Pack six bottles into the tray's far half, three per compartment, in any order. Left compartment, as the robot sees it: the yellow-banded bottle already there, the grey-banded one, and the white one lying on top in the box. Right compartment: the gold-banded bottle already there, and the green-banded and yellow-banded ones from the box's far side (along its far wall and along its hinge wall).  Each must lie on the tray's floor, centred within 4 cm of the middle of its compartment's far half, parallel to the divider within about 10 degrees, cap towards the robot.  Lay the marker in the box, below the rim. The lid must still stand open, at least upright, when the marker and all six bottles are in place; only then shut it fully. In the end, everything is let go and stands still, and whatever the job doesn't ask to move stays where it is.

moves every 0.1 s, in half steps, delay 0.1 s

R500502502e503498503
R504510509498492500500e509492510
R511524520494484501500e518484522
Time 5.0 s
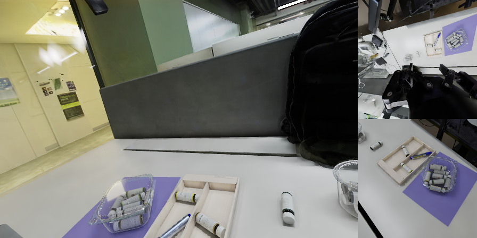C514 R489475309531595508428518567083e381416222

R517540535490474502500e530476538
R525558552489464505500e542466556
R530576565487456507500e557460573
R534592572483448508500e568456586
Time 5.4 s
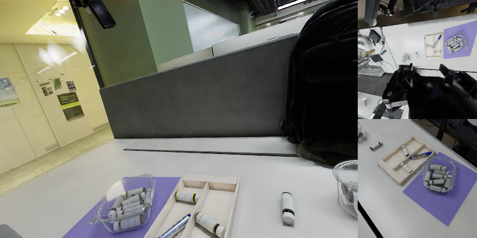C514 R491482314528596507418520554083e385413227

R537608575482444509500e578458600
R539622577482438511500e588462610
R541634576482434511500e597468620
R543644574482432512500e605476627
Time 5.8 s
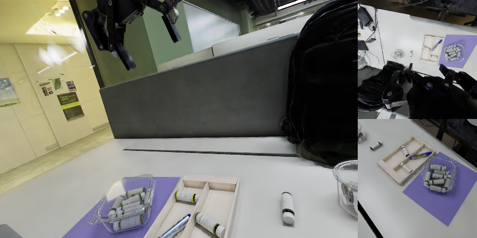C514 R494499324522597506405520526083e396408239

R541654568484430512500e610488632
R538664563484430512500e615498633
R534670554487430513500e616512632
R528674547489432513500e617524628
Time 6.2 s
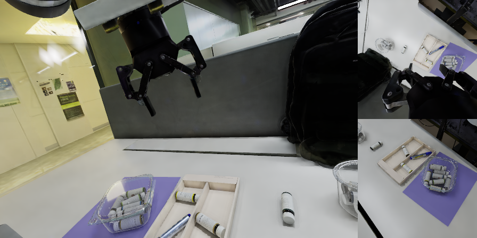C514 R497524331514599503402514489083e411406256

R522672538491434513500e614534621
R515670529493438512500e609544611
R510662522495442512500e603550601
R504652516497446511500e594554590
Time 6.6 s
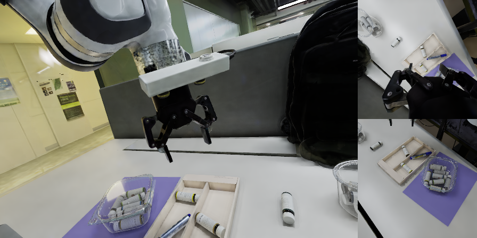C514 R497549334506600501410506458083e425411272

R500636510498450509500e585556578
R499618506500458508500e573552565
R499598506499464506500e560548551
R501574506501472506500e546538538
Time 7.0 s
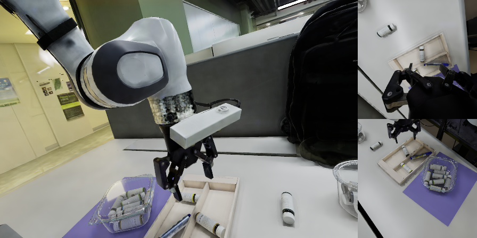C514 R495569333501600499421500438083e436417282

R506548509503482503500e533528525
R509524510504490501500e521516511
R511506512504494499500
R511498510
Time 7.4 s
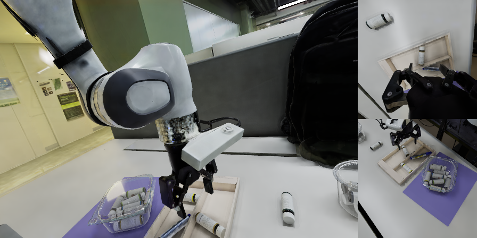C514 R494576333500600498426499433083e440421286

R511494510
R508496508
R508496506
R507498504
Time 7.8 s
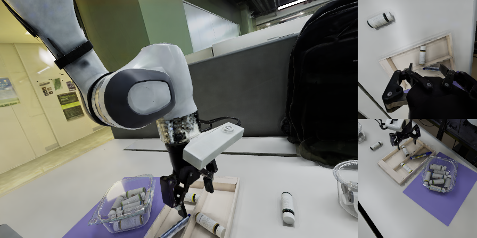C514 R495575334500600499427499432083e440421286

R505498503
hold
hold
hold
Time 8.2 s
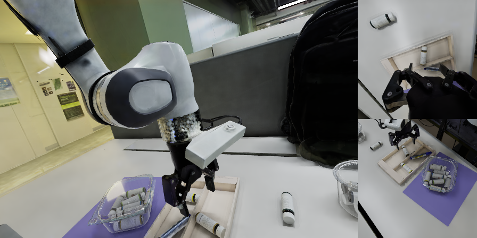C514 R496575334500600500427500432083e440421286

hold
hold
hold
hold
R507518494500502500460
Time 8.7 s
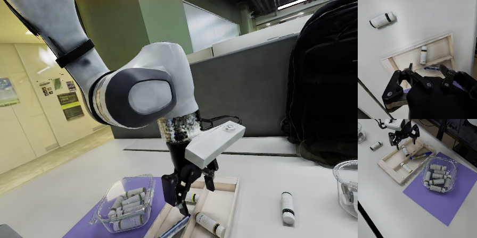C514 R495575335500600500427500432083e441421286

R512532489500502500460
R515544486500502500460
R515546486500502500465
R513542493500502500474
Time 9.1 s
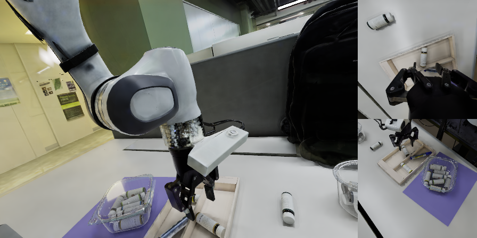C514 R497579333500600500426500433053e443423287

R510534498500500500483
R507528502500500500492
R505522503
R503522503
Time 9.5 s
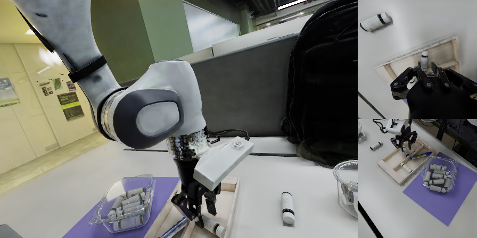C514 R497584332500600500426500433036e446426289

R503522503
R502518501
R502512501
R502506501
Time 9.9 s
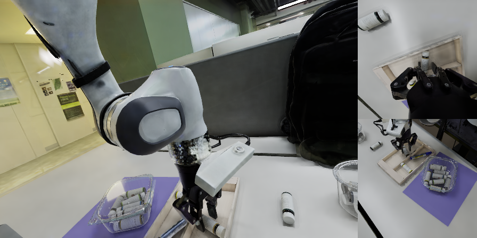C514 R497586332500600500426500433036e447428290

R502502501
hold
hold
hold
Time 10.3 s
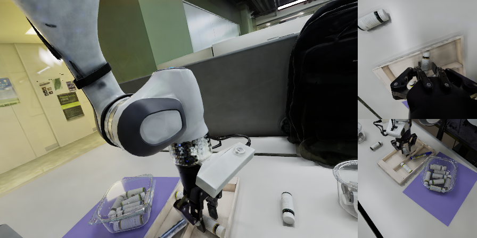C514 R498586332500600500426500433036e448428291

hold
R500502500500500502464
R500502500500500500464
R500500500500500500467
R500500500498500500476
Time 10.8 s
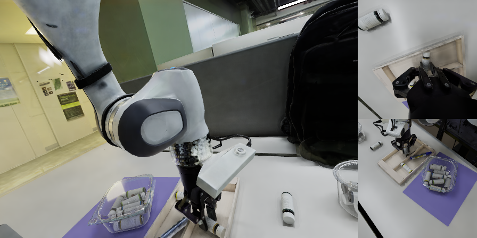C514 R498587332500600500426500433022e448428291

R500500500498500500478
R500500500498500500478
R500472500498500500478
R500444500
R501434504501510498490
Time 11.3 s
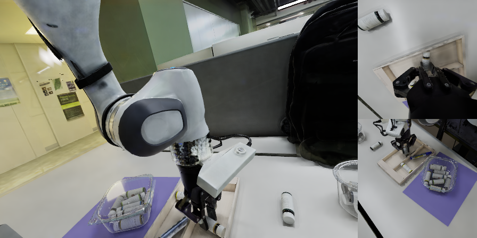C514 R498586333500600501426501433022e447428290

R503426505503520497490
R504440507504534493490
R500456508504546491490
R498472511503552489490
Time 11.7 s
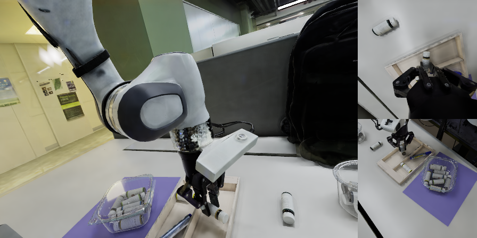C514 R502579336504600503419505442022e444425289

R499482515505554486490
R502486518506556484490
R507488519506556482490
R511490518506556482490
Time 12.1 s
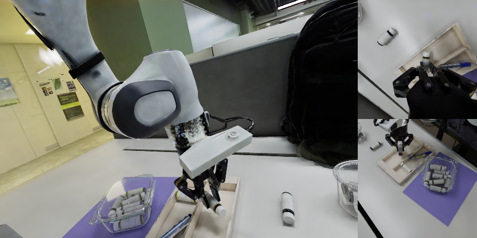C514 R503577339511599504407512465022e440425293

R513494519505556480490
R515496521504556481490
R518498522502556481490
R521496526501556479490
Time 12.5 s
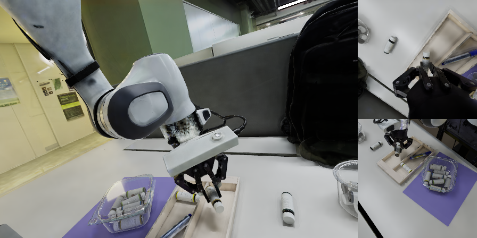C514 R505577342520598501402520490022e433427300

R526496529501556479490
R526498529499556480490
R525498527497556480490
R525500525495558481490
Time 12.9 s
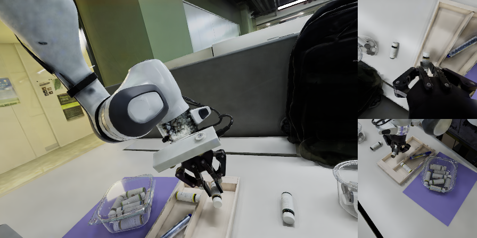C514 R507577346528596495406529516022e425431308

R524500523493558481490
R524512515494544485490
R524520506495528489490
R522526497496518493490
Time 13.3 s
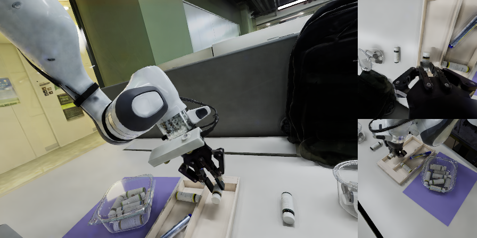C514 R509578349533593487413536534022e418438316

R520522491497514497490
R517514492500512498490
R514508497500510498490
R512508497502508500490
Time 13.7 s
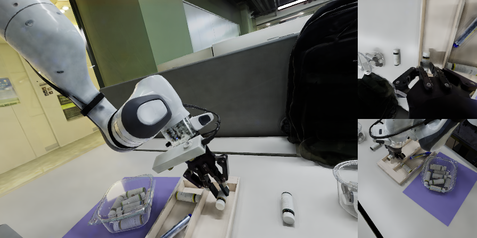C514 R511582348534593484415538537022e417442319

R510510500502506500490
R510512500502506501490
R509508502
R505504503
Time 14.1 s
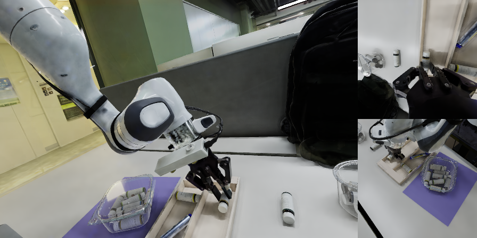C514 R512584347534593483415538537022e418444320

R503500505
R501498506
R501496506502504500514
R501496504502504500508
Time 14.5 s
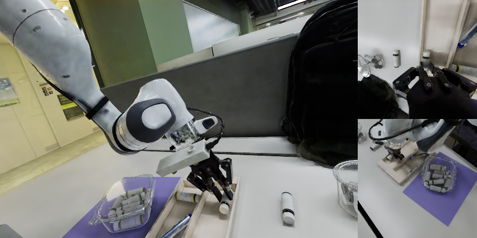C514 R513584347534593484415538537022e419444320

R501496504502504500508
hold
hold
hold
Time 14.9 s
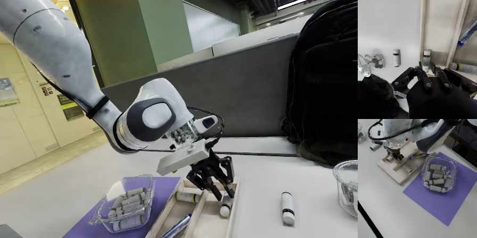C514 R513584348534593484416538539030e419444320

hold
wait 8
R496478499500494502500
R496456499501488504500
R484454504502472508500
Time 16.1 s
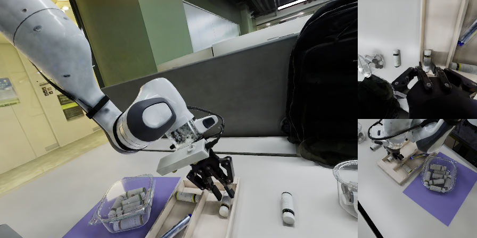C514 R513583348534593484416538539030e419443319

R472458505503458512500
R462470505503448514500
R456478506505444513500
R457482508505440513500
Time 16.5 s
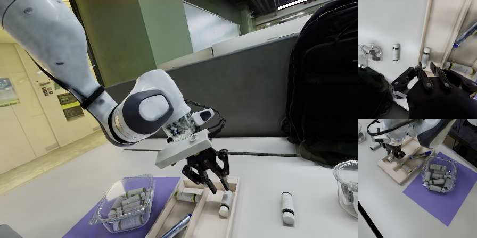C514 R510579351531595491408532521030e422437314

R457482508505440513500
R457482508503440512500
R459480508503440512500
R457482508503440512500
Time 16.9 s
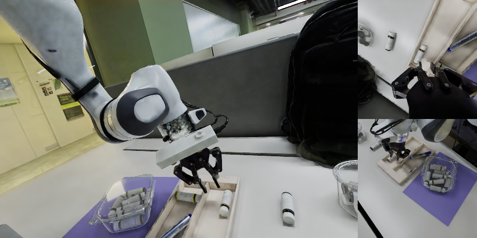C514 R504578353525597499403525495030e428431307

R457484508503440512500
R459486508500440510500
R458486506498440509500
R458488504496440509500
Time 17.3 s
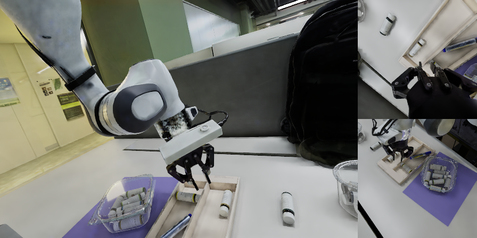C514 R498576356518598506407519468030e433428301

R453492503495440512500
R453492501493442512500
R454492499492442510500
R455492501490442511500
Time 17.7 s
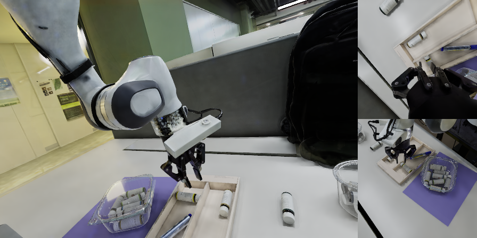C514 R492575358510599508419513443030e436426297

R457494500490442509500
R467496500492456508500
R473498500493462506505
R477500499493466506505
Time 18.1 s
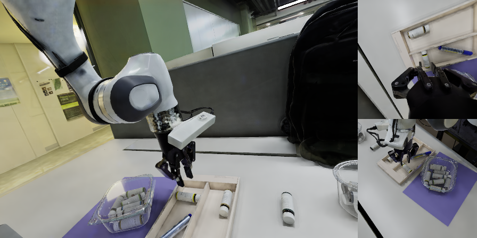C514 R487574360505600506433508426032e437424294

R479502499493466504500
R481502498493470504500
R483508498493468504500
R485514497491464506500
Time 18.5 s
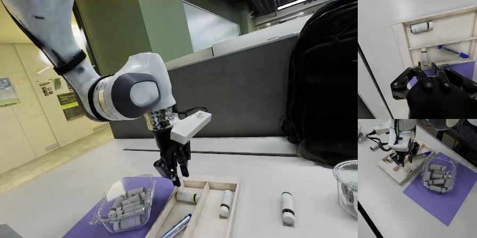C514 R485574360503600504444504417035e437424294

R487518497491462506500
R493518498493472504500
R496518499497482503500
R498520499497490503500
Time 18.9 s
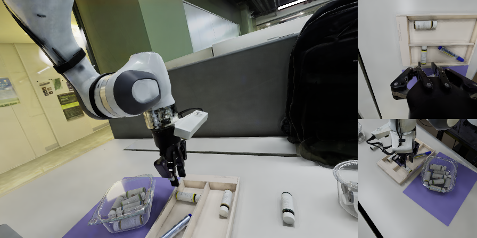C514 R483573360501600501456501410035e438424294

R498520499499492502500
R498520499499494502500
R498520499499494502500
R498518500
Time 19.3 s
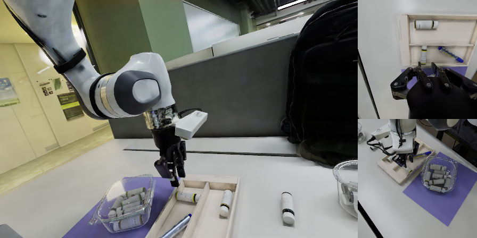C514 R483574360500600500458500409035e438425294

R500512500
R500506502
hold
hold
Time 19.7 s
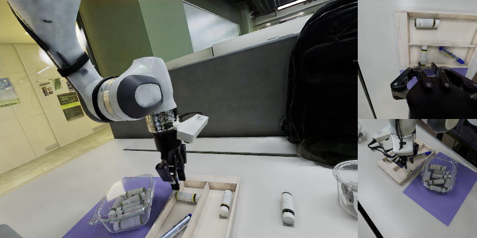C514 R483576360499600500459500409035e439426295

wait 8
R509514494500502498500
R515528492500504498500
R520538491
R523544492500506498500
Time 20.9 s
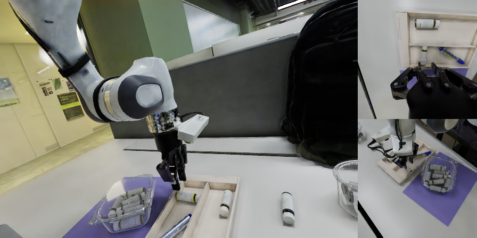C514 R484577359499600499459499409035e440427295

R520538497
R517536504
R514532507
R513532509
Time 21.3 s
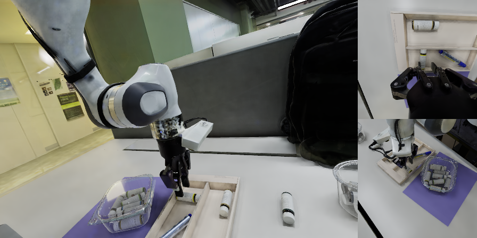C514 R485581358499600499457499410035e442429297

R512532507
R512532507
R514534507
R514528507
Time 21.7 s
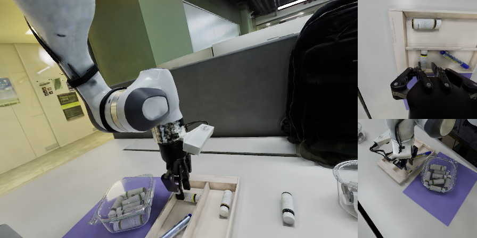C514 R485584358499600499457499410035e443430298

R512522507
R512516505
R512514505
R512512505
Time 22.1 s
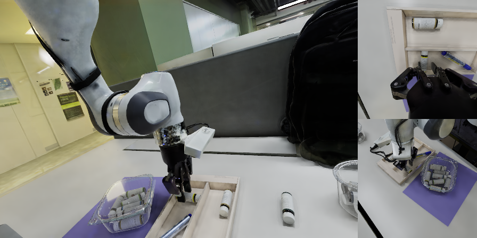C514 R485585358499600499457499410035e444431299

R510512506
R507512504
R505510505
R501506504
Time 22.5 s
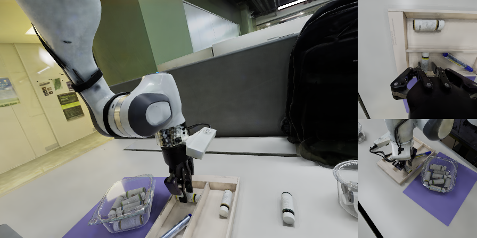C514 R487587358500600500457500410035e444432299

R499502504
R497498503
R498496500
hold
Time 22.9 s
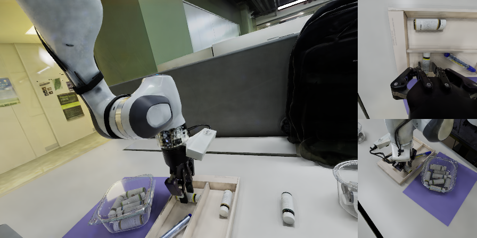C514 R486587359500600500457500410035e444433300

R501496498
R501496496
R500496498
R498496499
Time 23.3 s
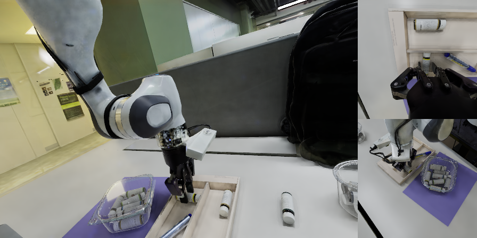C514 R487587359500600500456500410035e444433300

R498496499
R498496499
R498496499500500502464
R498496499500500502464
R498496499500500502467
R498496499500500502476
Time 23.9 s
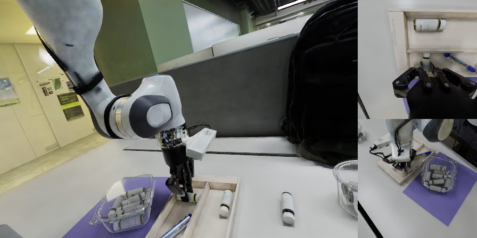C514 R487587359500600500456500410023e444433300

R498496499500500502477
R498496499500500502478
R498468499
R497440497
R497426495497510503490
R492424492495520503490
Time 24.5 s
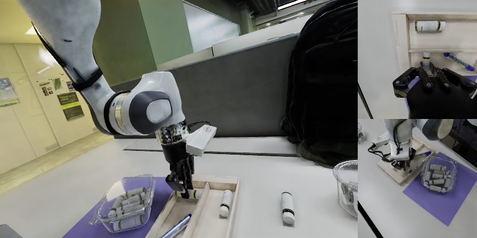C514 R488582360501600500456500410023e443430298

R489438490491536506490
R487454491490548509490
R487466491488554509490
R491474496488556509490
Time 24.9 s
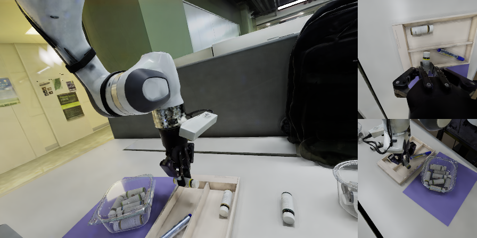C514 R487573358497600497439496421023e440426294

R494474501488556511490
R495474505490558511490
R496474509491558513490
R496474509491558513490
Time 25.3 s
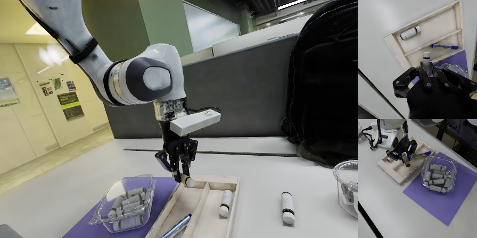C514 R486569358491599494420489441023e438425294

R493480514491558513490
R490486519491556514490
R490500519493556514490
R492512518493556514490
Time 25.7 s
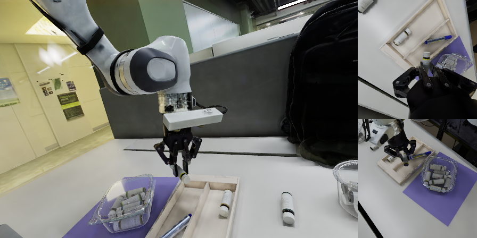C514 R485566359482598494408481466022e438425294

R495526514495558514490
R499536513496558515490
R500542510496558515490
R503544512496558517490
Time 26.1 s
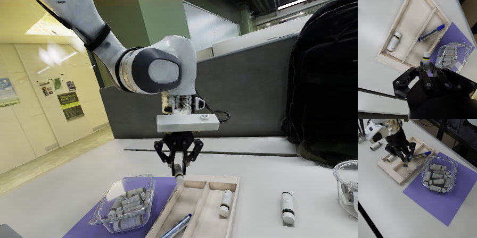C514 R484568359475597499403475493022e440426294

R505544511498558517490
R507544513500558516490
R509544512501558514490
R510544514503558514490
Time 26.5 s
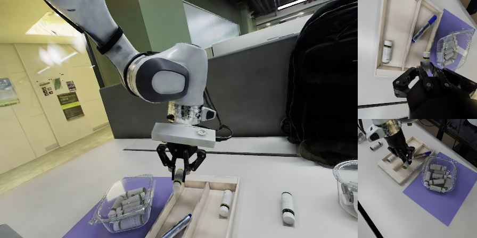C514 R483572359468594507408467520022e443428295

R506548515502544510490
R499550515501530506490
R497550515500520502490
R496548515500514500490
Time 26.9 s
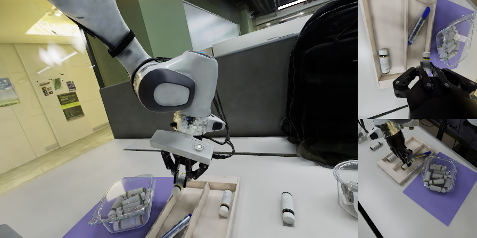C514 R483576360465593514414462535022e445430296

R497538513500512500490
R498536511500508500490
R500534510501508498490
R501534512501506498490
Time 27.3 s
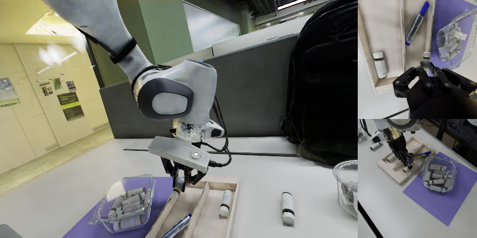C514 R482580361465593514415462537022e446432297

R500536510
R502532508
R504526507
R506522507
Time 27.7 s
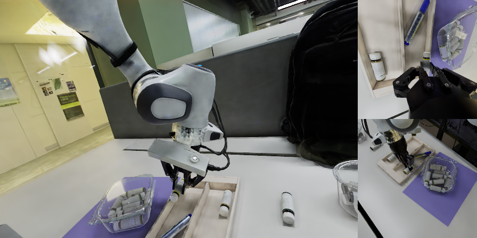C514 R481582361465593515415462537022e446433298

R506520507
R506518507502504500514
R506518507502504500508
R506518507500502500508
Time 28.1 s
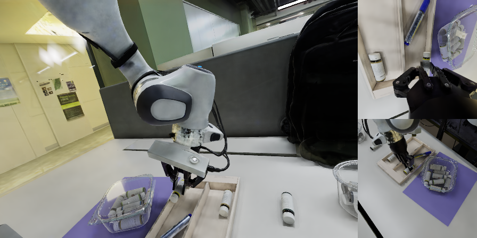C514 R481582362465593515416462538029e447433298

R505514505
R505510505
R503504505
hold
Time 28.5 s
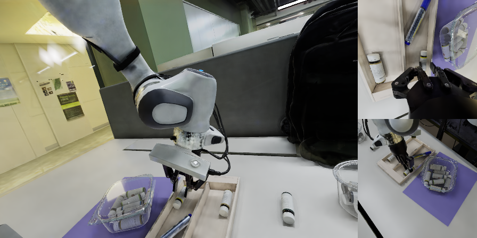C514 R482584362466593515416462539030e448435299

hold
hold
hold
R497498497
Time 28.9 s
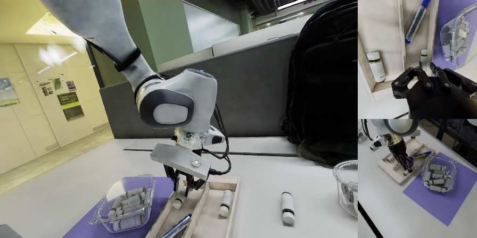C514 R482584363466593515416462539030e447434299

R497498497
R497498497
R497498497
R497498497
R497498497
R497470497500500498500
R497440497
R516428490496502493500
R530420478493502489500
R551440463491502488500
R563462454489502488500
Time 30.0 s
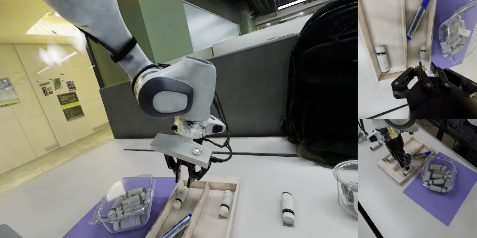C514 R487576363470594517414466539030e446431297

R572482448487502489500
R578494448487502489500
R584496455487502489500
R588498462489502488500
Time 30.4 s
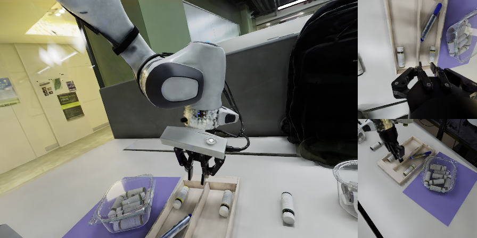C514 R499574356477596513413473540030e446430295

R592502465489502488500
R595506467489504488500
R597508466487504489500
R597510466487504489500
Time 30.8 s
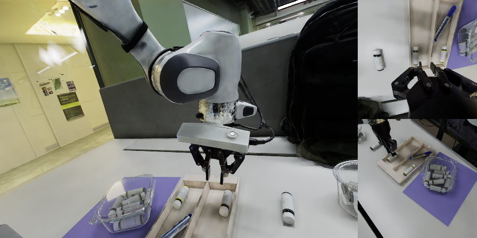C514 R511573351483598510411480542030e448431295

R599510466489502488500
R599510466489502488500
R599510466489502488500
R599508466489502488500
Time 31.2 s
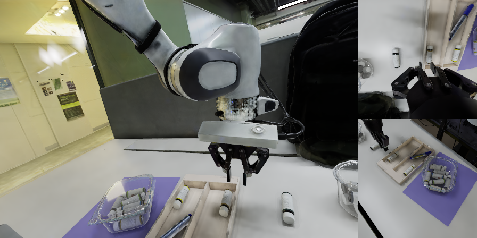C514 R525573345490599507411487543030e451434295

R573508478490502492500
R567508480490502492505
R561508481490502494505
R559506481492502494500
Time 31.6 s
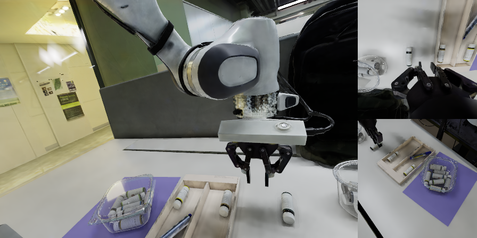C514 R534574342494600505411493544035e454437296

R550506484493502496500
R544508485493502496500
R538510487493502496500
R534512488493502496500
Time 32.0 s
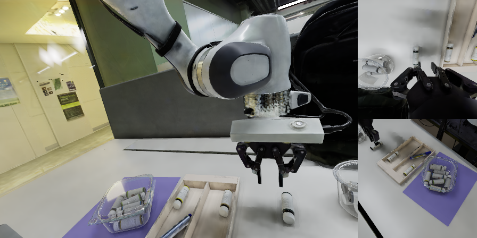C514 R540574340497600504411495545035e456439296

R532512488493502496500
R532512488493502496500
R533510490493502496500
R533510490493502496500
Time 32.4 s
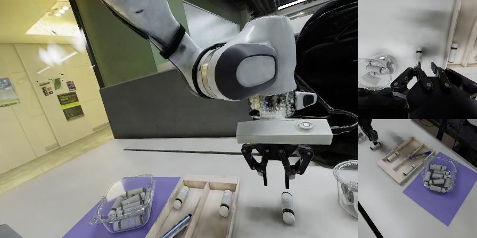C514 R543575339498600503411497545035e457441297

R529508491493502496500
R525506492495502495500
R519506493495502497500
R516504496
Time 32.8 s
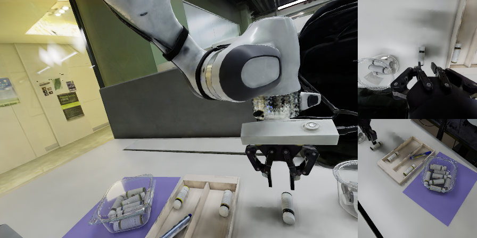C514 R544576338499600502411498545035e457442297

R516504496
R516504496
R512504497
R508504498
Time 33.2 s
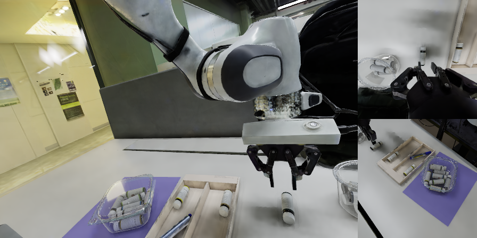C514 R546576338500600501411499546035e458443297

R504502499
hold
hold
hold
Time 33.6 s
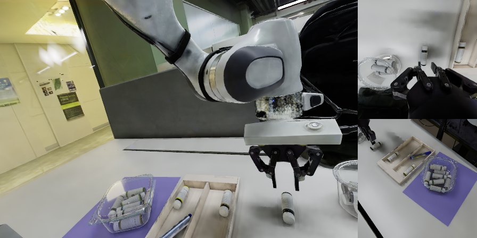C514 R547577338500600500411500546035e458444298

R498498499
R498498499
R498498499
R496498499
R496498499
R496498499
R494514493
R491528488
R490538484500498500500
R490542484
R494534491
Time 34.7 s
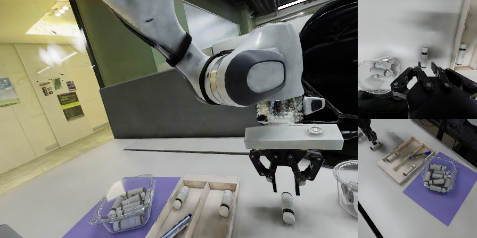C514 R545580336498600499411499546035e459445298

R500528498503496497500
R500524502503496497500
R501524506505496497500
R504526507505496495500
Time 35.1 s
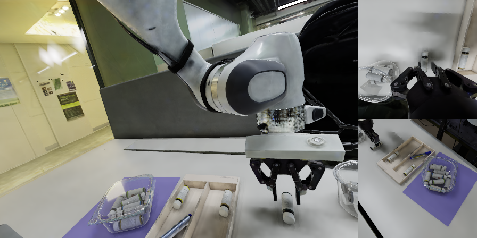C514 R544583335498600497411499546035e460446298

R506528507505496495500
R506528507505496495500
R506522507505496497500
R506516509505496497500
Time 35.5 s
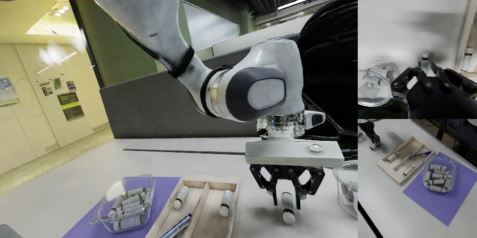C514 R544586334498600497411500546035e460447299

R507510511507496496500
R509506512507496496500
R509506512507496496500
R509506510507496496500
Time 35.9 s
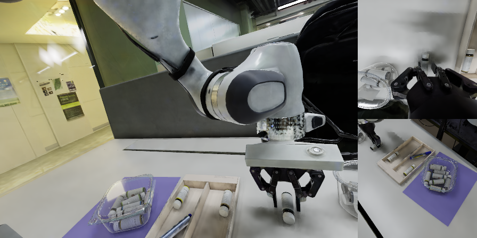C514 R544587334498600498411500546035e461448299

R506506509505498497500
R503506505
R499504504
hold
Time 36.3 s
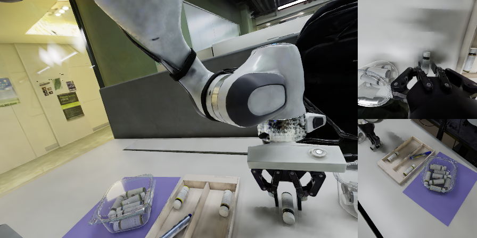C514 R545587335500600500411500545035e461448299

hold
hold
hold
hold
R500498498500500500464
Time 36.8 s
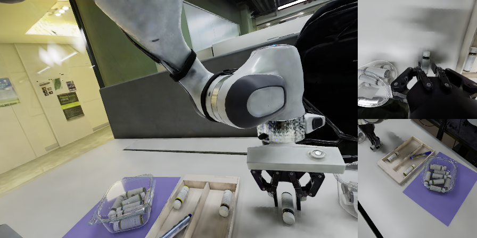C514 R545588336500600500411500545035e461449299

R500498498500500500464
R500498498500500500467
R500498498500500500476
R500498498500500500478
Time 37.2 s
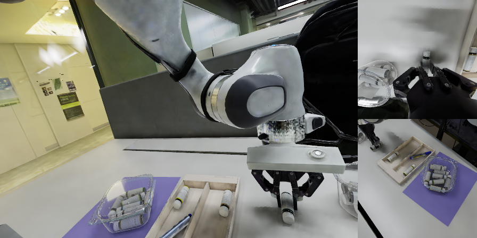C514 R545587336500600500411500545023e461448298

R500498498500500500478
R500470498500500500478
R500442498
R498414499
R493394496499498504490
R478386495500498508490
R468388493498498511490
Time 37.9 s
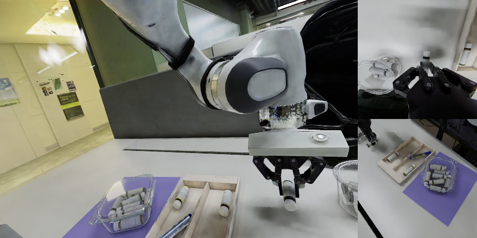C514 R548577337501600503411499545023e459443296

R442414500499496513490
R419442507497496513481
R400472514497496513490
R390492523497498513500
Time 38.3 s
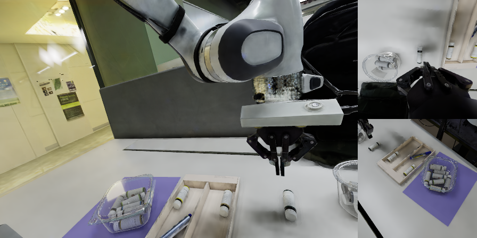C514 R542566340497600505410495544000e455436294

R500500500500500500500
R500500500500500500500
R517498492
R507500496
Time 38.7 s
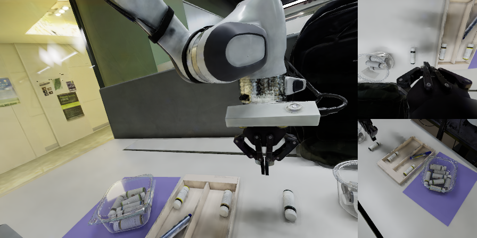C514 R538567341495600505410494543000e453435294

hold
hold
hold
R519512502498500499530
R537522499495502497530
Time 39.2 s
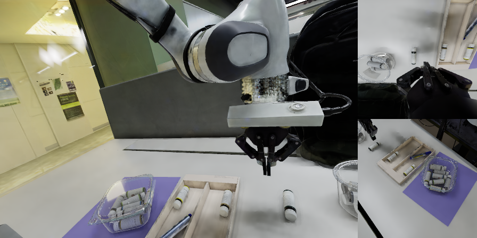C514 R538567341495600505410494543002e453435294

R535522500495502497527
R544528495493502496519
R546530495493502496510
R548528495493502496500
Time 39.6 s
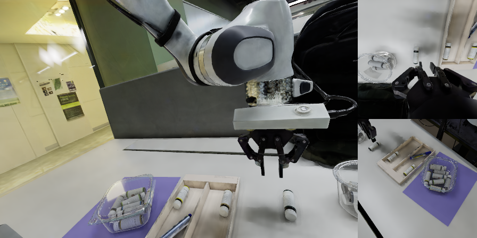C514 R542569341497600504410495543030e455438295

R540522494493502496500
R534522494493504498506
R528520495493504498506
R523522494493504498505
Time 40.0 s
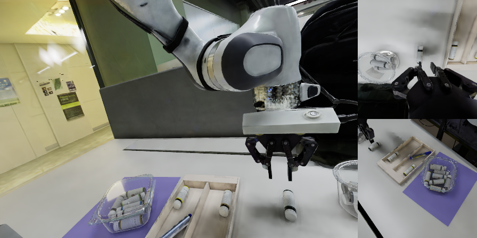C514 R546572341498600503410497543036e457441296

R521522495493504496500
R521522495493504496500
R523522494493504496500
R521516495493504496500
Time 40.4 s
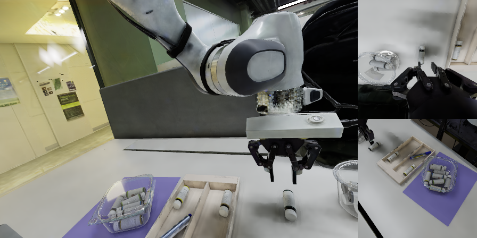C514 R547575341498600503410497543036e459444297

R517512494493504496500
R515508494493504498500
R513504495493504498500
R513502495493504498500
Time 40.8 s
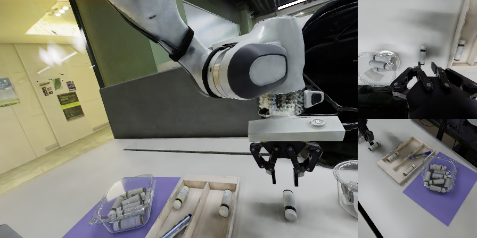C514 R548576341498600502410498543036e459445298

R511502493493504498500
R509504494495504497500
R503504497
hold
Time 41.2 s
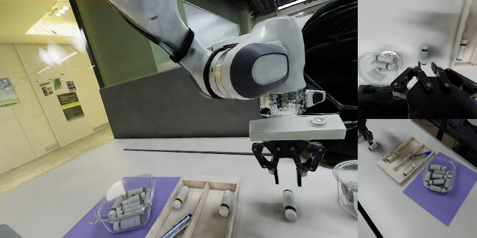C514 R549576340500600500411500545036e459445298

hold
hold
hold
hold
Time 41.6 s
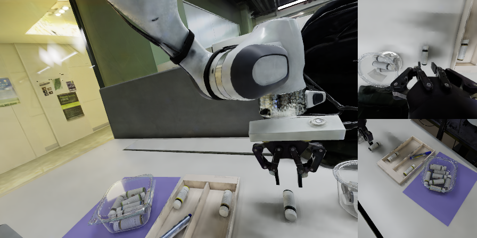C514 R549577340500600499411500545036e460446298

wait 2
R494516491
R490530486500498502500
R487538481
R487540481
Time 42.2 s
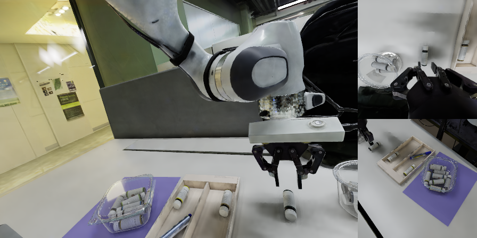C514 R549579339500600498411500545036e460447299

R490530486
R494524491
R495518497
R496518499504496501500
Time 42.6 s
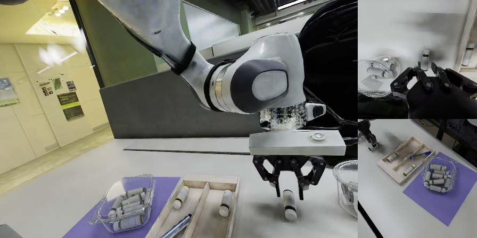C514 R548583337500600497411501545036e460449299

R496520499506496501500
R496522501506496501500
R497524503506496501500
R495518503506496501500
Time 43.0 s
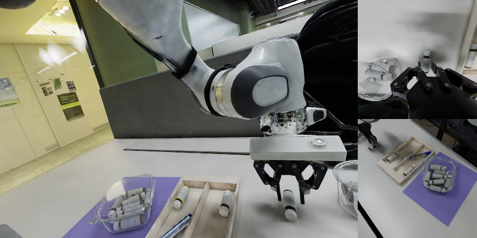C514 R548586336500600497411502545036e461450300

R495512505506496501500
R495506505507496502500
R495502505507496502500
R498502507507496502500
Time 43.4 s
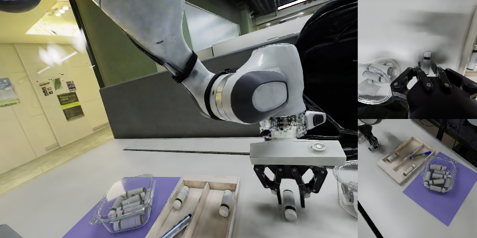C514 R548587336501600496411502545036e461451300

R498502507507496502500
R497502505507498502500
hold
hold
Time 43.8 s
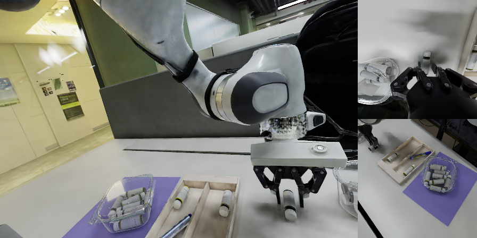C514 R548588337500600499410500544036e462451300

hold
hold
R497498503
R498498500
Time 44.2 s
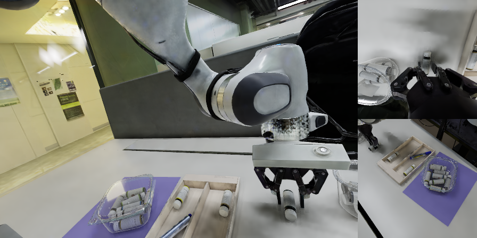C514 R548588337499600500410500544036e462451299

hold
R500496498500500498464
R500496498500500498464
R498498499500500500466
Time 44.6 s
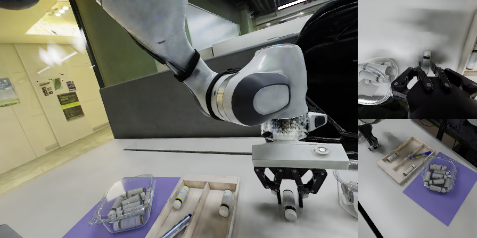C514 R548588337500600500410500544024e462451299

R495498497500500500476
R495498497498500500477
R495498497498500500477
R496470499498500500477
R496442499
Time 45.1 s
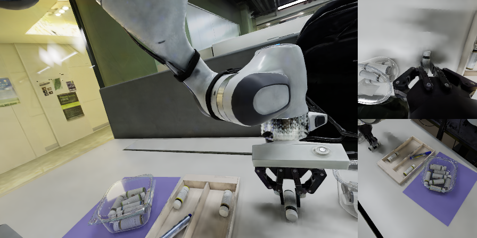C514 R548587337500600500410500544023e462450299

R498416499
R495400495
R488394493
R482396492
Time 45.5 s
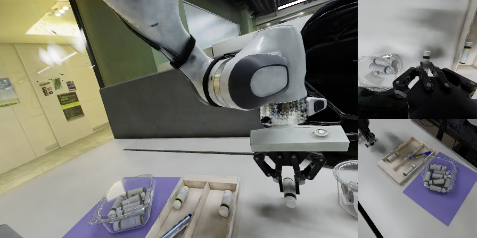C514 R549576339501600502410500544023e459444297

R458418498495498503490
R438438507495500503490
R419466514492500502490
R407486516492500502490
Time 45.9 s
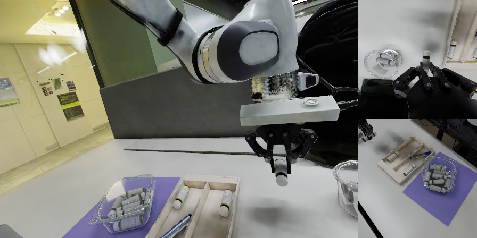C514 R543566341500600503409499542023e453436295

R408496518492502500490
R412500517493502498490
R418498518495502497490
R420496519495502497490
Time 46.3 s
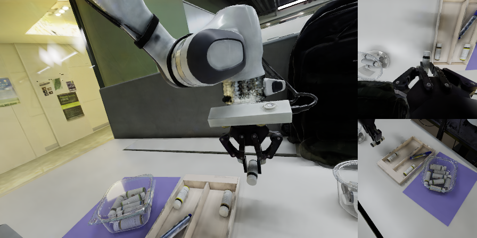C514 R528567346498600501409498541023e447432296

R421494521495502497490
R421494523497504495490
R422494525497504495490
R420496526
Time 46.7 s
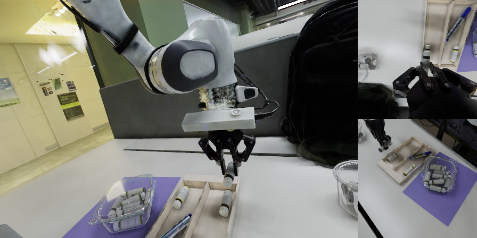C514 R515568350498600501409498541023e441429297

R420494528
R420494528
R423494529
R423494529499502496490
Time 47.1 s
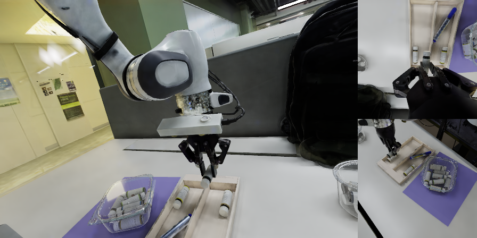C514 R502569354498600500409498541023e435426298

R425498531
R425500531
R446522523
R467536516
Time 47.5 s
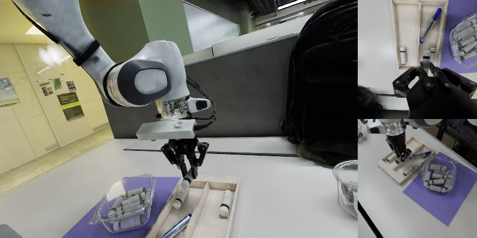C514 R489570359498600500409498541023e431425298

R488540509
R506546507
R513546509
R515546511
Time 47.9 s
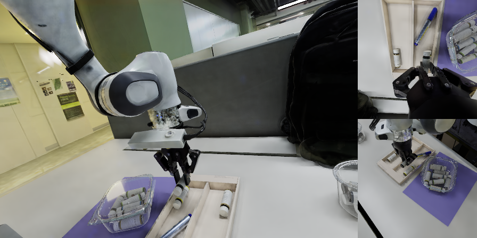C514 R486575358499600500408499540023e431426300

R514540515
R514534517
R517530519
R517528520
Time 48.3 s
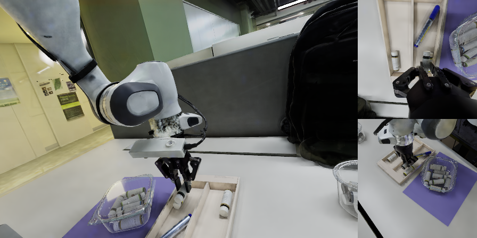C514 R485580357500600499408500540023e432428303

R519528520
R519526520
R520522522
R518516522
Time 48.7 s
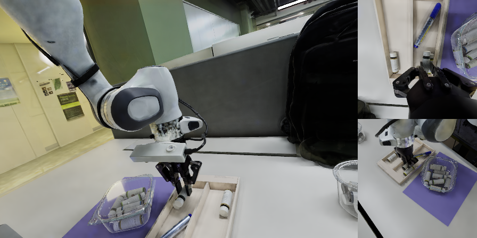C514 R486582357500600499409500541023e432430304

R518512522
R518510522
R517510520502502500514
R517510520502502500507
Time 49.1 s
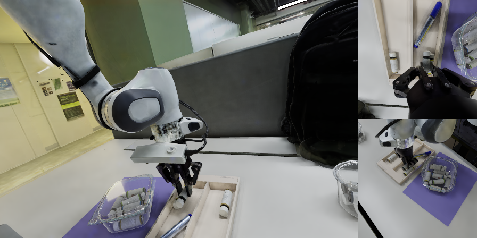C514 R486583358500600499409500541023e433430304

R516510517500502500507
R511508512
R505508505
R498504500
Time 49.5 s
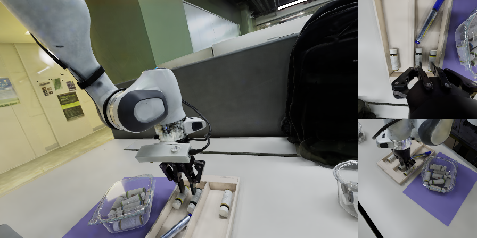C514 R488584360501600500409501541029e434432305

R496500499
R493498498
R493498496
R495498495
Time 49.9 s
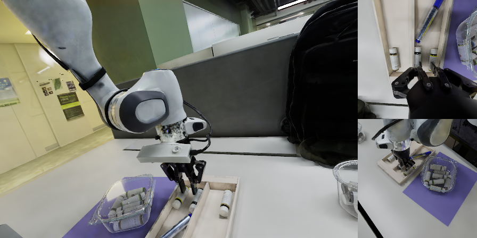C514 R488584360501600500409500542029e434432306

R495498495
R495498495
R495498495
R495498495
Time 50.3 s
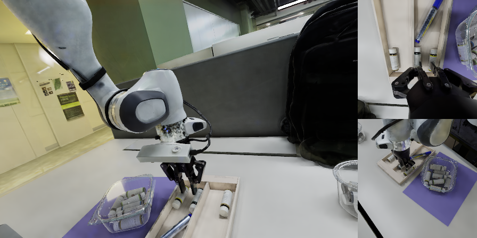C514 R488584360500600500409500542029e434432305

R497498497
R497498497
R495474495499492502500
R493452496499486502500
R484440492498470507500
R477434489498458509500
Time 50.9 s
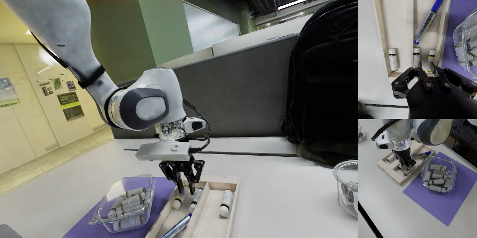C514 R486582360498600497407499538029e434431304

R470436485498448511500
R466440479498444511500
R464446478497442511490
R463448476497442511490
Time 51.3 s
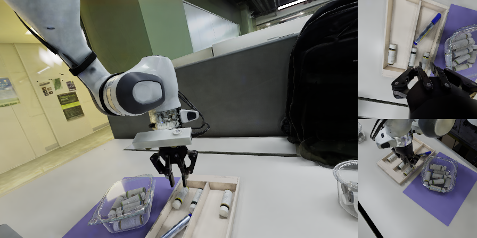C514 R481574358492599493401494514027e432426300

R462454478496442509492
R462458478496440509500
R459464477494440510500
R457470477494440508500
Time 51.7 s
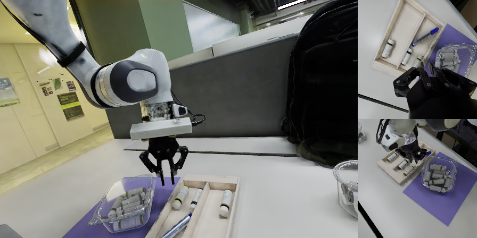C514 R474570355490598485402488487019e430423297

R457476477494442508500
R455480476493442506500
R451484477491440506493
R449484477491440506493
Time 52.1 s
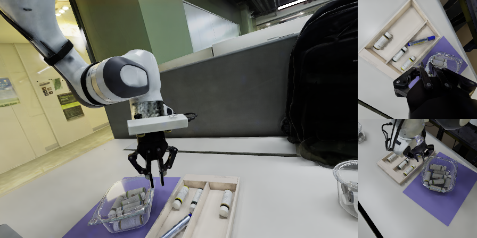C514 R467568351491597476410482461018e428421295

R448486480491440504495
R448486482491440504500
R448486482490440502500
R448486482492440502500
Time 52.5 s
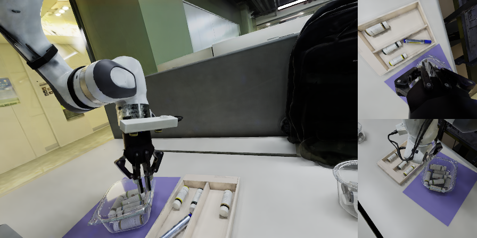C514 R459568348496594467424476439012e425420295

R448486482492440500500
R448484480492440500500
R448484480489440498494
R448484480489440498494
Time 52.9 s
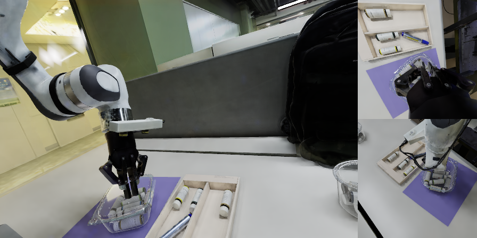C514 R451568345507592461444471423011e420419295

R448484482491442498495
R446484482491442498500
R446484482491440498500
R446484482491440496500
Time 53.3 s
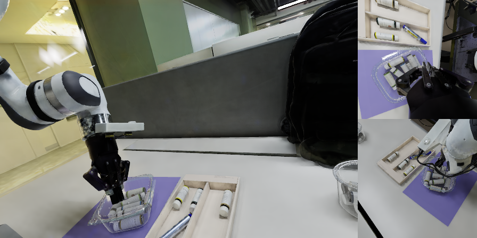C514 R443567341521588458466466412007e416418294

R444486483493440496500
R444486483493440496500
R444486481492440494493
R444484483494440493493
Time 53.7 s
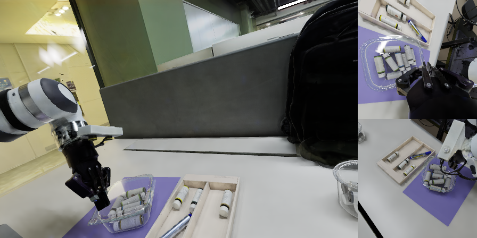C514 R435567338536585461490462408005e411416292

R442484483494440493495
R442484483496442493500
R440484482496442491500
R440484482498442490500
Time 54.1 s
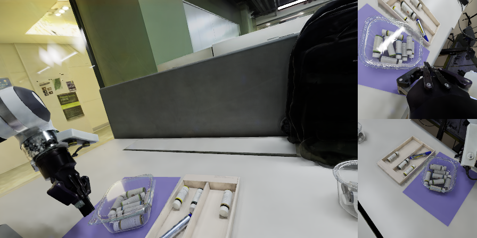C514 R428567336551581470515457411000e406415290

R442494483500446490500
R447502484502450489500
R464524488501466494500
R478542495502480500500
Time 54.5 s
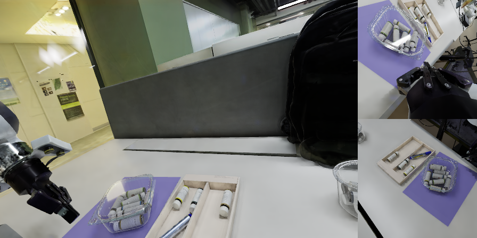C514 R420567333562576483533454418000e402414289

R488552501500490502500
R491550504501496506500
R492550510502498508500
R496548515502500510500
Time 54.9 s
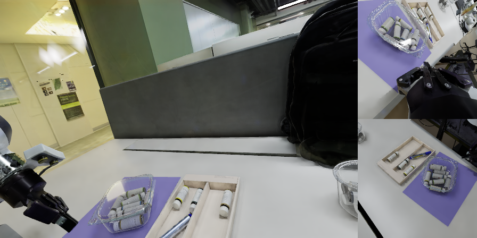C514 R421571331565575485535453419000e401416292

R496544519502500510500
R496542519502500510500
R494540518502498510500
R494538516502498510500
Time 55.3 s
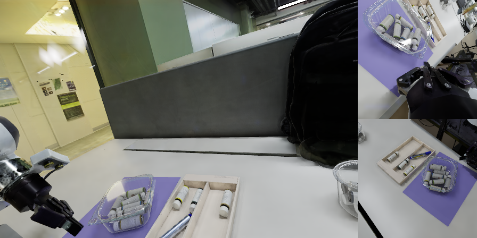C514 R423575332565575485535453419000e401418296

R493538514502500510500
R493536514502500510500
R491532514502500510500
R489526513502500510500
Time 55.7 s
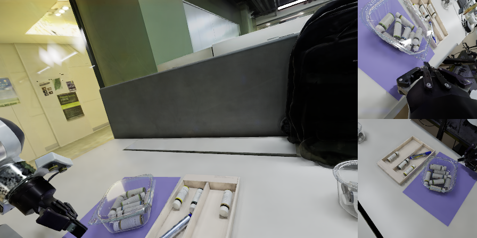C514 R424577332565574485535453419000e402420298

R486522512502500510500
R486520512502498510500
R486518512502498510500
R486518512502498510500
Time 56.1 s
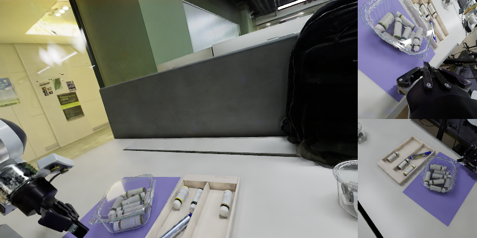C514 R424578333564575485536453419000e402421299

R490516509502500508500
R493510506
R497506503
hold
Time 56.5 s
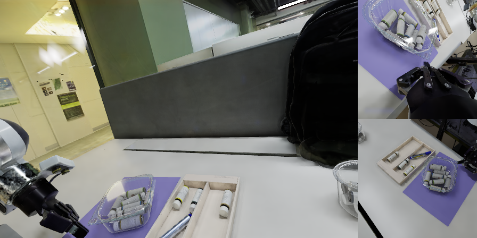C514 R423580334562577485537455419000e402421300

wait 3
R505494503
R512490505
R514484505
R516478506
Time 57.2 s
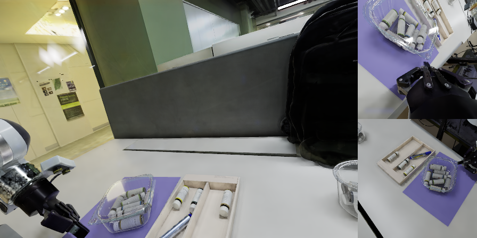C514 R423580334562577485537455418000e402421300

R515472504
R513466503
R513462501
R512458499
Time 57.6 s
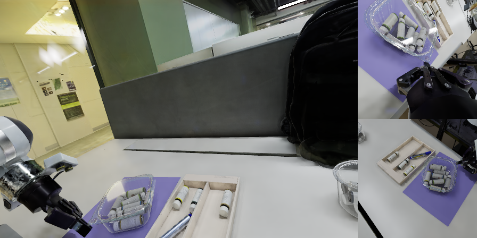C514 R425579336562577486537456418000e403421299

R513456495
R512454491
R514450488
R516448488
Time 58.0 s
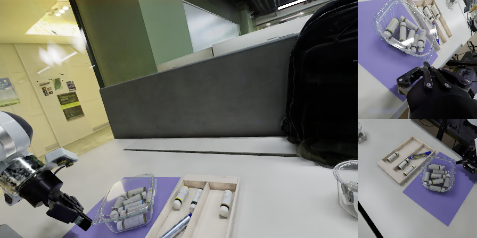C514 R426576337561578487538457418000e403419296

R519440487
R521434487
R530422489496504499500
R535412490496506501500
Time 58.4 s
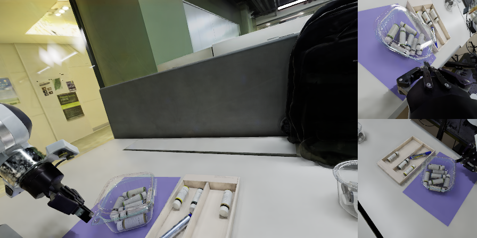C514 R428570339561578487538457418000e404416291

R543404492499512504500
R550400492500516508500
R559402490503526512500
R563408487504532516500
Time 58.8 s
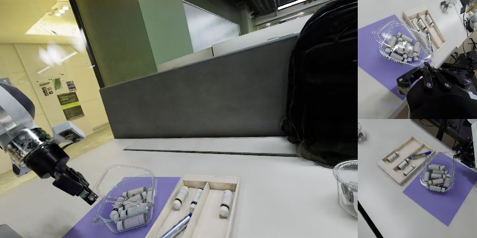C514 R434559342557581484533460414000e406411282

R568418485507538519500
R568426485509540520500
R572438491511540522500
R573448495513542521500
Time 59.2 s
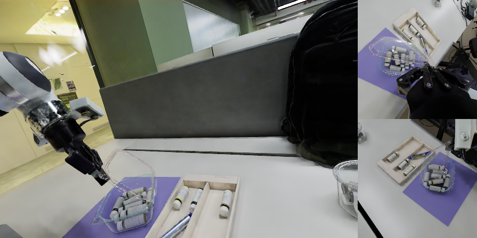C514 R446550341545586479518468407000e408408273

R574462499515542521500
R573472503517540520500
R569484506521540520500
R562490508521540518500
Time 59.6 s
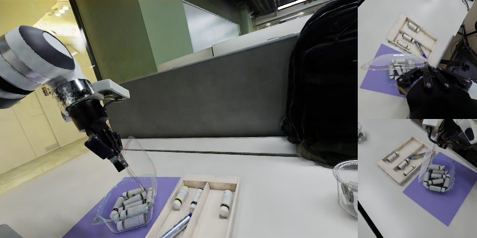C514 R459545342533592478498477403000e411408270

R538496505516530515500
R529502507515528513500
R521508509515528513500
R517510510513526511500
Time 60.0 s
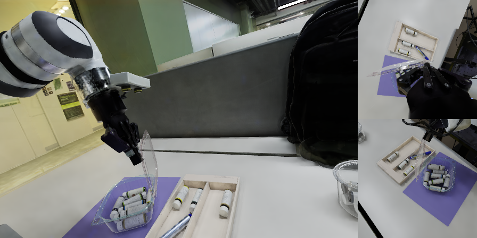C514 R467544342525595483483486402000e413408269

R506488507508518508500
R493466506504512507500
R485466506503506505500
R482472500501504506500
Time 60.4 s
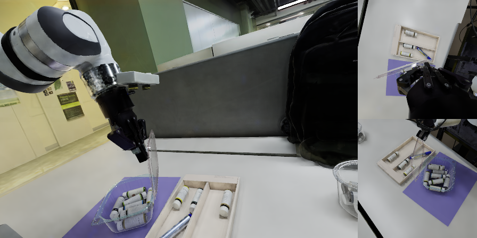C514 R470543344522596485476491403000e414408269

R480480493
R479486489495502505500
R481488488495500505500
R481488488495500505500
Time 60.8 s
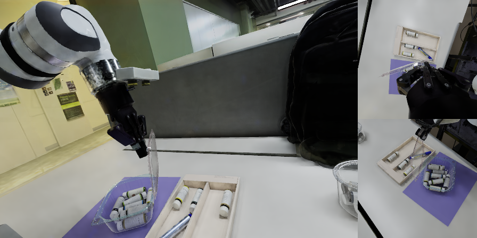C514 R469542344522596486476491403000e413407268

R482488492
R486490495
R491494498
R496500499
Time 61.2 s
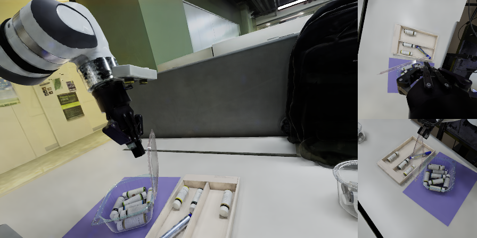C514 R467540343520597484476489404000e413407267

hold
R500504498
R500504498
R500504498
R500504500
hold
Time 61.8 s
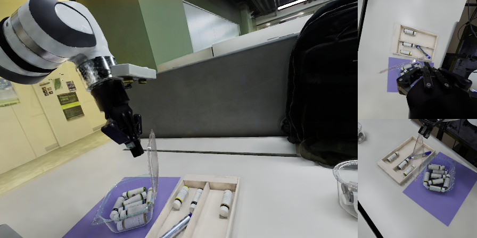C514 R467540343520597484476489403000e413407266

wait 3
R490504500502516501500
R479506499503532503500
R470506497503546503500
R464506496503554503500
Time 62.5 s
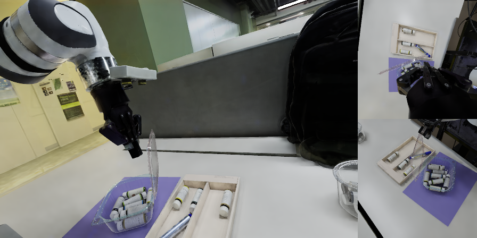C514 R465540343516597484467490406000e413407266

R465506500502558501500
R468506504502558501500
R471506507502558501514
R473506509502558501507
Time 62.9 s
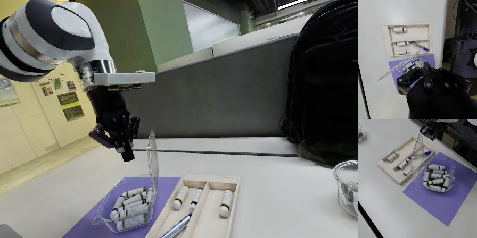C514 R460541342509598483443491418002e412407266

R476506512502560501505
R479506515504560501500
R481508517504560501506
R482508519504558499505
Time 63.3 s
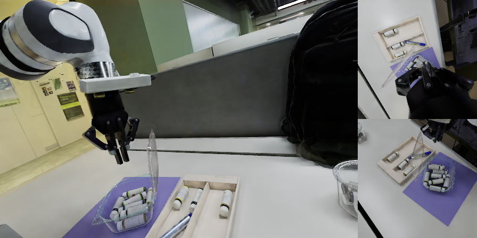C514 R456542343503599484423492437009e412407267

R485510522504558499500
R487510524504558499500
R490512527504560499500
R493514529505560497500
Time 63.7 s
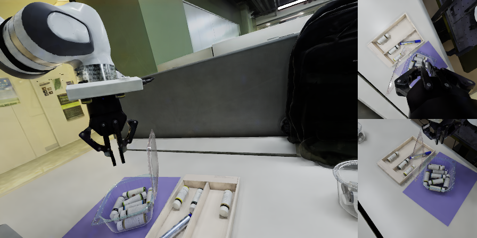C514 R452543344497599485408491461012e412407267

R495516532507560496500
R496518534507558494500
R497518532507558494500
R497520530507558494500
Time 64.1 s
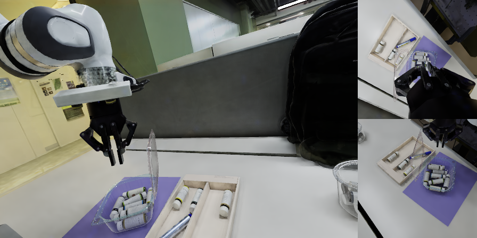C514 R451544348494599489401493487012e413407269

R498522527507560494506
R498524525507560494506
R499526523507560494505
R499526523507560494500
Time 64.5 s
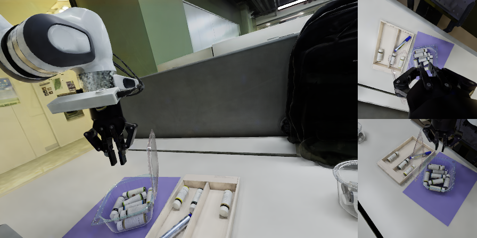C514 R450546351493600494401494515018e413408270

R501526520507560494500
R501528520506560492500
R500528518504558493500
R500530518504558493500
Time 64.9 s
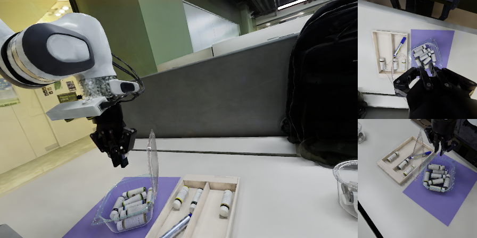C514 R450549353495600498409496542018e414408272

R502532516504558493500
R503534514504560493500
R505536511504560491505
R506538509504558491505
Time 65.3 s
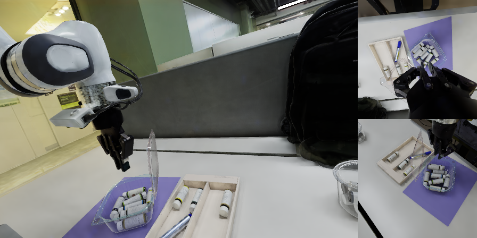C514 R450553354497600501424497565020e414409275

R507542504504558491500
R510544500502556489500
R513546495502556489500
R515548492502556489500
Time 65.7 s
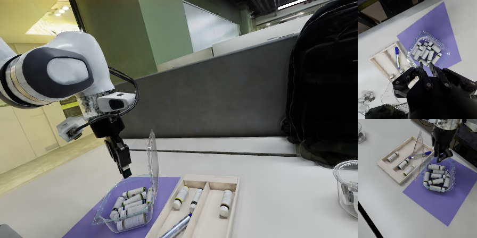C514 R450558354501600503445498584024e415410278

R516550488502554489506
R517548484500550490506
R515542484500542492505
R514538488500532492500
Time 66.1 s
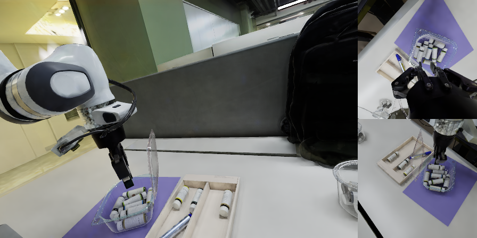C514 R451564352504600502468500595030e416412282

R511532493501524494500
R509528496501520494500
R507526496501516494500
R509526496501516494500
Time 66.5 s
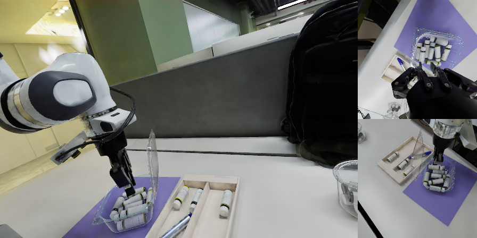C514 R452567351506600501478500598030e417413285

R509526494501514496500
R507522496501512496500
R506518499501508496500
R506512501501506496500
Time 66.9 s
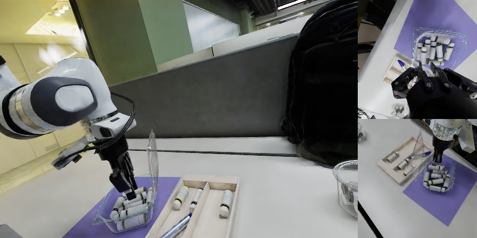C514 R453570350507600500483501599030e417414287

R504508501
R504506501
R504506501
R504506501
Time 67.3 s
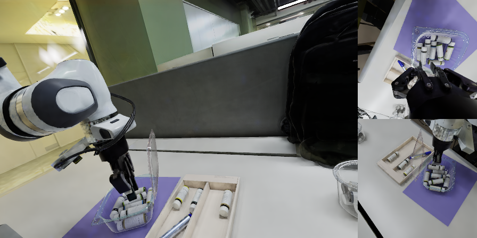C514 R453570350508600501484501599030e417414288

R502506500
R502504500
hold
hold
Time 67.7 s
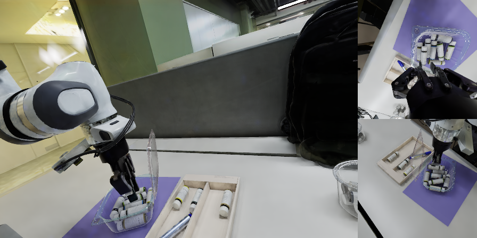C514 R453571350509600501485501599030e417415289

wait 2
R494516499500496500500
R489530498
R487540497500494500500
R487544497498494500500
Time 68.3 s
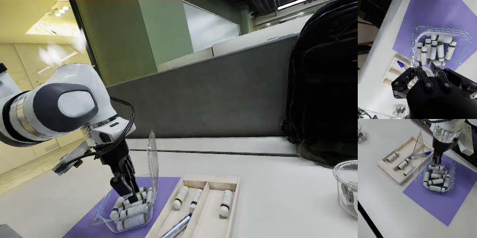C514 R453573350509600501484500599030e417416290

R489534498
R492528502
R497522505
R498520509
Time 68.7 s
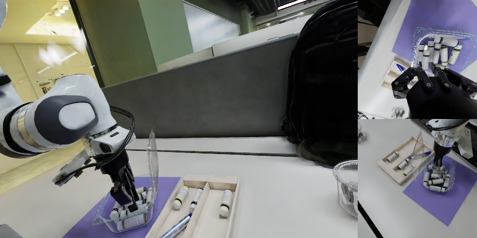C514 R452578348509600500483501598030e418418294

R500522508
R500524510
R500524510
R500520510
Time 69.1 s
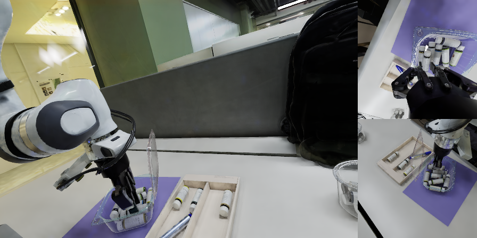C514 R452580348510600500482501598030e418420296

R500514510
R500508510
R500504508
R500502508
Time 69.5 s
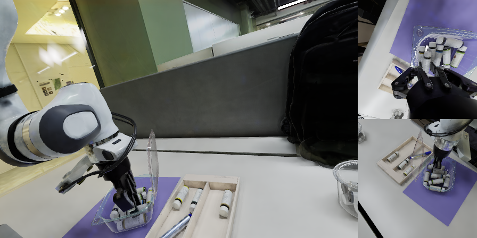C514 R452582349510600500482501598030e418421298

R499502506
R501502504
R502502500
R503502497
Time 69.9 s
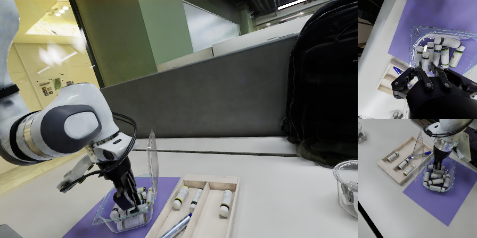C514 R451582350509600501482501598030e419421298

hold
hold
hold
hold
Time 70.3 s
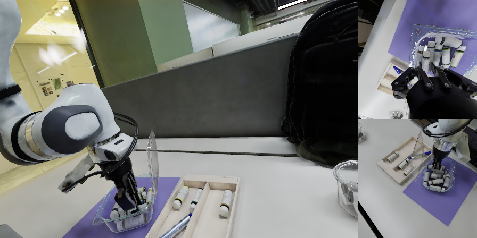C514 R452582350509600501482501598030e419421298

hold
R498498500500500500470
R498498500500500500470
R498498500500500500473
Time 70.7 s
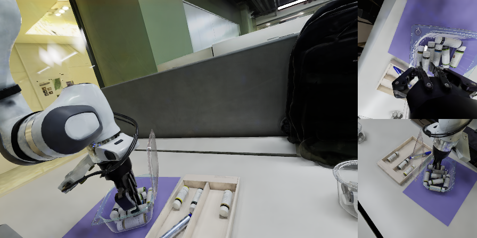C514 R452582350509600501482501598023e419421298

R500498500500500500477
R500486500500500500478
R500476500500500500478
R494446499
R489420497
R487396499
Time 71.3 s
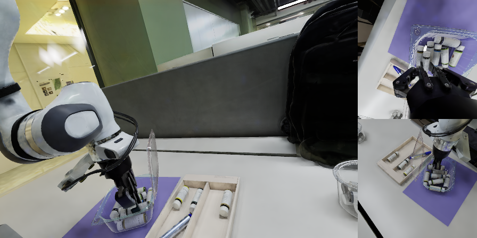C514 R452579350509600501482501598022e418419295

R485382497500498500490
R481366507502496501490
R481356515502492501490
R487350524504486501490
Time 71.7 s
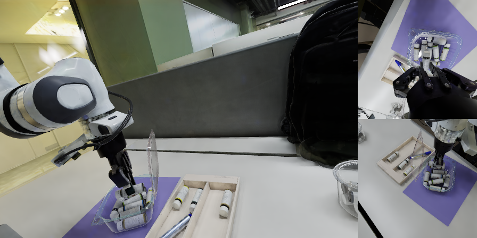C514 R450564354507600502481500598022e415413283

R495346530506482501490
R507360529507480502490
R514378525507480502490
R524394521507478504490
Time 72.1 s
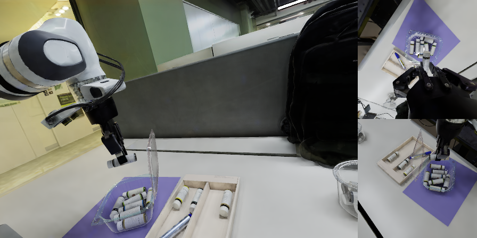C514 R450543360506600506472496596022e412408270

R531406519508474506490
R544414518508470508490
R553418516510468508490
R565426515511464510490
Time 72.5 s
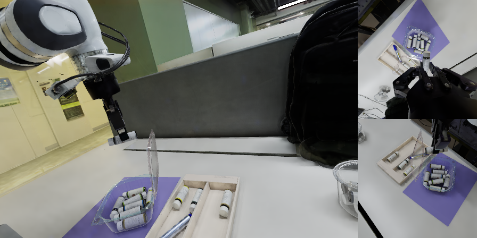C514 R455530364501599512458490590022e412406263

R573432513511462510490
R583446511511456512490
R589460509512454514490
R594484506510452516490
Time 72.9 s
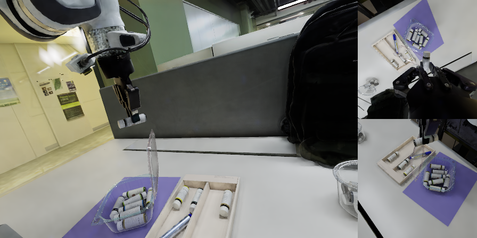C514 R466521366492598519441480578022e414407263

R600504507510452516490
R602530504508454515490
R600548505505456513490
R591568501503460512490
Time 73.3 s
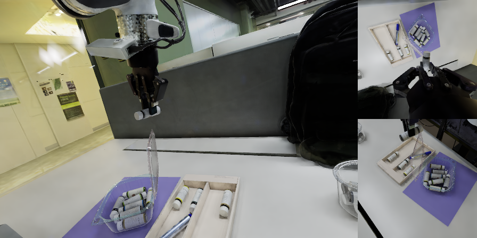C514 R478521365478595522426469560022e419409271

R582580499500464510490
R567590496498470509490
R558596494498476509490
R550596494498480507490
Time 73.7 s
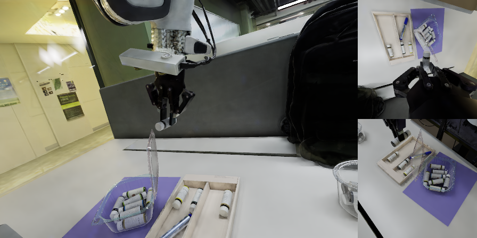C514 R487533364469593519419464546022e426414283

R539598493498484507490
R533600492497486505490
R526598490499490504490
R520598489499494502490
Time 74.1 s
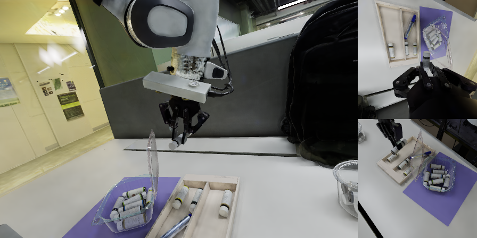C514 R490547362464592517417461539022e432421292

R516600490
R516600490
R514602490
R514600490497502495490
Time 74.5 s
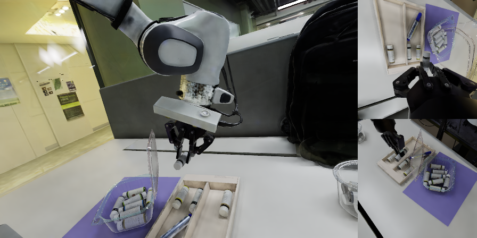C514 R489561361462591516417458537022e436427298

R514594488497502495490
R514576490499502494490
R514562497499502494490
R515550501499502494490
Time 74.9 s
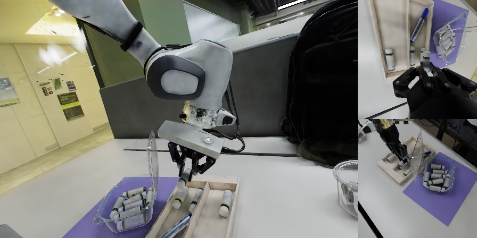C514 R488573359462591516417458537022e439432302

R513542503499502494490
R513538503499504494490
R515534501499504494490
R514530499499504494490
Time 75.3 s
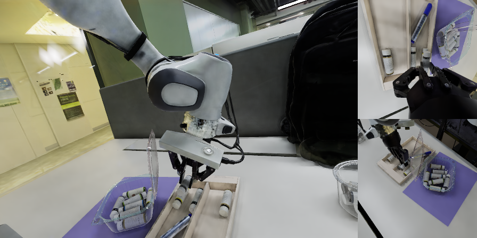C514 R487577360462591516417458537022e440434304

R514528499499502494490
R514528499499502494490
R512528499499502494490
R514522499499504494490
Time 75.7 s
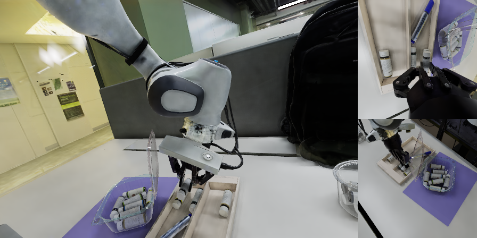C514 R486580361461591516417458537022e440436305

R518518498499504494490
R519512495499504494490
R519512495499502494490
R517510496499502494514
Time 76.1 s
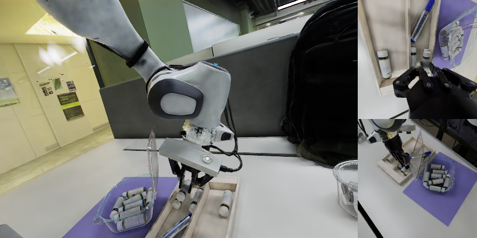C514 R486581361462591516417458537022e441436306

R517510496497502495508
R515510494497502495508
R509508496
R505504497
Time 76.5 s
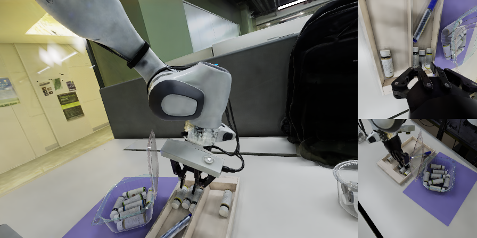C514 R488582361464592516416460538030e441437306

hold
hold
hold
hold
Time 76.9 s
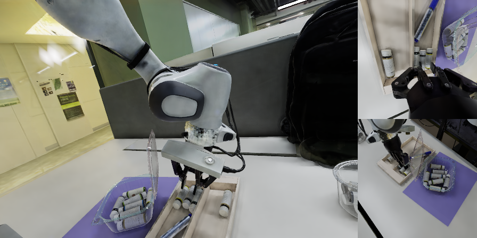C514 R488582361464592516416461538030e441437306

hold
hold
hold
hold
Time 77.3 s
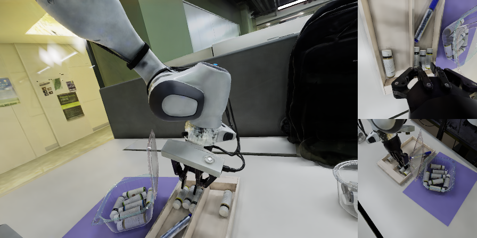C514 R488582361464592516416461538030e441437306

R500472502500502500500
R501444506500506500500
R503416514502512501500
R503394520502516501500
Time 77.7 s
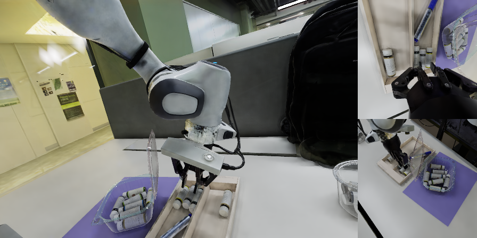C514 R490580362466593516417462541030e440435305

R497382523503520503500
R489380521501520506500
R480384519501520506500
R475388516501520506500
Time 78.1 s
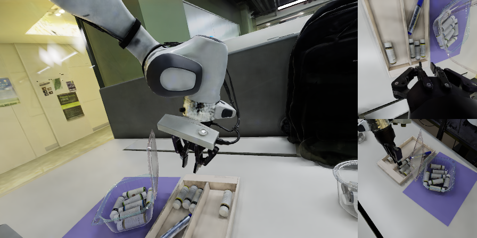C514 R493565367468593521421462549030e437429300

R468392514499520506500
R464392513500520508500
R458394512500520508500
R453394511502522508500
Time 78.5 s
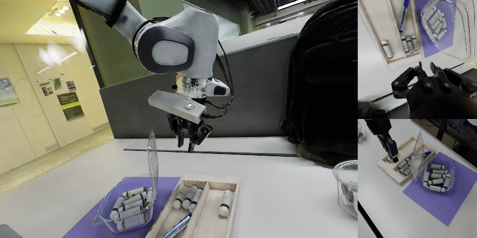C514 R492551373470592525428461557030e433423295

R447396511501522506500
R440398508501522506500
R432404508501522506500
R426410510501522506500
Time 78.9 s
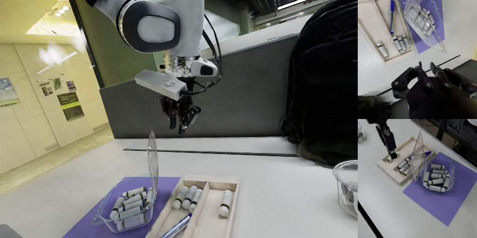C514 R487537377473592529435460565030e428418289

R417420508501524506500
R411430507501526504500
R402450501503528503500
R393466499503530503500
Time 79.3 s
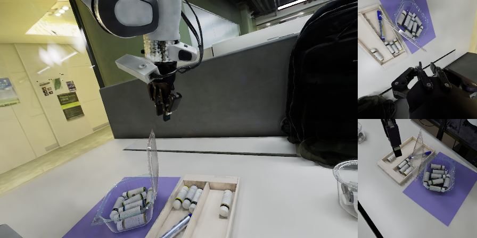C514 R478527382475591532445459573030e422413282

R388492490503530503500
R389510484503530503500
R396532478503530503500
R403546474505530503500
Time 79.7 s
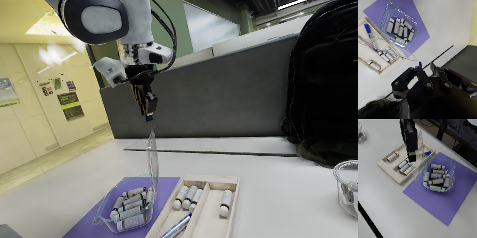C514 R464528383481591536456459580030e417410277

R415560471505530505500
R425568469505528505500
R436574466503528503500
R447578468503526503500
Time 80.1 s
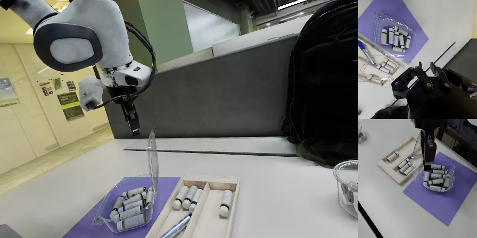C514 R453537381485590540469457585030e414410277

R458586469502524501500
R464592472502522501500
R473596472502520500500
R477598473501520498500
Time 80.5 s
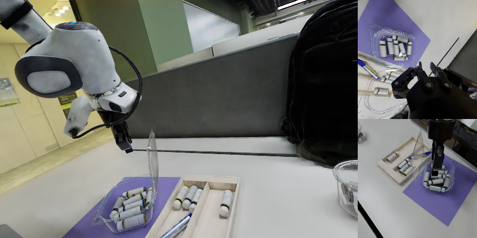C514 R447549377489589543482455588030e412412282

R484594475500518498500
R488584482500516498500
R494570491501512498500
R500546498501508496500
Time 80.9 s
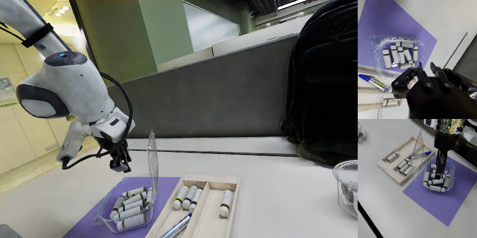C514 R444562373493590544491456589030e412416291

R502538501501504496494
R501530504501502496494
R499528502
R499526502
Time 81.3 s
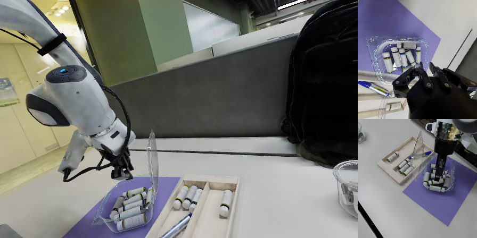C514 R444567373494590544493456589024e413419296

R498526500501500496500
R498524500
R498524500503502495500
R500522500
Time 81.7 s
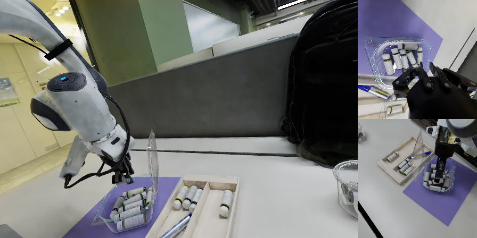C514 R444571372495590544494456589024e413420298

R502516501
R503510503
R503504503
R503500503
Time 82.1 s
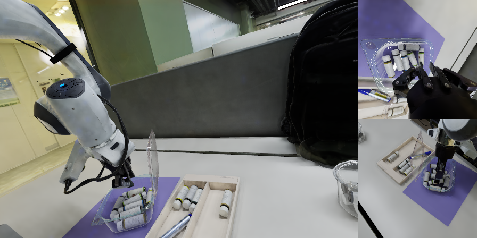C514 R444573372496590544495456590024e413422300

hold
hold
hold
hold
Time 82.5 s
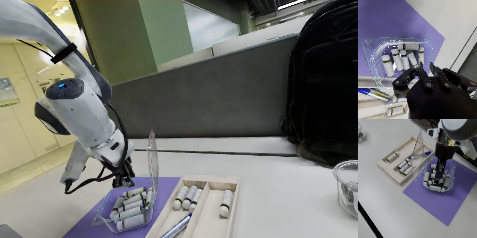C514 R444572372497589545494455589024e413422300

hold
hold
hold
hold
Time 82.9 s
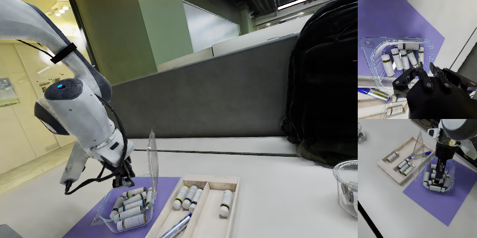C514 R444573372497589545493455589024e412422301

R483518504
R469532508
R468536506
R473542507
R482540509
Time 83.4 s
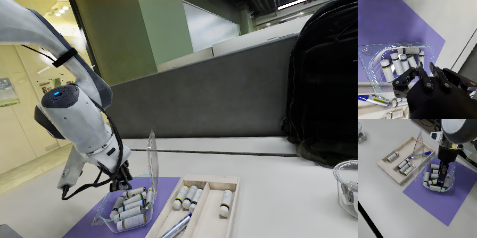C514 R439577373497589545494455589024e411424303

R492530508
R498528509
R500524508
R501520506
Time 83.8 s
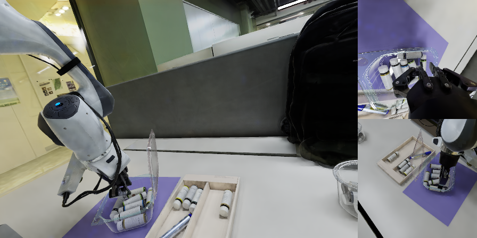C514 R438581374497589545493455589024e410427307

R501518506
R499518504
R499516504
R499516504
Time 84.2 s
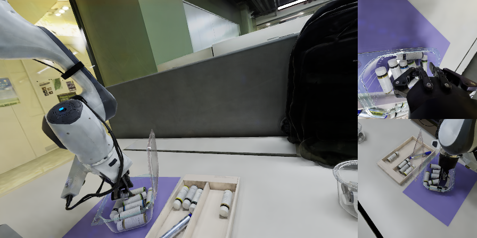C514 R438583375497589545493455589024e410429309

R499518504
R499512504
R497508505
R497504505
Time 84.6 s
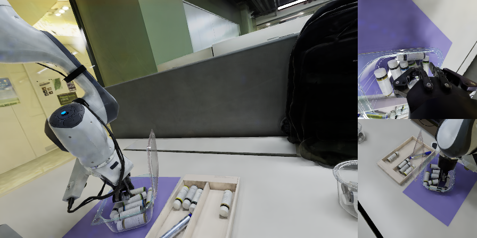C514 R439585375497589545493455589024e410430310

R497502503
R497502503
R497502503
R497502503
R497502503
R497502503
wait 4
R498502499499502502476
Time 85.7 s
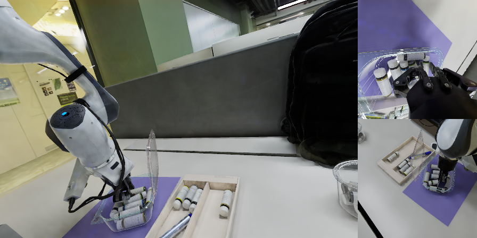C514 R438585376497589545493455589024e410431311

R498500499499502502476
R499502496498502500478
R499502496498502500478
R499498496498502500478
R499494496
R499484494
R499474494
R498466492
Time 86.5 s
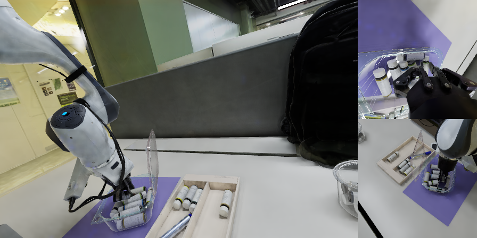C514 R438585376497589545494455589022e410431311

R500456492
R501428485
R504402481
R507380480
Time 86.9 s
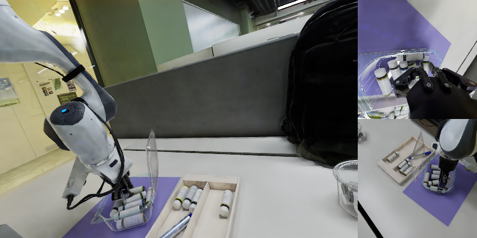C514 R437583376496590544494456590022e410428308

R512368481
R520364505502494500490
R520392507502494500490
R527396528501490498490
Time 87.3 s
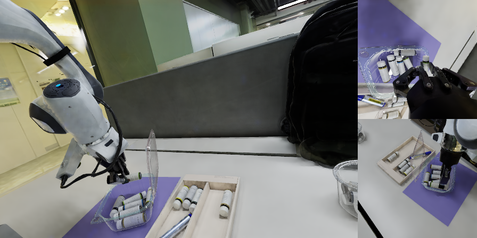C514 R438568379494590544492456589022e411421300

R525422519501494496490
R531416536499490496490
R537406551500486498490
R542402556500482498490
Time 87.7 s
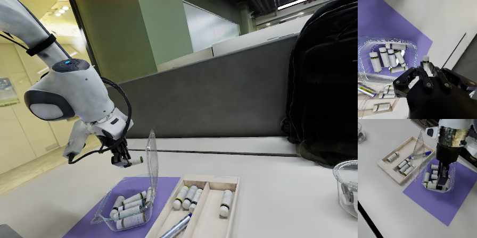C514 R442559386493590543486457589022e413418294

R547400557500484502490
R553408551500482502490
R559416547500480502490
R566424544500478502490
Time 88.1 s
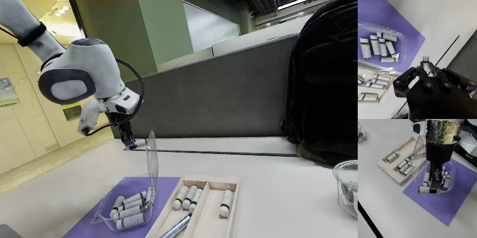C514 R448548395489590541477457587022e414416292

R574430542500476500490
R586442533498472500490
R595454526498468499490
R604474512498462499490
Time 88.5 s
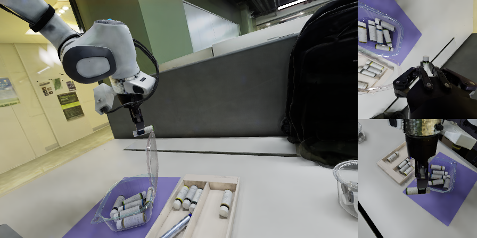C514 R457539401483590539467457584022e418417292

R609490500497460497490
R605508483497460497490
R600518472499460496490
R591526461499462496490
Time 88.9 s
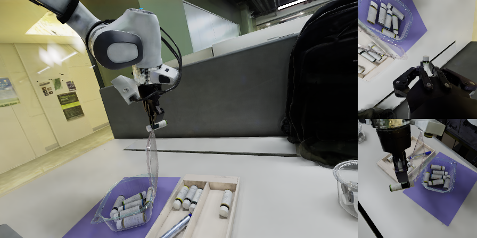C514 R471540399477591535452459578022e424420295

R586528455499464496490
R578530448499466496490
R573532443499466496490
R567534438500468498490
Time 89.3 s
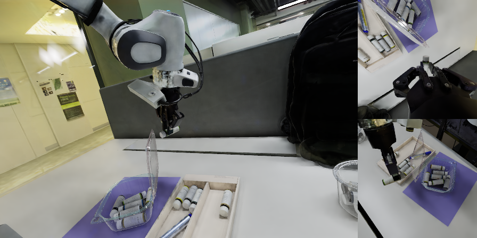C514 R481546392473592530441460570022e431424297

R564534433500470498490
R559536430500472498490
R556538427499472496490
R552538428499472496490
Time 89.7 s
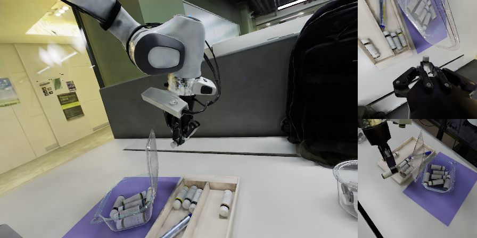C514 R489554382470592526433460562022e436427298

R548538425501472498490
R545538423501474498490
R543538422501476498490
R540540418500476498490
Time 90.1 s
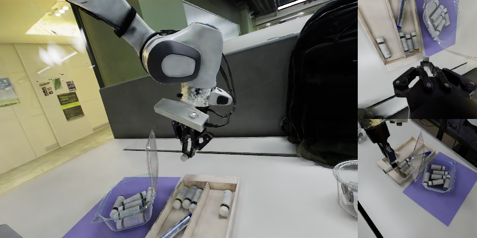C514 R495562372468592522426461555022e441430299

R535540413500476498490
R531540414500476498490
R528540413500476498490
R527536415500478498490
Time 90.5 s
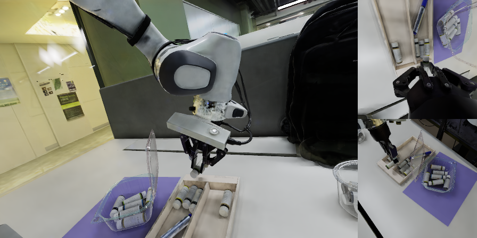C514 R499571361466592518421462548022e445433298

R524532422501480498490
R521522435501484498490
R515522453501486496490
R508520467501490496490
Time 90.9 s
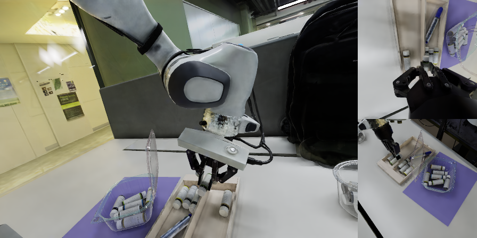C514 R501577352464592516418461542022e449435298

R505520478501492496490
R506518482502492493490
R507514488502494493490
R506510492502494493490
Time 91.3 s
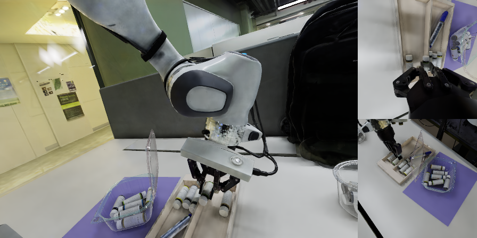C514 R500582350464592514417461541022e450437299

R505508495503496495490
R505506497505496495490
R504508499505498495490
R504502499505498495490
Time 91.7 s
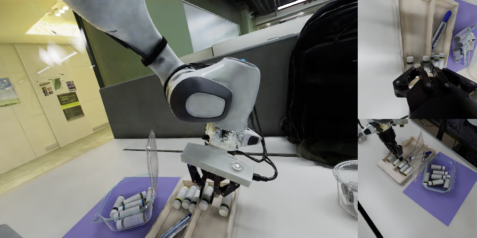C514 R499584350464592513417462540022e451438300

R506498499505498497490
R506494499505498497490
R506494499505498497490
R506494499505498497490
R506494499505498497490
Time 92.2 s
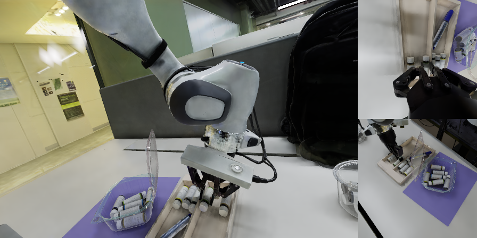C514 R499585350465593513416462540022e451438300

R506494499
R504494499
R501492498
R500492498
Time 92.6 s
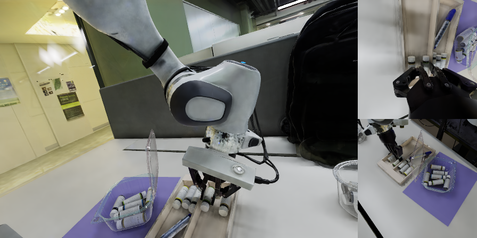C514 R500585350466593515416463539022e451438299

R498490499
R498488500
R500490500
R500492500
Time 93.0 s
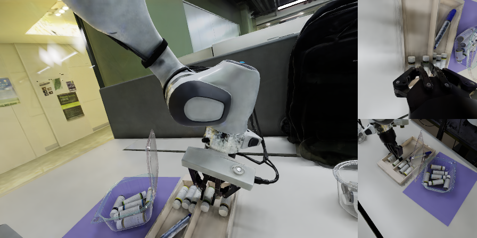C514 R500584350466593515416463538021e451438299

hold
hold
hold
hold
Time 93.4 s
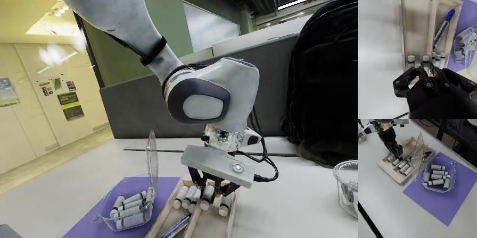C514 R500584350466593515416463538021e451437299

R500502498498500500514
R500502500498500500508
R500502500498500500508
hold
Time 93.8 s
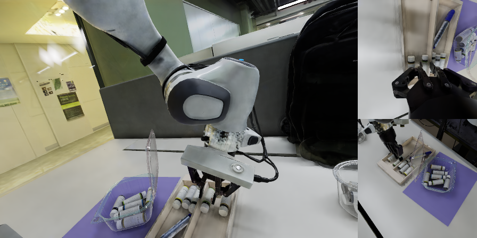C514 R500584350466593515416463538029e451437299

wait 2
R498474500500494502500
R497446503500488502500
R495424505502470501500
R494410510504456501500
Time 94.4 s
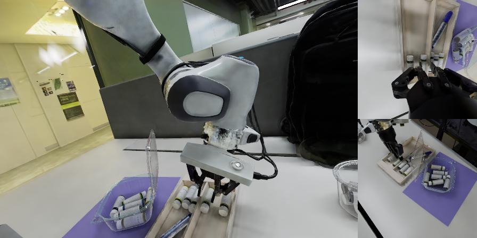C514 R499580350464592514414462535029e450435298

R492406510506448501500
R490410511506444501500
R488416509505440503500
R484422510505440503500
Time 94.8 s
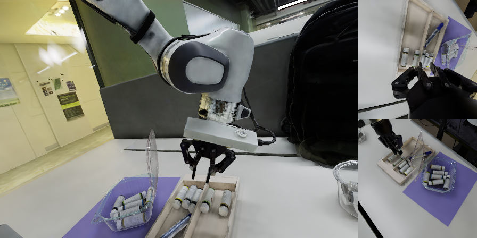C514 R498566352461592508409460511029e447430294

R482424512505440503500
R481426513505440503500
R481426513505438503500
R481426513505438503500
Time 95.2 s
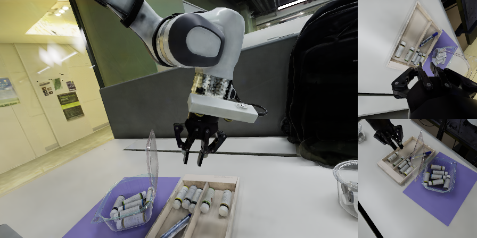C514 R494555353458591498411458483029e444427293

R479430513505438505500
R478432511503440505500
R478436511503440505500
R478438511503440505500
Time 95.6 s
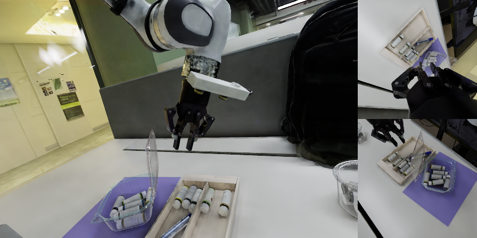C514 R490544354457589488421456457029e442425292

R476442512503438505500
R476444510503438505500
R474448510501438504500
R474450510501438504500
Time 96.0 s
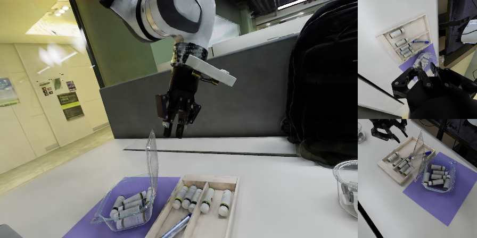C514 R486536355459588477438455436029e439424292

R474454510501438506500
R472456511501440506500
R472462511499440506500
R471466509499440506500
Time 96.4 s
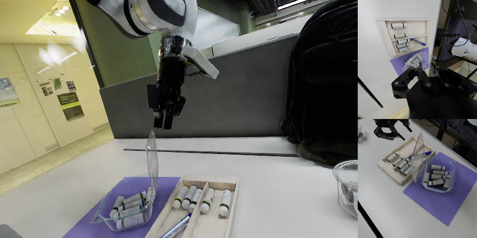C514 R481529356465587466460453421029e437423293

R471470509499438506500
R469474509499438506500
R469478509498438507500
R469482509498440507500
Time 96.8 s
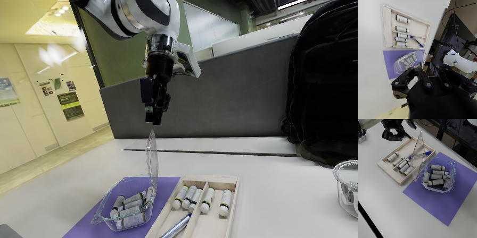C514 R476526357474586456486452413029e434423294

R469488509498440507500
R471492509498440507500
R471498507497438505500
R468504506497438505500
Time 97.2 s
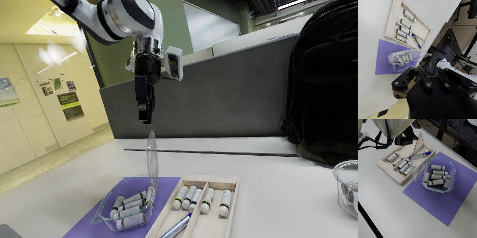C514 R471524359485585449513451414029e430422295

R468510504495438505500
R468516504495438505500
R470522505497438505500
R473528507497438505500
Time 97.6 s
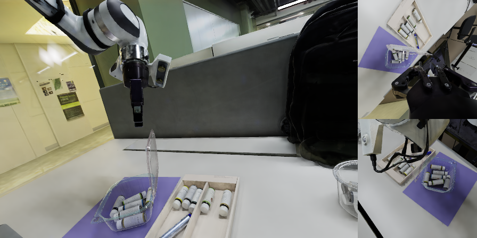C514 R466526359498582443538448424029e427422296

R475536508499438504500
R476540510499438504500
R476544510499438504500
R478546510499438504500
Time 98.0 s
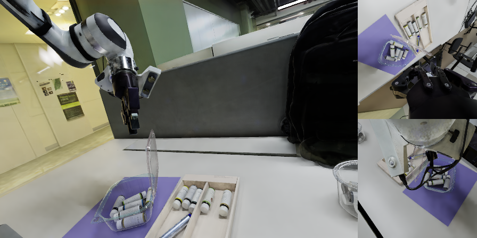C514 R462531360513581442559447439029e424421297

R478552511499436504500
R478556511499436504500
R480556511499440502495
R482550511499446502495
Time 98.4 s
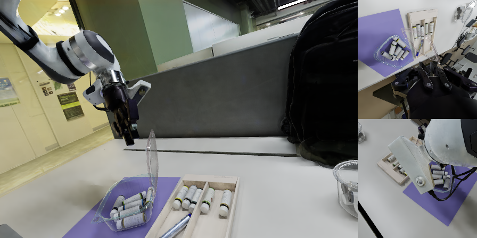C514 R459539361529579446574446460028e422421298

R486544510499454502500
R490530511499466504500
R492524510501472504500
R495522514501474504500
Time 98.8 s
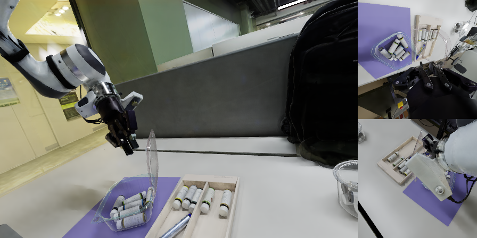C514 R457544361537578450580445474024e420421298

R493522514501474504500
R491524513500474502500
R489524513500476502500
R489526513500476502500e508502500
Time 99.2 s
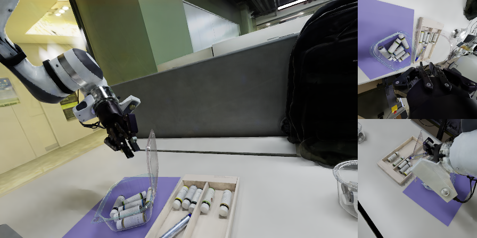C514 R457546361542578453582445482024e420421298

R489522513501480504500e512502499
R493520512503484505500
R497518513503490505500
R499516513503492505500
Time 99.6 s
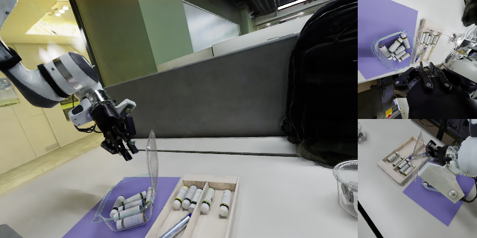C514 R456547362545577455582444488024e420421298

R499514513503494505500
R497514513503494505500
R498512511501494504500
R499508506
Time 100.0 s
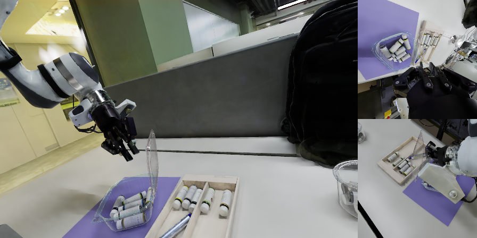C514 R456548363545578457583446489024e421421298

R499506504
R499504502
hold
hold
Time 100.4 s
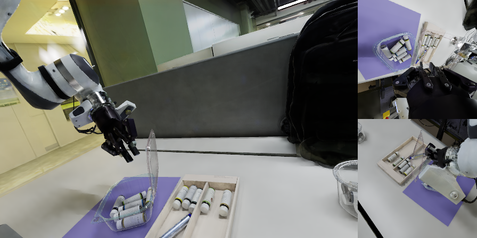C514 R456549363545578457584446490024e421422298

hold
R501512506500494500500e495502505
R500544510500476498500e482510519
R496582515497454495500e465518533
R486612510494438493500e443526545
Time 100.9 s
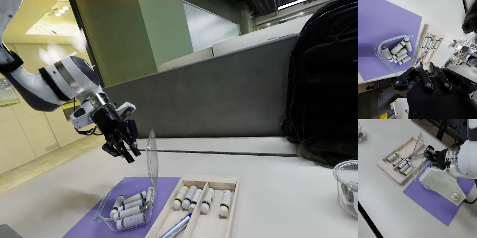C514 R456554365549579463584446497024e419423300

R476614502490432494500e433528547
R476586495491444496500e439520535
R488544495493466498500e457510517
R500510500497484497500
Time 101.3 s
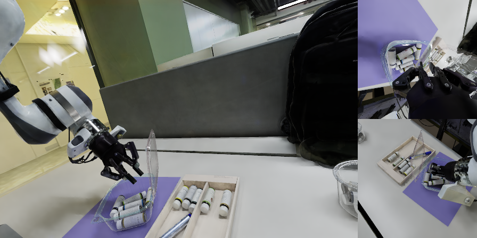C514 R452570365559577475580446525025e413426306

R509490504500494498500
R511488503
R509488502
R506488501
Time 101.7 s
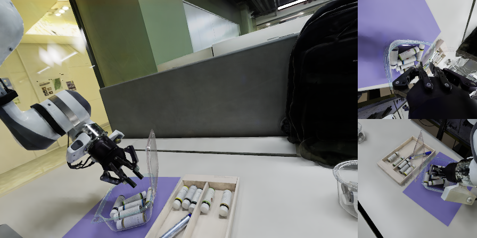C514 R453571365560577476580446527024e412427307

R502488501
R500488500
R498490499
R499494496
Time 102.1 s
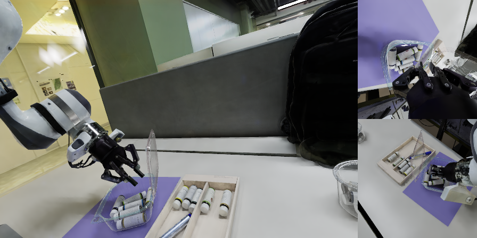C514 R453569366561576477579445527024e411427307

R499498494
R500500492
R498502492
R499500494
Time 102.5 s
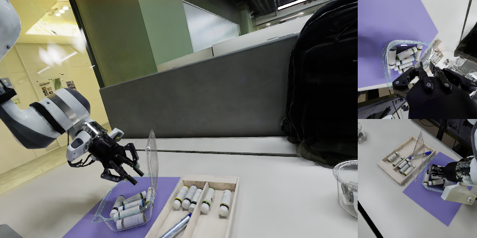C514 R453569366561576477579445527025e411426306

hold
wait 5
R505528497
R509550496
R511554495
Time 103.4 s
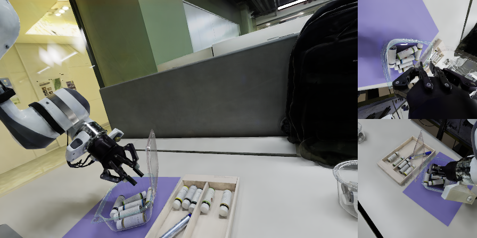C514 R453570365561576477579445527024e411427307

R513562501502498500500
R516562506
R515556511e523538534
R514550515e525536533
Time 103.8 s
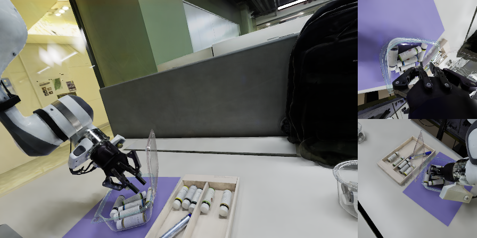C514 R454576363560576476579446529024e412429309

R513546521514502499500
R511542528523502501500
R509540529535502502500
R508540523544502502500
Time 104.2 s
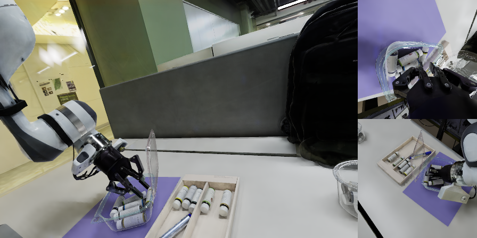C514 R455580365560578482579444524025e413431310

R507534513536502504500
R505530503536502504500
R505526503538502503500
R502524501536502504500
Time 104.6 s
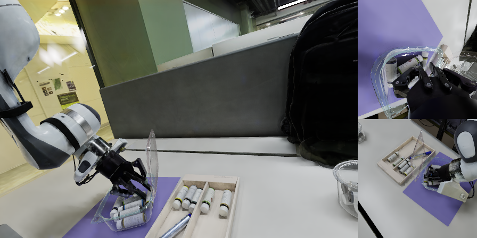C514 R457584367559580497580441514025e415431310

R500518498523502503500
R498510499513502501500
R497506503508502500500
R496504507506500501500
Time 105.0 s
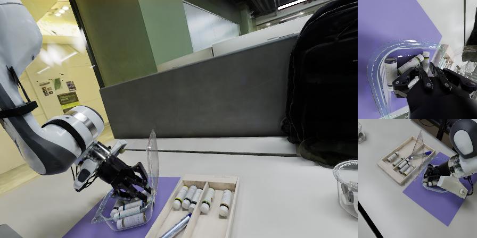C514 R457585366559581503581441509025e415431310

R498504507
R499504506
R501504504
R499504502
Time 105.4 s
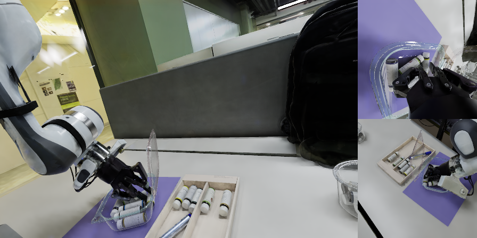C514 R457585367558581505581441508025e415431310

R498504500
R498504500
R498504500
R500504500
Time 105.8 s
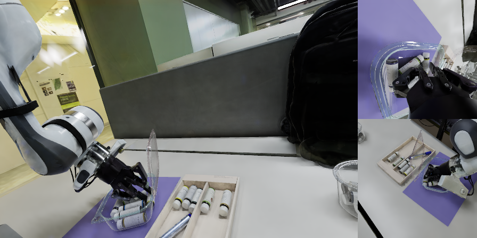C514 R457585367558581505581441507025e414431310

R500504500
R500504500
R500504500
R500504502
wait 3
R500502502500500500475
R500502502500500500475
R499504502500500500478
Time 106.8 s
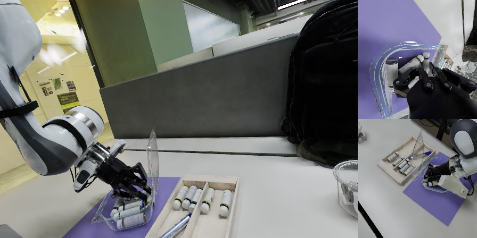C514 R457585367558581505581441507021e414431310

R498504500500500500479
R498500500500500500479
R498496500
R496486501
R496476501
R494462501
R492450500
R487422499
R484398494
R485378499
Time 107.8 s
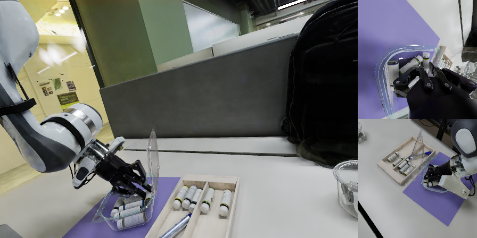C514 R455581369557582506581442506021e414428307

R490370502
R491380514496516499490
R492394527494530501490
R491412541493544504490
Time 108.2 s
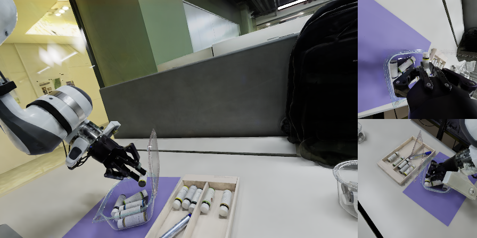C514 R453567373557582504582443500021e412422301

R493424555493548506490
R494436561494552508490
R499446562494554510490
R502456561495556512490
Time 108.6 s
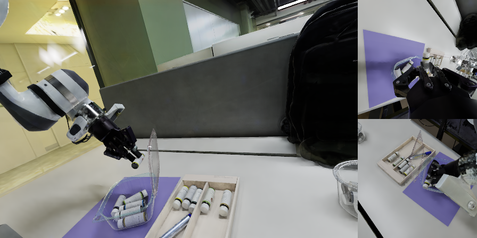C514 R451556383553584490581446478021e411422301

R506464560495556514490
R510466559495556514490
R512466559497556513490
R511468555499558513490
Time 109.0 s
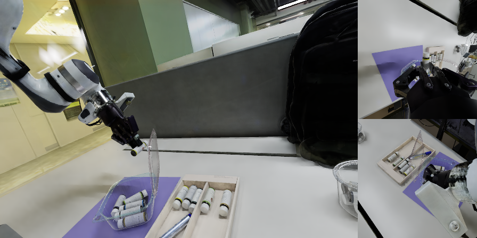C514 R453551392545587478575450456021e412428307

R511468553499560513490
R512470549501560512490
R514470548501560514490
R519472545503560514490
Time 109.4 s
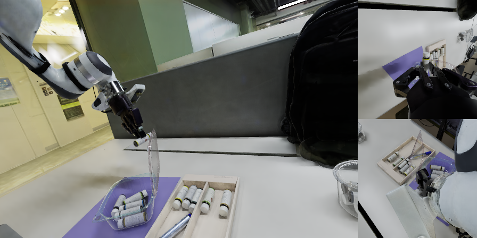C514 R456547400534589470561454435021e416435314

R521472542503560514490
R513478530500544510490
R512478526500540510490
R507480521500538510490
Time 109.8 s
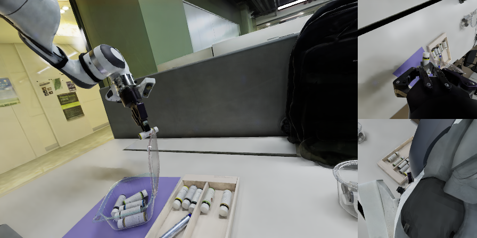C514 R460544405524591466545458421021e419442318

R507478519500538510490
R503480512500528510490
R502482510500524510490
R501482506500524510490
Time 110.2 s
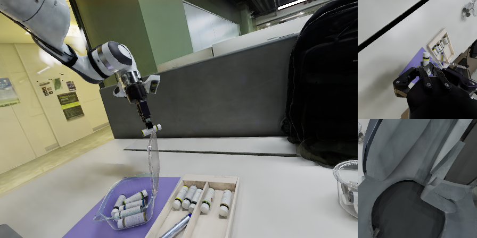C514 R463543408518592465533461414021e422447321

R501480506500524510490
R501478506500524510490
R501478506500524510490
R499480504498522511490
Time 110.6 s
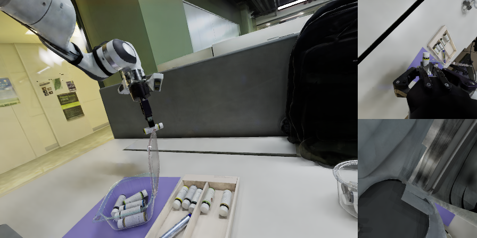C514 R464542410514593465524463411021e424449322

R496482501498516509490
R492486500498510509490
R489486497498506509490
R486486493496504509490
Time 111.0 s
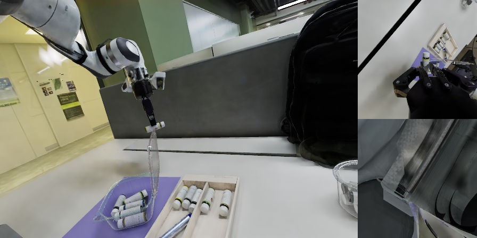C514 R466542411512593465520463409021e425452323

R486484491496504509490
R486484491496504509490
R490486494498502509490
R495490497499502506490
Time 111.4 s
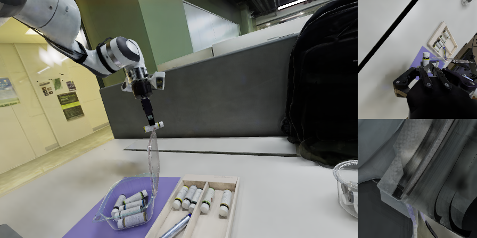C514 R464540411509593464519462409021e425452323

R500496498
hold
hold
hold
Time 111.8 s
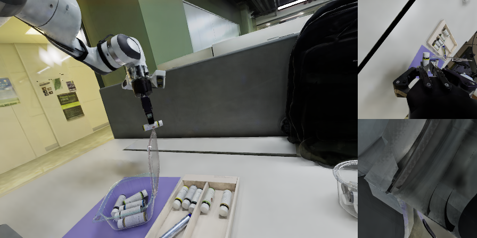C514 R464540410508593463519463409021e425452323

hold
hold
hold
hold
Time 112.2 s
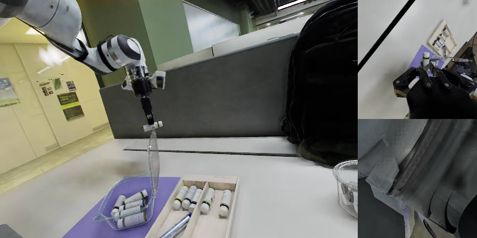C514 R464540410507593463520463409021e426453323

R504500499e501496498
R511506495501508498490e505494495
R522516490505516495490e508490492
R534526486508530492490e516484488
R546540478512544489490e520476481
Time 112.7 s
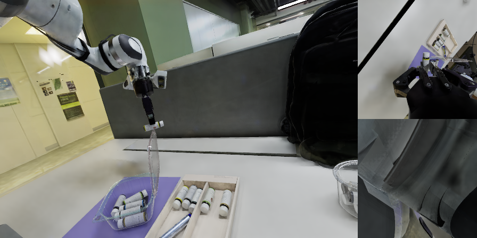C514 R467541410507593464515463408021e427453323

R555550470513554487490e525468475
R560554459515564486490e529458468
R563556448517574486490e529448460
R563556437519582483490e530438454
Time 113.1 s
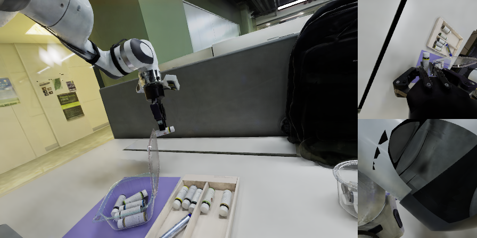C514 R477550406503595468487469406021e432452321

R562554423520590483490e528430446
R559550412520596483490e527424440
R554548400519600483490e524422437
R549546389519604483490e521422433
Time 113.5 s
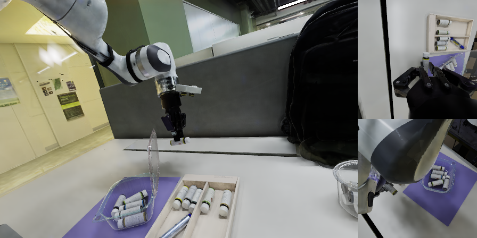C514 R490560397498597477445480419021e438447315

R543544382517606484490e518422432
R538542376517606486490e516424430
R530536371517606486490e512426429
R524530371515604486490e508428430
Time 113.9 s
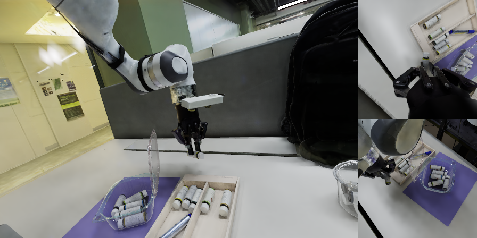C514 R501569382496599486410490457021e444442308

R516524371513600487490e502430432
R507518375514594488490e499434435
R500512381512588489490e495438437
R494506390512580491490e492442442
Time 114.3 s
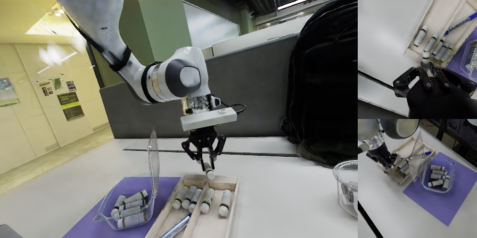C514 R507575366496600493400497502021e447436301

R490500401510572491490e489448447
R487496415508560492490e487452454
R485492430506548492490e485458463
R481488449507534494490e482464469
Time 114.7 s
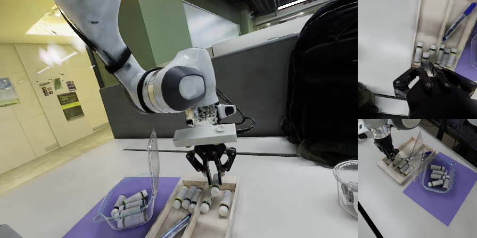C514 R509578354498600498405499532021e448433296

R480486468505522497490e482470478
R480484478503514497490
R484484483503510497490
R486484485503508495490
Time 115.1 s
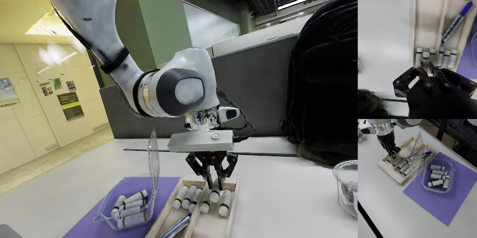C514 R508578352498600499408499539021e448431295

R486484485503506495490
R486486485501506498490
R486488485
R489490488
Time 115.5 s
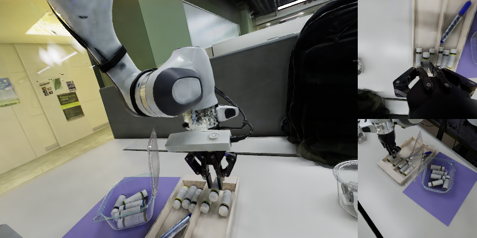C514 R507577351499600500409499541021e447430294

R492496492
R497500497
hold
R502504501
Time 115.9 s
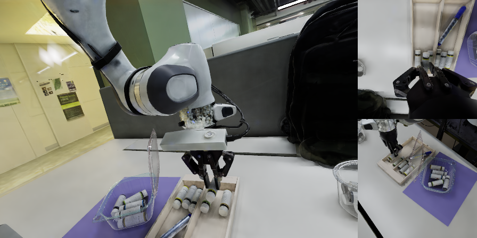C514 R506576349499600500409500541021e446428293

R503504503
R503504503
R503504503
R503504503
R503504503
R503504503
R503504503
R503504503
R503504503
R503504503
R502504501
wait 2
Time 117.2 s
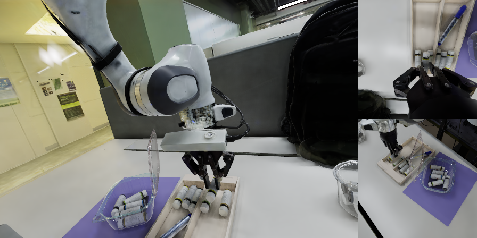C514 R506576350499600500409500541021e446429293

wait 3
R502510500
R502520500
R502526500500498498490
R502528500
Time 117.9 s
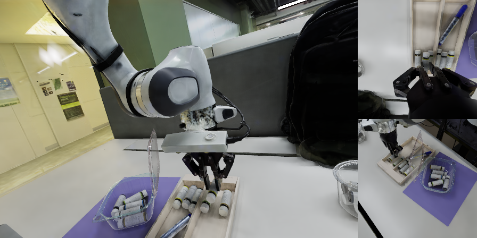C514 R506578350499600500409499541021e447430294

R502524501
R504520501
R504518501
R506520501
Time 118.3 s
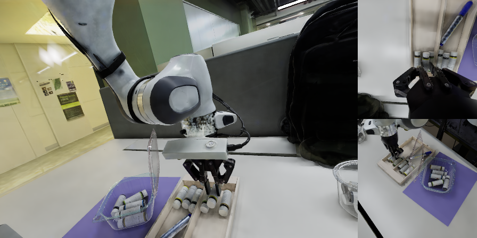C514 R506581350499600500409500541021e448432295

R504518499
R504512499
R504506499
R504502501
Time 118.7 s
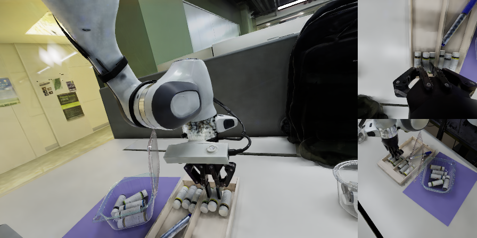C514 R506583350499600500409500541021e449433296

R504500501
R504500499500498500514
R504500499500498500509
R501500498500498500509
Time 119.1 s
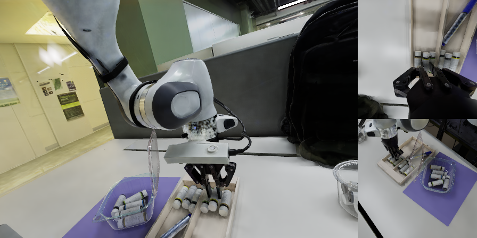C514 R506583350500600500409500541027e449433296

hold
hold
hold
hold
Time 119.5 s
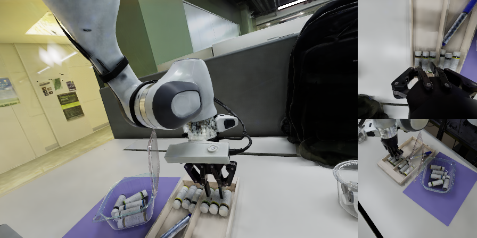C514 R506583350500600500409500541030e449433296

hold
R499482496497502503500
R499464494493506506500
R494462491481512515500
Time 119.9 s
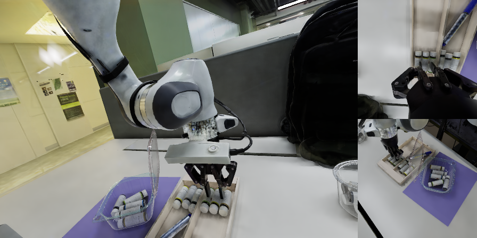C514 R507583350500600499409500541030e449433296

R489462488470520522500
R478464485465526527500
R469470483463528527500
R454476478462530530500
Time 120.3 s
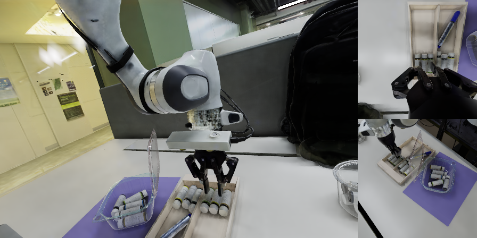C514 R504578347487598486413495548030e448433297

R444482472462532530500
R433484471462532532500
R425482469465534533500
R423480471467534533500
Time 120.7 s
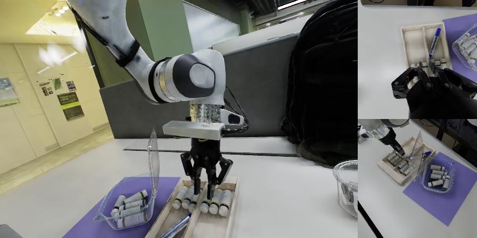C514 R496575342470591472421492560030e449436299

R428478476471532532500
R445480485477528524500
R452480489478528526500
R458482490478528526500
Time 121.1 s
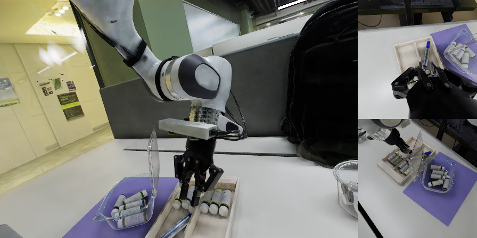C514 R487574337455582466429491570030e451438300

R465482492479526526500
R475494498484522520495
R482502502489518515495
R485508506491514513500
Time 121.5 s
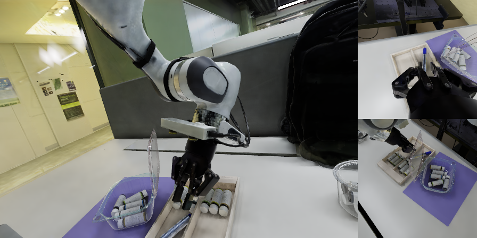C514 R484573335445575464436490576024e453442301

R485508506491514513500
R485508508493514512500
R488504509492512510500
R490498509494512508500
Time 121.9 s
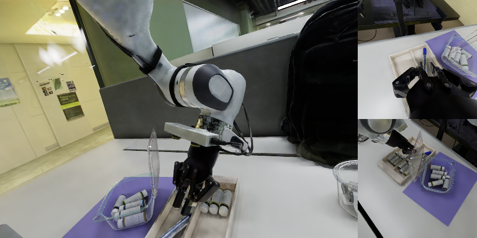C514 R483576334442573463438490578024e455445302

R490490511495510505500
R488486511497510505500
R488484509497508505500
R488484509497508505500
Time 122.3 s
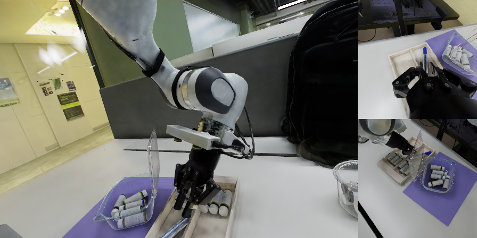C514 R483577334441572463439490578024e456446302

R490486509497508505500
R493492506499506502500
R497496503
hold
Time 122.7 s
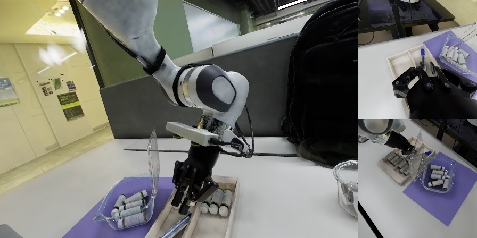C514 R482575335439571464442490581024e456446302

hold
hold
hold
hold
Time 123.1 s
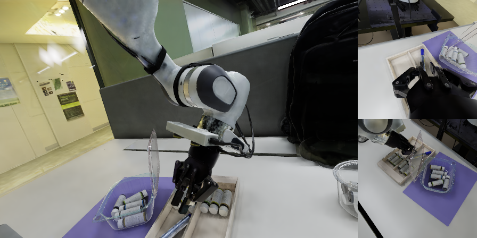C514 R482575336438570465442490581024e457446302

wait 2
R487516491498500500500
R475530483
R472534480496502501500
R473540482
R478540487
R483538490
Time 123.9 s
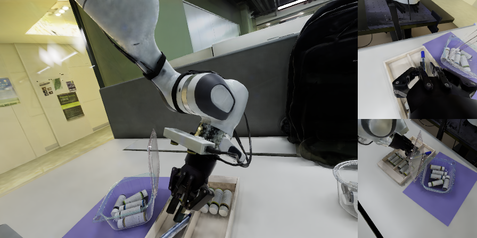C514 R478579333436568463443490581024e457447302

R486534491
R488530495
R491528496
R493528496
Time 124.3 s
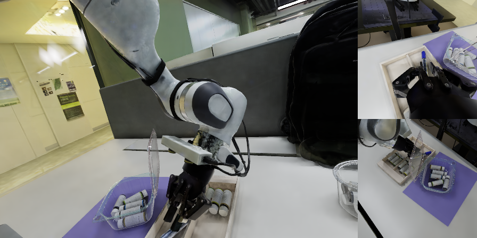C514 R476582331436568463443490582024e457448303

R493528498
R493526498
R496522499
R498516500
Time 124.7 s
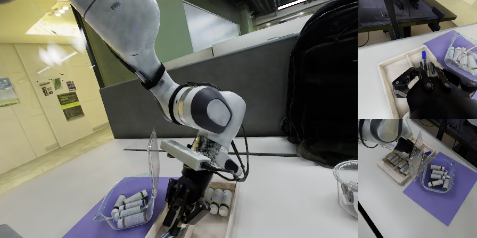C514 R474585331436568463443491582025e457449303

R500512500
R502512501
R500508500
R500504500
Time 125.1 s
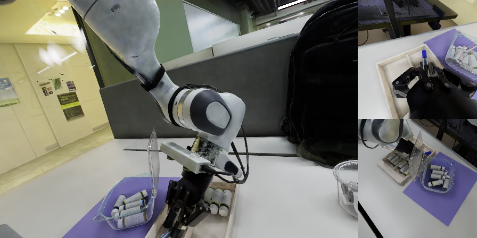C514 R475586331437569464443491582024e457449303

R500502498
hold
hold
R501496498
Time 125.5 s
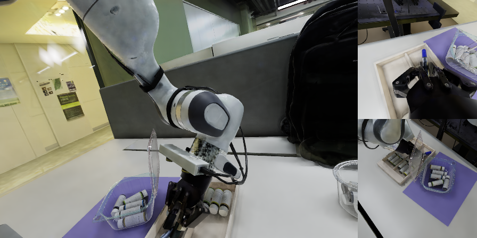C514 R474587331438569464443491582024e457449303

R501496498
R501496498
R500496500
R500496500
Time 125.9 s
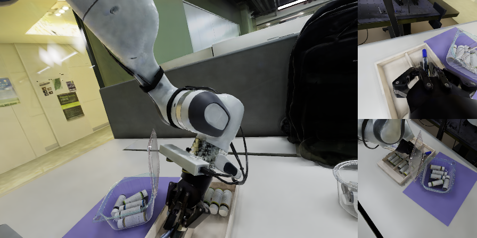C514 R475587331438570464443491582025e457449303

R500496500
R500496498
hold
hold
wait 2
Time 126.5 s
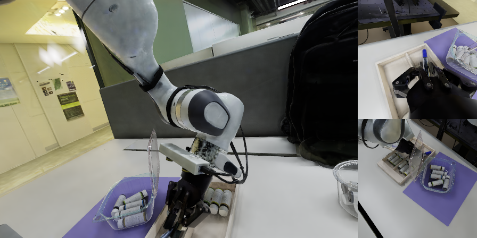C514 R475586331438570464443491581025e457448303

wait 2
R500500500498500500475
R500500502498500500475
R500500502498500500478
R500500500498500500483
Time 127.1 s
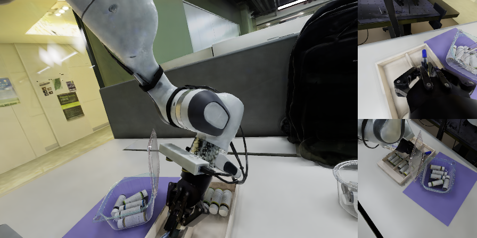C514 R475586331438570464443491581016e456448303

R500500500498500500484
R500500500498500500484
R503472505
R505442513
R520420522
R531408527
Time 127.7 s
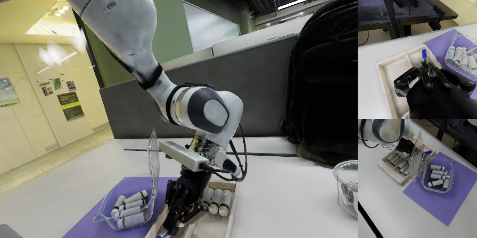C514 R475582332437569464442490581016e456447303

R535402524
R531404519
R533406508495492497490
R535410502495482497490
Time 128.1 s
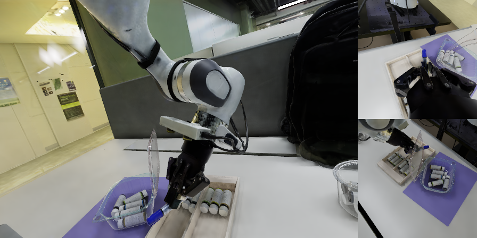C514 R479567336437569464442489581016e454442301

R543410498493472496490
R545410497495466497490
R543410500495460497490
R539410501495458497490
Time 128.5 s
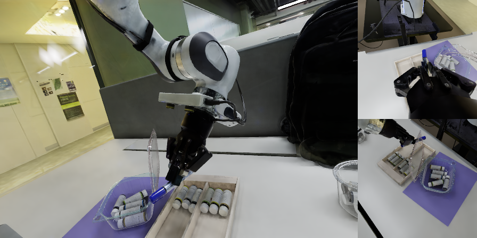C514 R484554336444569455432491572016e451438300

R532408503497454497490
R524406506497452497490
R511404510497450497490
R501404512497448497490
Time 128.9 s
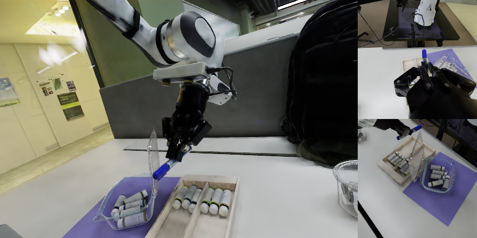C514 R487540337456569443417493556016e446435300

R485410514497444495490
R473414517497442495490
R455428519497442495490
R442440516497442497490
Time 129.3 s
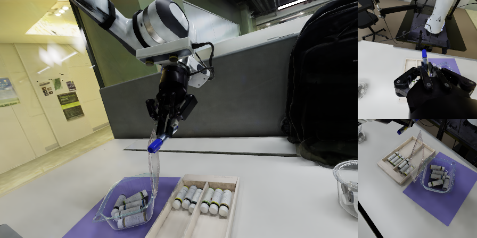C514 R483527342474570433405495532016e438430300

R432462515499444496490
R427480514499446496490
R430504515499450494490
R433524520501452494490
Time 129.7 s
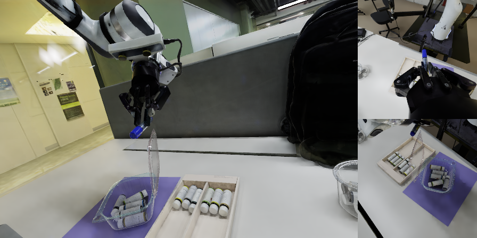C514 R470522346492568428400496507016e430425299

R441544520503458495490
R446558523503462495490
R456566521505466497490
R461572524505470497490
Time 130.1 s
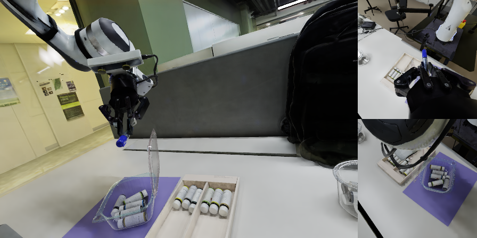C514 R458529349507568427401497488016e424424300

R467580525505474495490
R470586528503476495490
R475594531503480495490
R475600533503482495490
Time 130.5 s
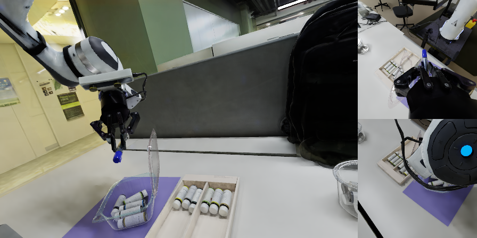C514 R451539351515569429403497476016e422425303

R479604532505484495490
R483604533505488495490
R485604532505490495490
R487604532503490495490
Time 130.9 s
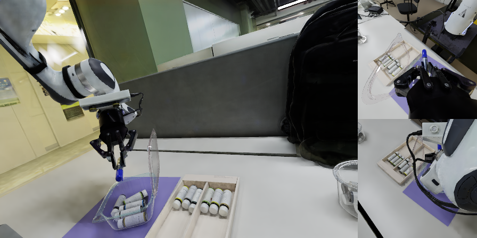C514 R447553354520569430405497470016e421431309

R491604531503490495490
R493600532505492495490
R498582533505494495490
R505570530505496497490
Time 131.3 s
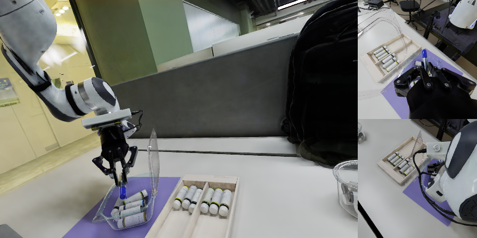C514 R444565355523568431406498467016e422436314

R509560529505498497490
R512554526505500497490
R514550523505500497490
R514546523505500497490
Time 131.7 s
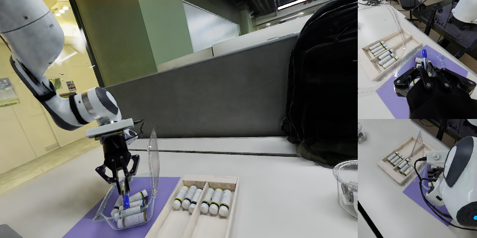C514 R444572355523568431406498466016e422440317

R513540521505498497490
R511536522505498497490
R509536520505498497490
R509536520505500495490
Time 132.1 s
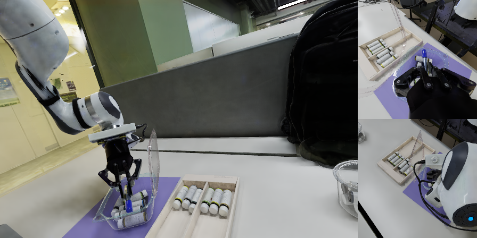C514 R445575356523569431406497466016e423443318

R509538520505500495490
R509532520505500495490
R509526520
R509522520505498497490
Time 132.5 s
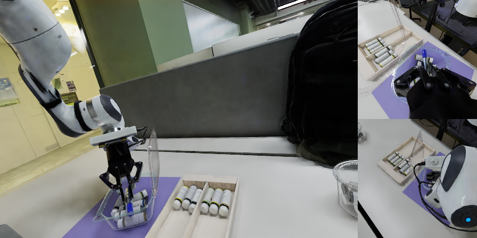C514 R445577356523568431406498467016e423444319

R509518520505498497490
R509518520505498497490
R508516515
R504512509
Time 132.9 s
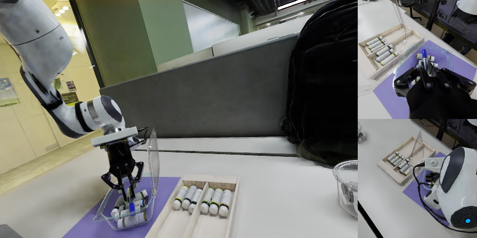C514 R446579357524569432406500466016e423445320

R501508506
hold
hold
R498496499
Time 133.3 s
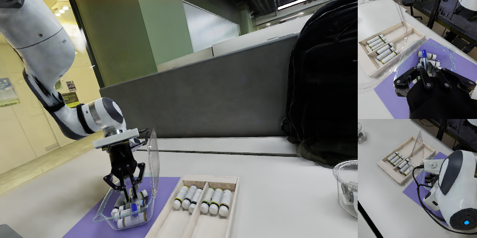C514 R446580358525570432406500466016e424446320

R498496499
R497496497
R497496497
R497496497
R499496496
R499496496
R499496496
R499496496
R501496496498500500514
R501496496498500500507
R501496496498500500507
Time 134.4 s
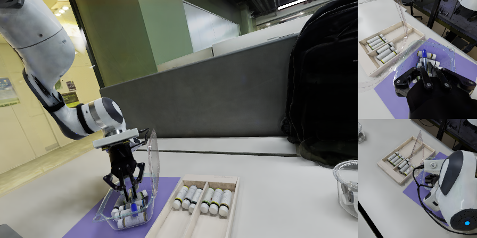C514 R446580358525570433406500466023e424446321

R501496496
R501496496
R501496496
R501496498
hold
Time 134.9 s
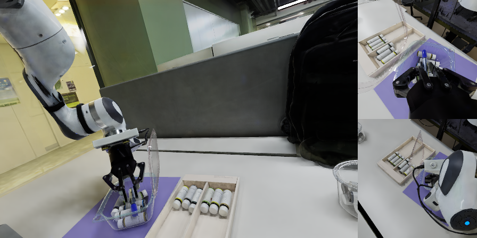C514 R446580358525569432406500466023e424446320

hold
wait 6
R500474500
R500446500
R500420500502500501500
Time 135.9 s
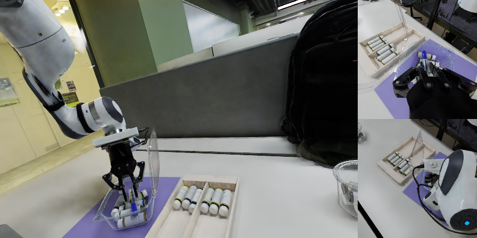C514 R446577358525569432406500466023e423445319

R500406500
R497402497509500504500
R496404491512500507500
R495406489514502509492
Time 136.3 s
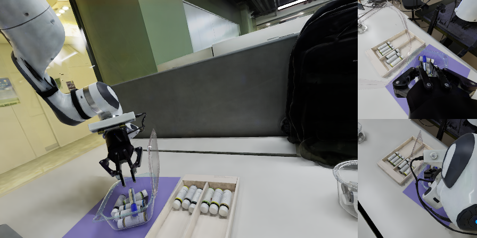C514 R448564360526571434406501465023e423437314

R497408486517502510492
R504410491517502510494
R507412494519502510500
R514418499521502511495
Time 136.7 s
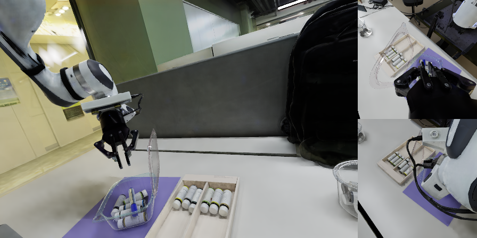C514 R450549359524576439406501465015e421427305

R517422504521500511495
R525428510523500511500
R530432515524500513500
R538440522526500512500
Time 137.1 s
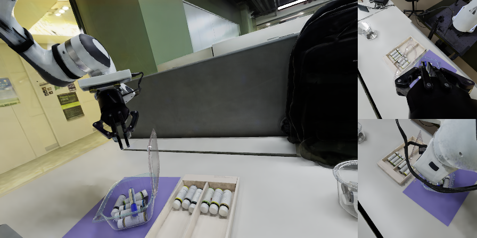C514 R455536360521581445406501466010e420420296

R545446526526500512500
R555454532528500512495
R560462535528500514495
R568472541530500513500
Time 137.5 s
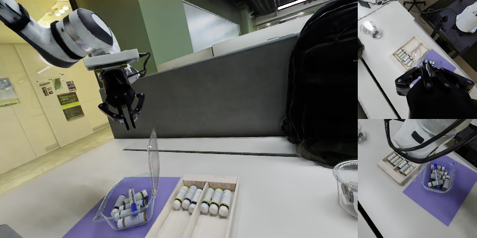C514 R463526362518587454406501465005e421416290

R573478548530500513500
R577490553532500513500
R578500557532500513500
R576518560534500514490
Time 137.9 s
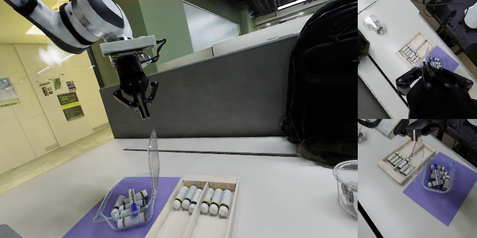C514 R475523366513593465406501466005e423415287

R573532563537500516495
R552534553528500512500
R537550549528500512500
R522558546530500511500
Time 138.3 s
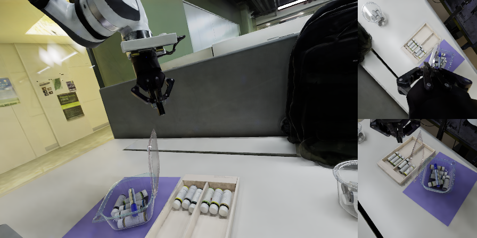C514 R483525371508597478406500466000e427416286

R515562544530500513500
R511550530523500509500
R506544523520500507500
R497538521518500506500
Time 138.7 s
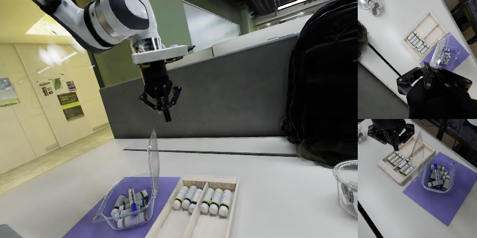C514 R485532374504599488406499466000e429417286

R493536520518500506500
R492532518515500504500
R494530518515500504500
R494526516515500504500
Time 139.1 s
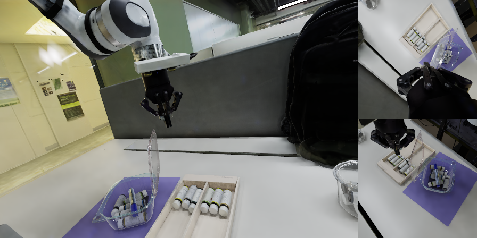C514 R484536374502600492406499466000e429417286

R494526516515500504500
R496524515515500504500
R497518515513502503500
R499512515509502502500
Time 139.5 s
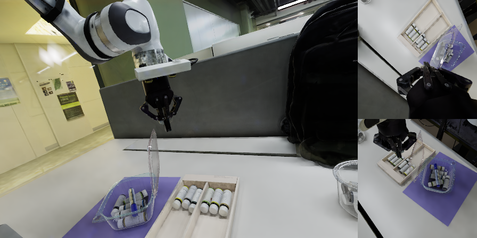C514 R483539375500600496406499465000e429417286

R501506514508502500500
R501504514508500500500
R503504514508502500500
R503504514506502501500
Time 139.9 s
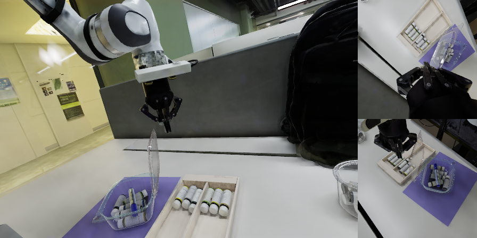C514 R483539375501600497406500466000e429417286

R502504510
R502504508
R501504504
R502504501
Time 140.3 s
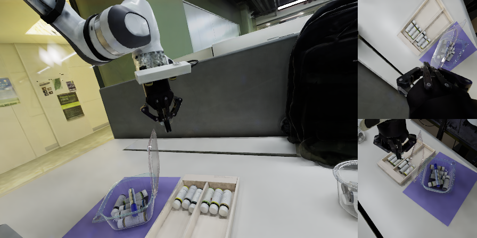C514 R483539376500600500406500466000e430417286

hold
hold
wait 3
R485504496
R465506492
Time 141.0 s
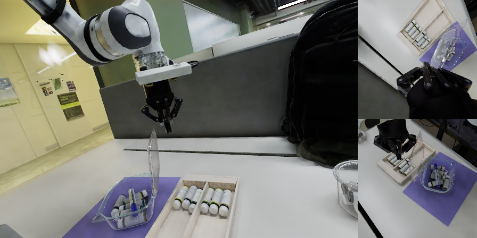C514 R483540376500600500406500466000e429417286

R445506487
R428506483
R415500480
R408494477
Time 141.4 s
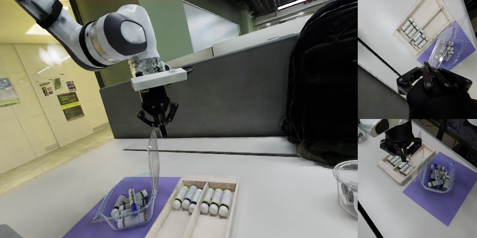C514 R476543375499600499407499464000e428416286

R404490478
R404490478
R402492478
R402496478
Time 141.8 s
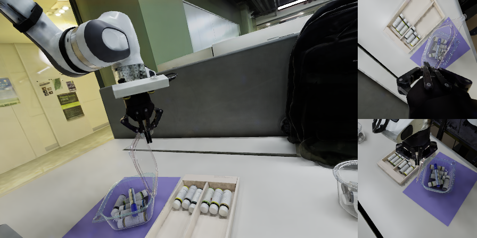C514 R463544374499600499407499464000e423414284

R427494481
R434496481
R440496484
R443496485
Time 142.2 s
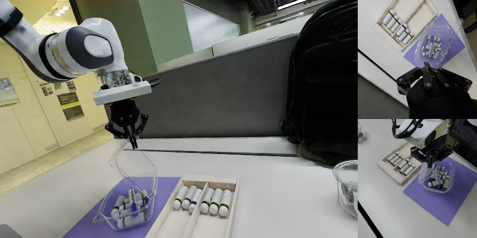C514 R453546373499600499407499464000e420412282

R450494488
R465466490
R479438491
R487440491
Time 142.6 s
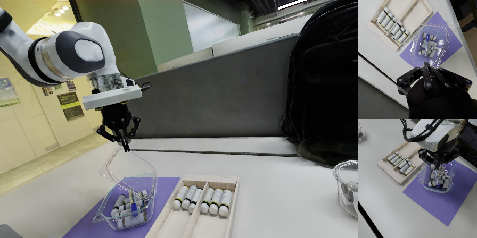C514 R448545373499600500407499464000e418412281

R488450486
R488468482
R485482481
R485488481
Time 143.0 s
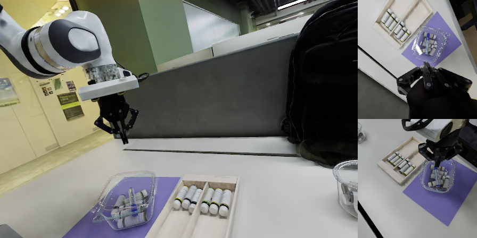C514 R449540373500600502406501465000e416410278

R486490483
R487488487
R490488492
R495492495
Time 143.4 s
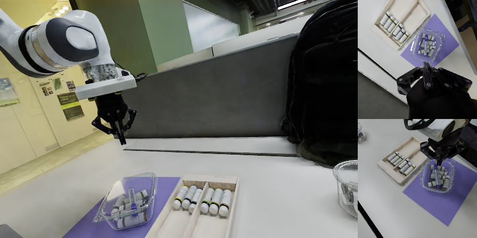C514 R447539371500600500406500466000e415410277

R500496498
hold
R502504501
R502504501
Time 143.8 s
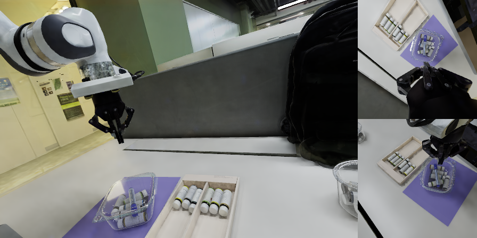C514 R447538371500600499406500466000e414409276

R502504501
R503502503
R503502503
R503502503
R503502503
R503502503
R503482503500498500521
R503462503500498500521
R503442503500498500539
R502428501500498500530
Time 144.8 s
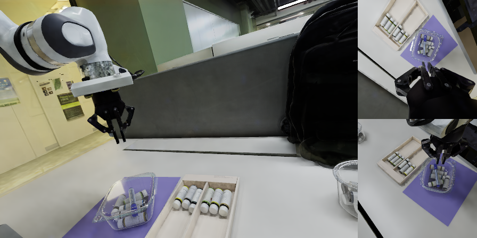C514 R447536371500600499406500466020e413409275

R501420498502498501540
R499418496502498501534
R499420494500498502540
R501422494500496502538
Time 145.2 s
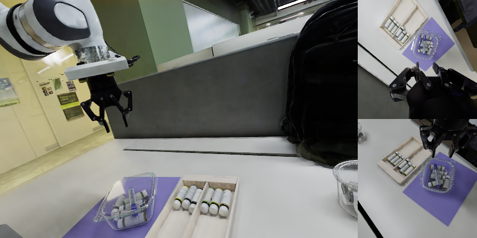C514 R447526372501600500405501467054e411408271

R501444496500496502529
R501464498500496502521
R501484498500496502512
R501492498
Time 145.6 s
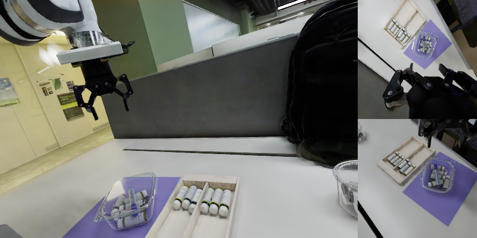C514 R447519372501600500405501467083e409407268

R501494498
R501494498
R501494498
R502494500
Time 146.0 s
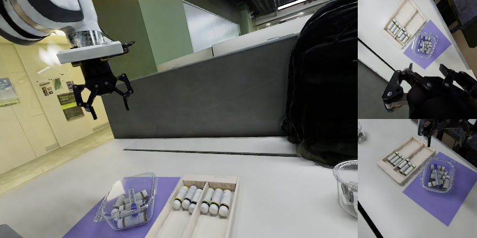C514 R447519371501600500406500466083e409407267

R502494500
hold
hold
hold
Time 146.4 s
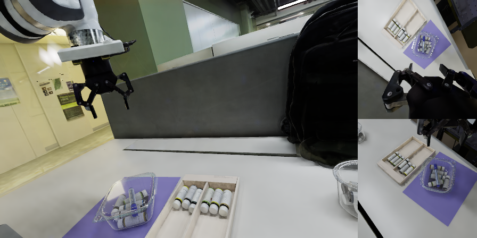C514 R447519371500600500406500466083e409407267

hold
hold
hold
hold
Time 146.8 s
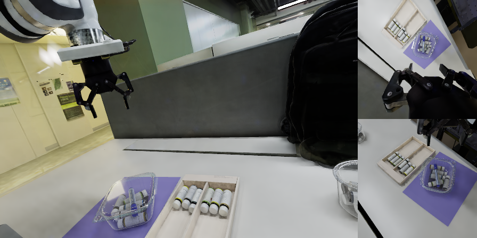C514 R447518371500600500406500466083e408407267

hold
hold
hold
hold
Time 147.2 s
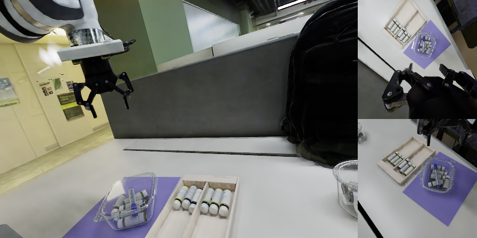C514 R447518371500600500406500466083e408407267

hold
hold
hold
hold
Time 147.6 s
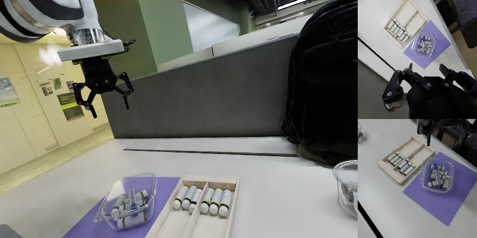C514 R447518371500600500406500466083e408407267

done
